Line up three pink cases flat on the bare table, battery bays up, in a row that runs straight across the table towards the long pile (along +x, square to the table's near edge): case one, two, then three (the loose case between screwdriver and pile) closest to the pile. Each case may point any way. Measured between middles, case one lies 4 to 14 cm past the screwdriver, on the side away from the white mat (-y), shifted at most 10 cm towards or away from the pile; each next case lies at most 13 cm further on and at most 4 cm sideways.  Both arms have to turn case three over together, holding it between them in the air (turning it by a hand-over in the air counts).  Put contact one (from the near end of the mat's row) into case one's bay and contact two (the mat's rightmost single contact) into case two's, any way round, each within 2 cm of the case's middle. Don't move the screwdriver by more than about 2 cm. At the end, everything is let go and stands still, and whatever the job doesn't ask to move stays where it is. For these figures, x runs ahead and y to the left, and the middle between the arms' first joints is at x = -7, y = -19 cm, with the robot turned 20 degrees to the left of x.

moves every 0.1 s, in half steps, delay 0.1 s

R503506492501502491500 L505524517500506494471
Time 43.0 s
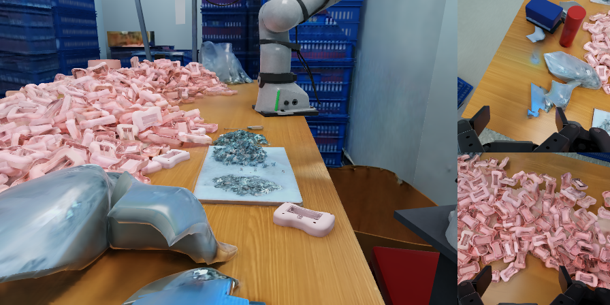C518 R454470578453588492480499598089e604428589 L506469315452587489480502598089e651429362

R505514485500504483500 L508548536498512490471
R504514483502506482500 L509550539497514488472
R504512477502508478500 L510560552499520486489
R502510471501508474500 L512562558498522484500
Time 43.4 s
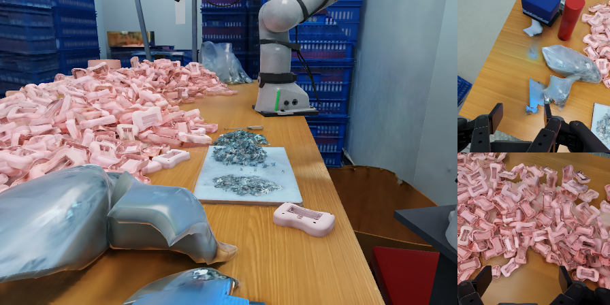C518 R455474577459591493481499598089e602426588 L507476319456589490484503599060e651429361

R502510467499510470500 L515570565497524482500
R499504470499508475500 L513556555499520486500
R498504468498508473500 L513558555499522486500
R501506465497510471500 L514562557498522484500
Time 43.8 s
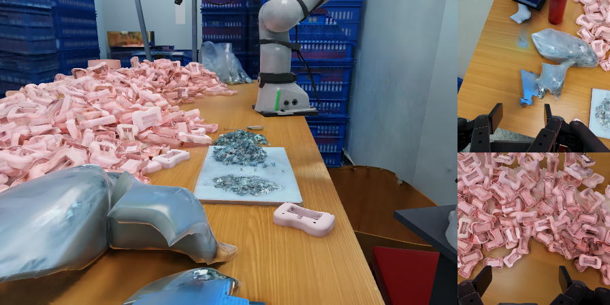C518 R456476575470595496485499599089e596420587 L508486327462592493493505600060e651429358

R504508462498510468500 L516570563499524481500
R501504465498508473500 L513558555500520485500
R501506465498508473500 L511558556500522483500
R501508463497510471500 L510562558500524483500
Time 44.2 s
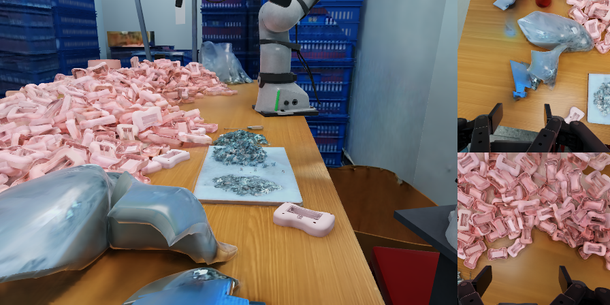C518 R457479572482598498488500599089e589415586 L511495334469595495503506600060e650427354

R504510462497510469500 L510570565499526481500
R501504465499508475500 L508558555500520485500
R501504465499508475500 L507560555500520485500
R503506463498510473500 L505562558500522485500
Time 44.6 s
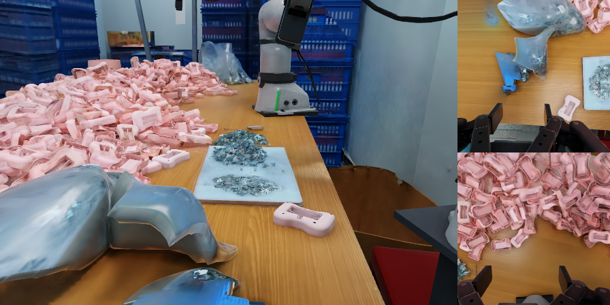C518 R458482569494600499492501600089e581410584 L513505341477597496513507599060e647424351

R506508459498512468500 L508572564500524483500
R503504464499510475500 L504560554501520487500
R501506463498508473500 L506564554501522487500
R503506463497510471500 L510568552500522485500
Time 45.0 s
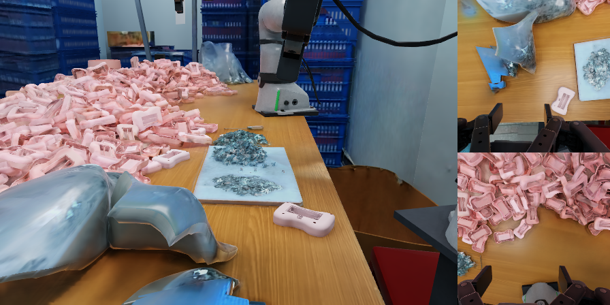C518 R460484565507600499495501600089e573406583 L515514348484599498522506597060e641419348

R504508460498510468500 L514576557500524483500
R501504465499510475500 L510562548500520485500
R501506463501510474500 L514566548500520485500
R503506463500510472500 L516570547500522485500
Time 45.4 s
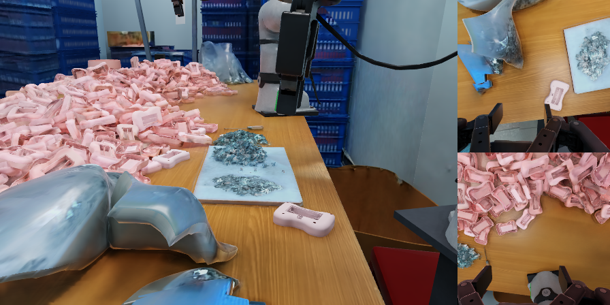C518 R461487562519598499499501600089e564403582 L517524354492600498531505595060e633413345

R506506459499510470500 L522580550502524482500
R501504465499508475500 L517566543500520485500
R500502466499508477500 L520570541500520485500
R500502468500508478500 L522572541500522483500
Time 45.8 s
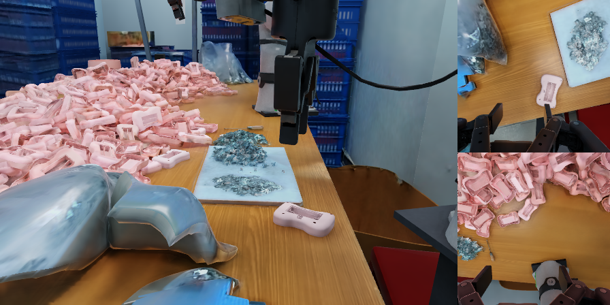C518 R462489559531595499502500600089e556401581 L521535359499600497540503591060e622407345

R503500469498508479500 L524574540502522482500
R501498470499508481500 L525568535502520484500
R499494475499506487500 L521560531501516487500
R498492479499506492500 L517550528502514489500
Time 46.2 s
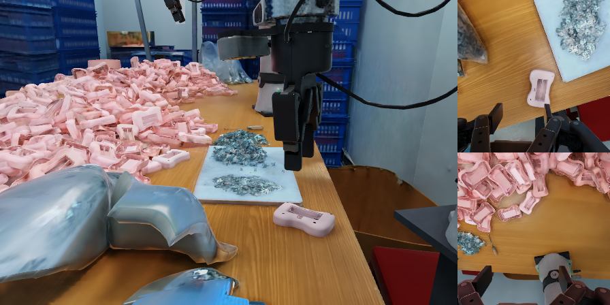C518 R462491557538592499504499600089e550400580 L524545363507600496549500587060e610403346

R499488481498504494500 L514540525503512490500
R502486484499504496500 L511530522503512492500
R502486484 L505524519502510495500
R500488485 L503518518502508495500
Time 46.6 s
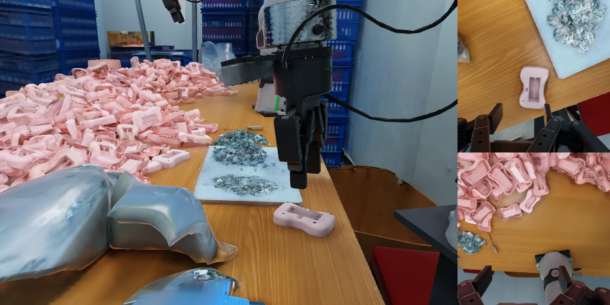C518 R462491556540592498505500600089e549400580 L527550365511599495553498585060e602401347

R501490487 L503516518503508497500
R499494492 L503516518503508497500
R499498496 L503518518503508497500
L500514517503506497500
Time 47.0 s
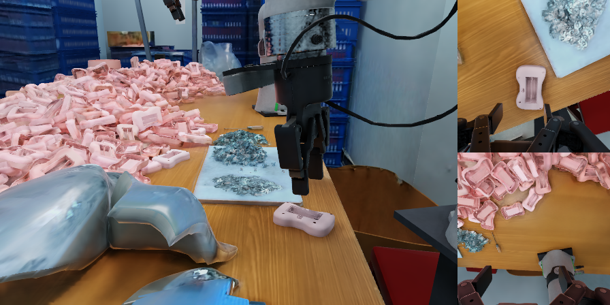C518 R462489555540592498506500600089e548400580 L528553366512599495555497584060e599401348

L500508515
L497504514
L495500515
L495500515
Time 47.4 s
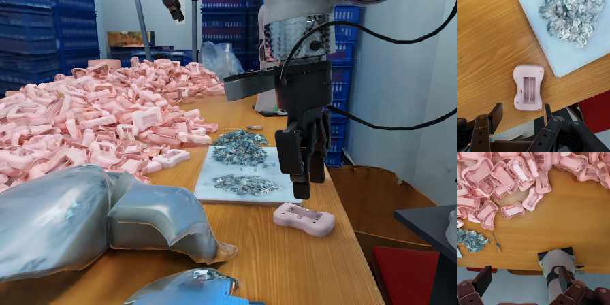C518 R462490555541591498506500600089e548400580 L529553366513599495555497583060e597400348

L495500515
L496500512
L497502508
hold
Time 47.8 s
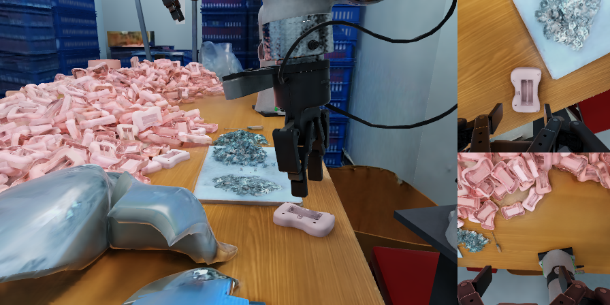C518 R462490555541591498506500600089e548400580 L528553368513599496556496583060e596400348

hold
hold
hold
hold
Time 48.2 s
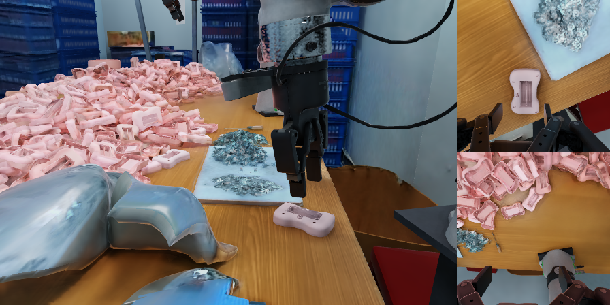C518 R462490555541591498506500600089e548400580 L528554368514599496556496583060e595400349

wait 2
L499518503
L498534505499498503500
L500546504
L506548504498496501500
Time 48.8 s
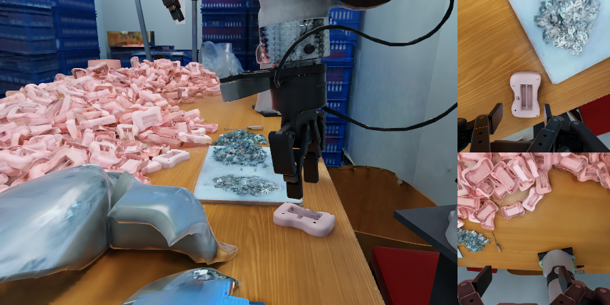C518 R462490555541591498506500600089e548400580 L527557369511599497557496582060e591400350

L509546501
L508538499
L505530496
L503524497
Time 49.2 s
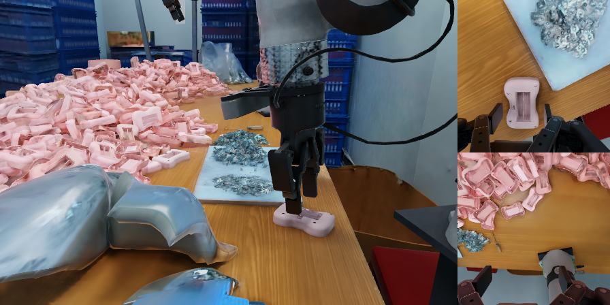C518 R462490555541591498506500600089e548400580 L527562369512599497557496582060e583401352

L502520495
L500516496
L500514494
L500514494
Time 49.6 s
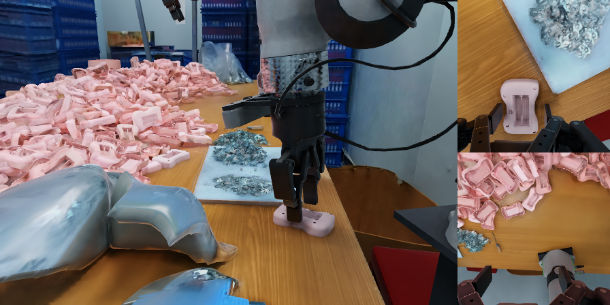C518 R462490555541591498506500600089e548400580 L528565369512599497557496582060e579401353

L500510494
L500508494
L498504494
L497502493
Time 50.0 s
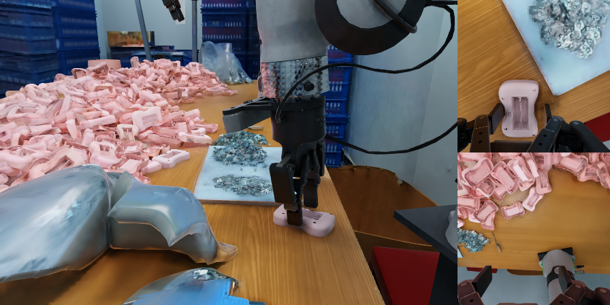C518 R462490555541591498506500600089e548400580 L528566370512599497556495582060e577401353

L497502493
L499502492
L499502492
L500502494
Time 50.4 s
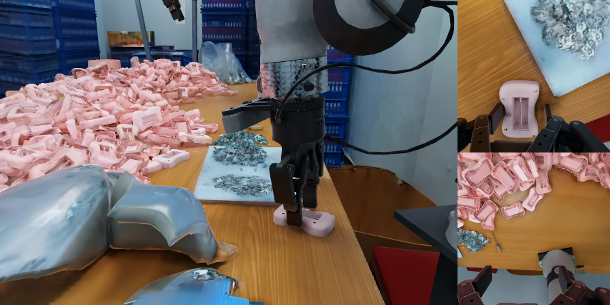C518 R462490555540591498506500600089e548400580 L528566369512599496555496583060e577401353

L500500496
hold
hold
hold
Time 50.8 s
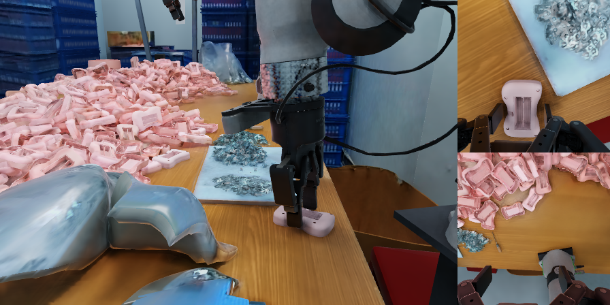C518 R462490555540591498506500600089e548400580 L528566369512599496555497584060e577401353

hold
L500500500500500500460
L500500500500500500460
L500500500500500500460
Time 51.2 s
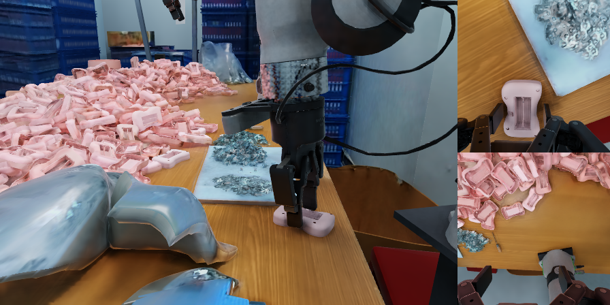C518 R462490555540591498506500600089e548400580 L527566369512599496555497584043e577401353

L500500500500500500460
L500500500500500500460
L500500500500500500460
hold
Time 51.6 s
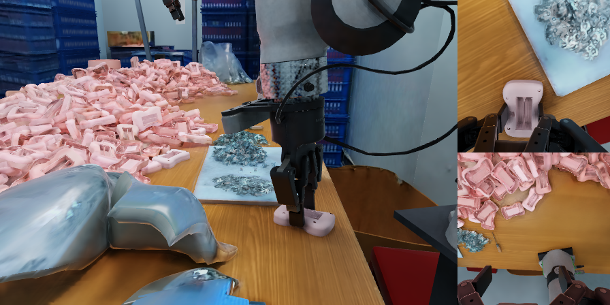C518 R462490555541591498506500600089e548400580 L527566369512599496555497584043e579401353

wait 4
L500498500
L501466504
L500434506
L502394527500504500490
L501360547501508504490
L504372576504512505490
L512398596505516507490
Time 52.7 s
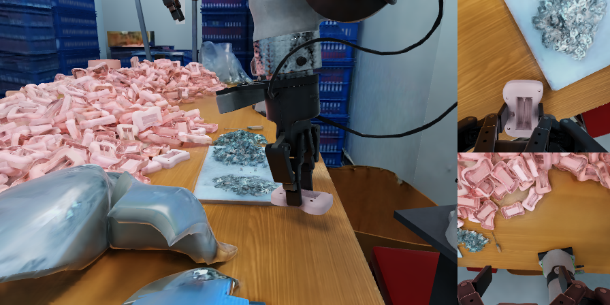C518 R462490555541591498506500600089e548400580 L525551374512599494558498581043e592401350

L518430607506516504490
L521460582504512500490
L518478583505512496490
L515486589504514494490
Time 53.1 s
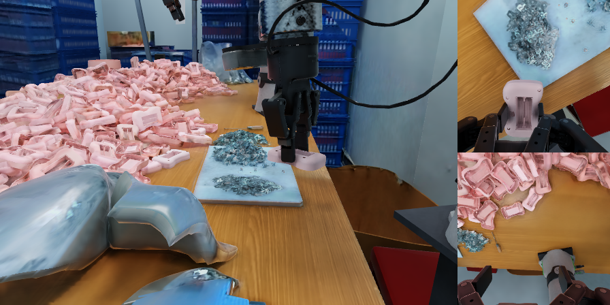C518 R462490555541591498506500600089e548400580 L526545385507599493565501576043e600401349

L515490604504516494490
L515494589503512492490
L516498595503514490490
L514498597505514490490
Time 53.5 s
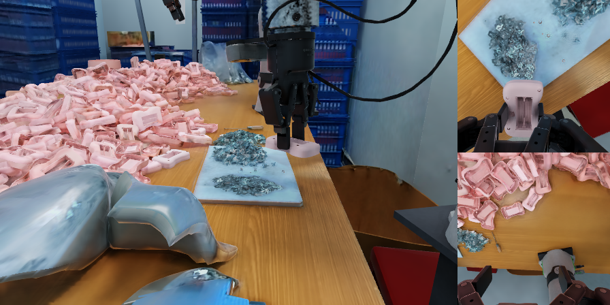C518 R462490555541591498506500600089e548400580 L526544396506600492571501571043e597401351

L514498608503516490490
L516498590503512490490
L517498594503514490490
L516498595503516492490
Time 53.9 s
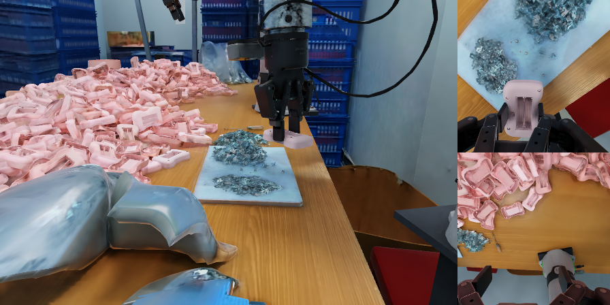C518 R462490555541591498506500600089e548400580 L526545408506600493576500565043e591401355

L515496604502518493490
L514496585502514493490
L512498586500514494490
L510498586498516494490
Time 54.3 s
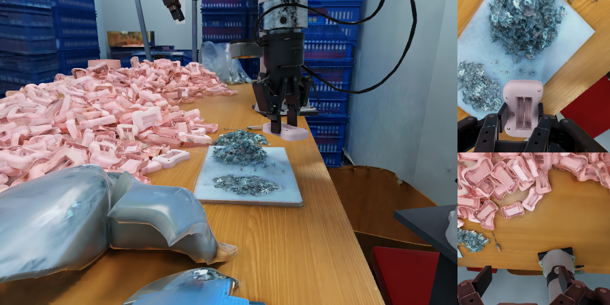C518 R462490555541591498506500600089e548400580 L527544421506600494581499559043e585401359

L508498598498520494490
L510496580498516494490
L511498584498516494490
L510498586496516495490
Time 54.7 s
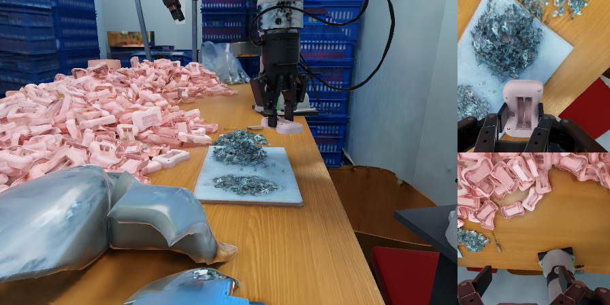C518 R462490555541591498506500600089e548400580 L527544431505600494585499552043e580402363

L509496595496520495490
L511496577496516495490
L510498582496516495490
L510500586496516495490
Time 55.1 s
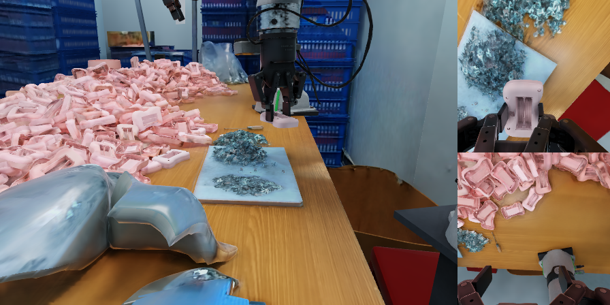C518 R462490555540591498506500600089e548400580 L527544444504600493590499544043e573405369

L510498597496520495490
L510498580496516495490
L509498583496516495490
L507498585496518495490
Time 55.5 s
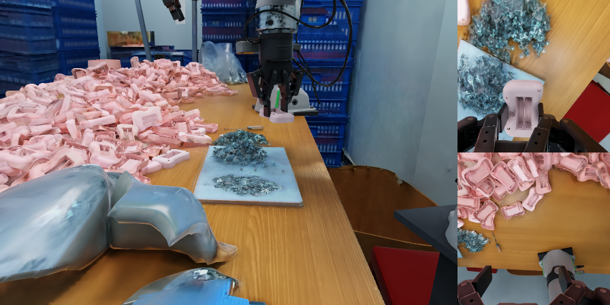C518 R462490555540591498506500600089e548400580 L527544456504600493593499536043e567408374

L507496596497520497490
L511498577497516497490
L512498581497516497490
L512500586494518496490
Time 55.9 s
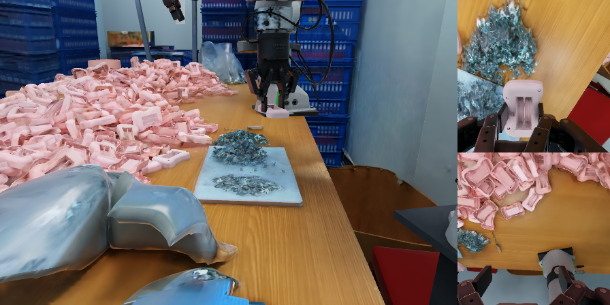C518 R462490555540591498506500600089e548400580 L527544466503600493596499529043e563411379

L509496595495520498490
L509496578495516498490
L509498584497516497490
L510500586496518495490
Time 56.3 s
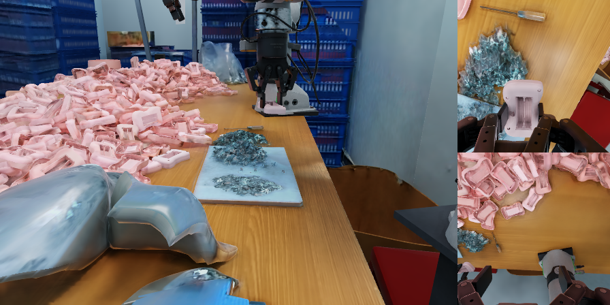C518 R462490555540591498506500600089e548400580 L527544478502600492598500522043e559416385

L507498596495520498490
L509498578494518496490
L511500584496520495490
L508500587496522495490
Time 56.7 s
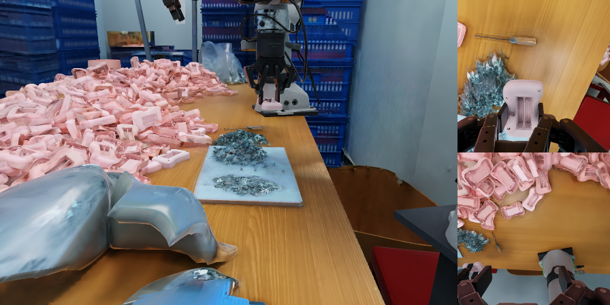C518 R462490555540591498506500600089e548400580 L527544491501600492599500515043e555423393

L508498598497526497490
L509498578495522498490
L510498582495524498490
L508498587495524498490
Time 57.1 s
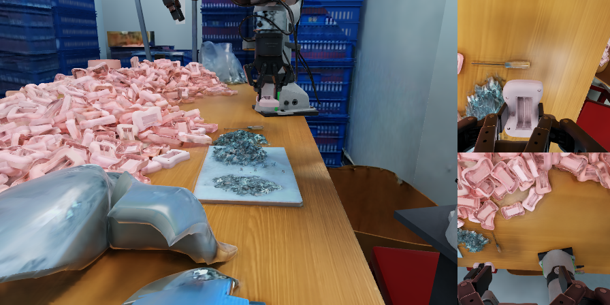C518 R462490555540591498506500600089e548400580 L527544501500600492600501508043e554430399

L506496598495526498490
L507498579495522498490
L509504584497524497490
L509508589497526497490
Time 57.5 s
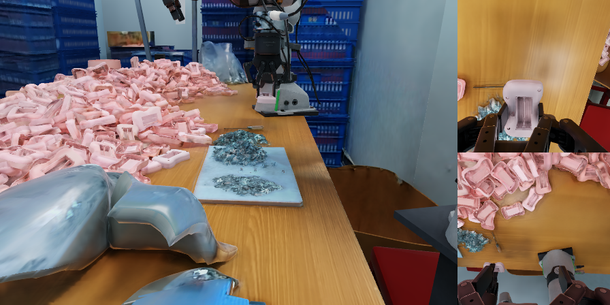C518 R462490555540591498506500600089e548400580 L527543512499600492600501500043e554439407

L509508600497528497490
L510506580495522498490
L513534566495518498490
L514558552497518499490
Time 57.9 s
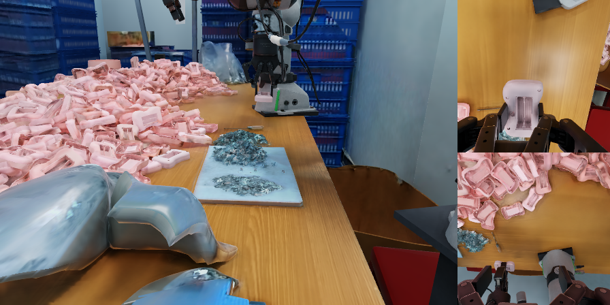C518 R462490555540591498506500600089e548400580 L527545523498600491600501493043e555451415

L515570544497518499490
L515556533497516497490
L516546524499514498490
L515536516499512498490
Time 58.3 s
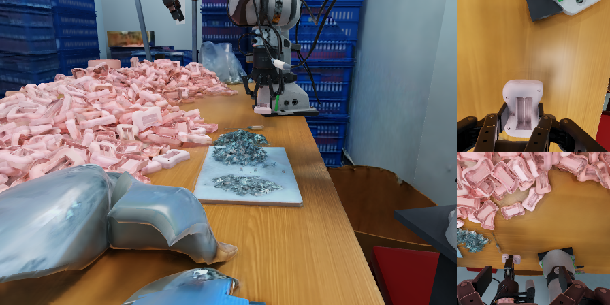C518 R462490555540591498506500600089e548400580 L527557527499600490599500490043e556461419

L514528509497512499490
L514522508500512500490
L514520509500512500490
L517516511500510500490
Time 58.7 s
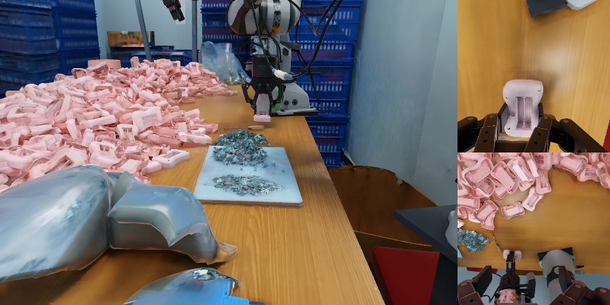C518 R462490555540591498506500600089e548400580 L527562527499599490599500490043e556465420

L518516508500510500490
L517514511500510500490
L517512511500510500490
L517510511500510500490
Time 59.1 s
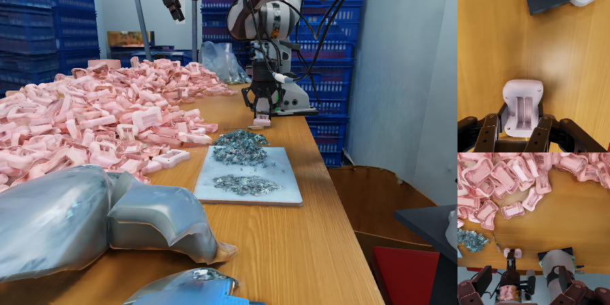C518 R462490555540591498506500600089e548400580 L527564526499599490599500490043e556466421

L517508511500510500490
L517504511500510500490
L515500511500510500490
L515498511501510502490
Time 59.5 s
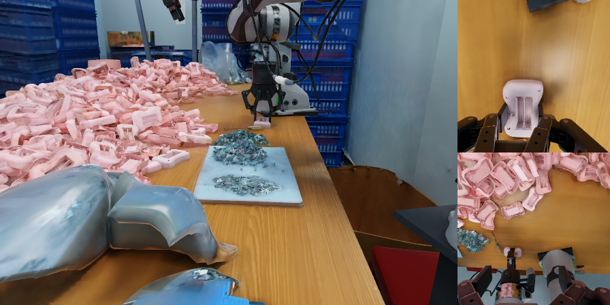C518 R462490555540591498506500600089e548400580 L527565526499599490599499490043e556466421

L515498511501510502490
L515498511500510500519
L517498511500510500519
L516498509500510500519
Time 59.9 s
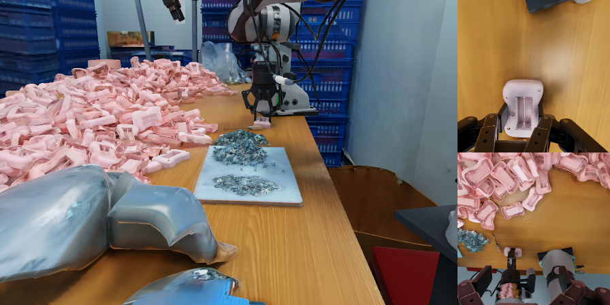C518 R462490555540591498506500600089e548400580 L528565527499599490599500488049e557466421

L512498508500506500513
L507498506
hold
hold
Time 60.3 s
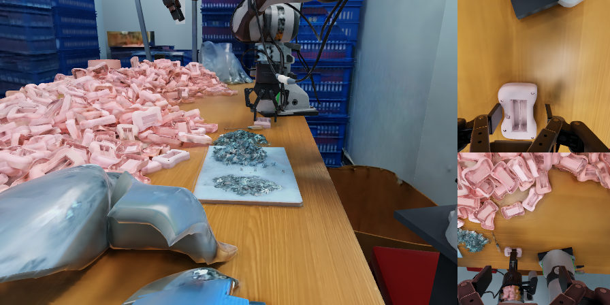C518 R462490555540591498506500600089e548400580 L529565528497599490599502484062e558467422

hold
L503502497
L505500496
L503498497
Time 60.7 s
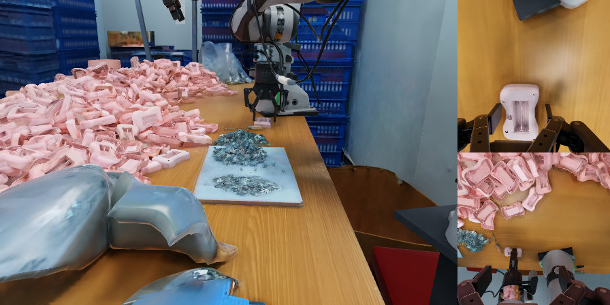C518 R462490555540591498506500600089e548400580 L529565528497599490599501485062e558467422

L503498497
L500498496
L500498496
L500498496
hold
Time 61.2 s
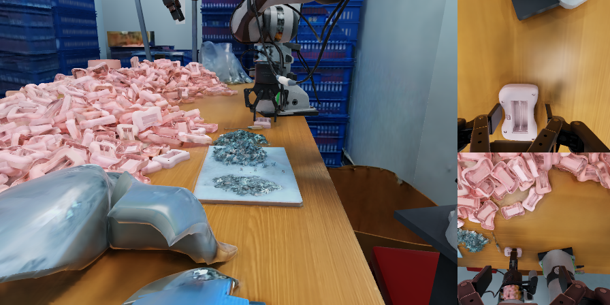C518 R462490555540591498506500600089e548400580 L529565528498599490599500485062e558467422

hold
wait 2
L502464499
L502430499
L489396478502504499500
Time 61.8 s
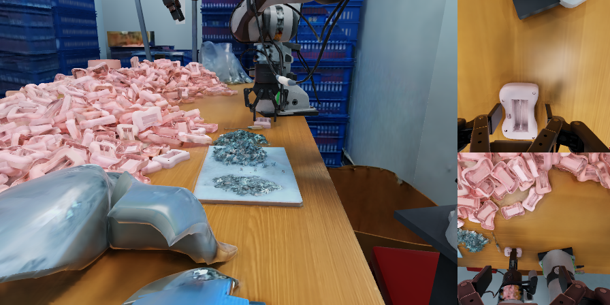C518 R462490555540591498506500600089e548400580 L529562528499600490599500485062e557464420

L476372456502506499500
L462400425502508499460
L456436399502510499460
L456472386502510499460
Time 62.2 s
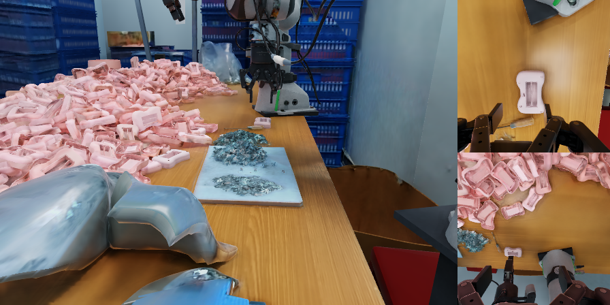C518 R462490555540591498506500600089e548400580 L523547524499600492598500482044e555455416

L474496407502508499476
L479506407502508499491
L480504411504510500500
L474502407506510500500
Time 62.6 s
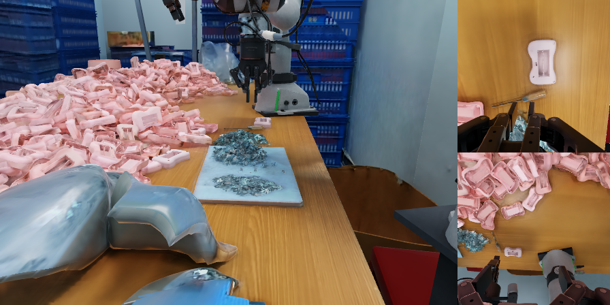C518 R462490555540591498506500600089e548400580 L516547512500600493598498478020e550443407

L480498422504508500500
L474494418504508500500
L473492414507508502500
L469494409507510502500
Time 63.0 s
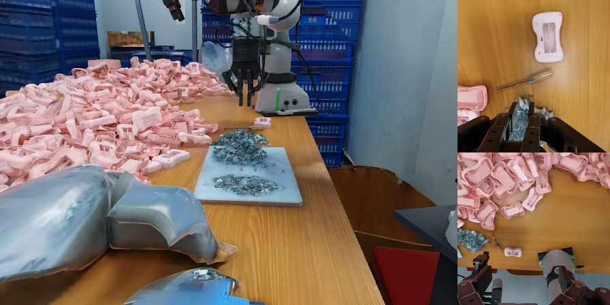C518 R462490555540591498506500600089e548400580 L509547501501600495596498473020e547435399

L478494423507508502500
L476494417507508502500
L475494415507508502500
L471494408507508502500
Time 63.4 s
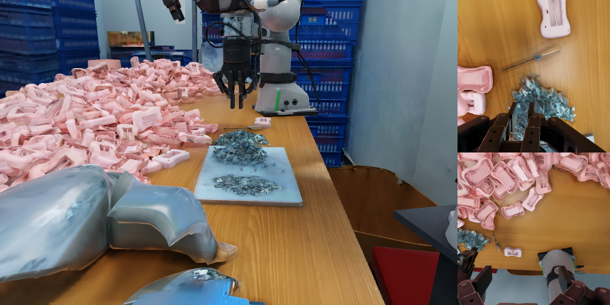C518 R462490555540591498506500600089e548400580 L504547492501600497595498470020e545430393

L478494423504506500500
L476494421504506500500
L475494420507508502500
L470494413507510502500
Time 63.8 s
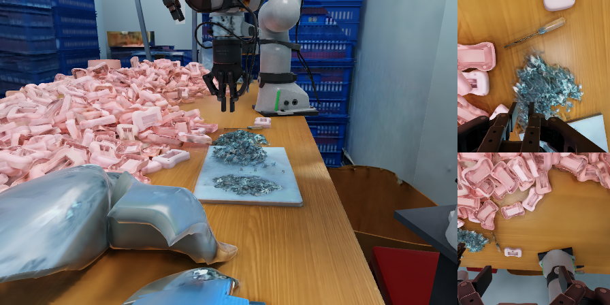C518 R462490555540591498506500600089e548400580 L498547482502600498594497466020e544426386

L480494426507508502500
L476492421507508502500
L475492420507508502500
L470492413507508502500
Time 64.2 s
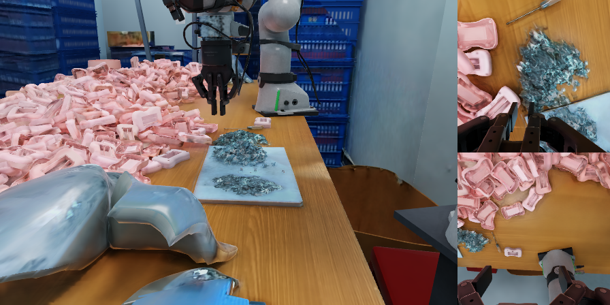C518 R462490555540591498506500600089e548400580 L492547471503600501592497462020e543423380

L478492427505506502500
L476494423506506504500
L476494421506508504500
L471494415508508503500
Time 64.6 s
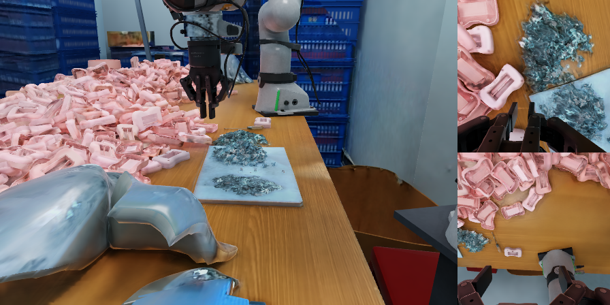C518 R462490555540591498506500600089e548400580 L486548461504600503591498458020e543421375

L479494429505506502500
L477498425505504502500
L477502425505504502500
L478506427505504502500
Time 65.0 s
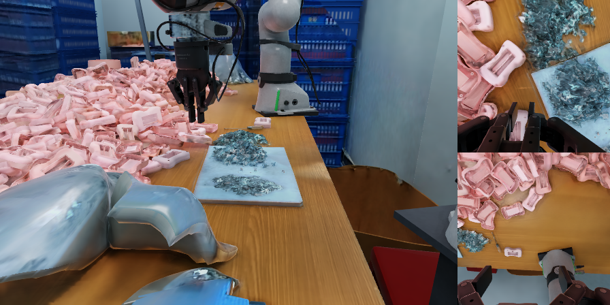C518 R462490555540591498506500600089e548400580 L479548450505600505589498455020e542419370

L479506431504504505500
L483506440
L489504451
L495502459
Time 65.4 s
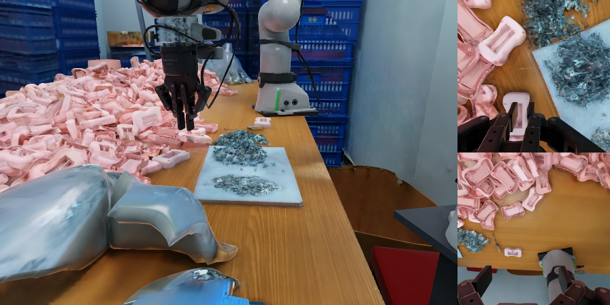C518 R462490555540591498506500600089e548400580 L475550442505600506588498453020e541419367

L497502465
L498502468
L497502469
L497502469
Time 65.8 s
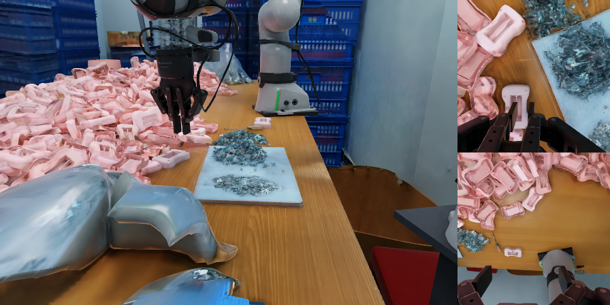C518 R462490555540591498506500600089e548400580 L473551440505600506588498453020e541419365

L497502469
L497502471
L499502477
L501500480
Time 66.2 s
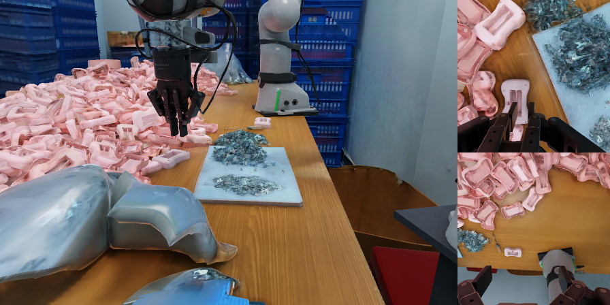C518 R462490555540591498506500600089e548400580 L472552437505600506588498453020e540419365

L504498483
L505498485
L505498485
L505498485
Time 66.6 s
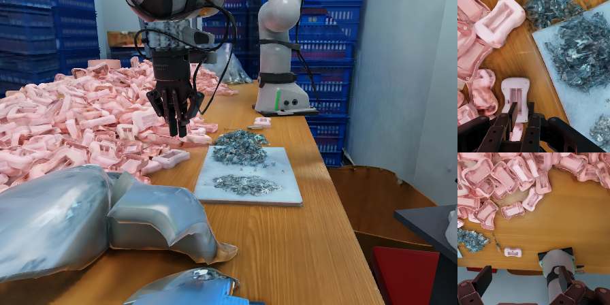C518 R462490555540591498506500600089e548400580 L472552437505600506588499453020e541419364

L505498485
L504494488
L503494492
L501494497
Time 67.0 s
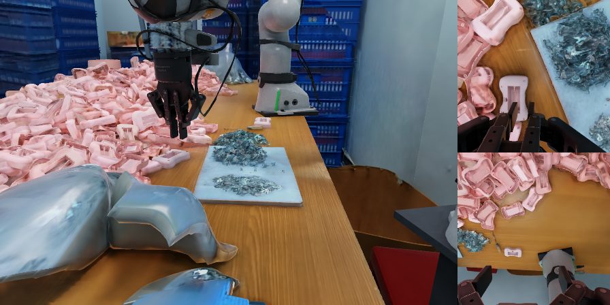C518 R462490555540591498506500600089e548400580 L473552435503600506588500453020e542418364

hold
hold
L500504504
L500504504
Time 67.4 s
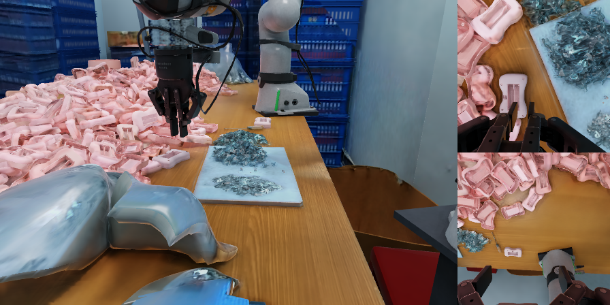C518 R462490555540591498506500600089e548400580 L473551435503600506588500453020e543417364

L500504504
L500504504
L500504504
L500504504
L500504504
L500504504
L500504504
L500504504
L500504504
L497502503
L497502503
L497500503
L495498504
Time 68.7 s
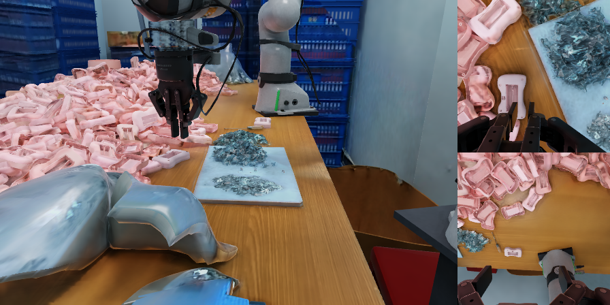C518 R462490555540591498506500600089e548400580 L473552435503600506588500453020e542417364

L495498504
L497498503
hold
hold
hold
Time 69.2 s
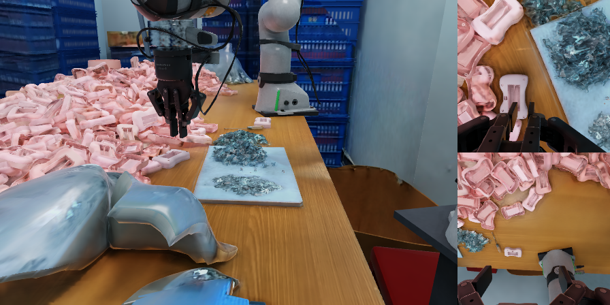C518 R462490555540591498506500600089e548400580 L473552435503600506588500453020e541419364

hold
L495520504
L492536507
L490540506
L489546504
L489544500
L488538496
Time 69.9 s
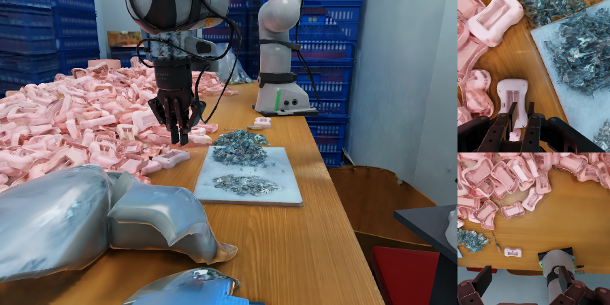C518 R462490555540591498506500600089e548400580 L473558437505600508589499454020e538421365

L489530494
L489522494
L489520494
L489518494
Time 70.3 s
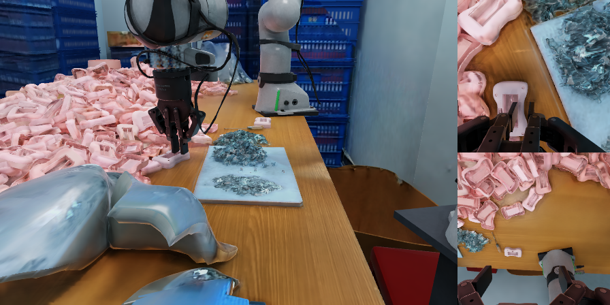C518 R462490555540591498506500600089e548400580 L472562437505600508588499453020e536423366

L489516494
L492516495
L492514495
L491510493
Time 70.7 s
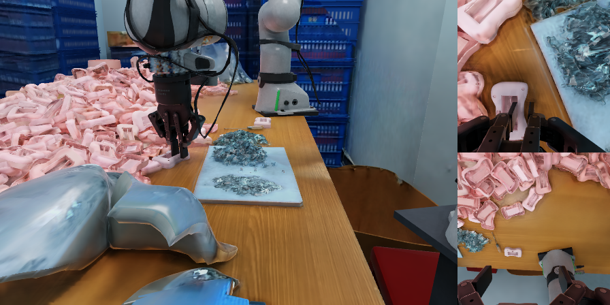C518 R462490555540591498506500600089e548400580 L472564437505600508588499453020e535424366

L491506493
L491502493
L491502493
L491502493
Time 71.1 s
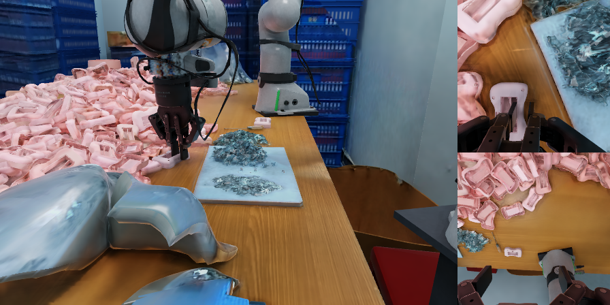C518 R462490555540591498506500600089e548400580 L472565437505600507588499453020e535425367

L493502494
L497500497
hold
hold
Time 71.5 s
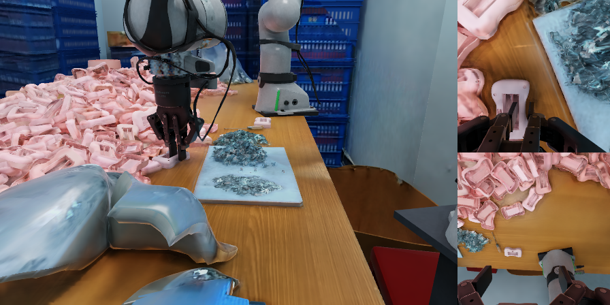C518 R462490555540591498506500600089e548400580 L471565436503600506588500453020e535425367

hold
hold
L499500498500500500480
L499500498500500500480
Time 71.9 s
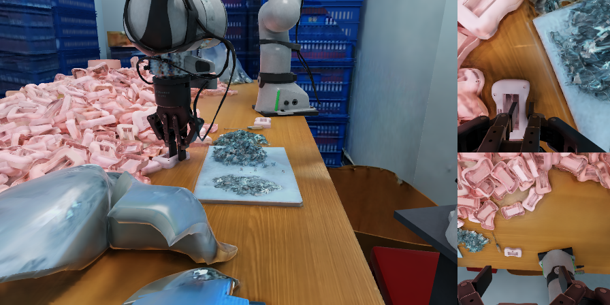C518 R462490555540591498506500600089e548400580 L471565436503600506588500453019e535425367

L500500500502500499481
L500500500502500499491
L502500499499500498491
L502500499499500498491
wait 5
L502498499
L503466503
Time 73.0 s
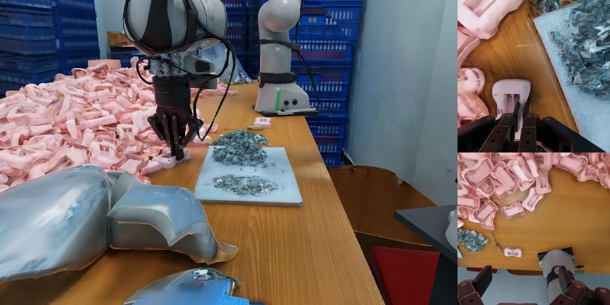C518 R462490555540591498506500600089e548400580 L471565436503600506589500453009e535425367

L505432507
L513394527
L524362540502498499491
L537378556502496499491
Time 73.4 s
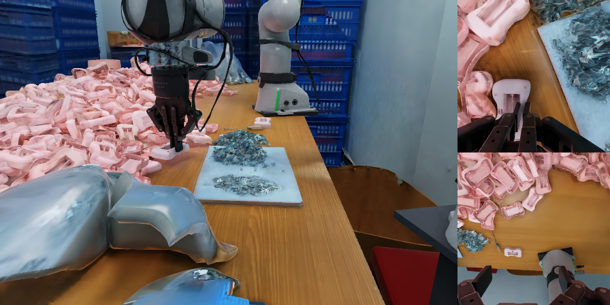C518 R462490555540591498506500600089e548400580 L471556440504600506589499454009e538422367

L544406564501494502491
L549442571500492500491
L541470555499492498491
L539486562501492497491
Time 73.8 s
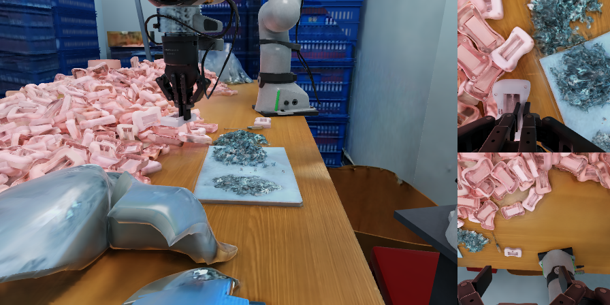C518 R462490555540591498506500600089e548400580 L477544452502600506590500456009e543418369

L537490567501490497491
L538494580501490497491
L531498567501492497491
L531500574499492498491
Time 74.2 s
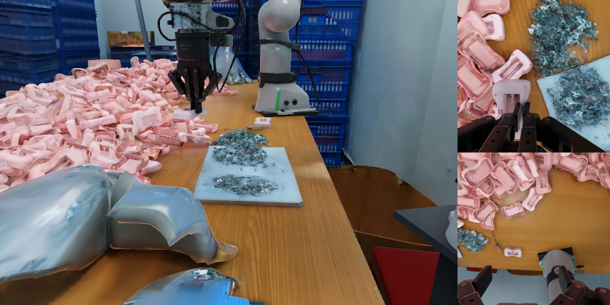C518 R462490555540591498506500600089e548400580 L482543460503600507591500460009e544419372

L530502576500490500491
L528502583500490500491
L519502566498492501491
L520502567498494501491
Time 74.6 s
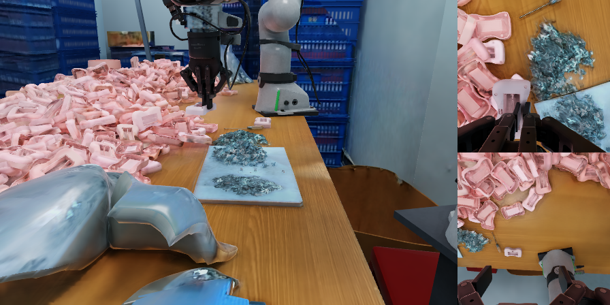C518 R462490555540591498506500600089e548400580 L488542473504600507593499464009e544422378

L519502572499492503491
L523502581499492503491
L517502566497494503491
L519502572497494503491
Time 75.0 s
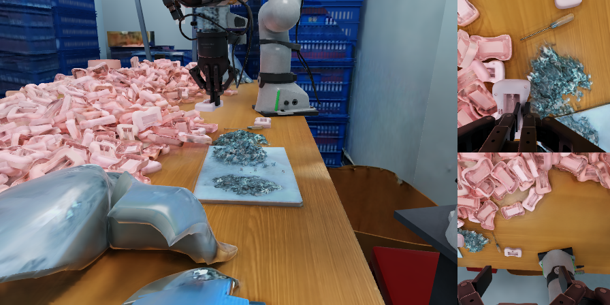C518 R462490555540591498506500600089e548400580 L493542483503600508595499467009e543425383

L519502576499492503491
L523500586499490503491
L515502567499492503491
L519502570499492503491
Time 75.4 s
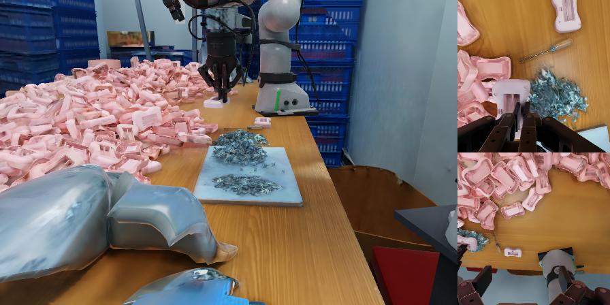C518 R462490555540591498506500600089e548400580 L497542493503600508596499471009e544428388

L519502576499492503491
L523500586499492503491
L517500571497494503491
L519502576497494503491
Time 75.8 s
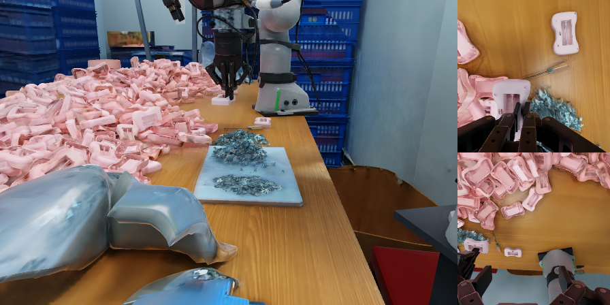C518 R462490555540591498506500600089e548400580 L502542504503600507597499475009e545434396

L521502580499492503491
L522500590499490503491
L516502573499492503491
L517504577499494503491
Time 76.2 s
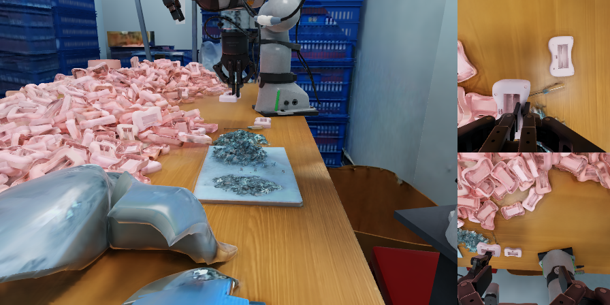C518 R462490555540591498506500600089e548400580 L507542514503600507598498479009e546439402

L519506581500492504491
L522508590500492504491
L516506575500492504491
L514532563501494504491
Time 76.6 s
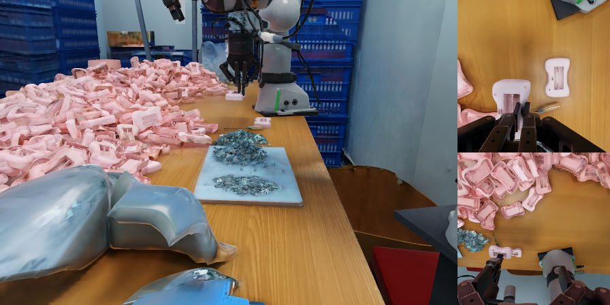C518 R462490555540591498506500600089e548400580 L511542524503600506598498482009e548447409

L510558552501494504491
L506572543
L502560533
L498552527
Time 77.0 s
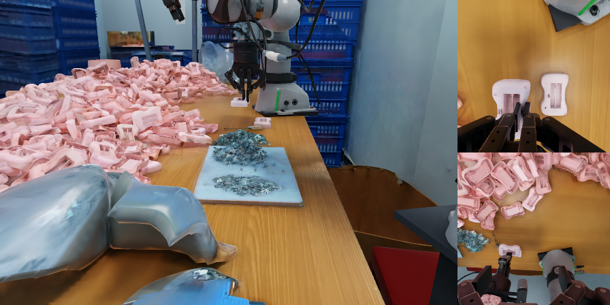C518 R462490555540591498506500600089e548400580 L514553529503600505599498484009e550456414

L495542519
L491536516504498505491
L492530514504498505491
L494526513504500505491
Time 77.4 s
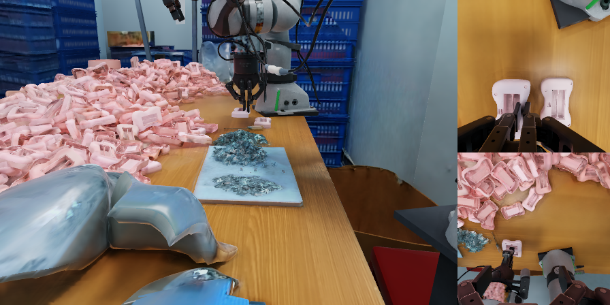C518 R462490555540591498506500600089e548400580 L514558529504600505599497485009e550460415

L495520515504500505491
L495518515505500507491
L495516515505500507491
L494516513505500507491
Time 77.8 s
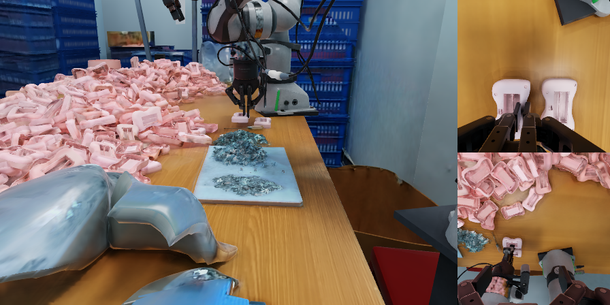C518 R462490555540591498506500600089e548400580 L514562529503600505599497485009e549462416

L496514512504500505491
L496514512504500505491
L496508512504500505491
L496504512504500505491
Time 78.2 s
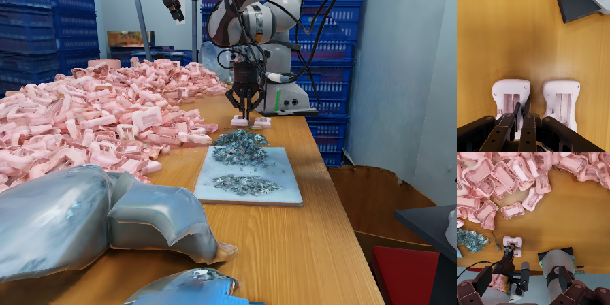C518 R462490555540591498506500600089e548400580 L514564529504600505599497485009e549462416

L496500512504500505491
L497500514504500505491
L497500514504500505514
L497500510502500506512
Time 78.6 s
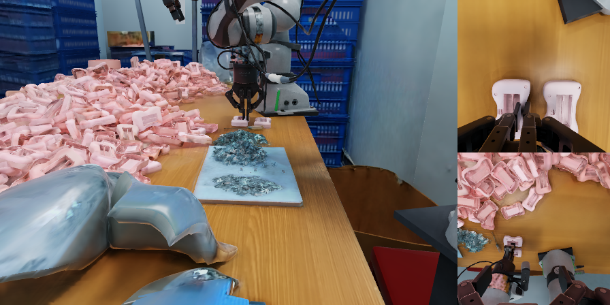C518 R462490555540591498506500600089e548400580 L514564530503600506599498485009e549463416

L498500507501500504512
hold
hold
hold
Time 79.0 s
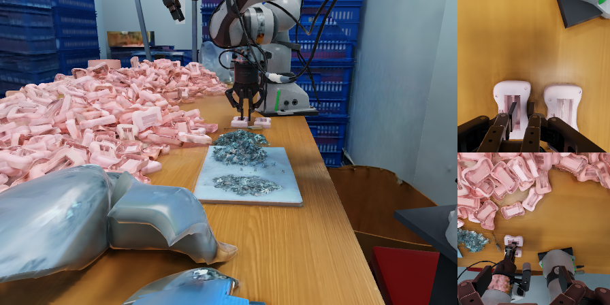C518 R462490555540591498506500600089e548400580 L514564531501600507599500485021e550463416

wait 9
L499470498
L499440498
L500432496
L497414482506500498500
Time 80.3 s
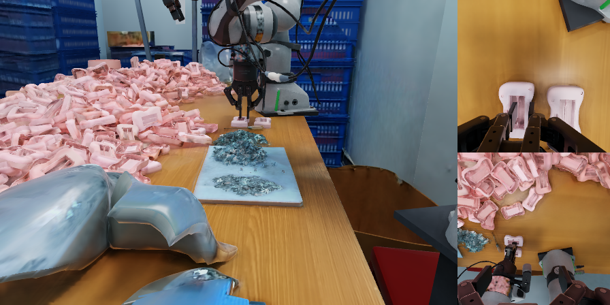C518 R462490555540591498506500600089e548400580 L512560532500600509599501485021e550461416

L495406465512500497500
L492402452517498495500
L498426445515498494500
L495434427520498492540
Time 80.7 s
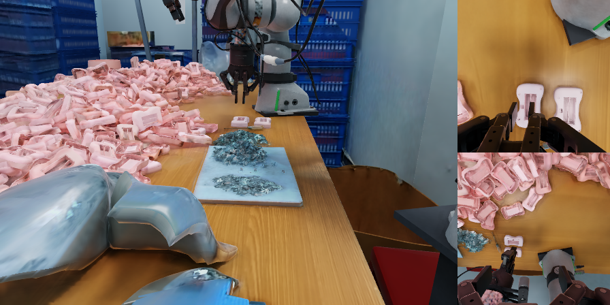C518 R462490555540591498506500600089e548400580 L507547532498598517599505487021e548452411

L494442419529496493540
L500456423527498492540
R502518495503510501464 L494454408531498492536
R506536489504520505464 L490448403536498494523
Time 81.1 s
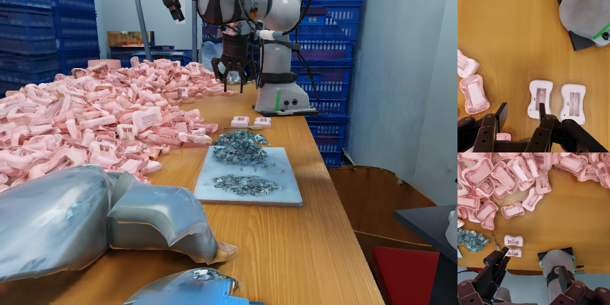C518 R462490555541591498507500600088e548400580 L503540527498594533600505492059e544439400

R506536487504520505465 L498456417530500495511
R509552479506528509482 L494456408531500497500
R512564472506538510500 L490452409535498497500
R512552470504532509500 L499460425530500499500
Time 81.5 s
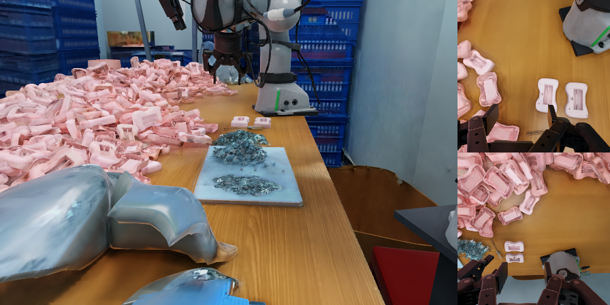C518 R463498554537593497521495598053e550400580 L497531519499584554600504495070e539431385

R515558468504536511500 L491460417532498500500
R515562466505540513500 L486456415536496499500
R512548472503534512500 L494466429528498500500
R515556473504536511500 L487464423532496500500
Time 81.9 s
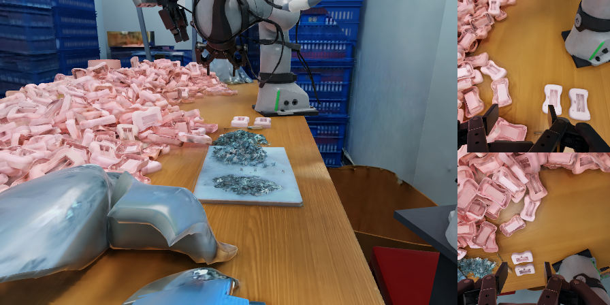C518 R464506551532595495535493593053e553401579 L493525512498574567600505498070e534429374

R514562471505542513500 L482462427538496498500
R509548475504534509500 L492474447532498498500
R514554475504538509500 L486470443537498496500
R511558474504542511500 L480464443542496498500
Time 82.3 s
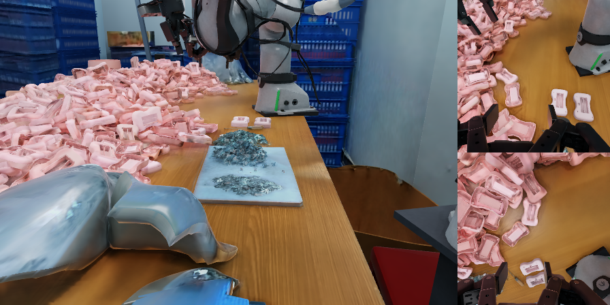C518 R466515549526596494550492586053e555401579 L488519503495563578600505503070e527432359

R508546477504536509500 L491470456536498499500
R511554479504538511500 L489462451540500499500
R510558477505542513500 L488456447545500500500
R507546480504534511500 L496460457539500500500
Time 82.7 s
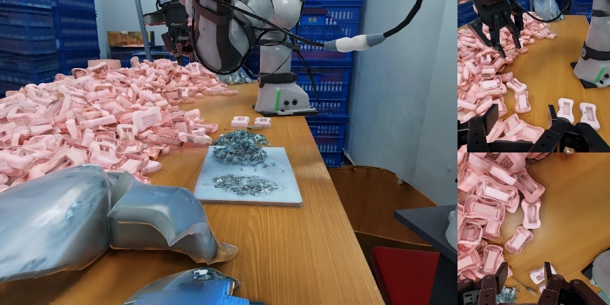C518 R467523546519598493566492575053e556401578 L482514496492548587600504507070e519442344

R512552480506536510500 L491452450543498500500
R511556479506540510500 L490444446547498499500
R507548480504536509500 L498448456541500501500
R509558479504540511500 L497446454541500501500
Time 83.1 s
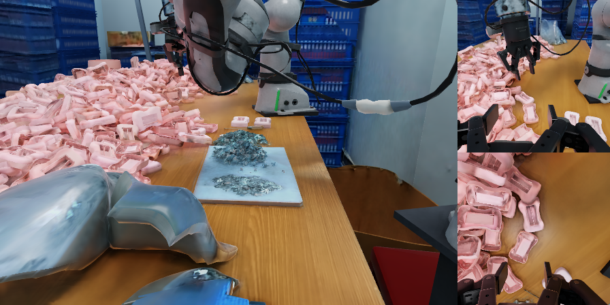C518 R469532543512599495579494561053e557402576 L475508489489529595599501511070e514460329

R508566476506542510500 L498444456539500502500
R505554479505534507500 L508450467530500501500
R506556478504532505500 L520460479522502502500
R501556476501532504500 L531470490514504503500
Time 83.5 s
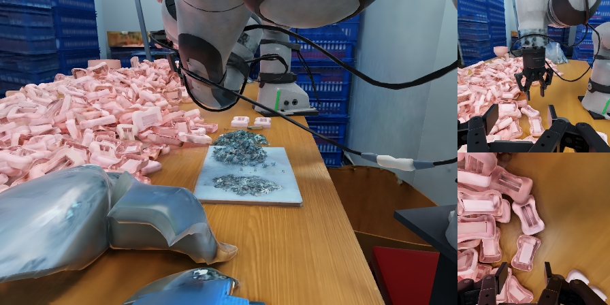C518 R470539542506600498587496549053e556402574 L471505484487517598599498513070e513473322

R499556477501532504500 L535476497508504503500
R501552476501528502500 L535478497504504505500
R502546478500524500500 L533480496502504506500
R500538478500520500500 L528486494
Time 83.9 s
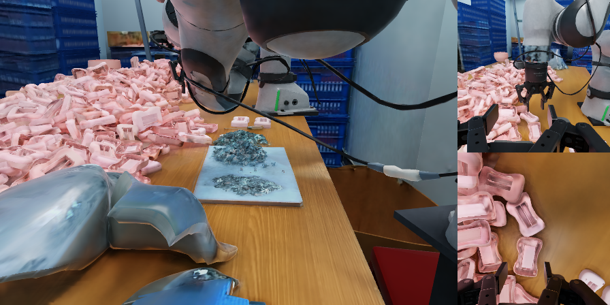C518 R471545540501600499593499537053e553401572 L473502485488514598599499512070e513477320

R499534481500518500500 L518494491
R500532483500516500500 L509502490
R500532485500516500500 L502504495
R500532485500514500500 L497504499
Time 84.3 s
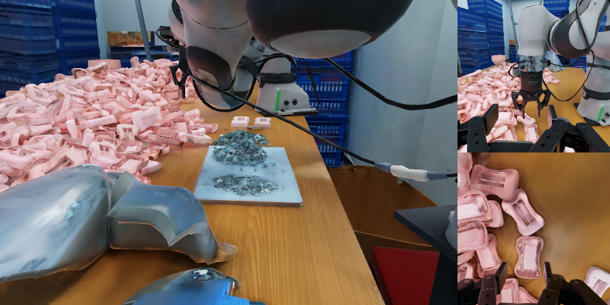C518 R471548538499600500596501529053e549401571 L476501483489513599599500511070e514477319

R501528487500512500500 L497504503
R500522489499508498500 L497504503
R498518490499506498500 L497504503
R497514493 L498504505
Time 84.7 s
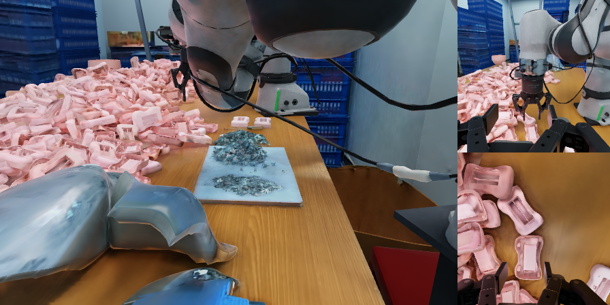C518 R471550538499600500596501527053e548401570 L476501483489513599599500511070e514477318

R497512493 L498502505
R499512492 L498502505
R499512492 L498502505
R497508493 L498500505
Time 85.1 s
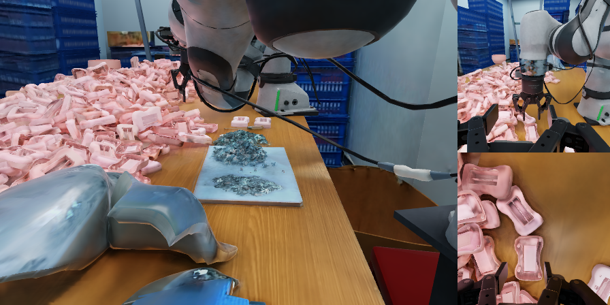C518 R471551538499600500597501525053e546401570 L476502483489513598599500511070e514477318

R495504493 L498500505
R495500493 L497500503
R496498495 L494500502
R497496497 L494500500
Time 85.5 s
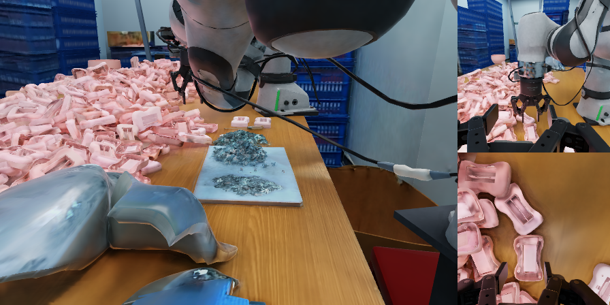C518 R471552537500600500597500525053e544401569 L476502484489513599599500511070e514477319

L494500500
hold
hold
hold
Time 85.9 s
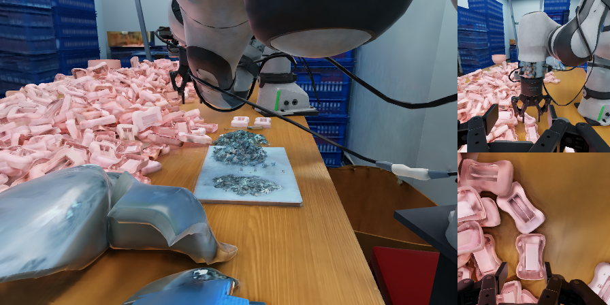C518 R471552536500600499597501525053e544401569 L475501484489514598599500511070e514476319

hold
hold
hold
hold
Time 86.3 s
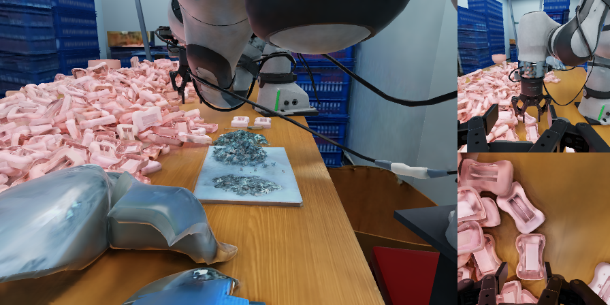C518 R471552537500600500597500525053e544401569 L475501484489514598599500511070e514476319

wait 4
R504520500
R506538500
R508542499
R509552496
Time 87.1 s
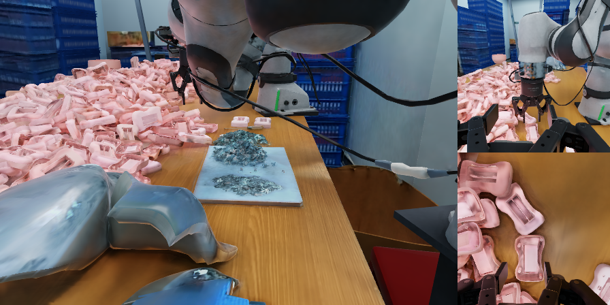C518 R471553537499600501597501525053e542401569 L475501484489514598599500511070e514476319

R507554495
R506552493
R506548493
R507542491
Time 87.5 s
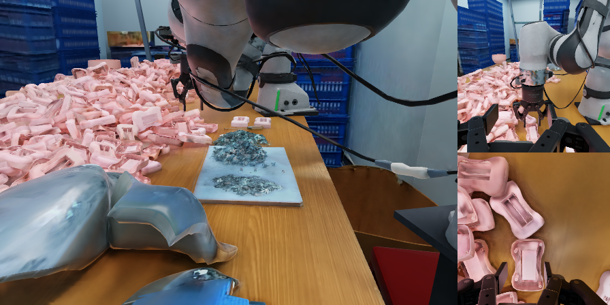C518 R471559538499600502597500525053e534402569 L475501484489514598599500511070e514476319

R505536492
R505532490
R504530488
R504526488
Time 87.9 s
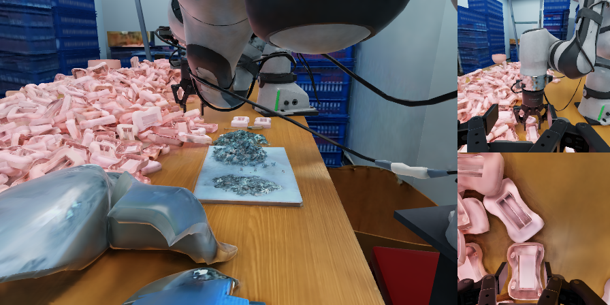C518 R472563538499600502597500525053e528402570 L475502484489514598599500511070e514476319

R504524488
R502520489
R500516489
R498512490
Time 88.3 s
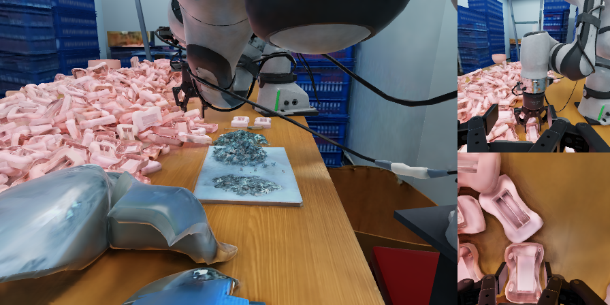C518 R472564538499600502597500525053e525403570 L475502484489514598599500511070e514476319

R498510490
R498510490
R501510491
R502508493
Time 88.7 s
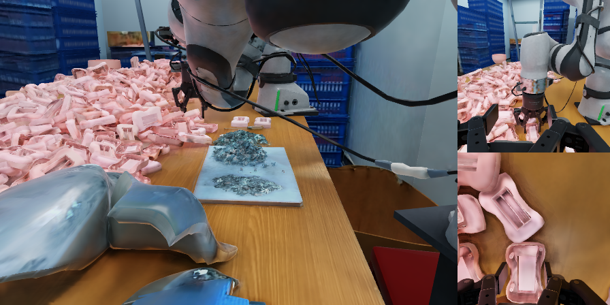C518 R472565537499600501597501525053e523403571 L475502484489514598599500511070e514476319

R500506496
hold
hold
hold
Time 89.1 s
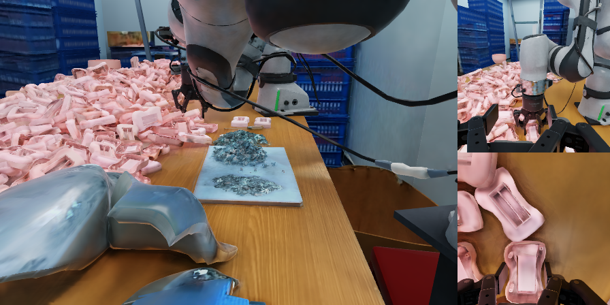C518 R472566536500600499597500524053e521404571 L475502484489514598599500511070e514476319

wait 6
R501496502
R501496502
R500496504
R500496504
R500496504
R500496504
R500496504
R500498504
R501498504
R501500504
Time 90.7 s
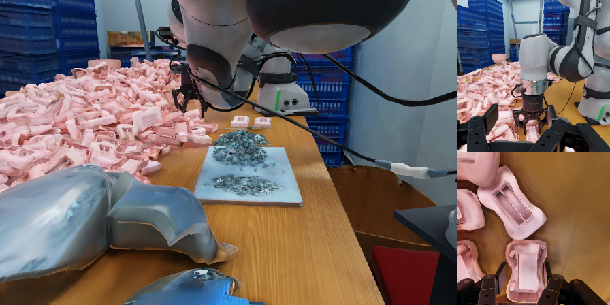C518 R472566536500600499597501525053e521404571 L475502484489514598599500511070e514476319

R503500503
R503500503
R503500503
R503500503
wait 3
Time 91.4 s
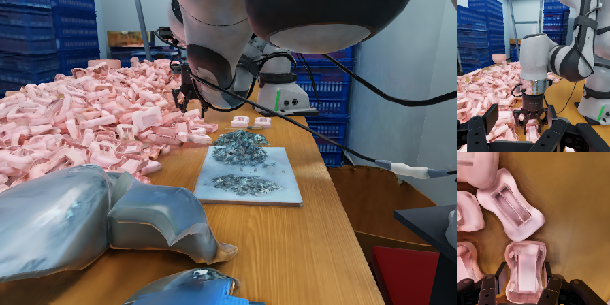C518 R472566537500600500597500525053e522404571 L475502484489514598599500511070e514476319

hold
hold
R501500497500500500460
R501500497500500500460
R501500497500500500460
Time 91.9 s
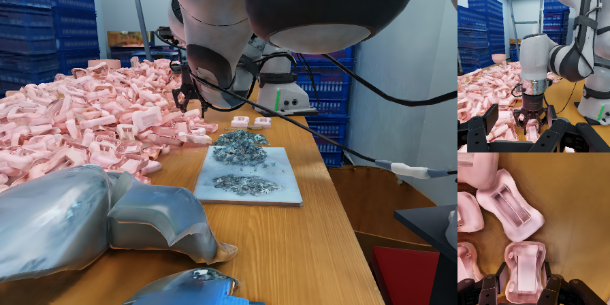C518 R472566537500600500597500525044e522404571 L475502484489514598599500511070e514476319

R502500499499500498460
R500500500499500498460
R499500498500500500460
hold
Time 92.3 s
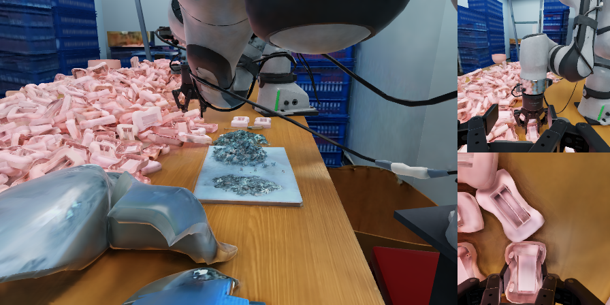C518 R472566537500600500597500525044e522404571 L475502484489514598599500511070e514476319

hold
hold
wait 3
R499466498
R500432500
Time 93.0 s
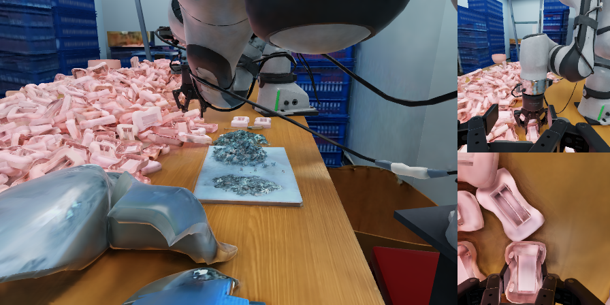C518 R472566536500600500597500524044e526403570 L475502484489514598599500511070e514476319

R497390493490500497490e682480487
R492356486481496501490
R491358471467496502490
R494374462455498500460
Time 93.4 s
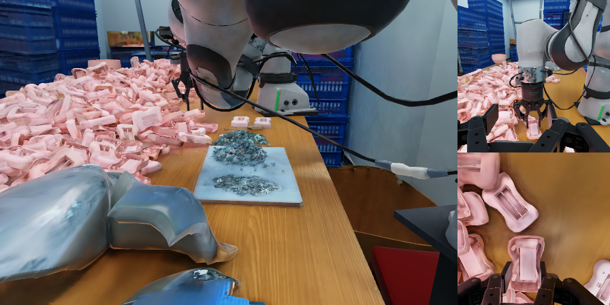C518 R473551534504600493597498523031e543401570 L475502484489514598599500511070e514476319

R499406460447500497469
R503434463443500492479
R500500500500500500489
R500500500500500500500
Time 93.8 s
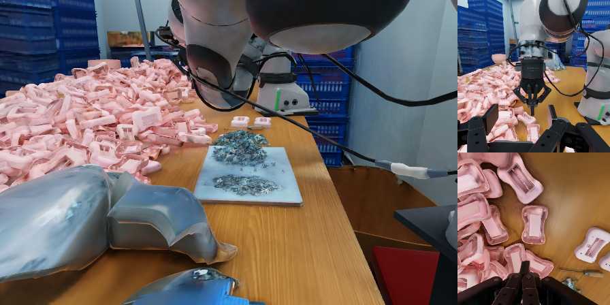C518 R473537529505596472597501523000e559402575 L475502484489514598599500511070e514476319

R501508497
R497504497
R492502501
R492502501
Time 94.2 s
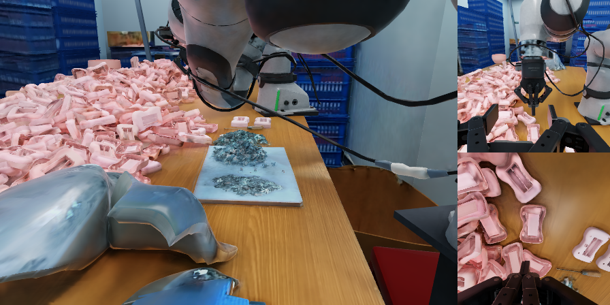C518 R474538529506597475597500524000e559402575 L475502484489514598599500511070e514476319

R493520509505504502540
R493538516512506504540
R495554521521506505540
R499568524525506503540
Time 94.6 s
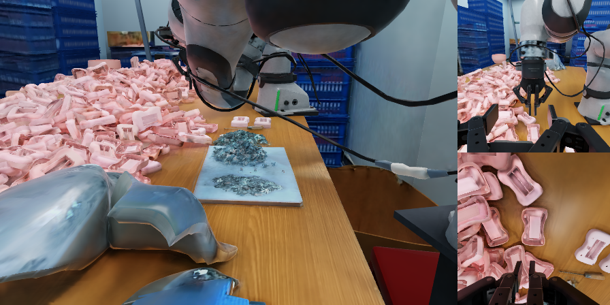C518 R473540531502598479598502522027e558402574 L475502484489514598599500511070e514476319

R499574524526506501532
R497576525523506499520
R495576521521506498507
R497578519519506499500
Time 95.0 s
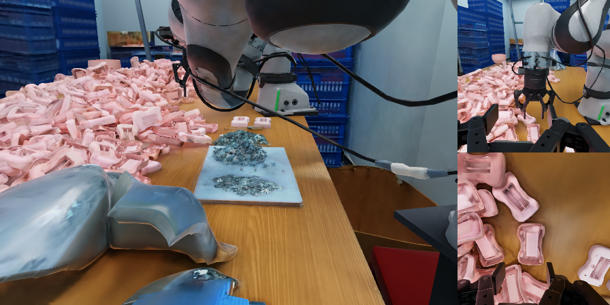C518 R473549535498600495598503518060e550401570 L475502484489514598599500511070e514476319

R497572510514504497500
R501568502507502495500
R500562496
R499554492
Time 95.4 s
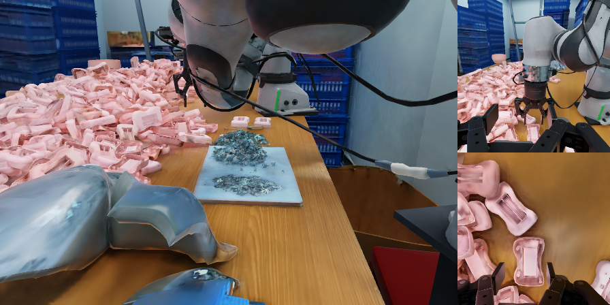C518 R473556537497600501598502518060e541401568 L475502484489514598599500511070e514476319

R500548489496500495500
R499542487494500496500
R501536487494502496500
R501534487494502496500
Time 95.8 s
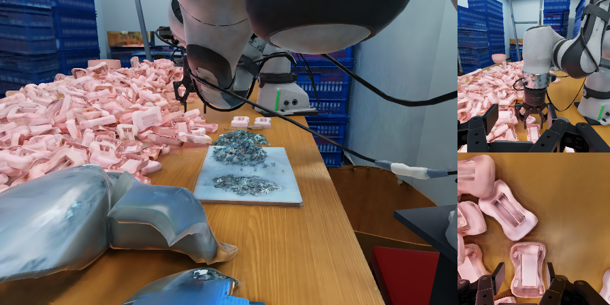C518 R473561538497600502598502518060e532402568 L475502484489514598599500511070e514476319

R501532487496502495500
R501530487494500496500
R499528487493500494500
R497522488493502494500
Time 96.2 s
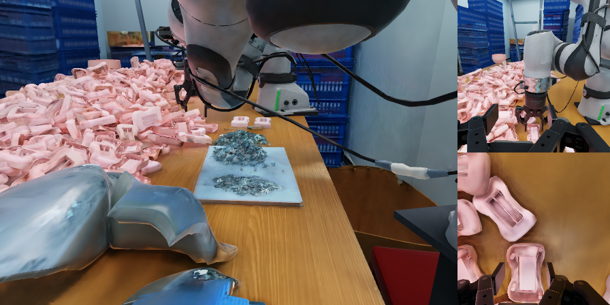C518 R473564537497600502598502518060e527403569 L475502484489514598599500511070e514476319

R496518491493502494500
R494514490494502496500
R494512490494500496500
R494512490494500496500
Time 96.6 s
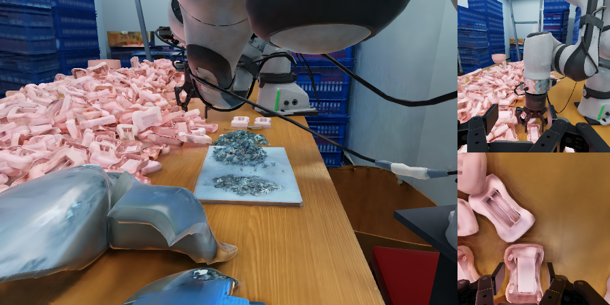C518 R473565537498600501598502517060e524403570 L475502484489514598599500511070e514476319

R496512489494500496500
R497510493
R499508496
hold
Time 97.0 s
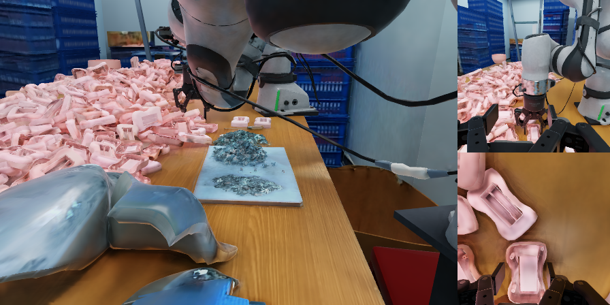C518 R473566536500600499599500516060e522404571 L475502484489514598599500511070e514476319

hold
R499496503
R499496503
R499496503
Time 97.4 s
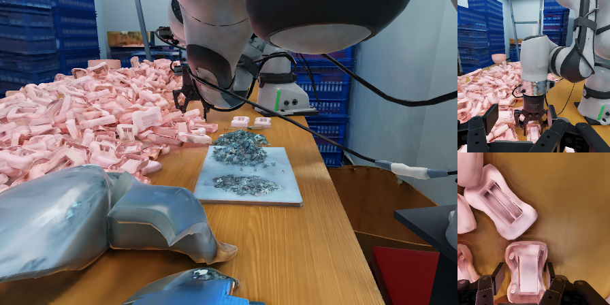C518 R473567535500600498599500517060e520404572 L475502484489514598599500511070e514476319

R500496504
R500496504
R500496504
R500496504
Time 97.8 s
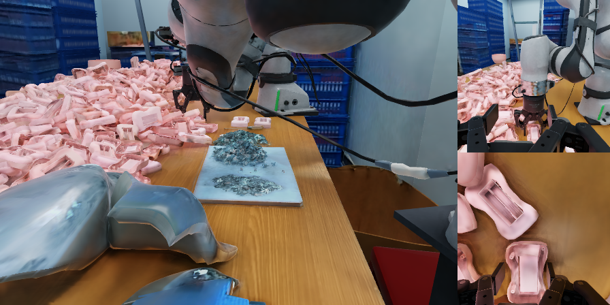C518 R473566536500600498598500518060e520404572 L475502484489514598599500511070e514476319

R500496504
R500496504
R500496504
R500496504
R500496504
R501498504
R503498503
R505500502
R505500502
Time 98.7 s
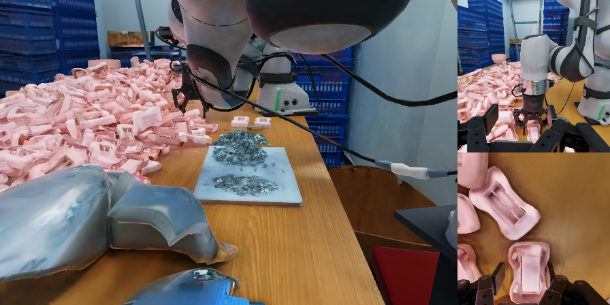C518 R472566536499600499598501518060e521404571 L475502484489514598599500511070e514476319

R504500500
hold
hold
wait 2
R506500498500500500460
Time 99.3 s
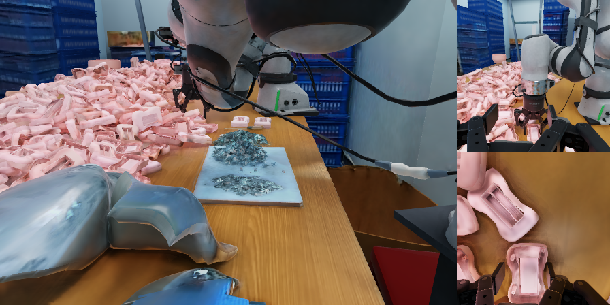C518 R473566536499600499598501518059e521404571 L475502484489514598599500511070e514476319

R509500496500500500460
R509500496500502500460
R507500497500502500460
R506466498500502500460
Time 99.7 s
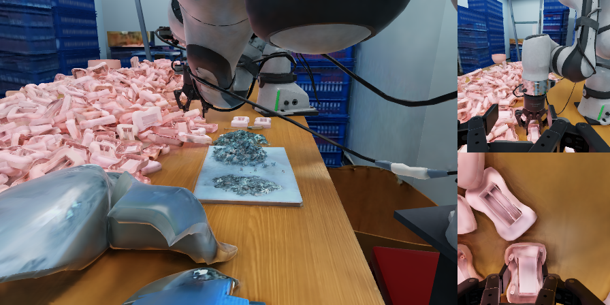C518 R474566536500600499598501518045e523403570 L475502484489514598599500511070e514476319

R504432499500502500460
R503390490491500499490e703482475
R499354481481498501490e743490495
R494348464467498502490e725498522
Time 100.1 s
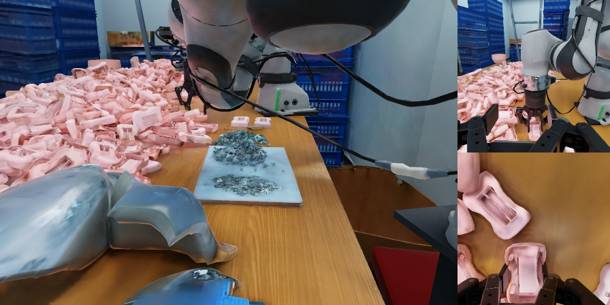C518 R475559536504600496599497515045e537402569 L475502484489514598599500511070e514476319

R490358452454498503490
R493392455449498501490
R499428464448500494490
R501452470447502491490
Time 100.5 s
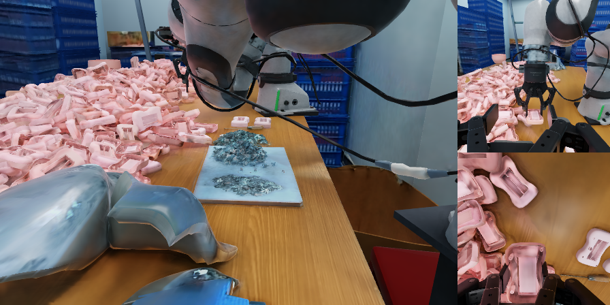C518 R474539528502596471598503517045e560402573 L475502484489514598599500511070e514476319

R501462470448502488490
R498464468448502488490
R496460467446502489490
R493458466446502489490
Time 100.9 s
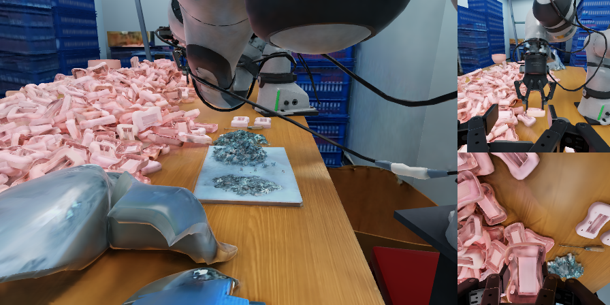C518 R476532523506584446599503517045e562402579 L475502484489514598599500511070e514476319

R491458465446504489490
R487460466448504488490
R486464469448504488490
R485470472450504487490
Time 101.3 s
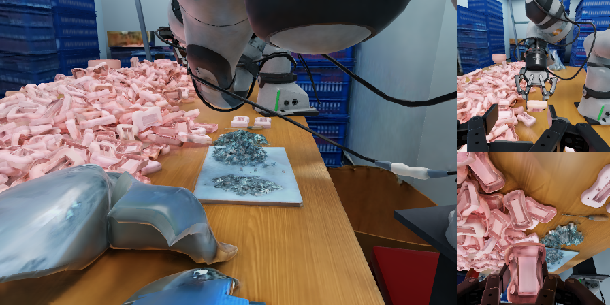C518 R477522516509562422599505516045e559402582 L475502484489514598599500511070e514476319

R481476473449504485490
R480480476449504485490
R474482478449504484490
R470482479450504483490
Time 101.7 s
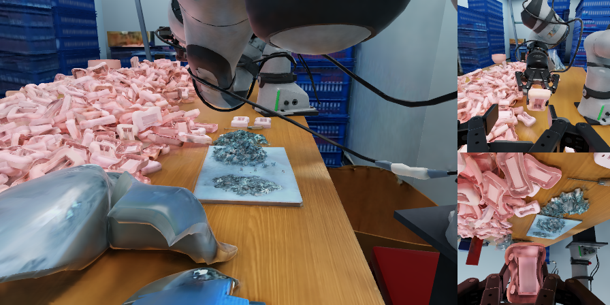C518 R479515510511538408599506515045e551401583 L475502484489514598599500511070e514476319

R467484481450504483490
R465486482451504485490
R466488483451504485490
R466490483450504483490
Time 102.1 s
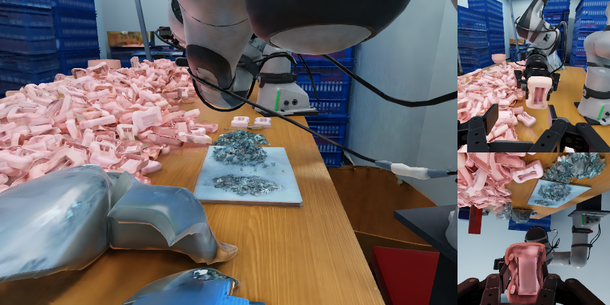C518 R479507505513514402599506514045e538401582 L475502484489514598599500511070e514476319

R466492485450504483490
R466494483450504483490
R466494483450504483490
R467494483452504482490
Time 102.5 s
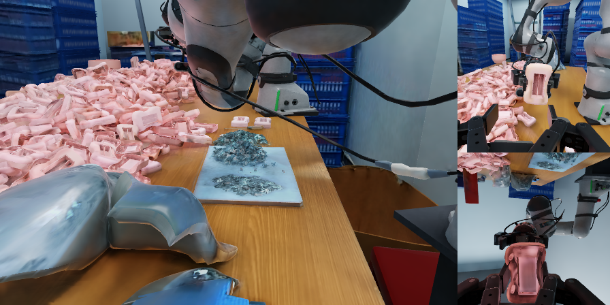C518 R478499500513485402599506512045e522403579 L475502484489514598599500511070e514476319

R470496477452502482490
R473500476457502483490
R476504477462500485490
R477518485478500487490
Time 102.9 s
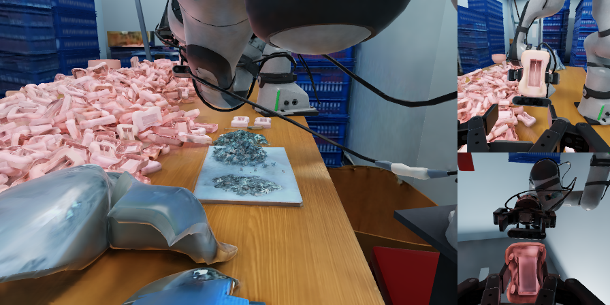C518 R477492496511461409599504511045e508409575 L475502484489514598599500511070e514476319

R479528495489500489490
R479530502496500491490
R481528505499502492490
R483528505501502491490
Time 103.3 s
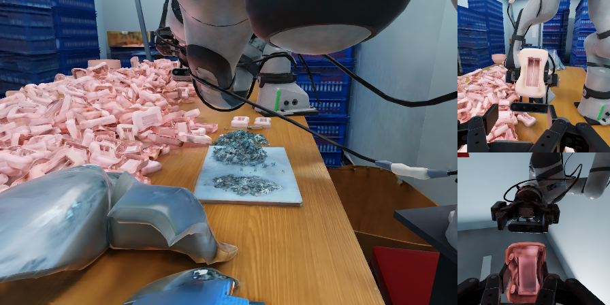C518 R477492495511455411599504511045e501412573 L475502484489514598599500511070e514476319

R483530505501502491490
R485530506501500491490
R487526505502500493490
R491518504
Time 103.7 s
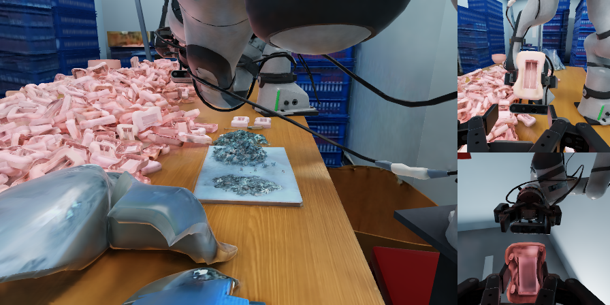C518 R475495495509455411600502510045e499414573 L475502484489514598599500511070e514476319

R497508503
hold
R506492500
R507490502
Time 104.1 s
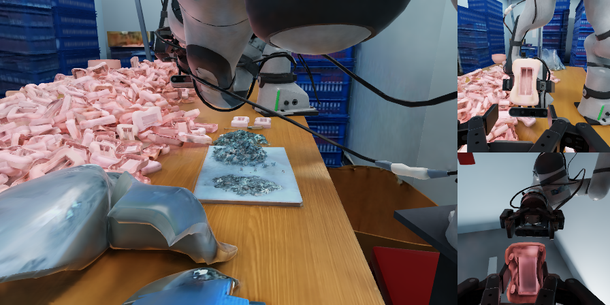C518 R474497495508455411600500509045e496415573 L475502484489514598599500511070e514476319

R507492502
R505494502
R505494502
R505494502
R505494502 L498502518498502501500
R504494500 L495502532499504503500
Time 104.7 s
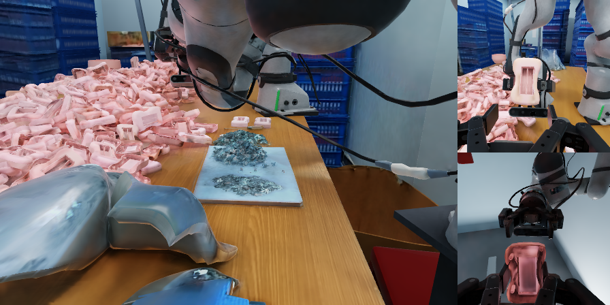C518 R474496495509455411599500510045e497415573 L476502484489514598599500511070e514476319

R503496501 L491502542497506503500
L486500542
L483500545
L484502543
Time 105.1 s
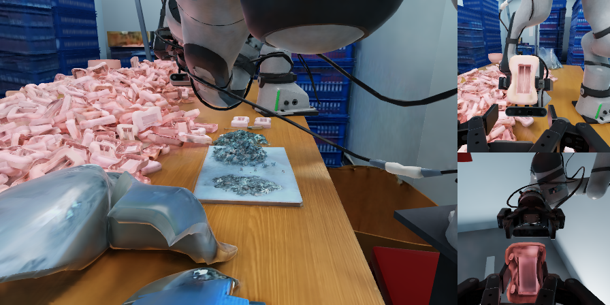C518 R474496496510455411599501511045e497415573 L476502487492515599600501508070e513476321

L486504542
L486504540
L485506538
L484508536
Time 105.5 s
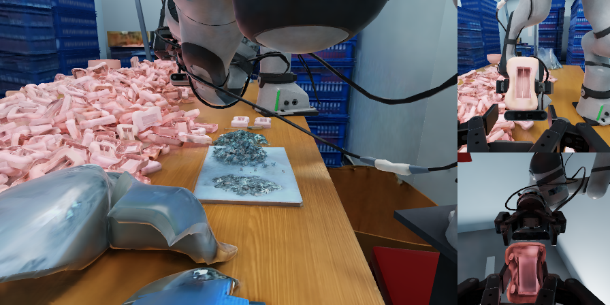C518 R475496496510455411599500511045e497415573 L476502490492515599600501508070e512476324

L486508536
L486508529
L486508525
L486508518
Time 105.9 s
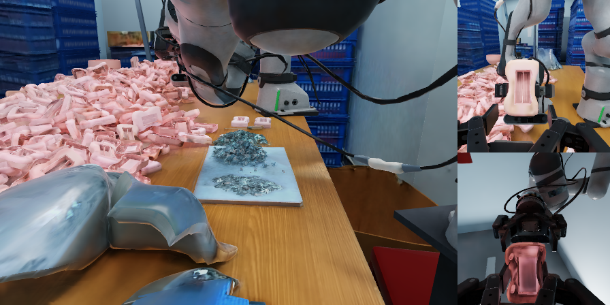C518 R475496496510455411599500511045e497415573 L476502493492514599600502507070e511476327

L487508516
L487508516
L487508516
L489508515498498501460
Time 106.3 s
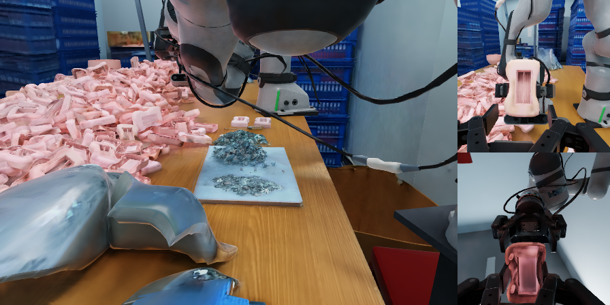C518 R475496496510456411599500511045e497415573 L475502493492515599600502508070e511477328

L492506512500498500460
L497502508500498500460
L496500501500498500460
L497498499500498500460
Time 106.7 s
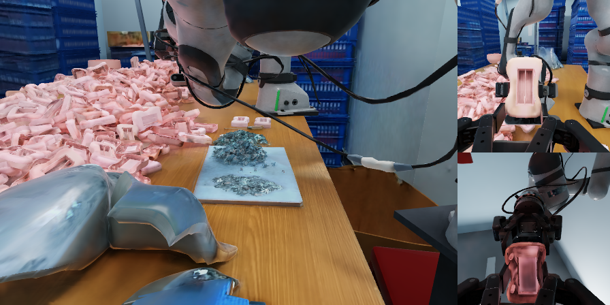C518 R475496496509456411599500510045e497415574 L474503495492515599600502508052e511477329

L497498499500498500460
hold
hold
hold
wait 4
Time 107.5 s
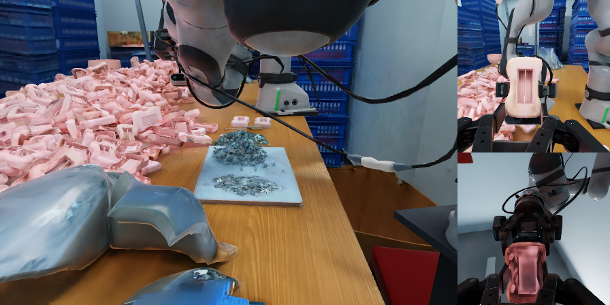C518 R474496496509456411599500510045e498414574 L474503495491515599600502508052e511477329

hold
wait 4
R501500497500500500520
R501500497500500500520
R502502499500500500520
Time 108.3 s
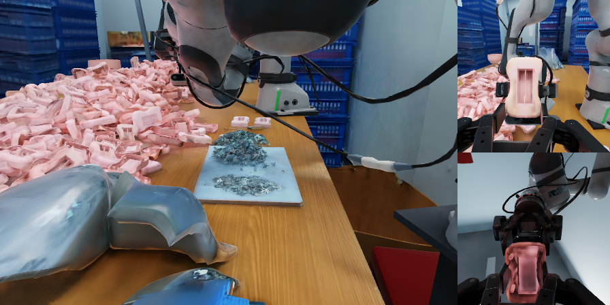C518 R475496496509456411599500510057e498414574 L473502495490514598600502510052e511477329

R502502499500500500513
R496514529 L506502500
R491528555 L507502502
R490530562 L507502502
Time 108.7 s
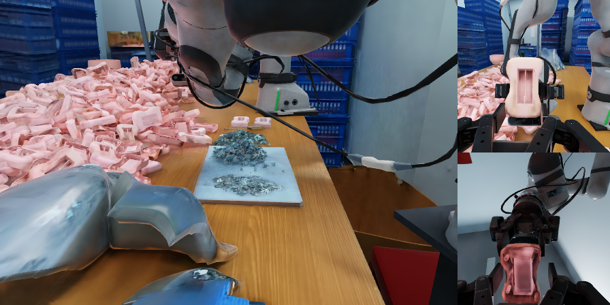C518 R475496497510456411599500511064e497414574 L473502494490514598599502510052e511477330

R476534580503502501500 L510512509492504501490
R467534590505502502500 L510520515485506500490
R459534600507502502500 L511528522479506502490
R464530578507500502500 L505524517479506502490
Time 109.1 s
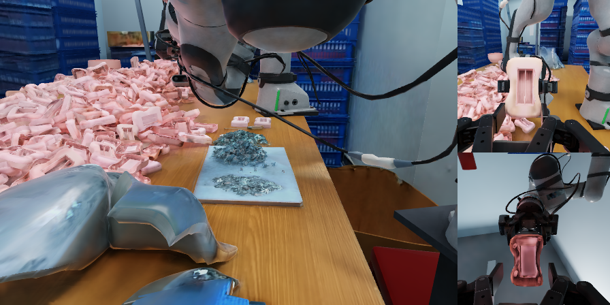C518 R473499508509460409599500510064e497415578 L475504496492517598600501508052e511474331

R454522574513500501500 L502530523474506504490
R448514570520498501500 L504536526468506502490
R440506577527496502500 L503544531464506501490
R450498565523496504500 L501534525468504502490
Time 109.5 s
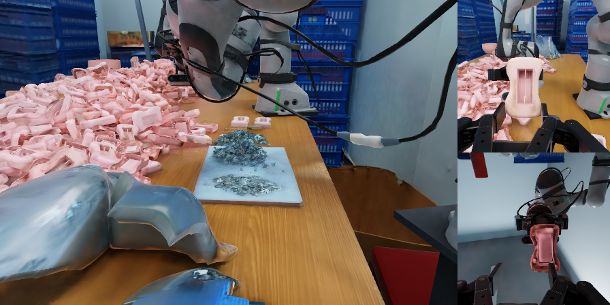C518 R466502517508467406600499508064e498414582 L477509500495528596600502505052e511465337

R447488568526496505500 L499532526468504502490
R448486570527496504500 L499536524467504502490
R442488576532496505500 L501546525462504502490
R453492566525496503500 L498538518468504502490
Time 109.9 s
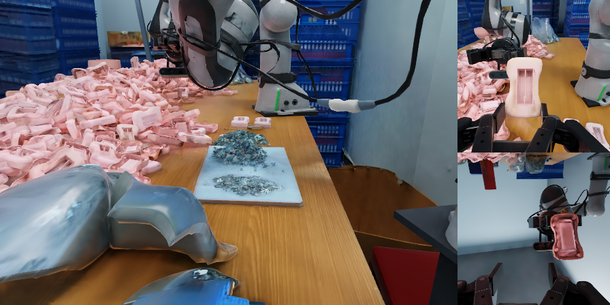C518 R458500526508479403600500509064e505410585 L478513505497541591600503502052e514454347

R452492568527496504500 L499542524464504501490
R449494572529496504500 L501550530460506501490
R456500562525496503500 L499548524464504501490
R470500548518496502500 L499552530458504502490
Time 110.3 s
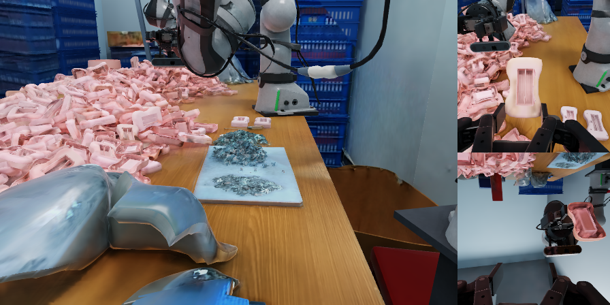C518 R450497534508492401600501508064e511407587 L480519511500556583600504498052e519444360

R486506531511496500500 L503556535453506501490
R497512520506496498500 L505566539447508501490
R500514517506496498500 L503568546443508503490
R500514517504496499500 L504570548443508503490
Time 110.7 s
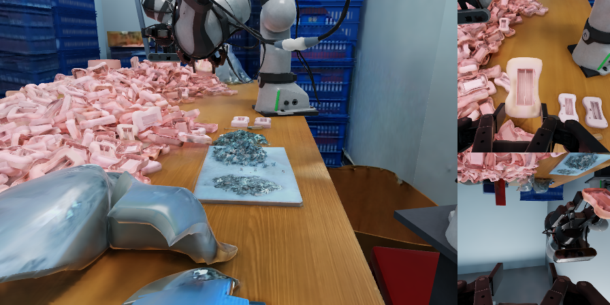C518 R448496535508494401600501508064e512406587 L483526517502572569600503493052e526439374

R500514517504496499500 L502576549443508503490
R498512516 L500592543445508502490
R494510513 L495612536445508502490
R495508508 L486612525458506502490
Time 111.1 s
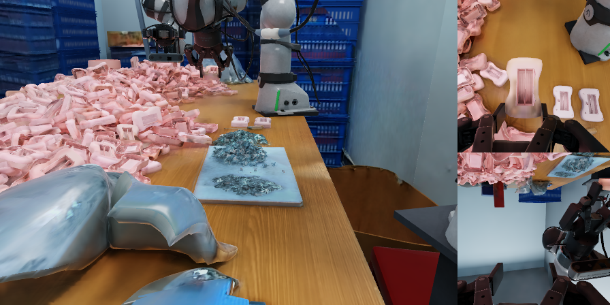C518 R449497537510496401600500510064e512407587 L488530525504588547599502488052e534440391

R495508504 L481630516468504502490
R498508501 L476646505475502501490
R500504500 L476652492477502501490
L476634488478502500490
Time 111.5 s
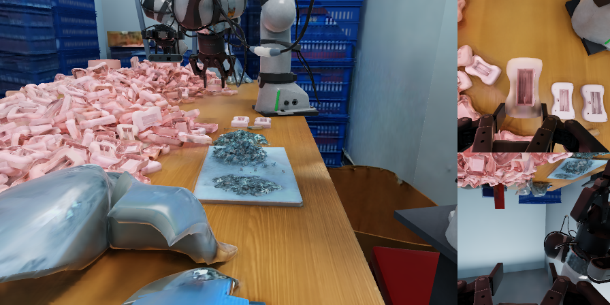C518 R448498538510497401600500510064e511407588 L489542529505593537599501485052e537449400

R501496497 L479618485483502500490
R503494497 L480604482486502503490
R503494497 L482596477488502503490
R503496497 L483590474488502503490
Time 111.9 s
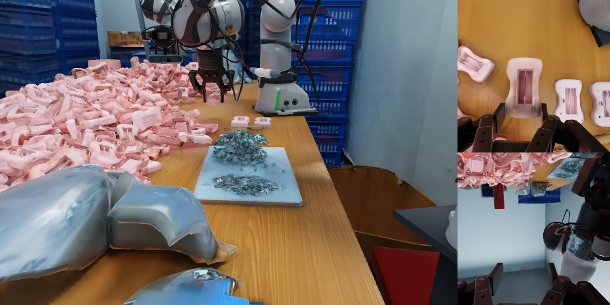C518 R448498538510496401599499510064e510407588 L488551530506594535599499485052e536456404

R501498497 L484584476491502504490
L482578477491502504490
L483578479491502506490
L486578480491502506490
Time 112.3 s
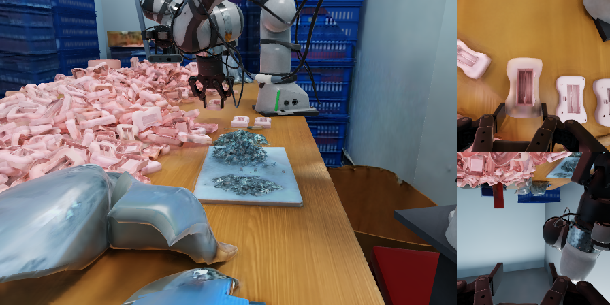C518 R448498538510496401599499510064e510407588 L488554529507594534599498486052e536458404

L486576480491502506490
L486574482493502505490
L486572482493502505490
L484568481493502505490
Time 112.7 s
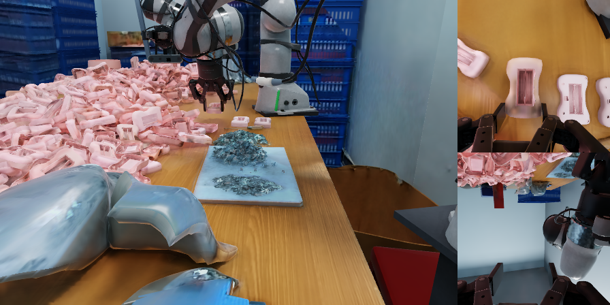C518 R448498538510496401599500510064e510407588 L488557529506594534599499486052e536459405

L486564480491502504490
L485562478491502504490
L486560480491502504490
L486560480491502504515
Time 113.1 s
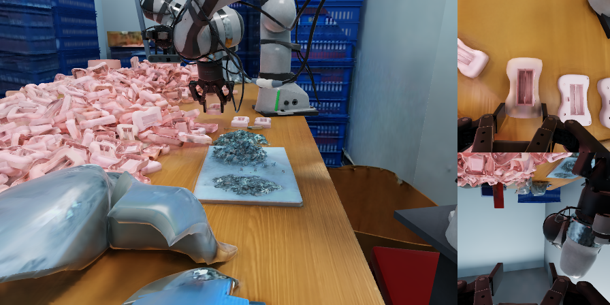C518 R448498538510496401599500510064e510407588 L488559529506594533599499485052e535461405

L489554483493502503515
L494536490494500502515
L496516495498500501510
hold
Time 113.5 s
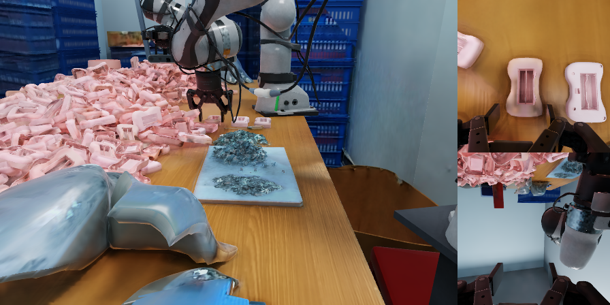C518 R448498538510496401599500510064e510407588 L487566527505595531599500485067e535464405

L500490500
L501490497
L503494497
L504496494
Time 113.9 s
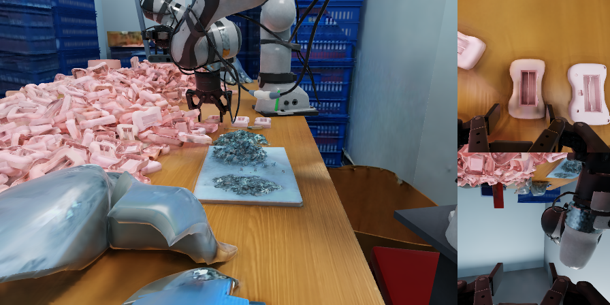C518 R448498538510496401599500510064e510407588 L486565528504595531599500485067e535464406

L504496494
L504496494
L504496494
L504496494
L504498494
L504500494
L504500494
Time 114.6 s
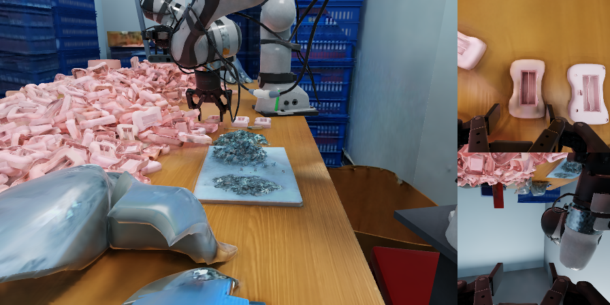C518 R448498538510496401599500510064e510407588 L486564527505595531599500485067e535464406

L504502494
L500500496
hold
L497500497
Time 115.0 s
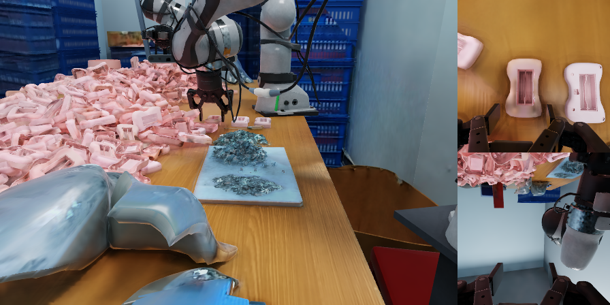C518 R448498538510496401599500510064e510407588 L487565527505595531599500485067e535463405

L496500500
hold
hold
hold
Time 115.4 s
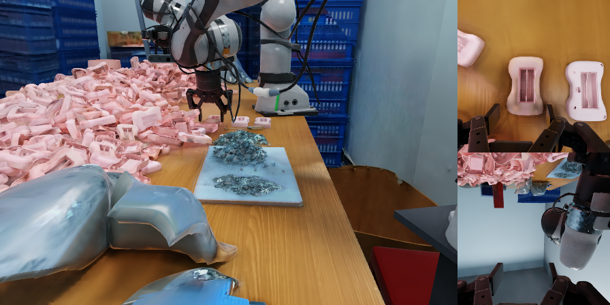C518 R449498538510496401599500510064e511407588 L486564527505595531599500485067e535463405

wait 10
L501468502
L503434501
L509400475497490499500
L519380445494480496500
L533408410490470491461
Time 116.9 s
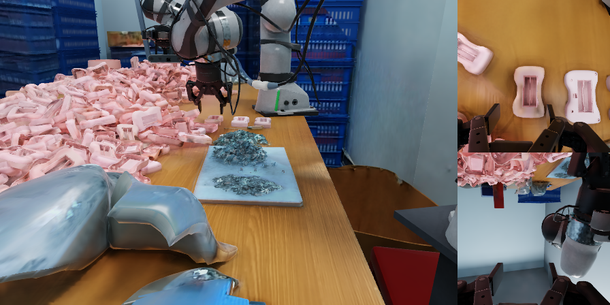C518 R448498538510496401599500510064e511407588 L486554528502594533599502488067e536456403

L543442384487464490461
L542474383487466490462
L541496381490462491478
L540504383490460491494
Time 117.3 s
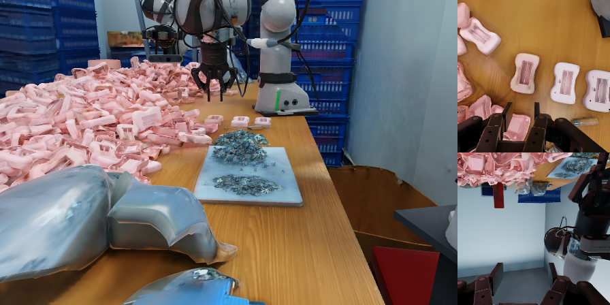C518 R448498538510496401599500510064e511407588 L491546515501596529600498505027e539441396

L535504396491462493500
L535498396492462495500
L535492396492458495500
L530490407494462496500
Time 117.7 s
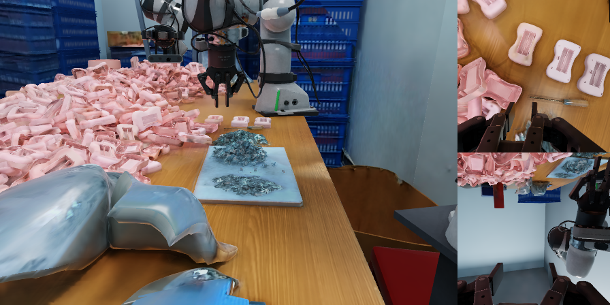C518 R448498538510496401599500510064e511407588 L496548502499597524597495523027e543431391

L531488404493460494500
L530488400493458494500
L526488413494462496500
L526488408494462496500
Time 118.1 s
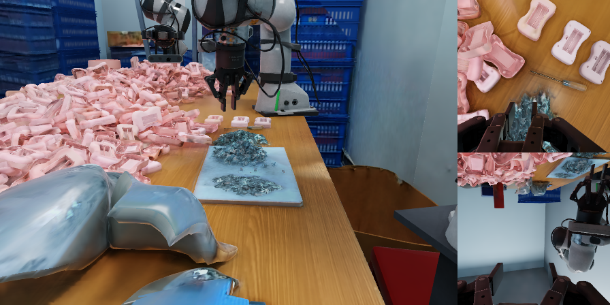C518 R448498538510496401599500510064e511407588 L501548489497598520590494543027e549422386

L529486405494458496500
L526486417494462496500
L529486414494462496500
L530486411494458496500
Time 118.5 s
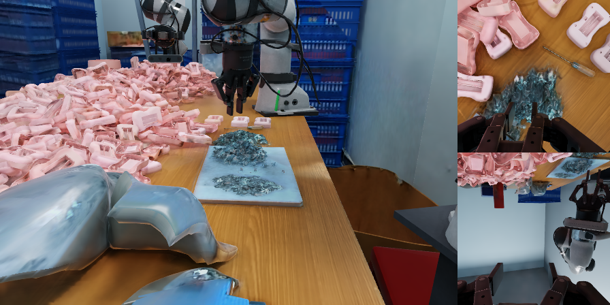C518 R448498538510496401599500510064e511407588 L505548477497599515580494559027e554417381

L526486423497464497500
L528486418497462497500
L530484413494458496500
L528484423495462498500
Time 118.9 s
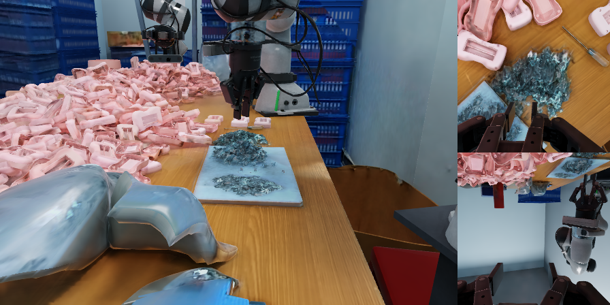C518 R448498538510496401599500510064e511407588 L509549467497599512570494572027e559412378

L528484418495462498500
L531482415497460497500
L528484424497464497500
L529482420497462497500
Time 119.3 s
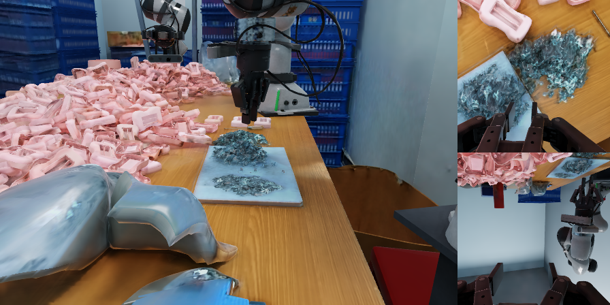C518 R448498538510496401599500510064e511407588 L513549455497600507555495583027e565409373

L529482416495460498500
L528482423497462497500
L530484417497462497500
L530484413495462498500
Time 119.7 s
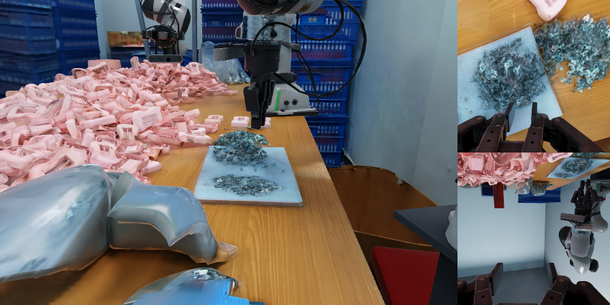C518 R448498538510496401599500510064e511407588 L518549442498600504537497593027e571405368

L530486411495462498500
L531494409497468497500
L530500411497472499500
L526506417497478499500
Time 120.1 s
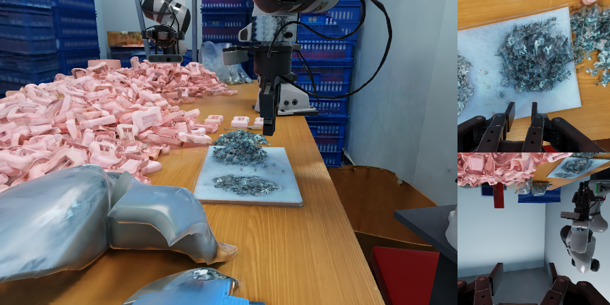C518 R448498538510496401599500510064e511407588 L523550431500600500524500597027e576403365

L521504432500480500500
L516506447503486501500
L510504460503490503500
L505504470503494503500
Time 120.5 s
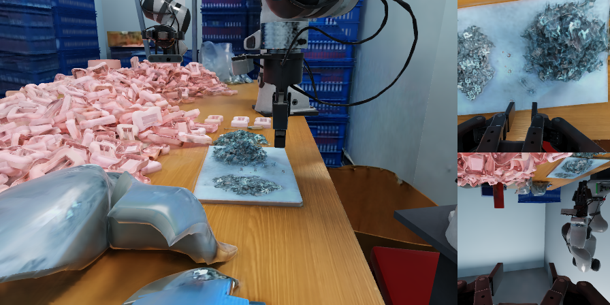C518 R448498538510496401599500510064e511407588 L526554421501600499518501598027e579402362

L504500477503494501500
L500498483503494501500
L498496484
L497496486
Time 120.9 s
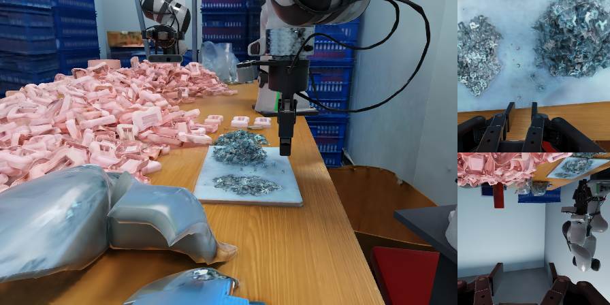C518 R448498538510496401599500510064e511407588 L528556418501600499517501599027e579402362

L499496486
L497496486
L494492491
L493490494
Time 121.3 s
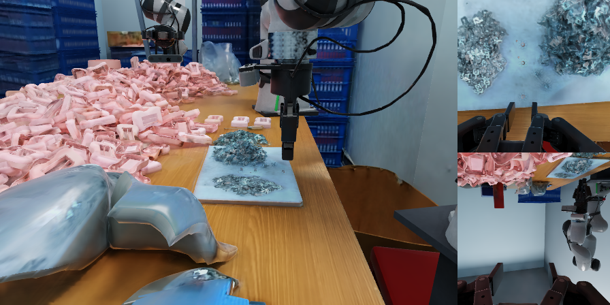C518 R448498538510496401599500510064e511407588 L529557415501600499516501599027e579402362

L491486499
L492486501
L490486502
L490486502
L491486499
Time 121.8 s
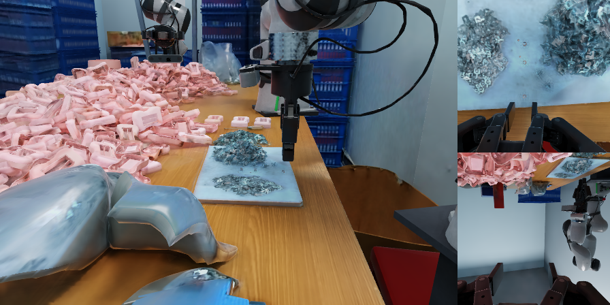C518 R448498538510496401599500510064e511407588 L528557416501600499515500599027e580402361

L495490498
L499494496
hold
hold
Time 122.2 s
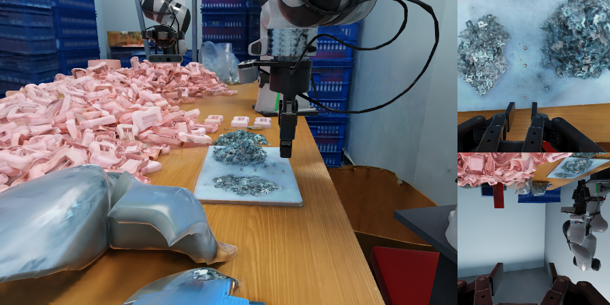C518 R448498538510496401599500510064e511407588 L528555415500600500515500599027e581402360

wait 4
L497518503
L495532504
L493542503
L491550506
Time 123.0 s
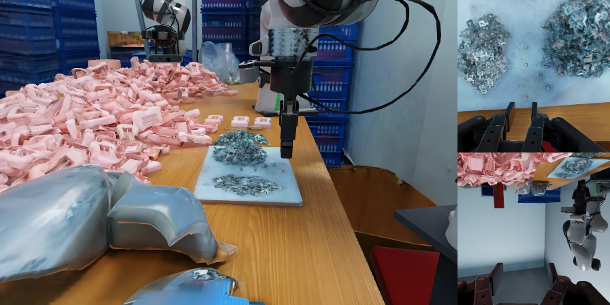C518 R448498538510496401599500510064e511407588 L528556415500600501515499599027e580402361

L491546506
L492544507
L493538509
L492532512
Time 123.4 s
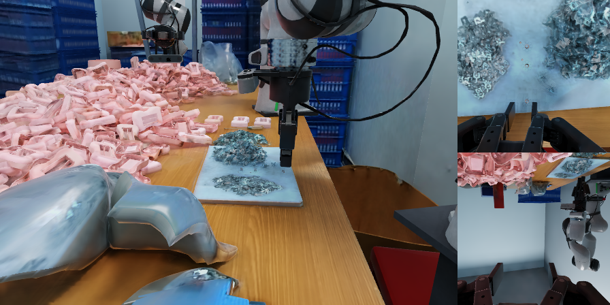C518 R448498538510496401599500510064e511407588 L528561414501600500516499599027e576403363

L492528512
L492528514
L491528514
L491528514
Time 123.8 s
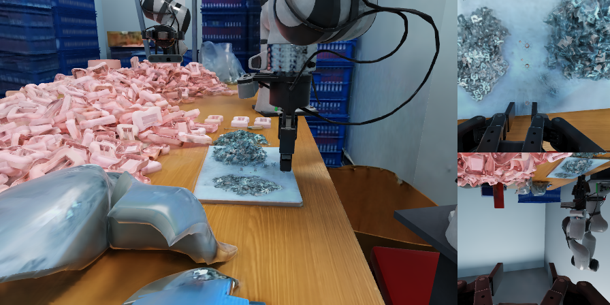C518 R448498538510496401599500510064e511407588 L528562414500600500517500599027e574403364

L492528514
L492528514
L493526516
L491524516
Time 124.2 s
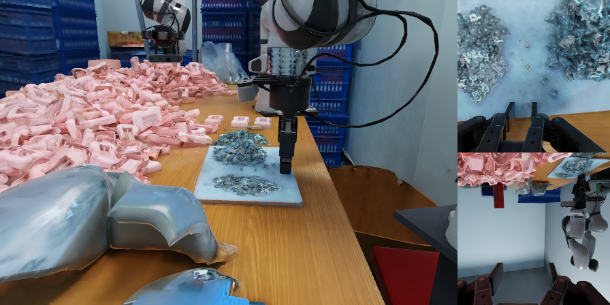C518 R448498538510496401599500510064e511407588 L528564414500600500516500599027e573404365

L491520516
L491518516
L493518516
L493518516
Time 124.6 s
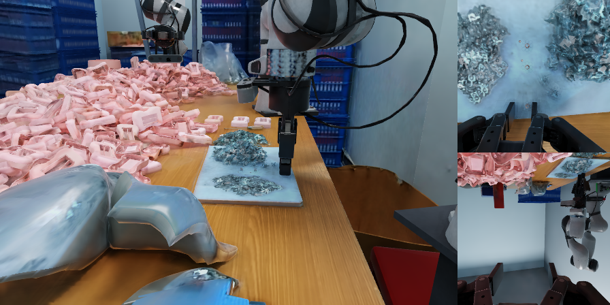C518 R448498538510496401599500510064e511407588 L527564414500600500516500599027e571404365

L494518513
L497514510
L498510505
L499506503
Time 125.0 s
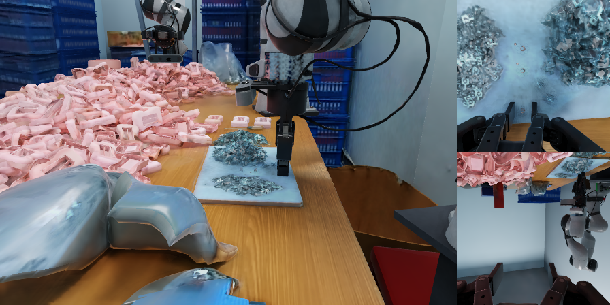C518 R448498538510496401599500510064e511407588 L527566416500600500515500599027e569405366

hold
hold
hold
L502504499500500500472
L502504499500500500472
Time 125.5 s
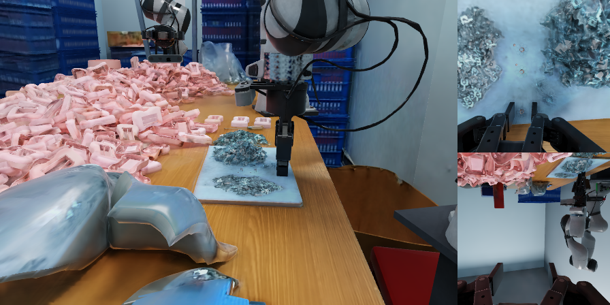C518 R448498538510496401599500510064e511407588 L526566416500600500515500599026e569405367

L502504499500500500474
L505506496499500498490
L505504496499500498491
L505504496499500498491
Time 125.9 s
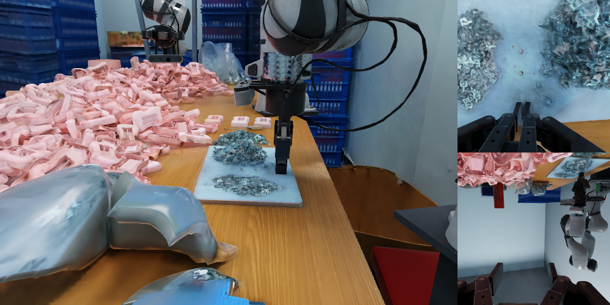C518 R448498538510496401599500510064e511407588 L526566416500600500515500599009e570405366

L505504496499500498491
L505504496
L505504496
L505504496
L505504496
L505504496
L505502496
L505498496
L505492496
L505474496
L505456496
L507436495
L507416495
L508422493
L509436490
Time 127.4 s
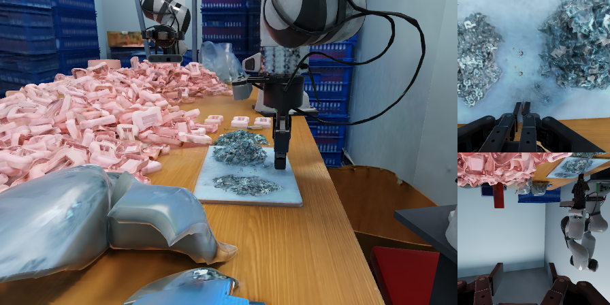C518 R448498538510496401599500510064e511407588 L525560417501600500514500599009e573404365

L513456489
L516472487
L518480486
L515480488
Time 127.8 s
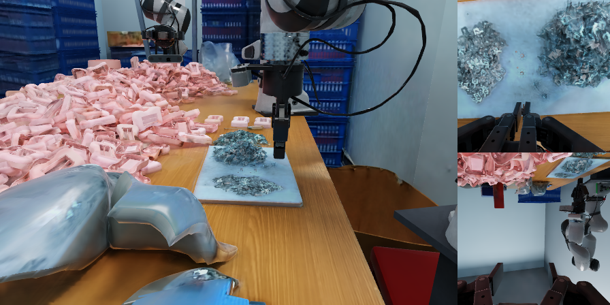C518 R448498538510496401599500510064e511407588 L526557417501600500514500599009e577402362

L507480491
L500482494
L497486497
L496494500
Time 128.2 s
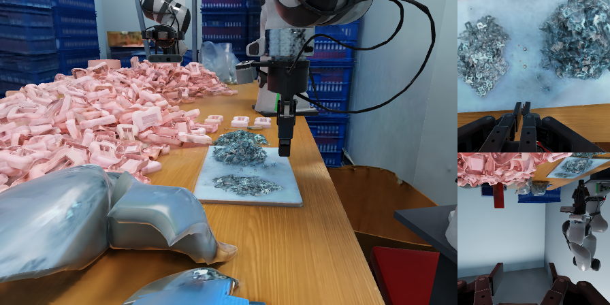C518 R448498538510496401599500510064e511407588 L527555415501600500515500599009e580402361

hold
L500504504
L500506504
L500506504
L500506504
L500506504
L500506504
L500506504
L500506504
L500506504
L498504505
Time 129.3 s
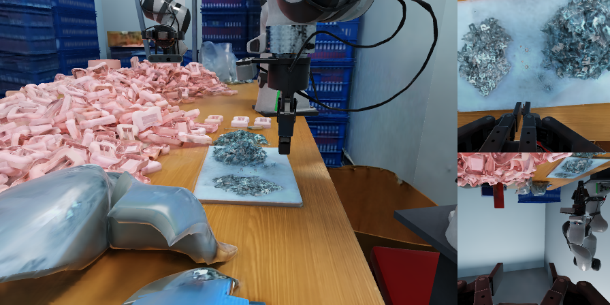C518 R448498538510496401599500510064e511407588 L527555415500600500515500599009e582401360

L498502505
L496500506
L495500504
L497500503
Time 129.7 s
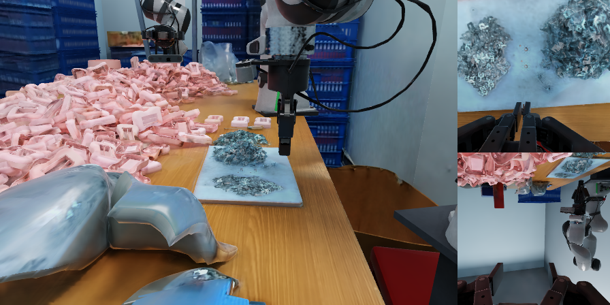C518 R448498538510496401599500510064e511407588 L527555415501600500515500599009e581402360

hold
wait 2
L500488528501512502491
L502478555501524502491
L504480554501524502491
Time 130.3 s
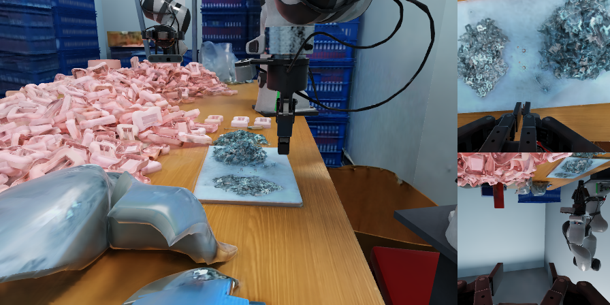C518 R448498538510496401599500510064e511407588 L526554418500600501519499598009e581402361

L508480565497528499491
L513484572496534500491
L513484577496536500491
L512490586496540500491
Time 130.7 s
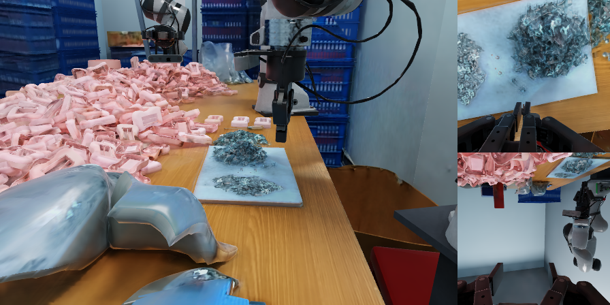C518 R448498538510496401599500510064e511407588 L527550431499600502535498594009e579402364

L511494588495542498491
L509500583495540498491
L506502588495540498491
L507504590494542500491
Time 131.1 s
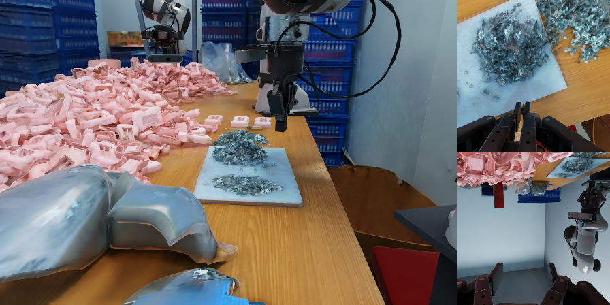C518 R448498538510496401599500510064e511407588 L529549443500600503550498587009e575404368

L505504584494540500491
L506502588494540500491
L505502590494542500491
L505502584494540502491
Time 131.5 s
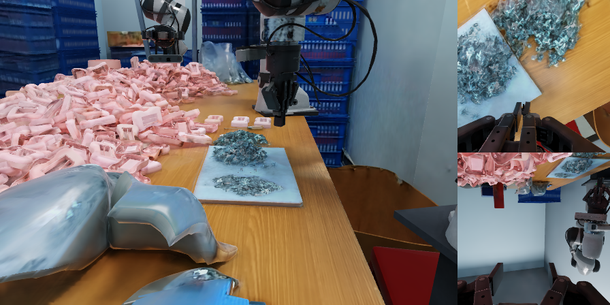C518 R448498538510496401599500510064e511407588 L530549456501600502565498576009e569407373

L504502587494542502491
L504502588494542502491
L503502585494540502491
L500502588494540502491
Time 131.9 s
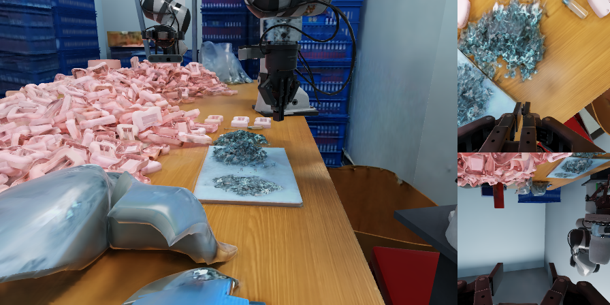C518 R448498538510496401599500510064e511407588 L531549469501600503579497562009e564411380

L497502591494542502491
L496502589495540504491
L495502592495540504491
L496502594495542504491
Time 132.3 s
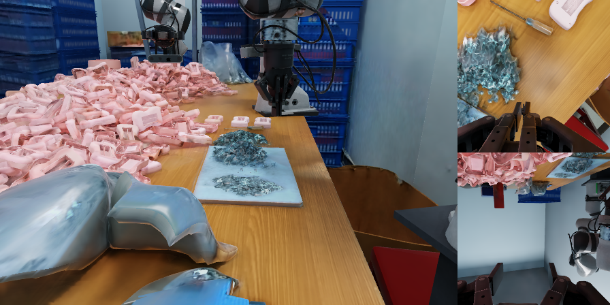C518 R448498538510496401599500510064e511407588 L531549483502600503589497546009e559417386

L494502590493540505491
L491502594493542505491
L490502596495542504491
L489502592495540504491
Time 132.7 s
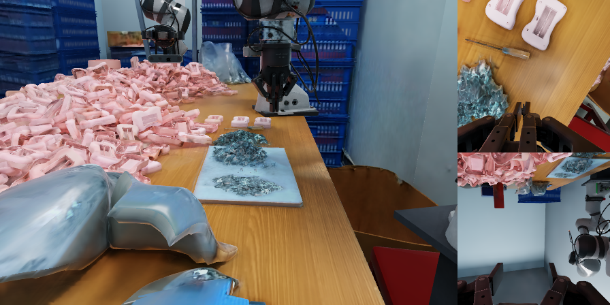C518 R448498538510496401599500510064e511407588 L531549496502600502596497527009e555424394

L488502595496540506491
L487502598496542506491
L487502593496540506491
L488512595496538506491
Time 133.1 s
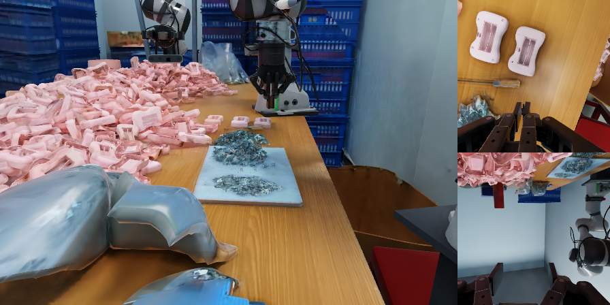C518 R448498538510496401599500510064e511407588 L530549509503600502600497508009e553433401

L487522593496534506491
L487528587496532506491
L489528571496526506491
L489532554494518507491
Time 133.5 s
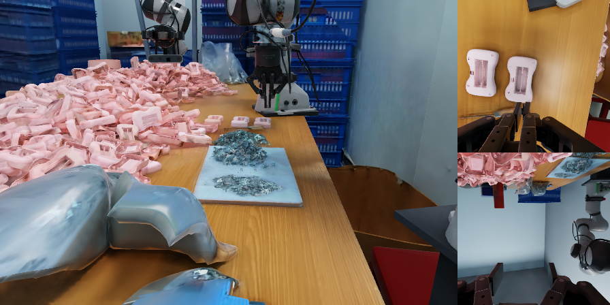C518 R448498538510496401599500510064e511407588 L529552521503600502600497493009e552443409

L489530537495512508491
L489528526495510508491
L490522519495508508491
L491516514495508508491
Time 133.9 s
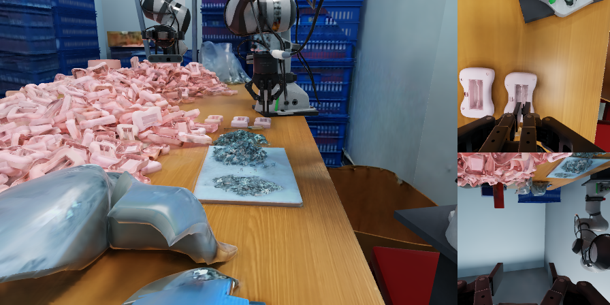C518 R448498538510496401599500510064e511407588 L529558526504600502599496489009e551451413

L490514513495506510491
L491506510495506510491
L492506507495506510491
L493506505495506510491
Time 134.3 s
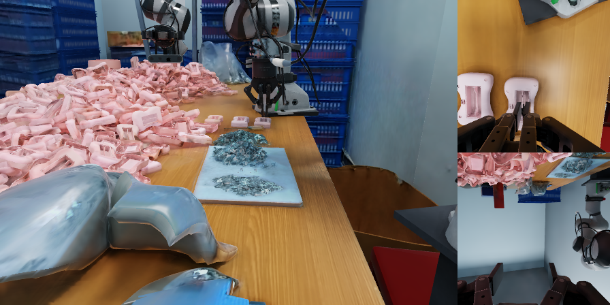C518 R448498538510496401599500510064e511407588 L529560527505600502599496489009e551454415

L494508502495506510491
L494508502495506510491
L494504502495506510491
L493500505495504510491
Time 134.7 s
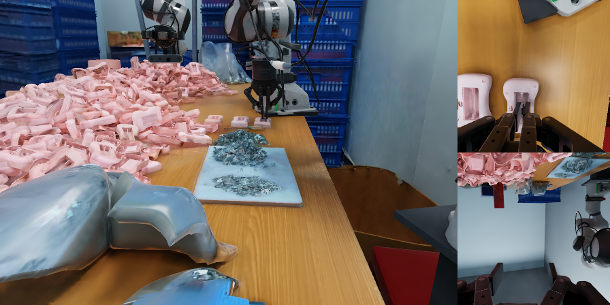C518 R448498538510496401599500510064e511407588 L529562527505600501599496488009e551456415

L493498505497504510491
L493496505497504510491
L495496504497504510491
L497496503497504508491
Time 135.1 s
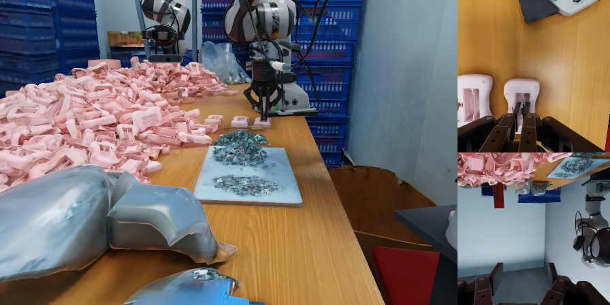C518 R448498538510496401599500510064e511407588 L528562527503600501599497487009e552456415

L498498501496502506491
hold
hold
hold
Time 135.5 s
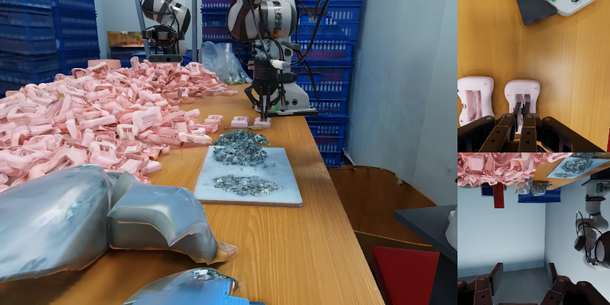C518 R448498538510496401599500510064e511407588 L528561528500600500599500486009e553456416

hold
hold
hold
hold
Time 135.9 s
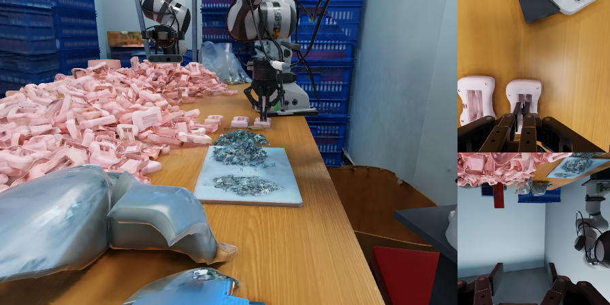C518 R448498538510496401599500510064e511407588 L528562528500600500599500486009e553457416

hold
hold
hold
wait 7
L502498499500500500514
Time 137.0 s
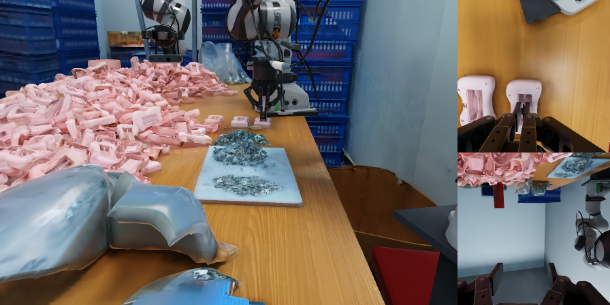C518 R448498538510496401599500510064e511407588 L528562528500600500599500487009e553457416

L502498499500500500510
L502500499500500500510
hold
hold
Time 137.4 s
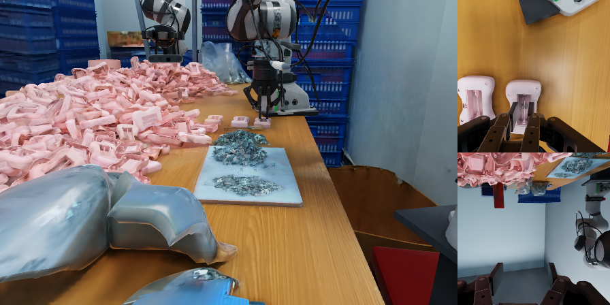C518 R448498538510496401599500510064e511407588 L528562528500600500599500487018e553456416

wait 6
L500464496
L499428492500502500500
L497406454500510500500
L494396414500518500500
L495424384498524501500
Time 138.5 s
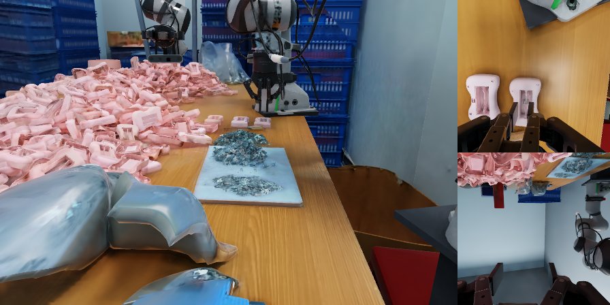C518 R448498538510496401599500510064e511407588 L528552526500600501599500485018e552450412

L496454368498526501500
L500482369500524500500
L505498397502520499500
L507502403503520497500
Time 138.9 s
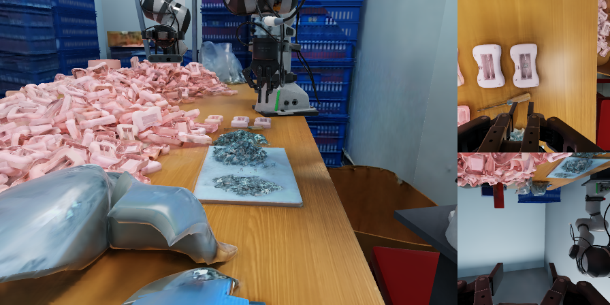C518 R448498538510496401599500510064e511407588 L526547509499600498597500475018e551435402

L506498405503522497500
L505494402505522496500
L502490418506518498500
L501488414506518498500
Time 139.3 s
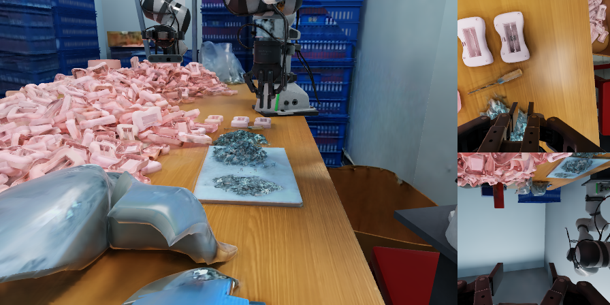C518 R448498538510496401599500510064e511407588 L526548497499600498594500466018e551427394

L502486411506520498500
L502486405505520496500
L501486420505516496500
L500484416506516498500
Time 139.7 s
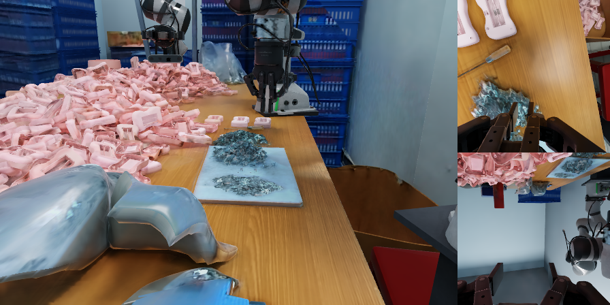C518 R448498538510496401599500510064e511407588 L525548484499600497591499458018e552421386

L499484415506518498500
L500486406506520498500
L497484422506516498500
L497484420506516500500
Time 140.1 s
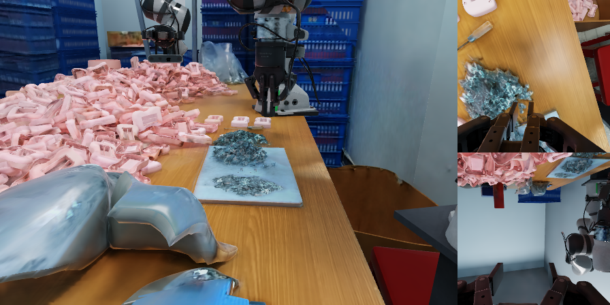C518 R448498538510496401599500510064e511407588 L525549470500600497586498449018e556415379

L496482418508516499500
L495482410508518499500
L494482423506514500500
L490482420507514502500
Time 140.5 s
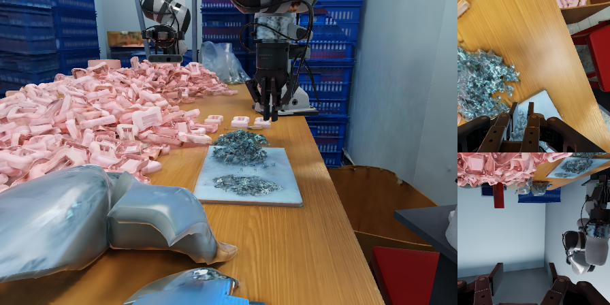C518 R448498538510496401599500510064e511407588 L525549459501600497582497443018e560411374

L492482419507516502500
L492484413507518502500
L489482427508514503500
L486490426508512505500
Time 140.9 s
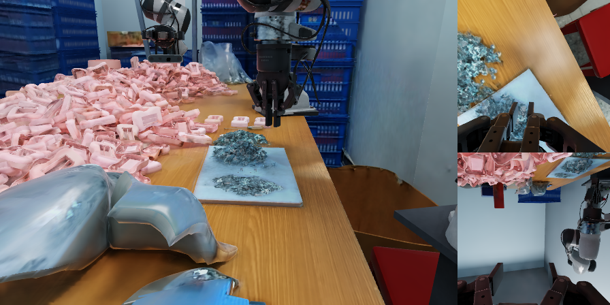C518 R448498538510496401599500510064e511407588 L525549447502600497577496436018e566407369

L486496426508510505500
L488500425508510503500
L486500430508508503500
L484500444507506506500
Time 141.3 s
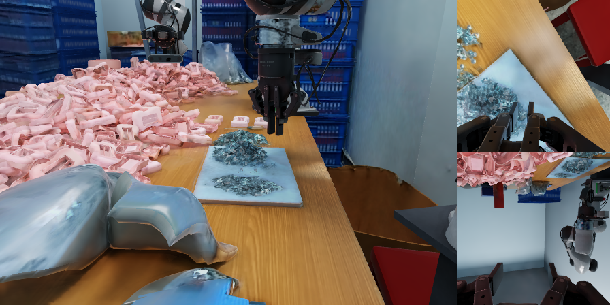C518 R448498538510496401599500510064e511407588 L525552434503600497573496432018e571405366

L481500458507502506500
L481498469507502506500
L480496476508502505500
L477494481508500505500
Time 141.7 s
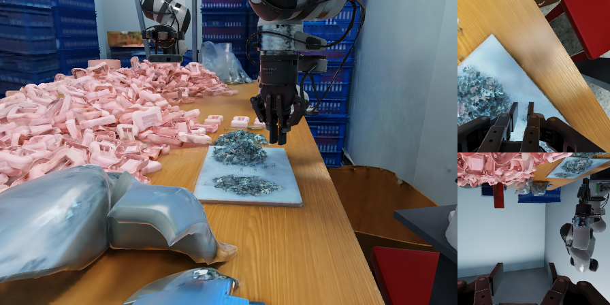C518 R448498538510496401599500510064e511407588 L526554429503600497572496431018e572404365

L478492483508500505500
L479492485508500505500
L477492485507500506500
L477490485507500506500
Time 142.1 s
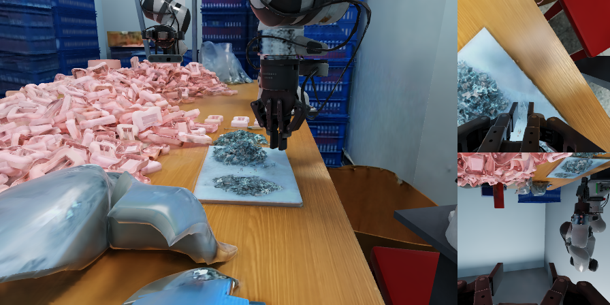C518 R448498538510496401599500510064e511407588 L526556426503600497572496431018e572404365

L477488490507500506500
L476486494507500506500
L476484499507500506500
L477482501507500506500
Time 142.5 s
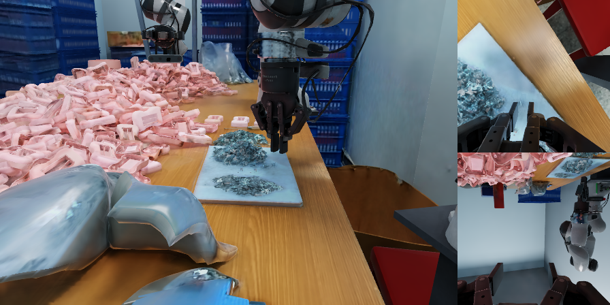C518 R448498538510496401599500510064e511407588 L526557425503600497572496431018e572404364

L477482501507500506500
L477482501507500506500
L480484499507500506500
L489488500
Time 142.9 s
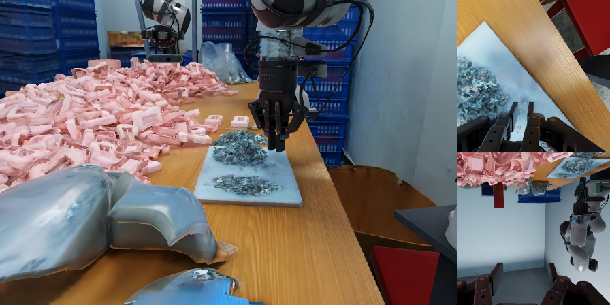C518 R448498538510496401599500510064e511407588 L523555425501600500572499431018e573404364

L497494499
L503498501
L506500504
L505502507
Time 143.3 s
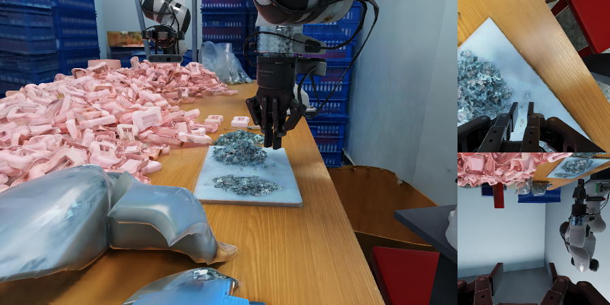C518 R448498538510496401599500510064e511407588 L522554424500600500573500431018e575403364

L505502507
L504502505
L501502504
hold
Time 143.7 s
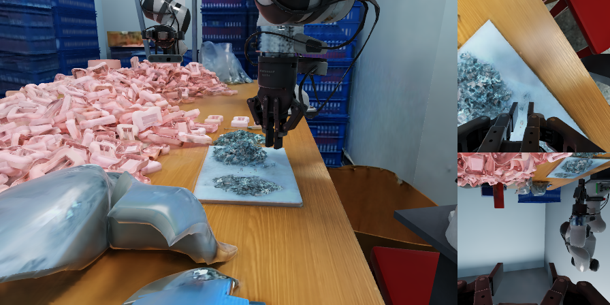C518 R448498538510496401599500510064e511407588 L523554425500600500572500431018e575403364

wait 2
L504518505
L507532508
L509542512
L511548511
L509542512
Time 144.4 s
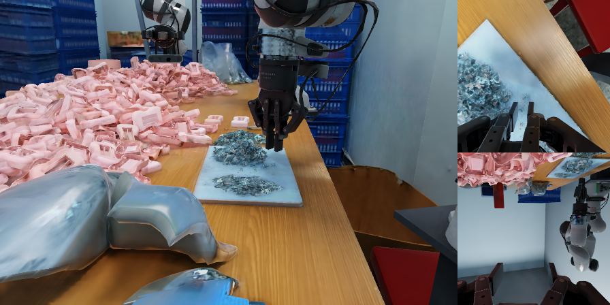C518 R448498538510496401599500510064e511407588 L523557425499600500572501430018e572404364

L506538510
L502532510
L500526511
L498524511
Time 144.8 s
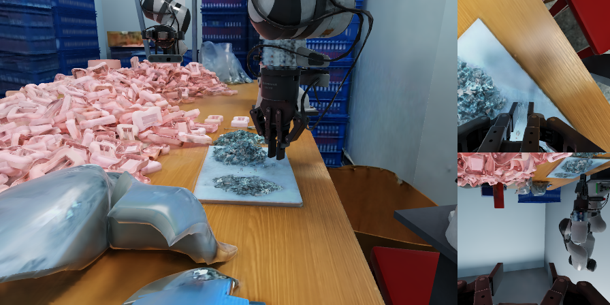C518 R448498538510496401599500510064e511407588 L524561425500600500572500430018e568405365

L498522511
L498522511
L497522514
L497522514
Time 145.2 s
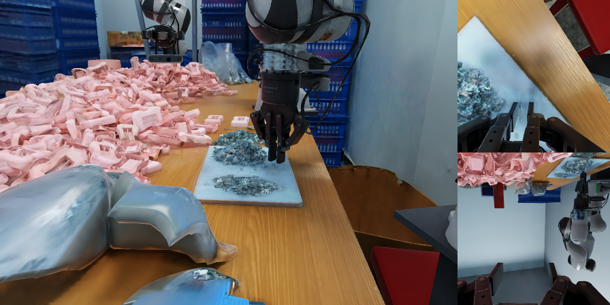C518 R448498538510496401599500510064e511407588 L524562425499600500572501430018e566406365

L497522514
L497520514
L497516514
L497514514
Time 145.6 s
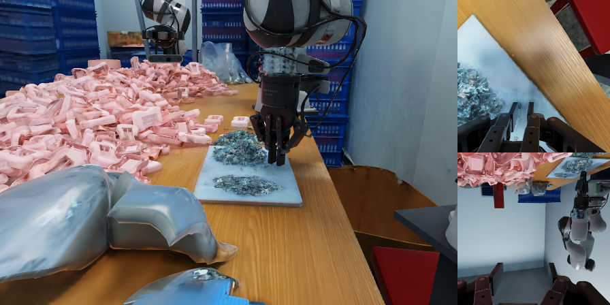C518 R448498538510496401599500510064e511407588 L524563425499600500572501430018e564406366

L499514513
L498514511
L500514511
L501512508
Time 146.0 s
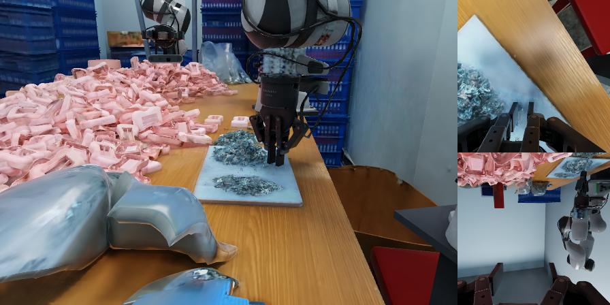C518 R448498538510496401599500510064e511407588 L524565426500600500572500431018e563407366

L498506505
hold
hold
hold
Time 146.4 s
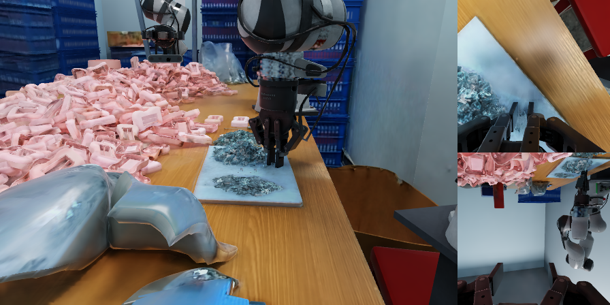C518 R448498538510496401599500510064e511407588 L524566427500600501572500431018e561408367

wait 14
L499498496
L495498493
L495498493
L495498493
L498498494498500501481
L498498494498502501481
L499498496500502500483
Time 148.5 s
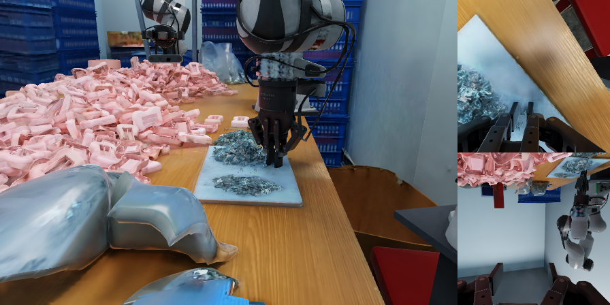C518 R448498538510496401599500510064e511407588 L523565426500600501572500431009e561408366

L500498496500500500491
L503498497500500500491
L503498497500502500491
L504498499
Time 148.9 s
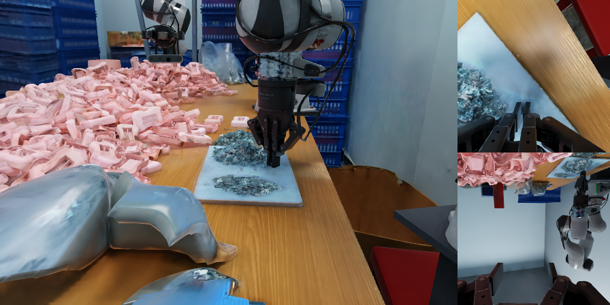C518 R448498538510496401599500510064e511407588 L523565426500600501573500431009e561408366

L504498499
L504498499
hold
L502492499
L503488501
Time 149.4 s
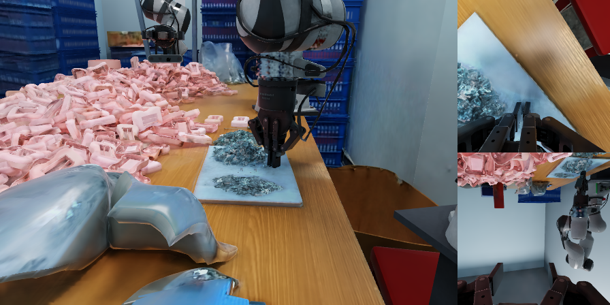C518 R448498538510496401599500510064e511407588 L523565426500600500572500430009e562407366

L501470502
L500454500
L500440496
L500430494
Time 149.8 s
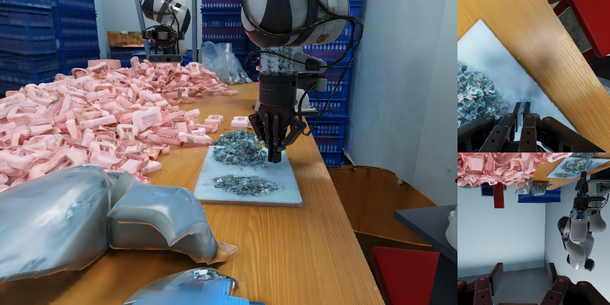C518 R448498538510496401599500510064e511407588 L524561427501600502572501430009e566406365

L499446492
L500464494
L502484495
L504496500
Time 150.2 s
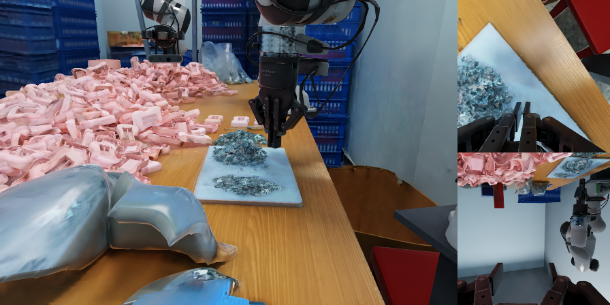C518 R448498538510496401599500510064e511407588 L523554426498600500571502430009e575403364

L503500503
L502500506
L500500506
L500500506
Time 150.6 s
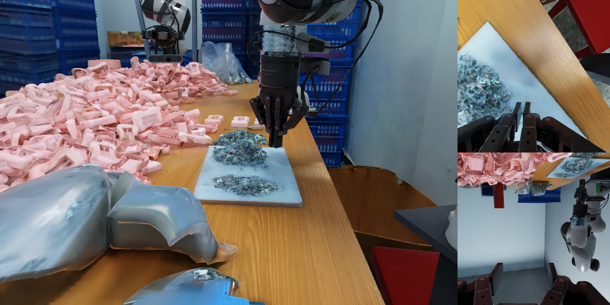C518 R448498538510496401599500510064e511407588 L524554425499600500572501431009e576403364

L499498509
L499498509
L498498507
L498500505
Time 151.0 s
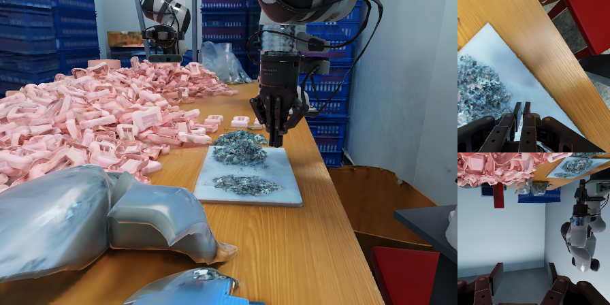C518 R448498538510496401599500510064e511407588 L524554426500600500572501431009e576403364

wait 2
L501504502
L501504502
L501504502
L501504502
L501504502
hold
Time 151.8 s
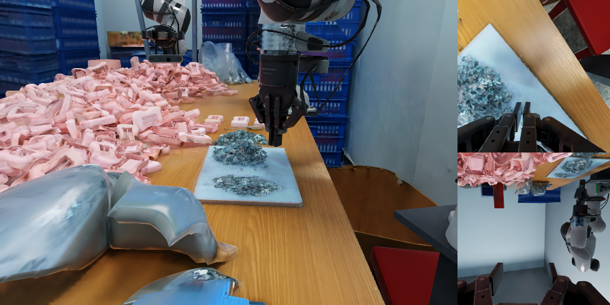C518 R448498538510496401599500510064e511407588 L524554426500600500572500431009e576403364

hold
hold
hold
hold
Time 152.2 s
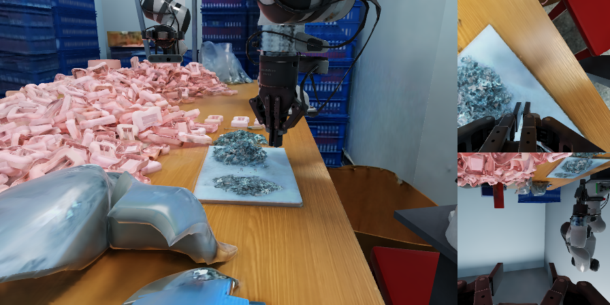C518 R448498538510496401599500510064e511407588 L524554426500600501572500431009e575403364

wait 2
L502490527500494500491
L507482555500490500491
L510482558500490500491
L516484575499486498491
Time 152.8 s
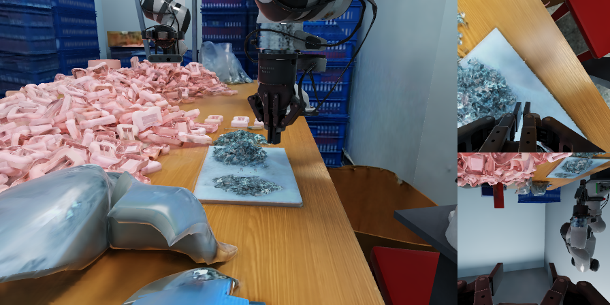C518 R448498538510496401599500510064e511407588 L523552432500600502574501433009e574403365

L520488584499484498491
L522488595499482498491
L518494574499486498491
L519498576501486497491
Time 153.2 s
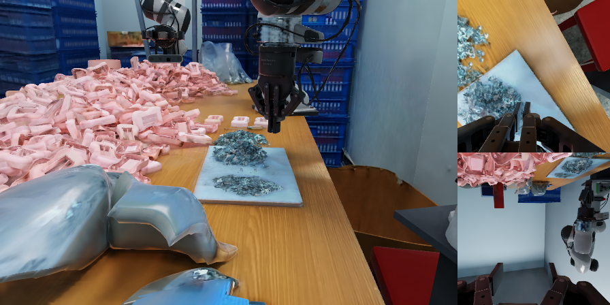C518 R448498538510496401599500510064e511407588 L525549444501600503578501438009e570405367

L518502579499484498491
L519502592499482498491
L518504573499486498491
L515504578499486498491
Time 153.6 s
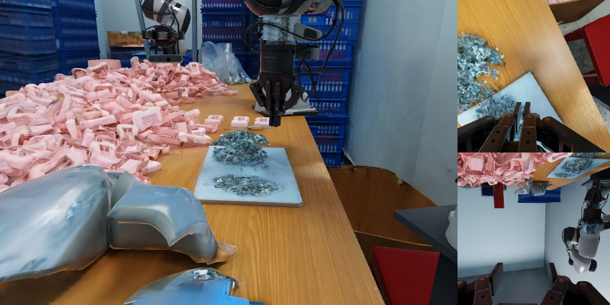C518 R448498538510496401599500510064e511407588 L527549454501600504582501442009e566407369

L513506578499484498491
L513504589498482501491
L512504570498486501491
L512506575498486501491
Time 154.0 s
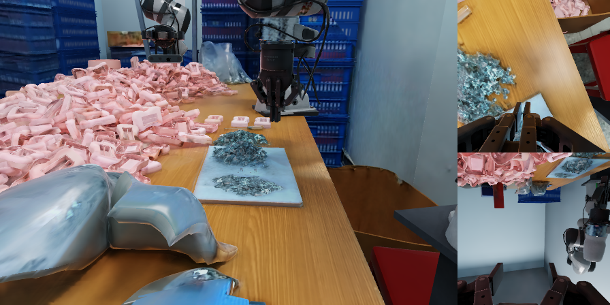C518 R448498538510496401599500510064e511407588 L529549465502600505585501448009e560410374

L508506581498486501491
L506504592498482501491
L507504572498486501491
L503506578498486501491
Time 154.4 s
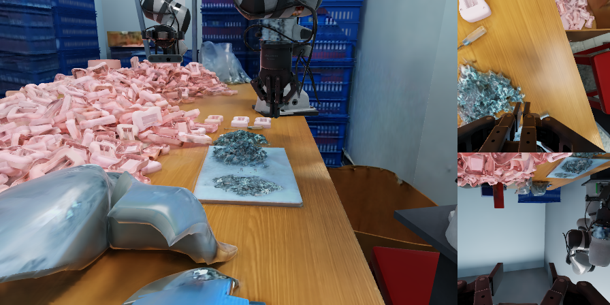C518 R448498538510496401599500510064e511407588 L530549477503600506589500454009e556415380

L496506583498484501491
L491504594499482503491
L495504575499486503491
L492506578499486503491
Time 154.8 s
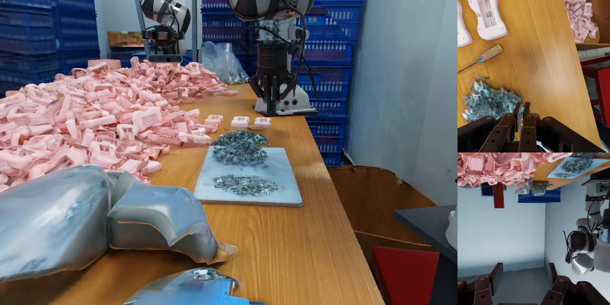C518 R448498538510496401599500510064e511407588 L528549487503600507591500459009e553419385

L485506583499484503491
L478502592499482503491
L484502575499486503491
L481504578499486503491
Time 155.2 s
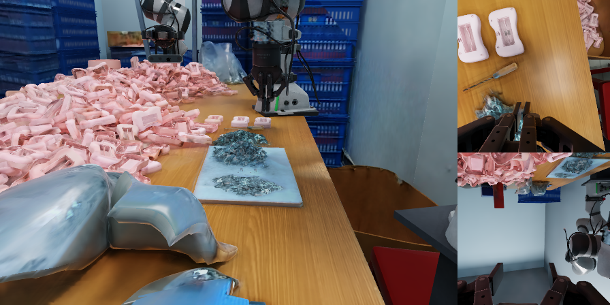C518 R448498538510496401599500510064e511407588 L525549497503600508594500465009e550425391

L476506582499484503491
L467504592499482503491
L478502575499486503491
L477504580499486503491
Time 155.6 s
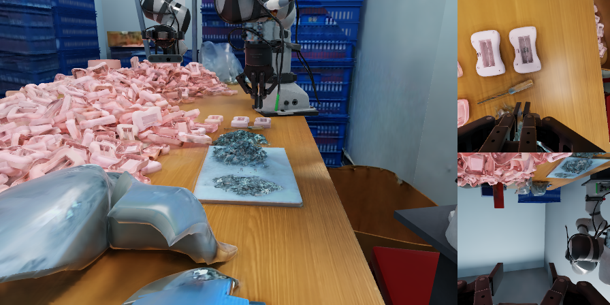C518 R448498538510496401599500510064e511407588 L520549508504599509596499472009e547433397

L475504585499484503491
L469502596500482504491
L477502578500486504491
L479516579500488504491
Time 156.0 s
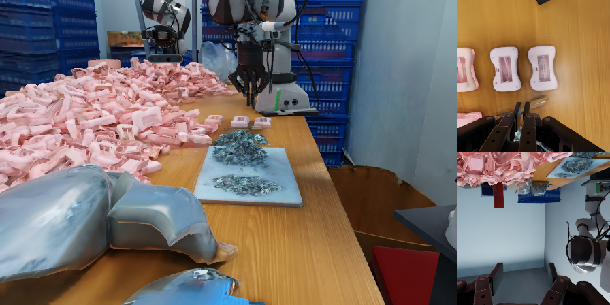C518 R448498538510496401599500510064e511407588 L515549517504599510597499477009e546441403

L482528574499488503491
L482532574499488503491
L484530569500488504491
L492532557500490504491
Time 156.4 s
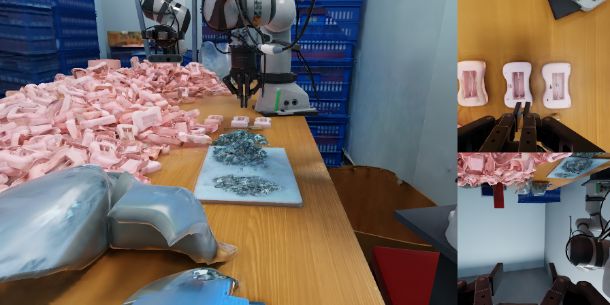C518 R448498538510496401599500510064e511407588 L511553525504599510598498481009e546450409

L499528546500492504491
L503524535500494504491
L503518529498496505491
L505512524498496505491
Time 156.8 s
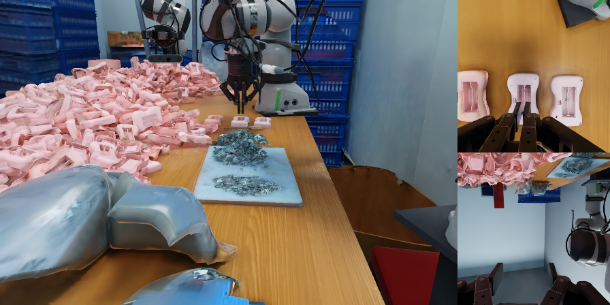C518 R448498538510496401599500510064e511407588 L510559529505599511599497483009e546459413

L506508521498496505491
L508506520498498507491
L509506518498498507491
L510506515498498507491
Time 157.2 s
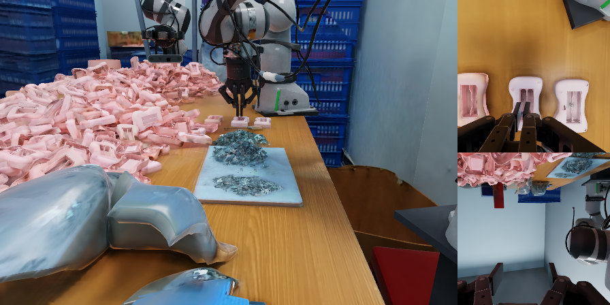C518 R448498538510496401599500510064e511407588 L509560530505599511599497484009e546461413

L510506515498498507491
L510502515498498507491
L511500517498498507491
L511496517498498507491
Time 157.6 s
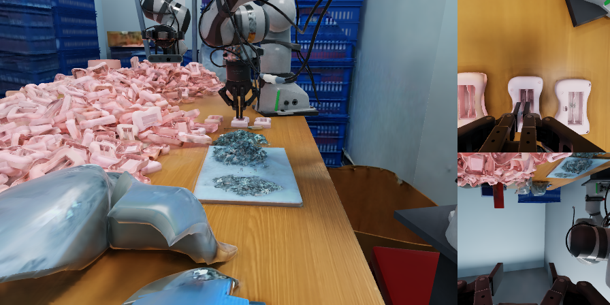C518 R448498538510496401599500510064e511407588 L509562530505599511599497484009e546462414

L511496517498498507491
L510494515498498507491
L512496515498498505491
L511496513
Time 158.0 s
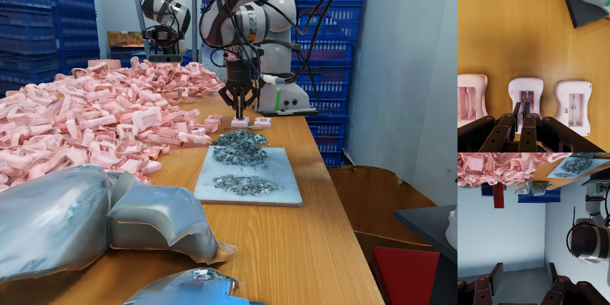C518 R448498538510496401599500510064e511407588 L509562531503599511599499484009e547463415

L507498508
L501500504
hold
L497500497
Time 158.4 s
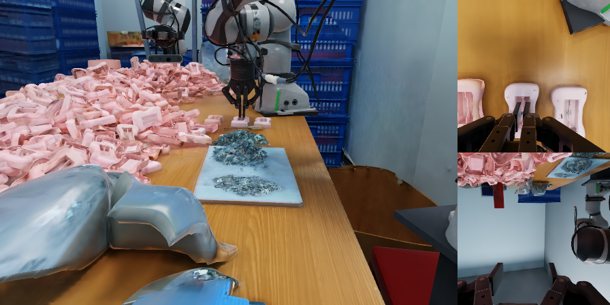C518 R448498538510496401599500510064e511407588 L511561532502600510599500485009e548463416

L497500497
hold
hold
hold
L501500497502500499514
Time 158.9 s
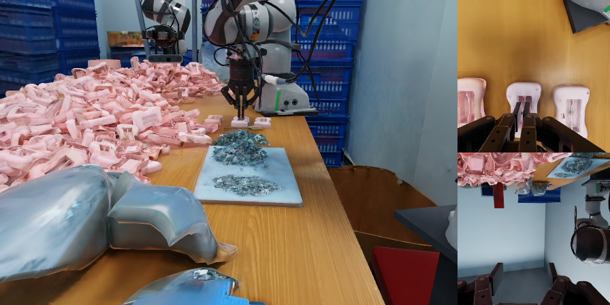C518 R448498538510496401599500510064e511407588 L510561532501600510599500485009e548464416

L501500497502500499510
L502500499502500499510
hold
L504500500
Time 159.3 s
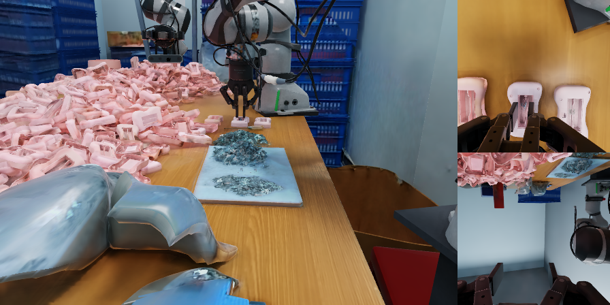C518 R448498538510496401599500510064e511407588 L510561532501600510599500485018e548464416

L506500500
L504498500
hold
L501496497
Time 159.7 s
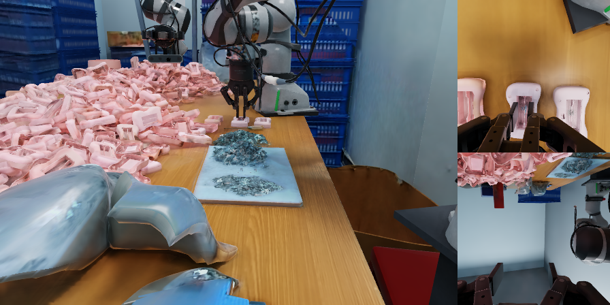C518 R448498538510496401599500510064e511407588 L510562532502599511599500485018e548464415

L501496497
L500496496
L500468496
L500442494
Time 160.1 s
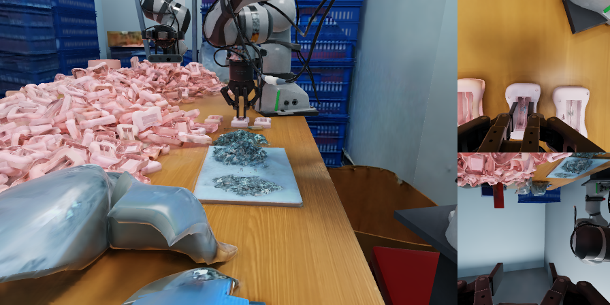C518 R448498538510496401599500510064e511407588 L510560532502599511599500485018e548461414

L496416474
L495402448
L493404417
L493410393495500498500
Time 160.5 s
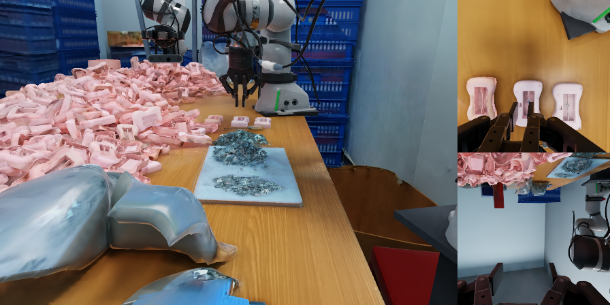C518 R448498538510496401599500510064e511407588 L508549530500599513599502484018e547453410

L496426392494500496500
L500438401
L506462433
L511482463
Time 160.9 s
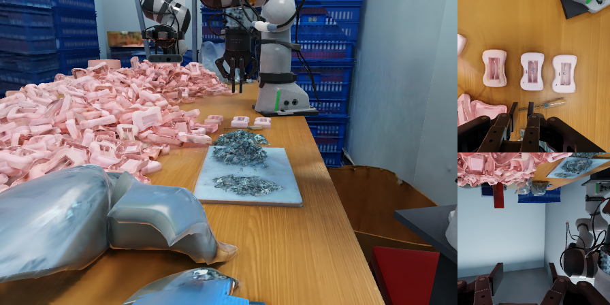C518 R448498538510496401599500510064e511407588 L506538515500600509599502486018e546439402

L513496489502502495500
L512504504504502494500
L510502509504502494500
L506500509504502494500
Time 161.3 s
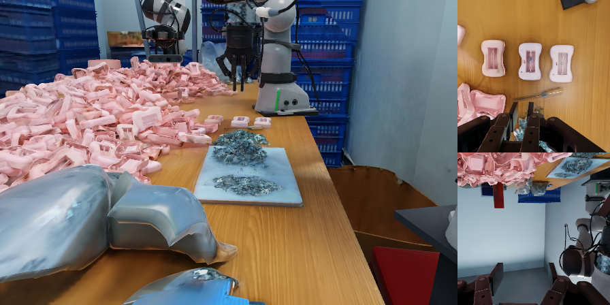C518 R448498538510496401599500510064e511407588 L508538513500600509599501485018e547435399

L500496506
L496496506
L495498504
L494498502
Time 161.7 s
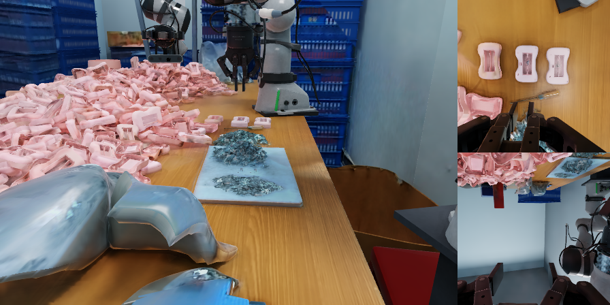C518 R448498538510496401599500510064e511407588 L508538513502599511599499484018e547435399

L495498504
L497498503
L497498503
hold
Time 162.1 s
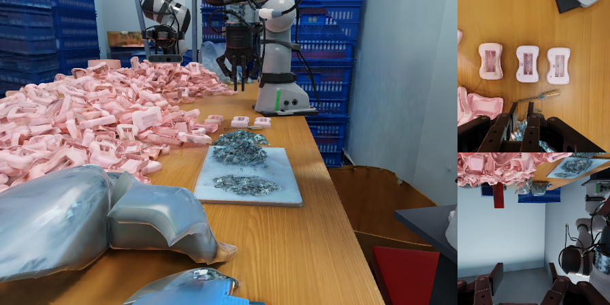C518 R448498538510496401599500510064e511407588 L508537513502599511599500484018e546435399

hold
hold
hold
hold
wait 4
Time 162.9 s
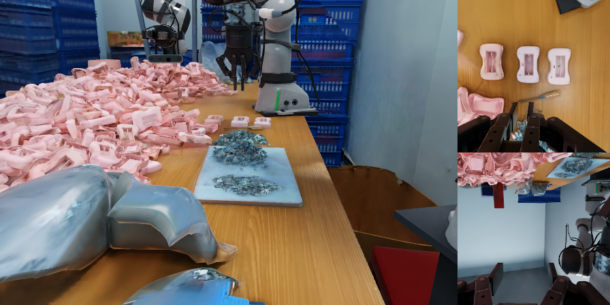C518 R448498538510496401599500510064e511407588 L508537514502599511599500484018e547435399

hold
hold
hold
hold
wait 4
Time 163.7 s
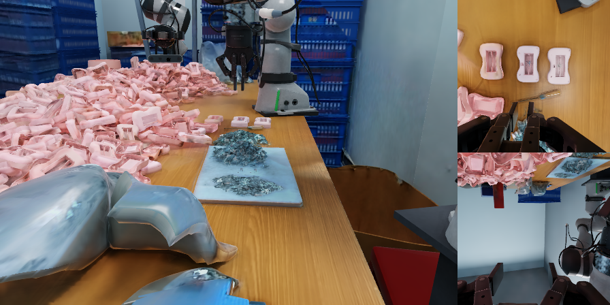C518 R448498538510496401599500510064e511407588 L507537514502599511599500484018e547435399

hold
hold
hold
hold
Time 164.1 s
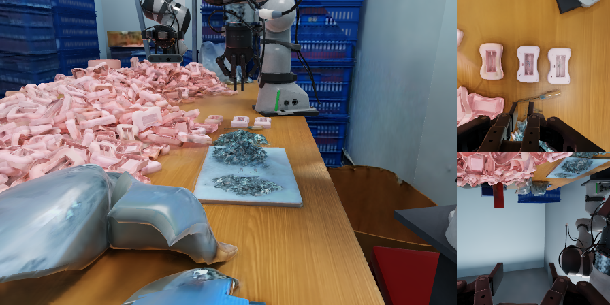C518 R448498538510496401599500510064e511407588 L507537514502599511599500484018e547435399

done
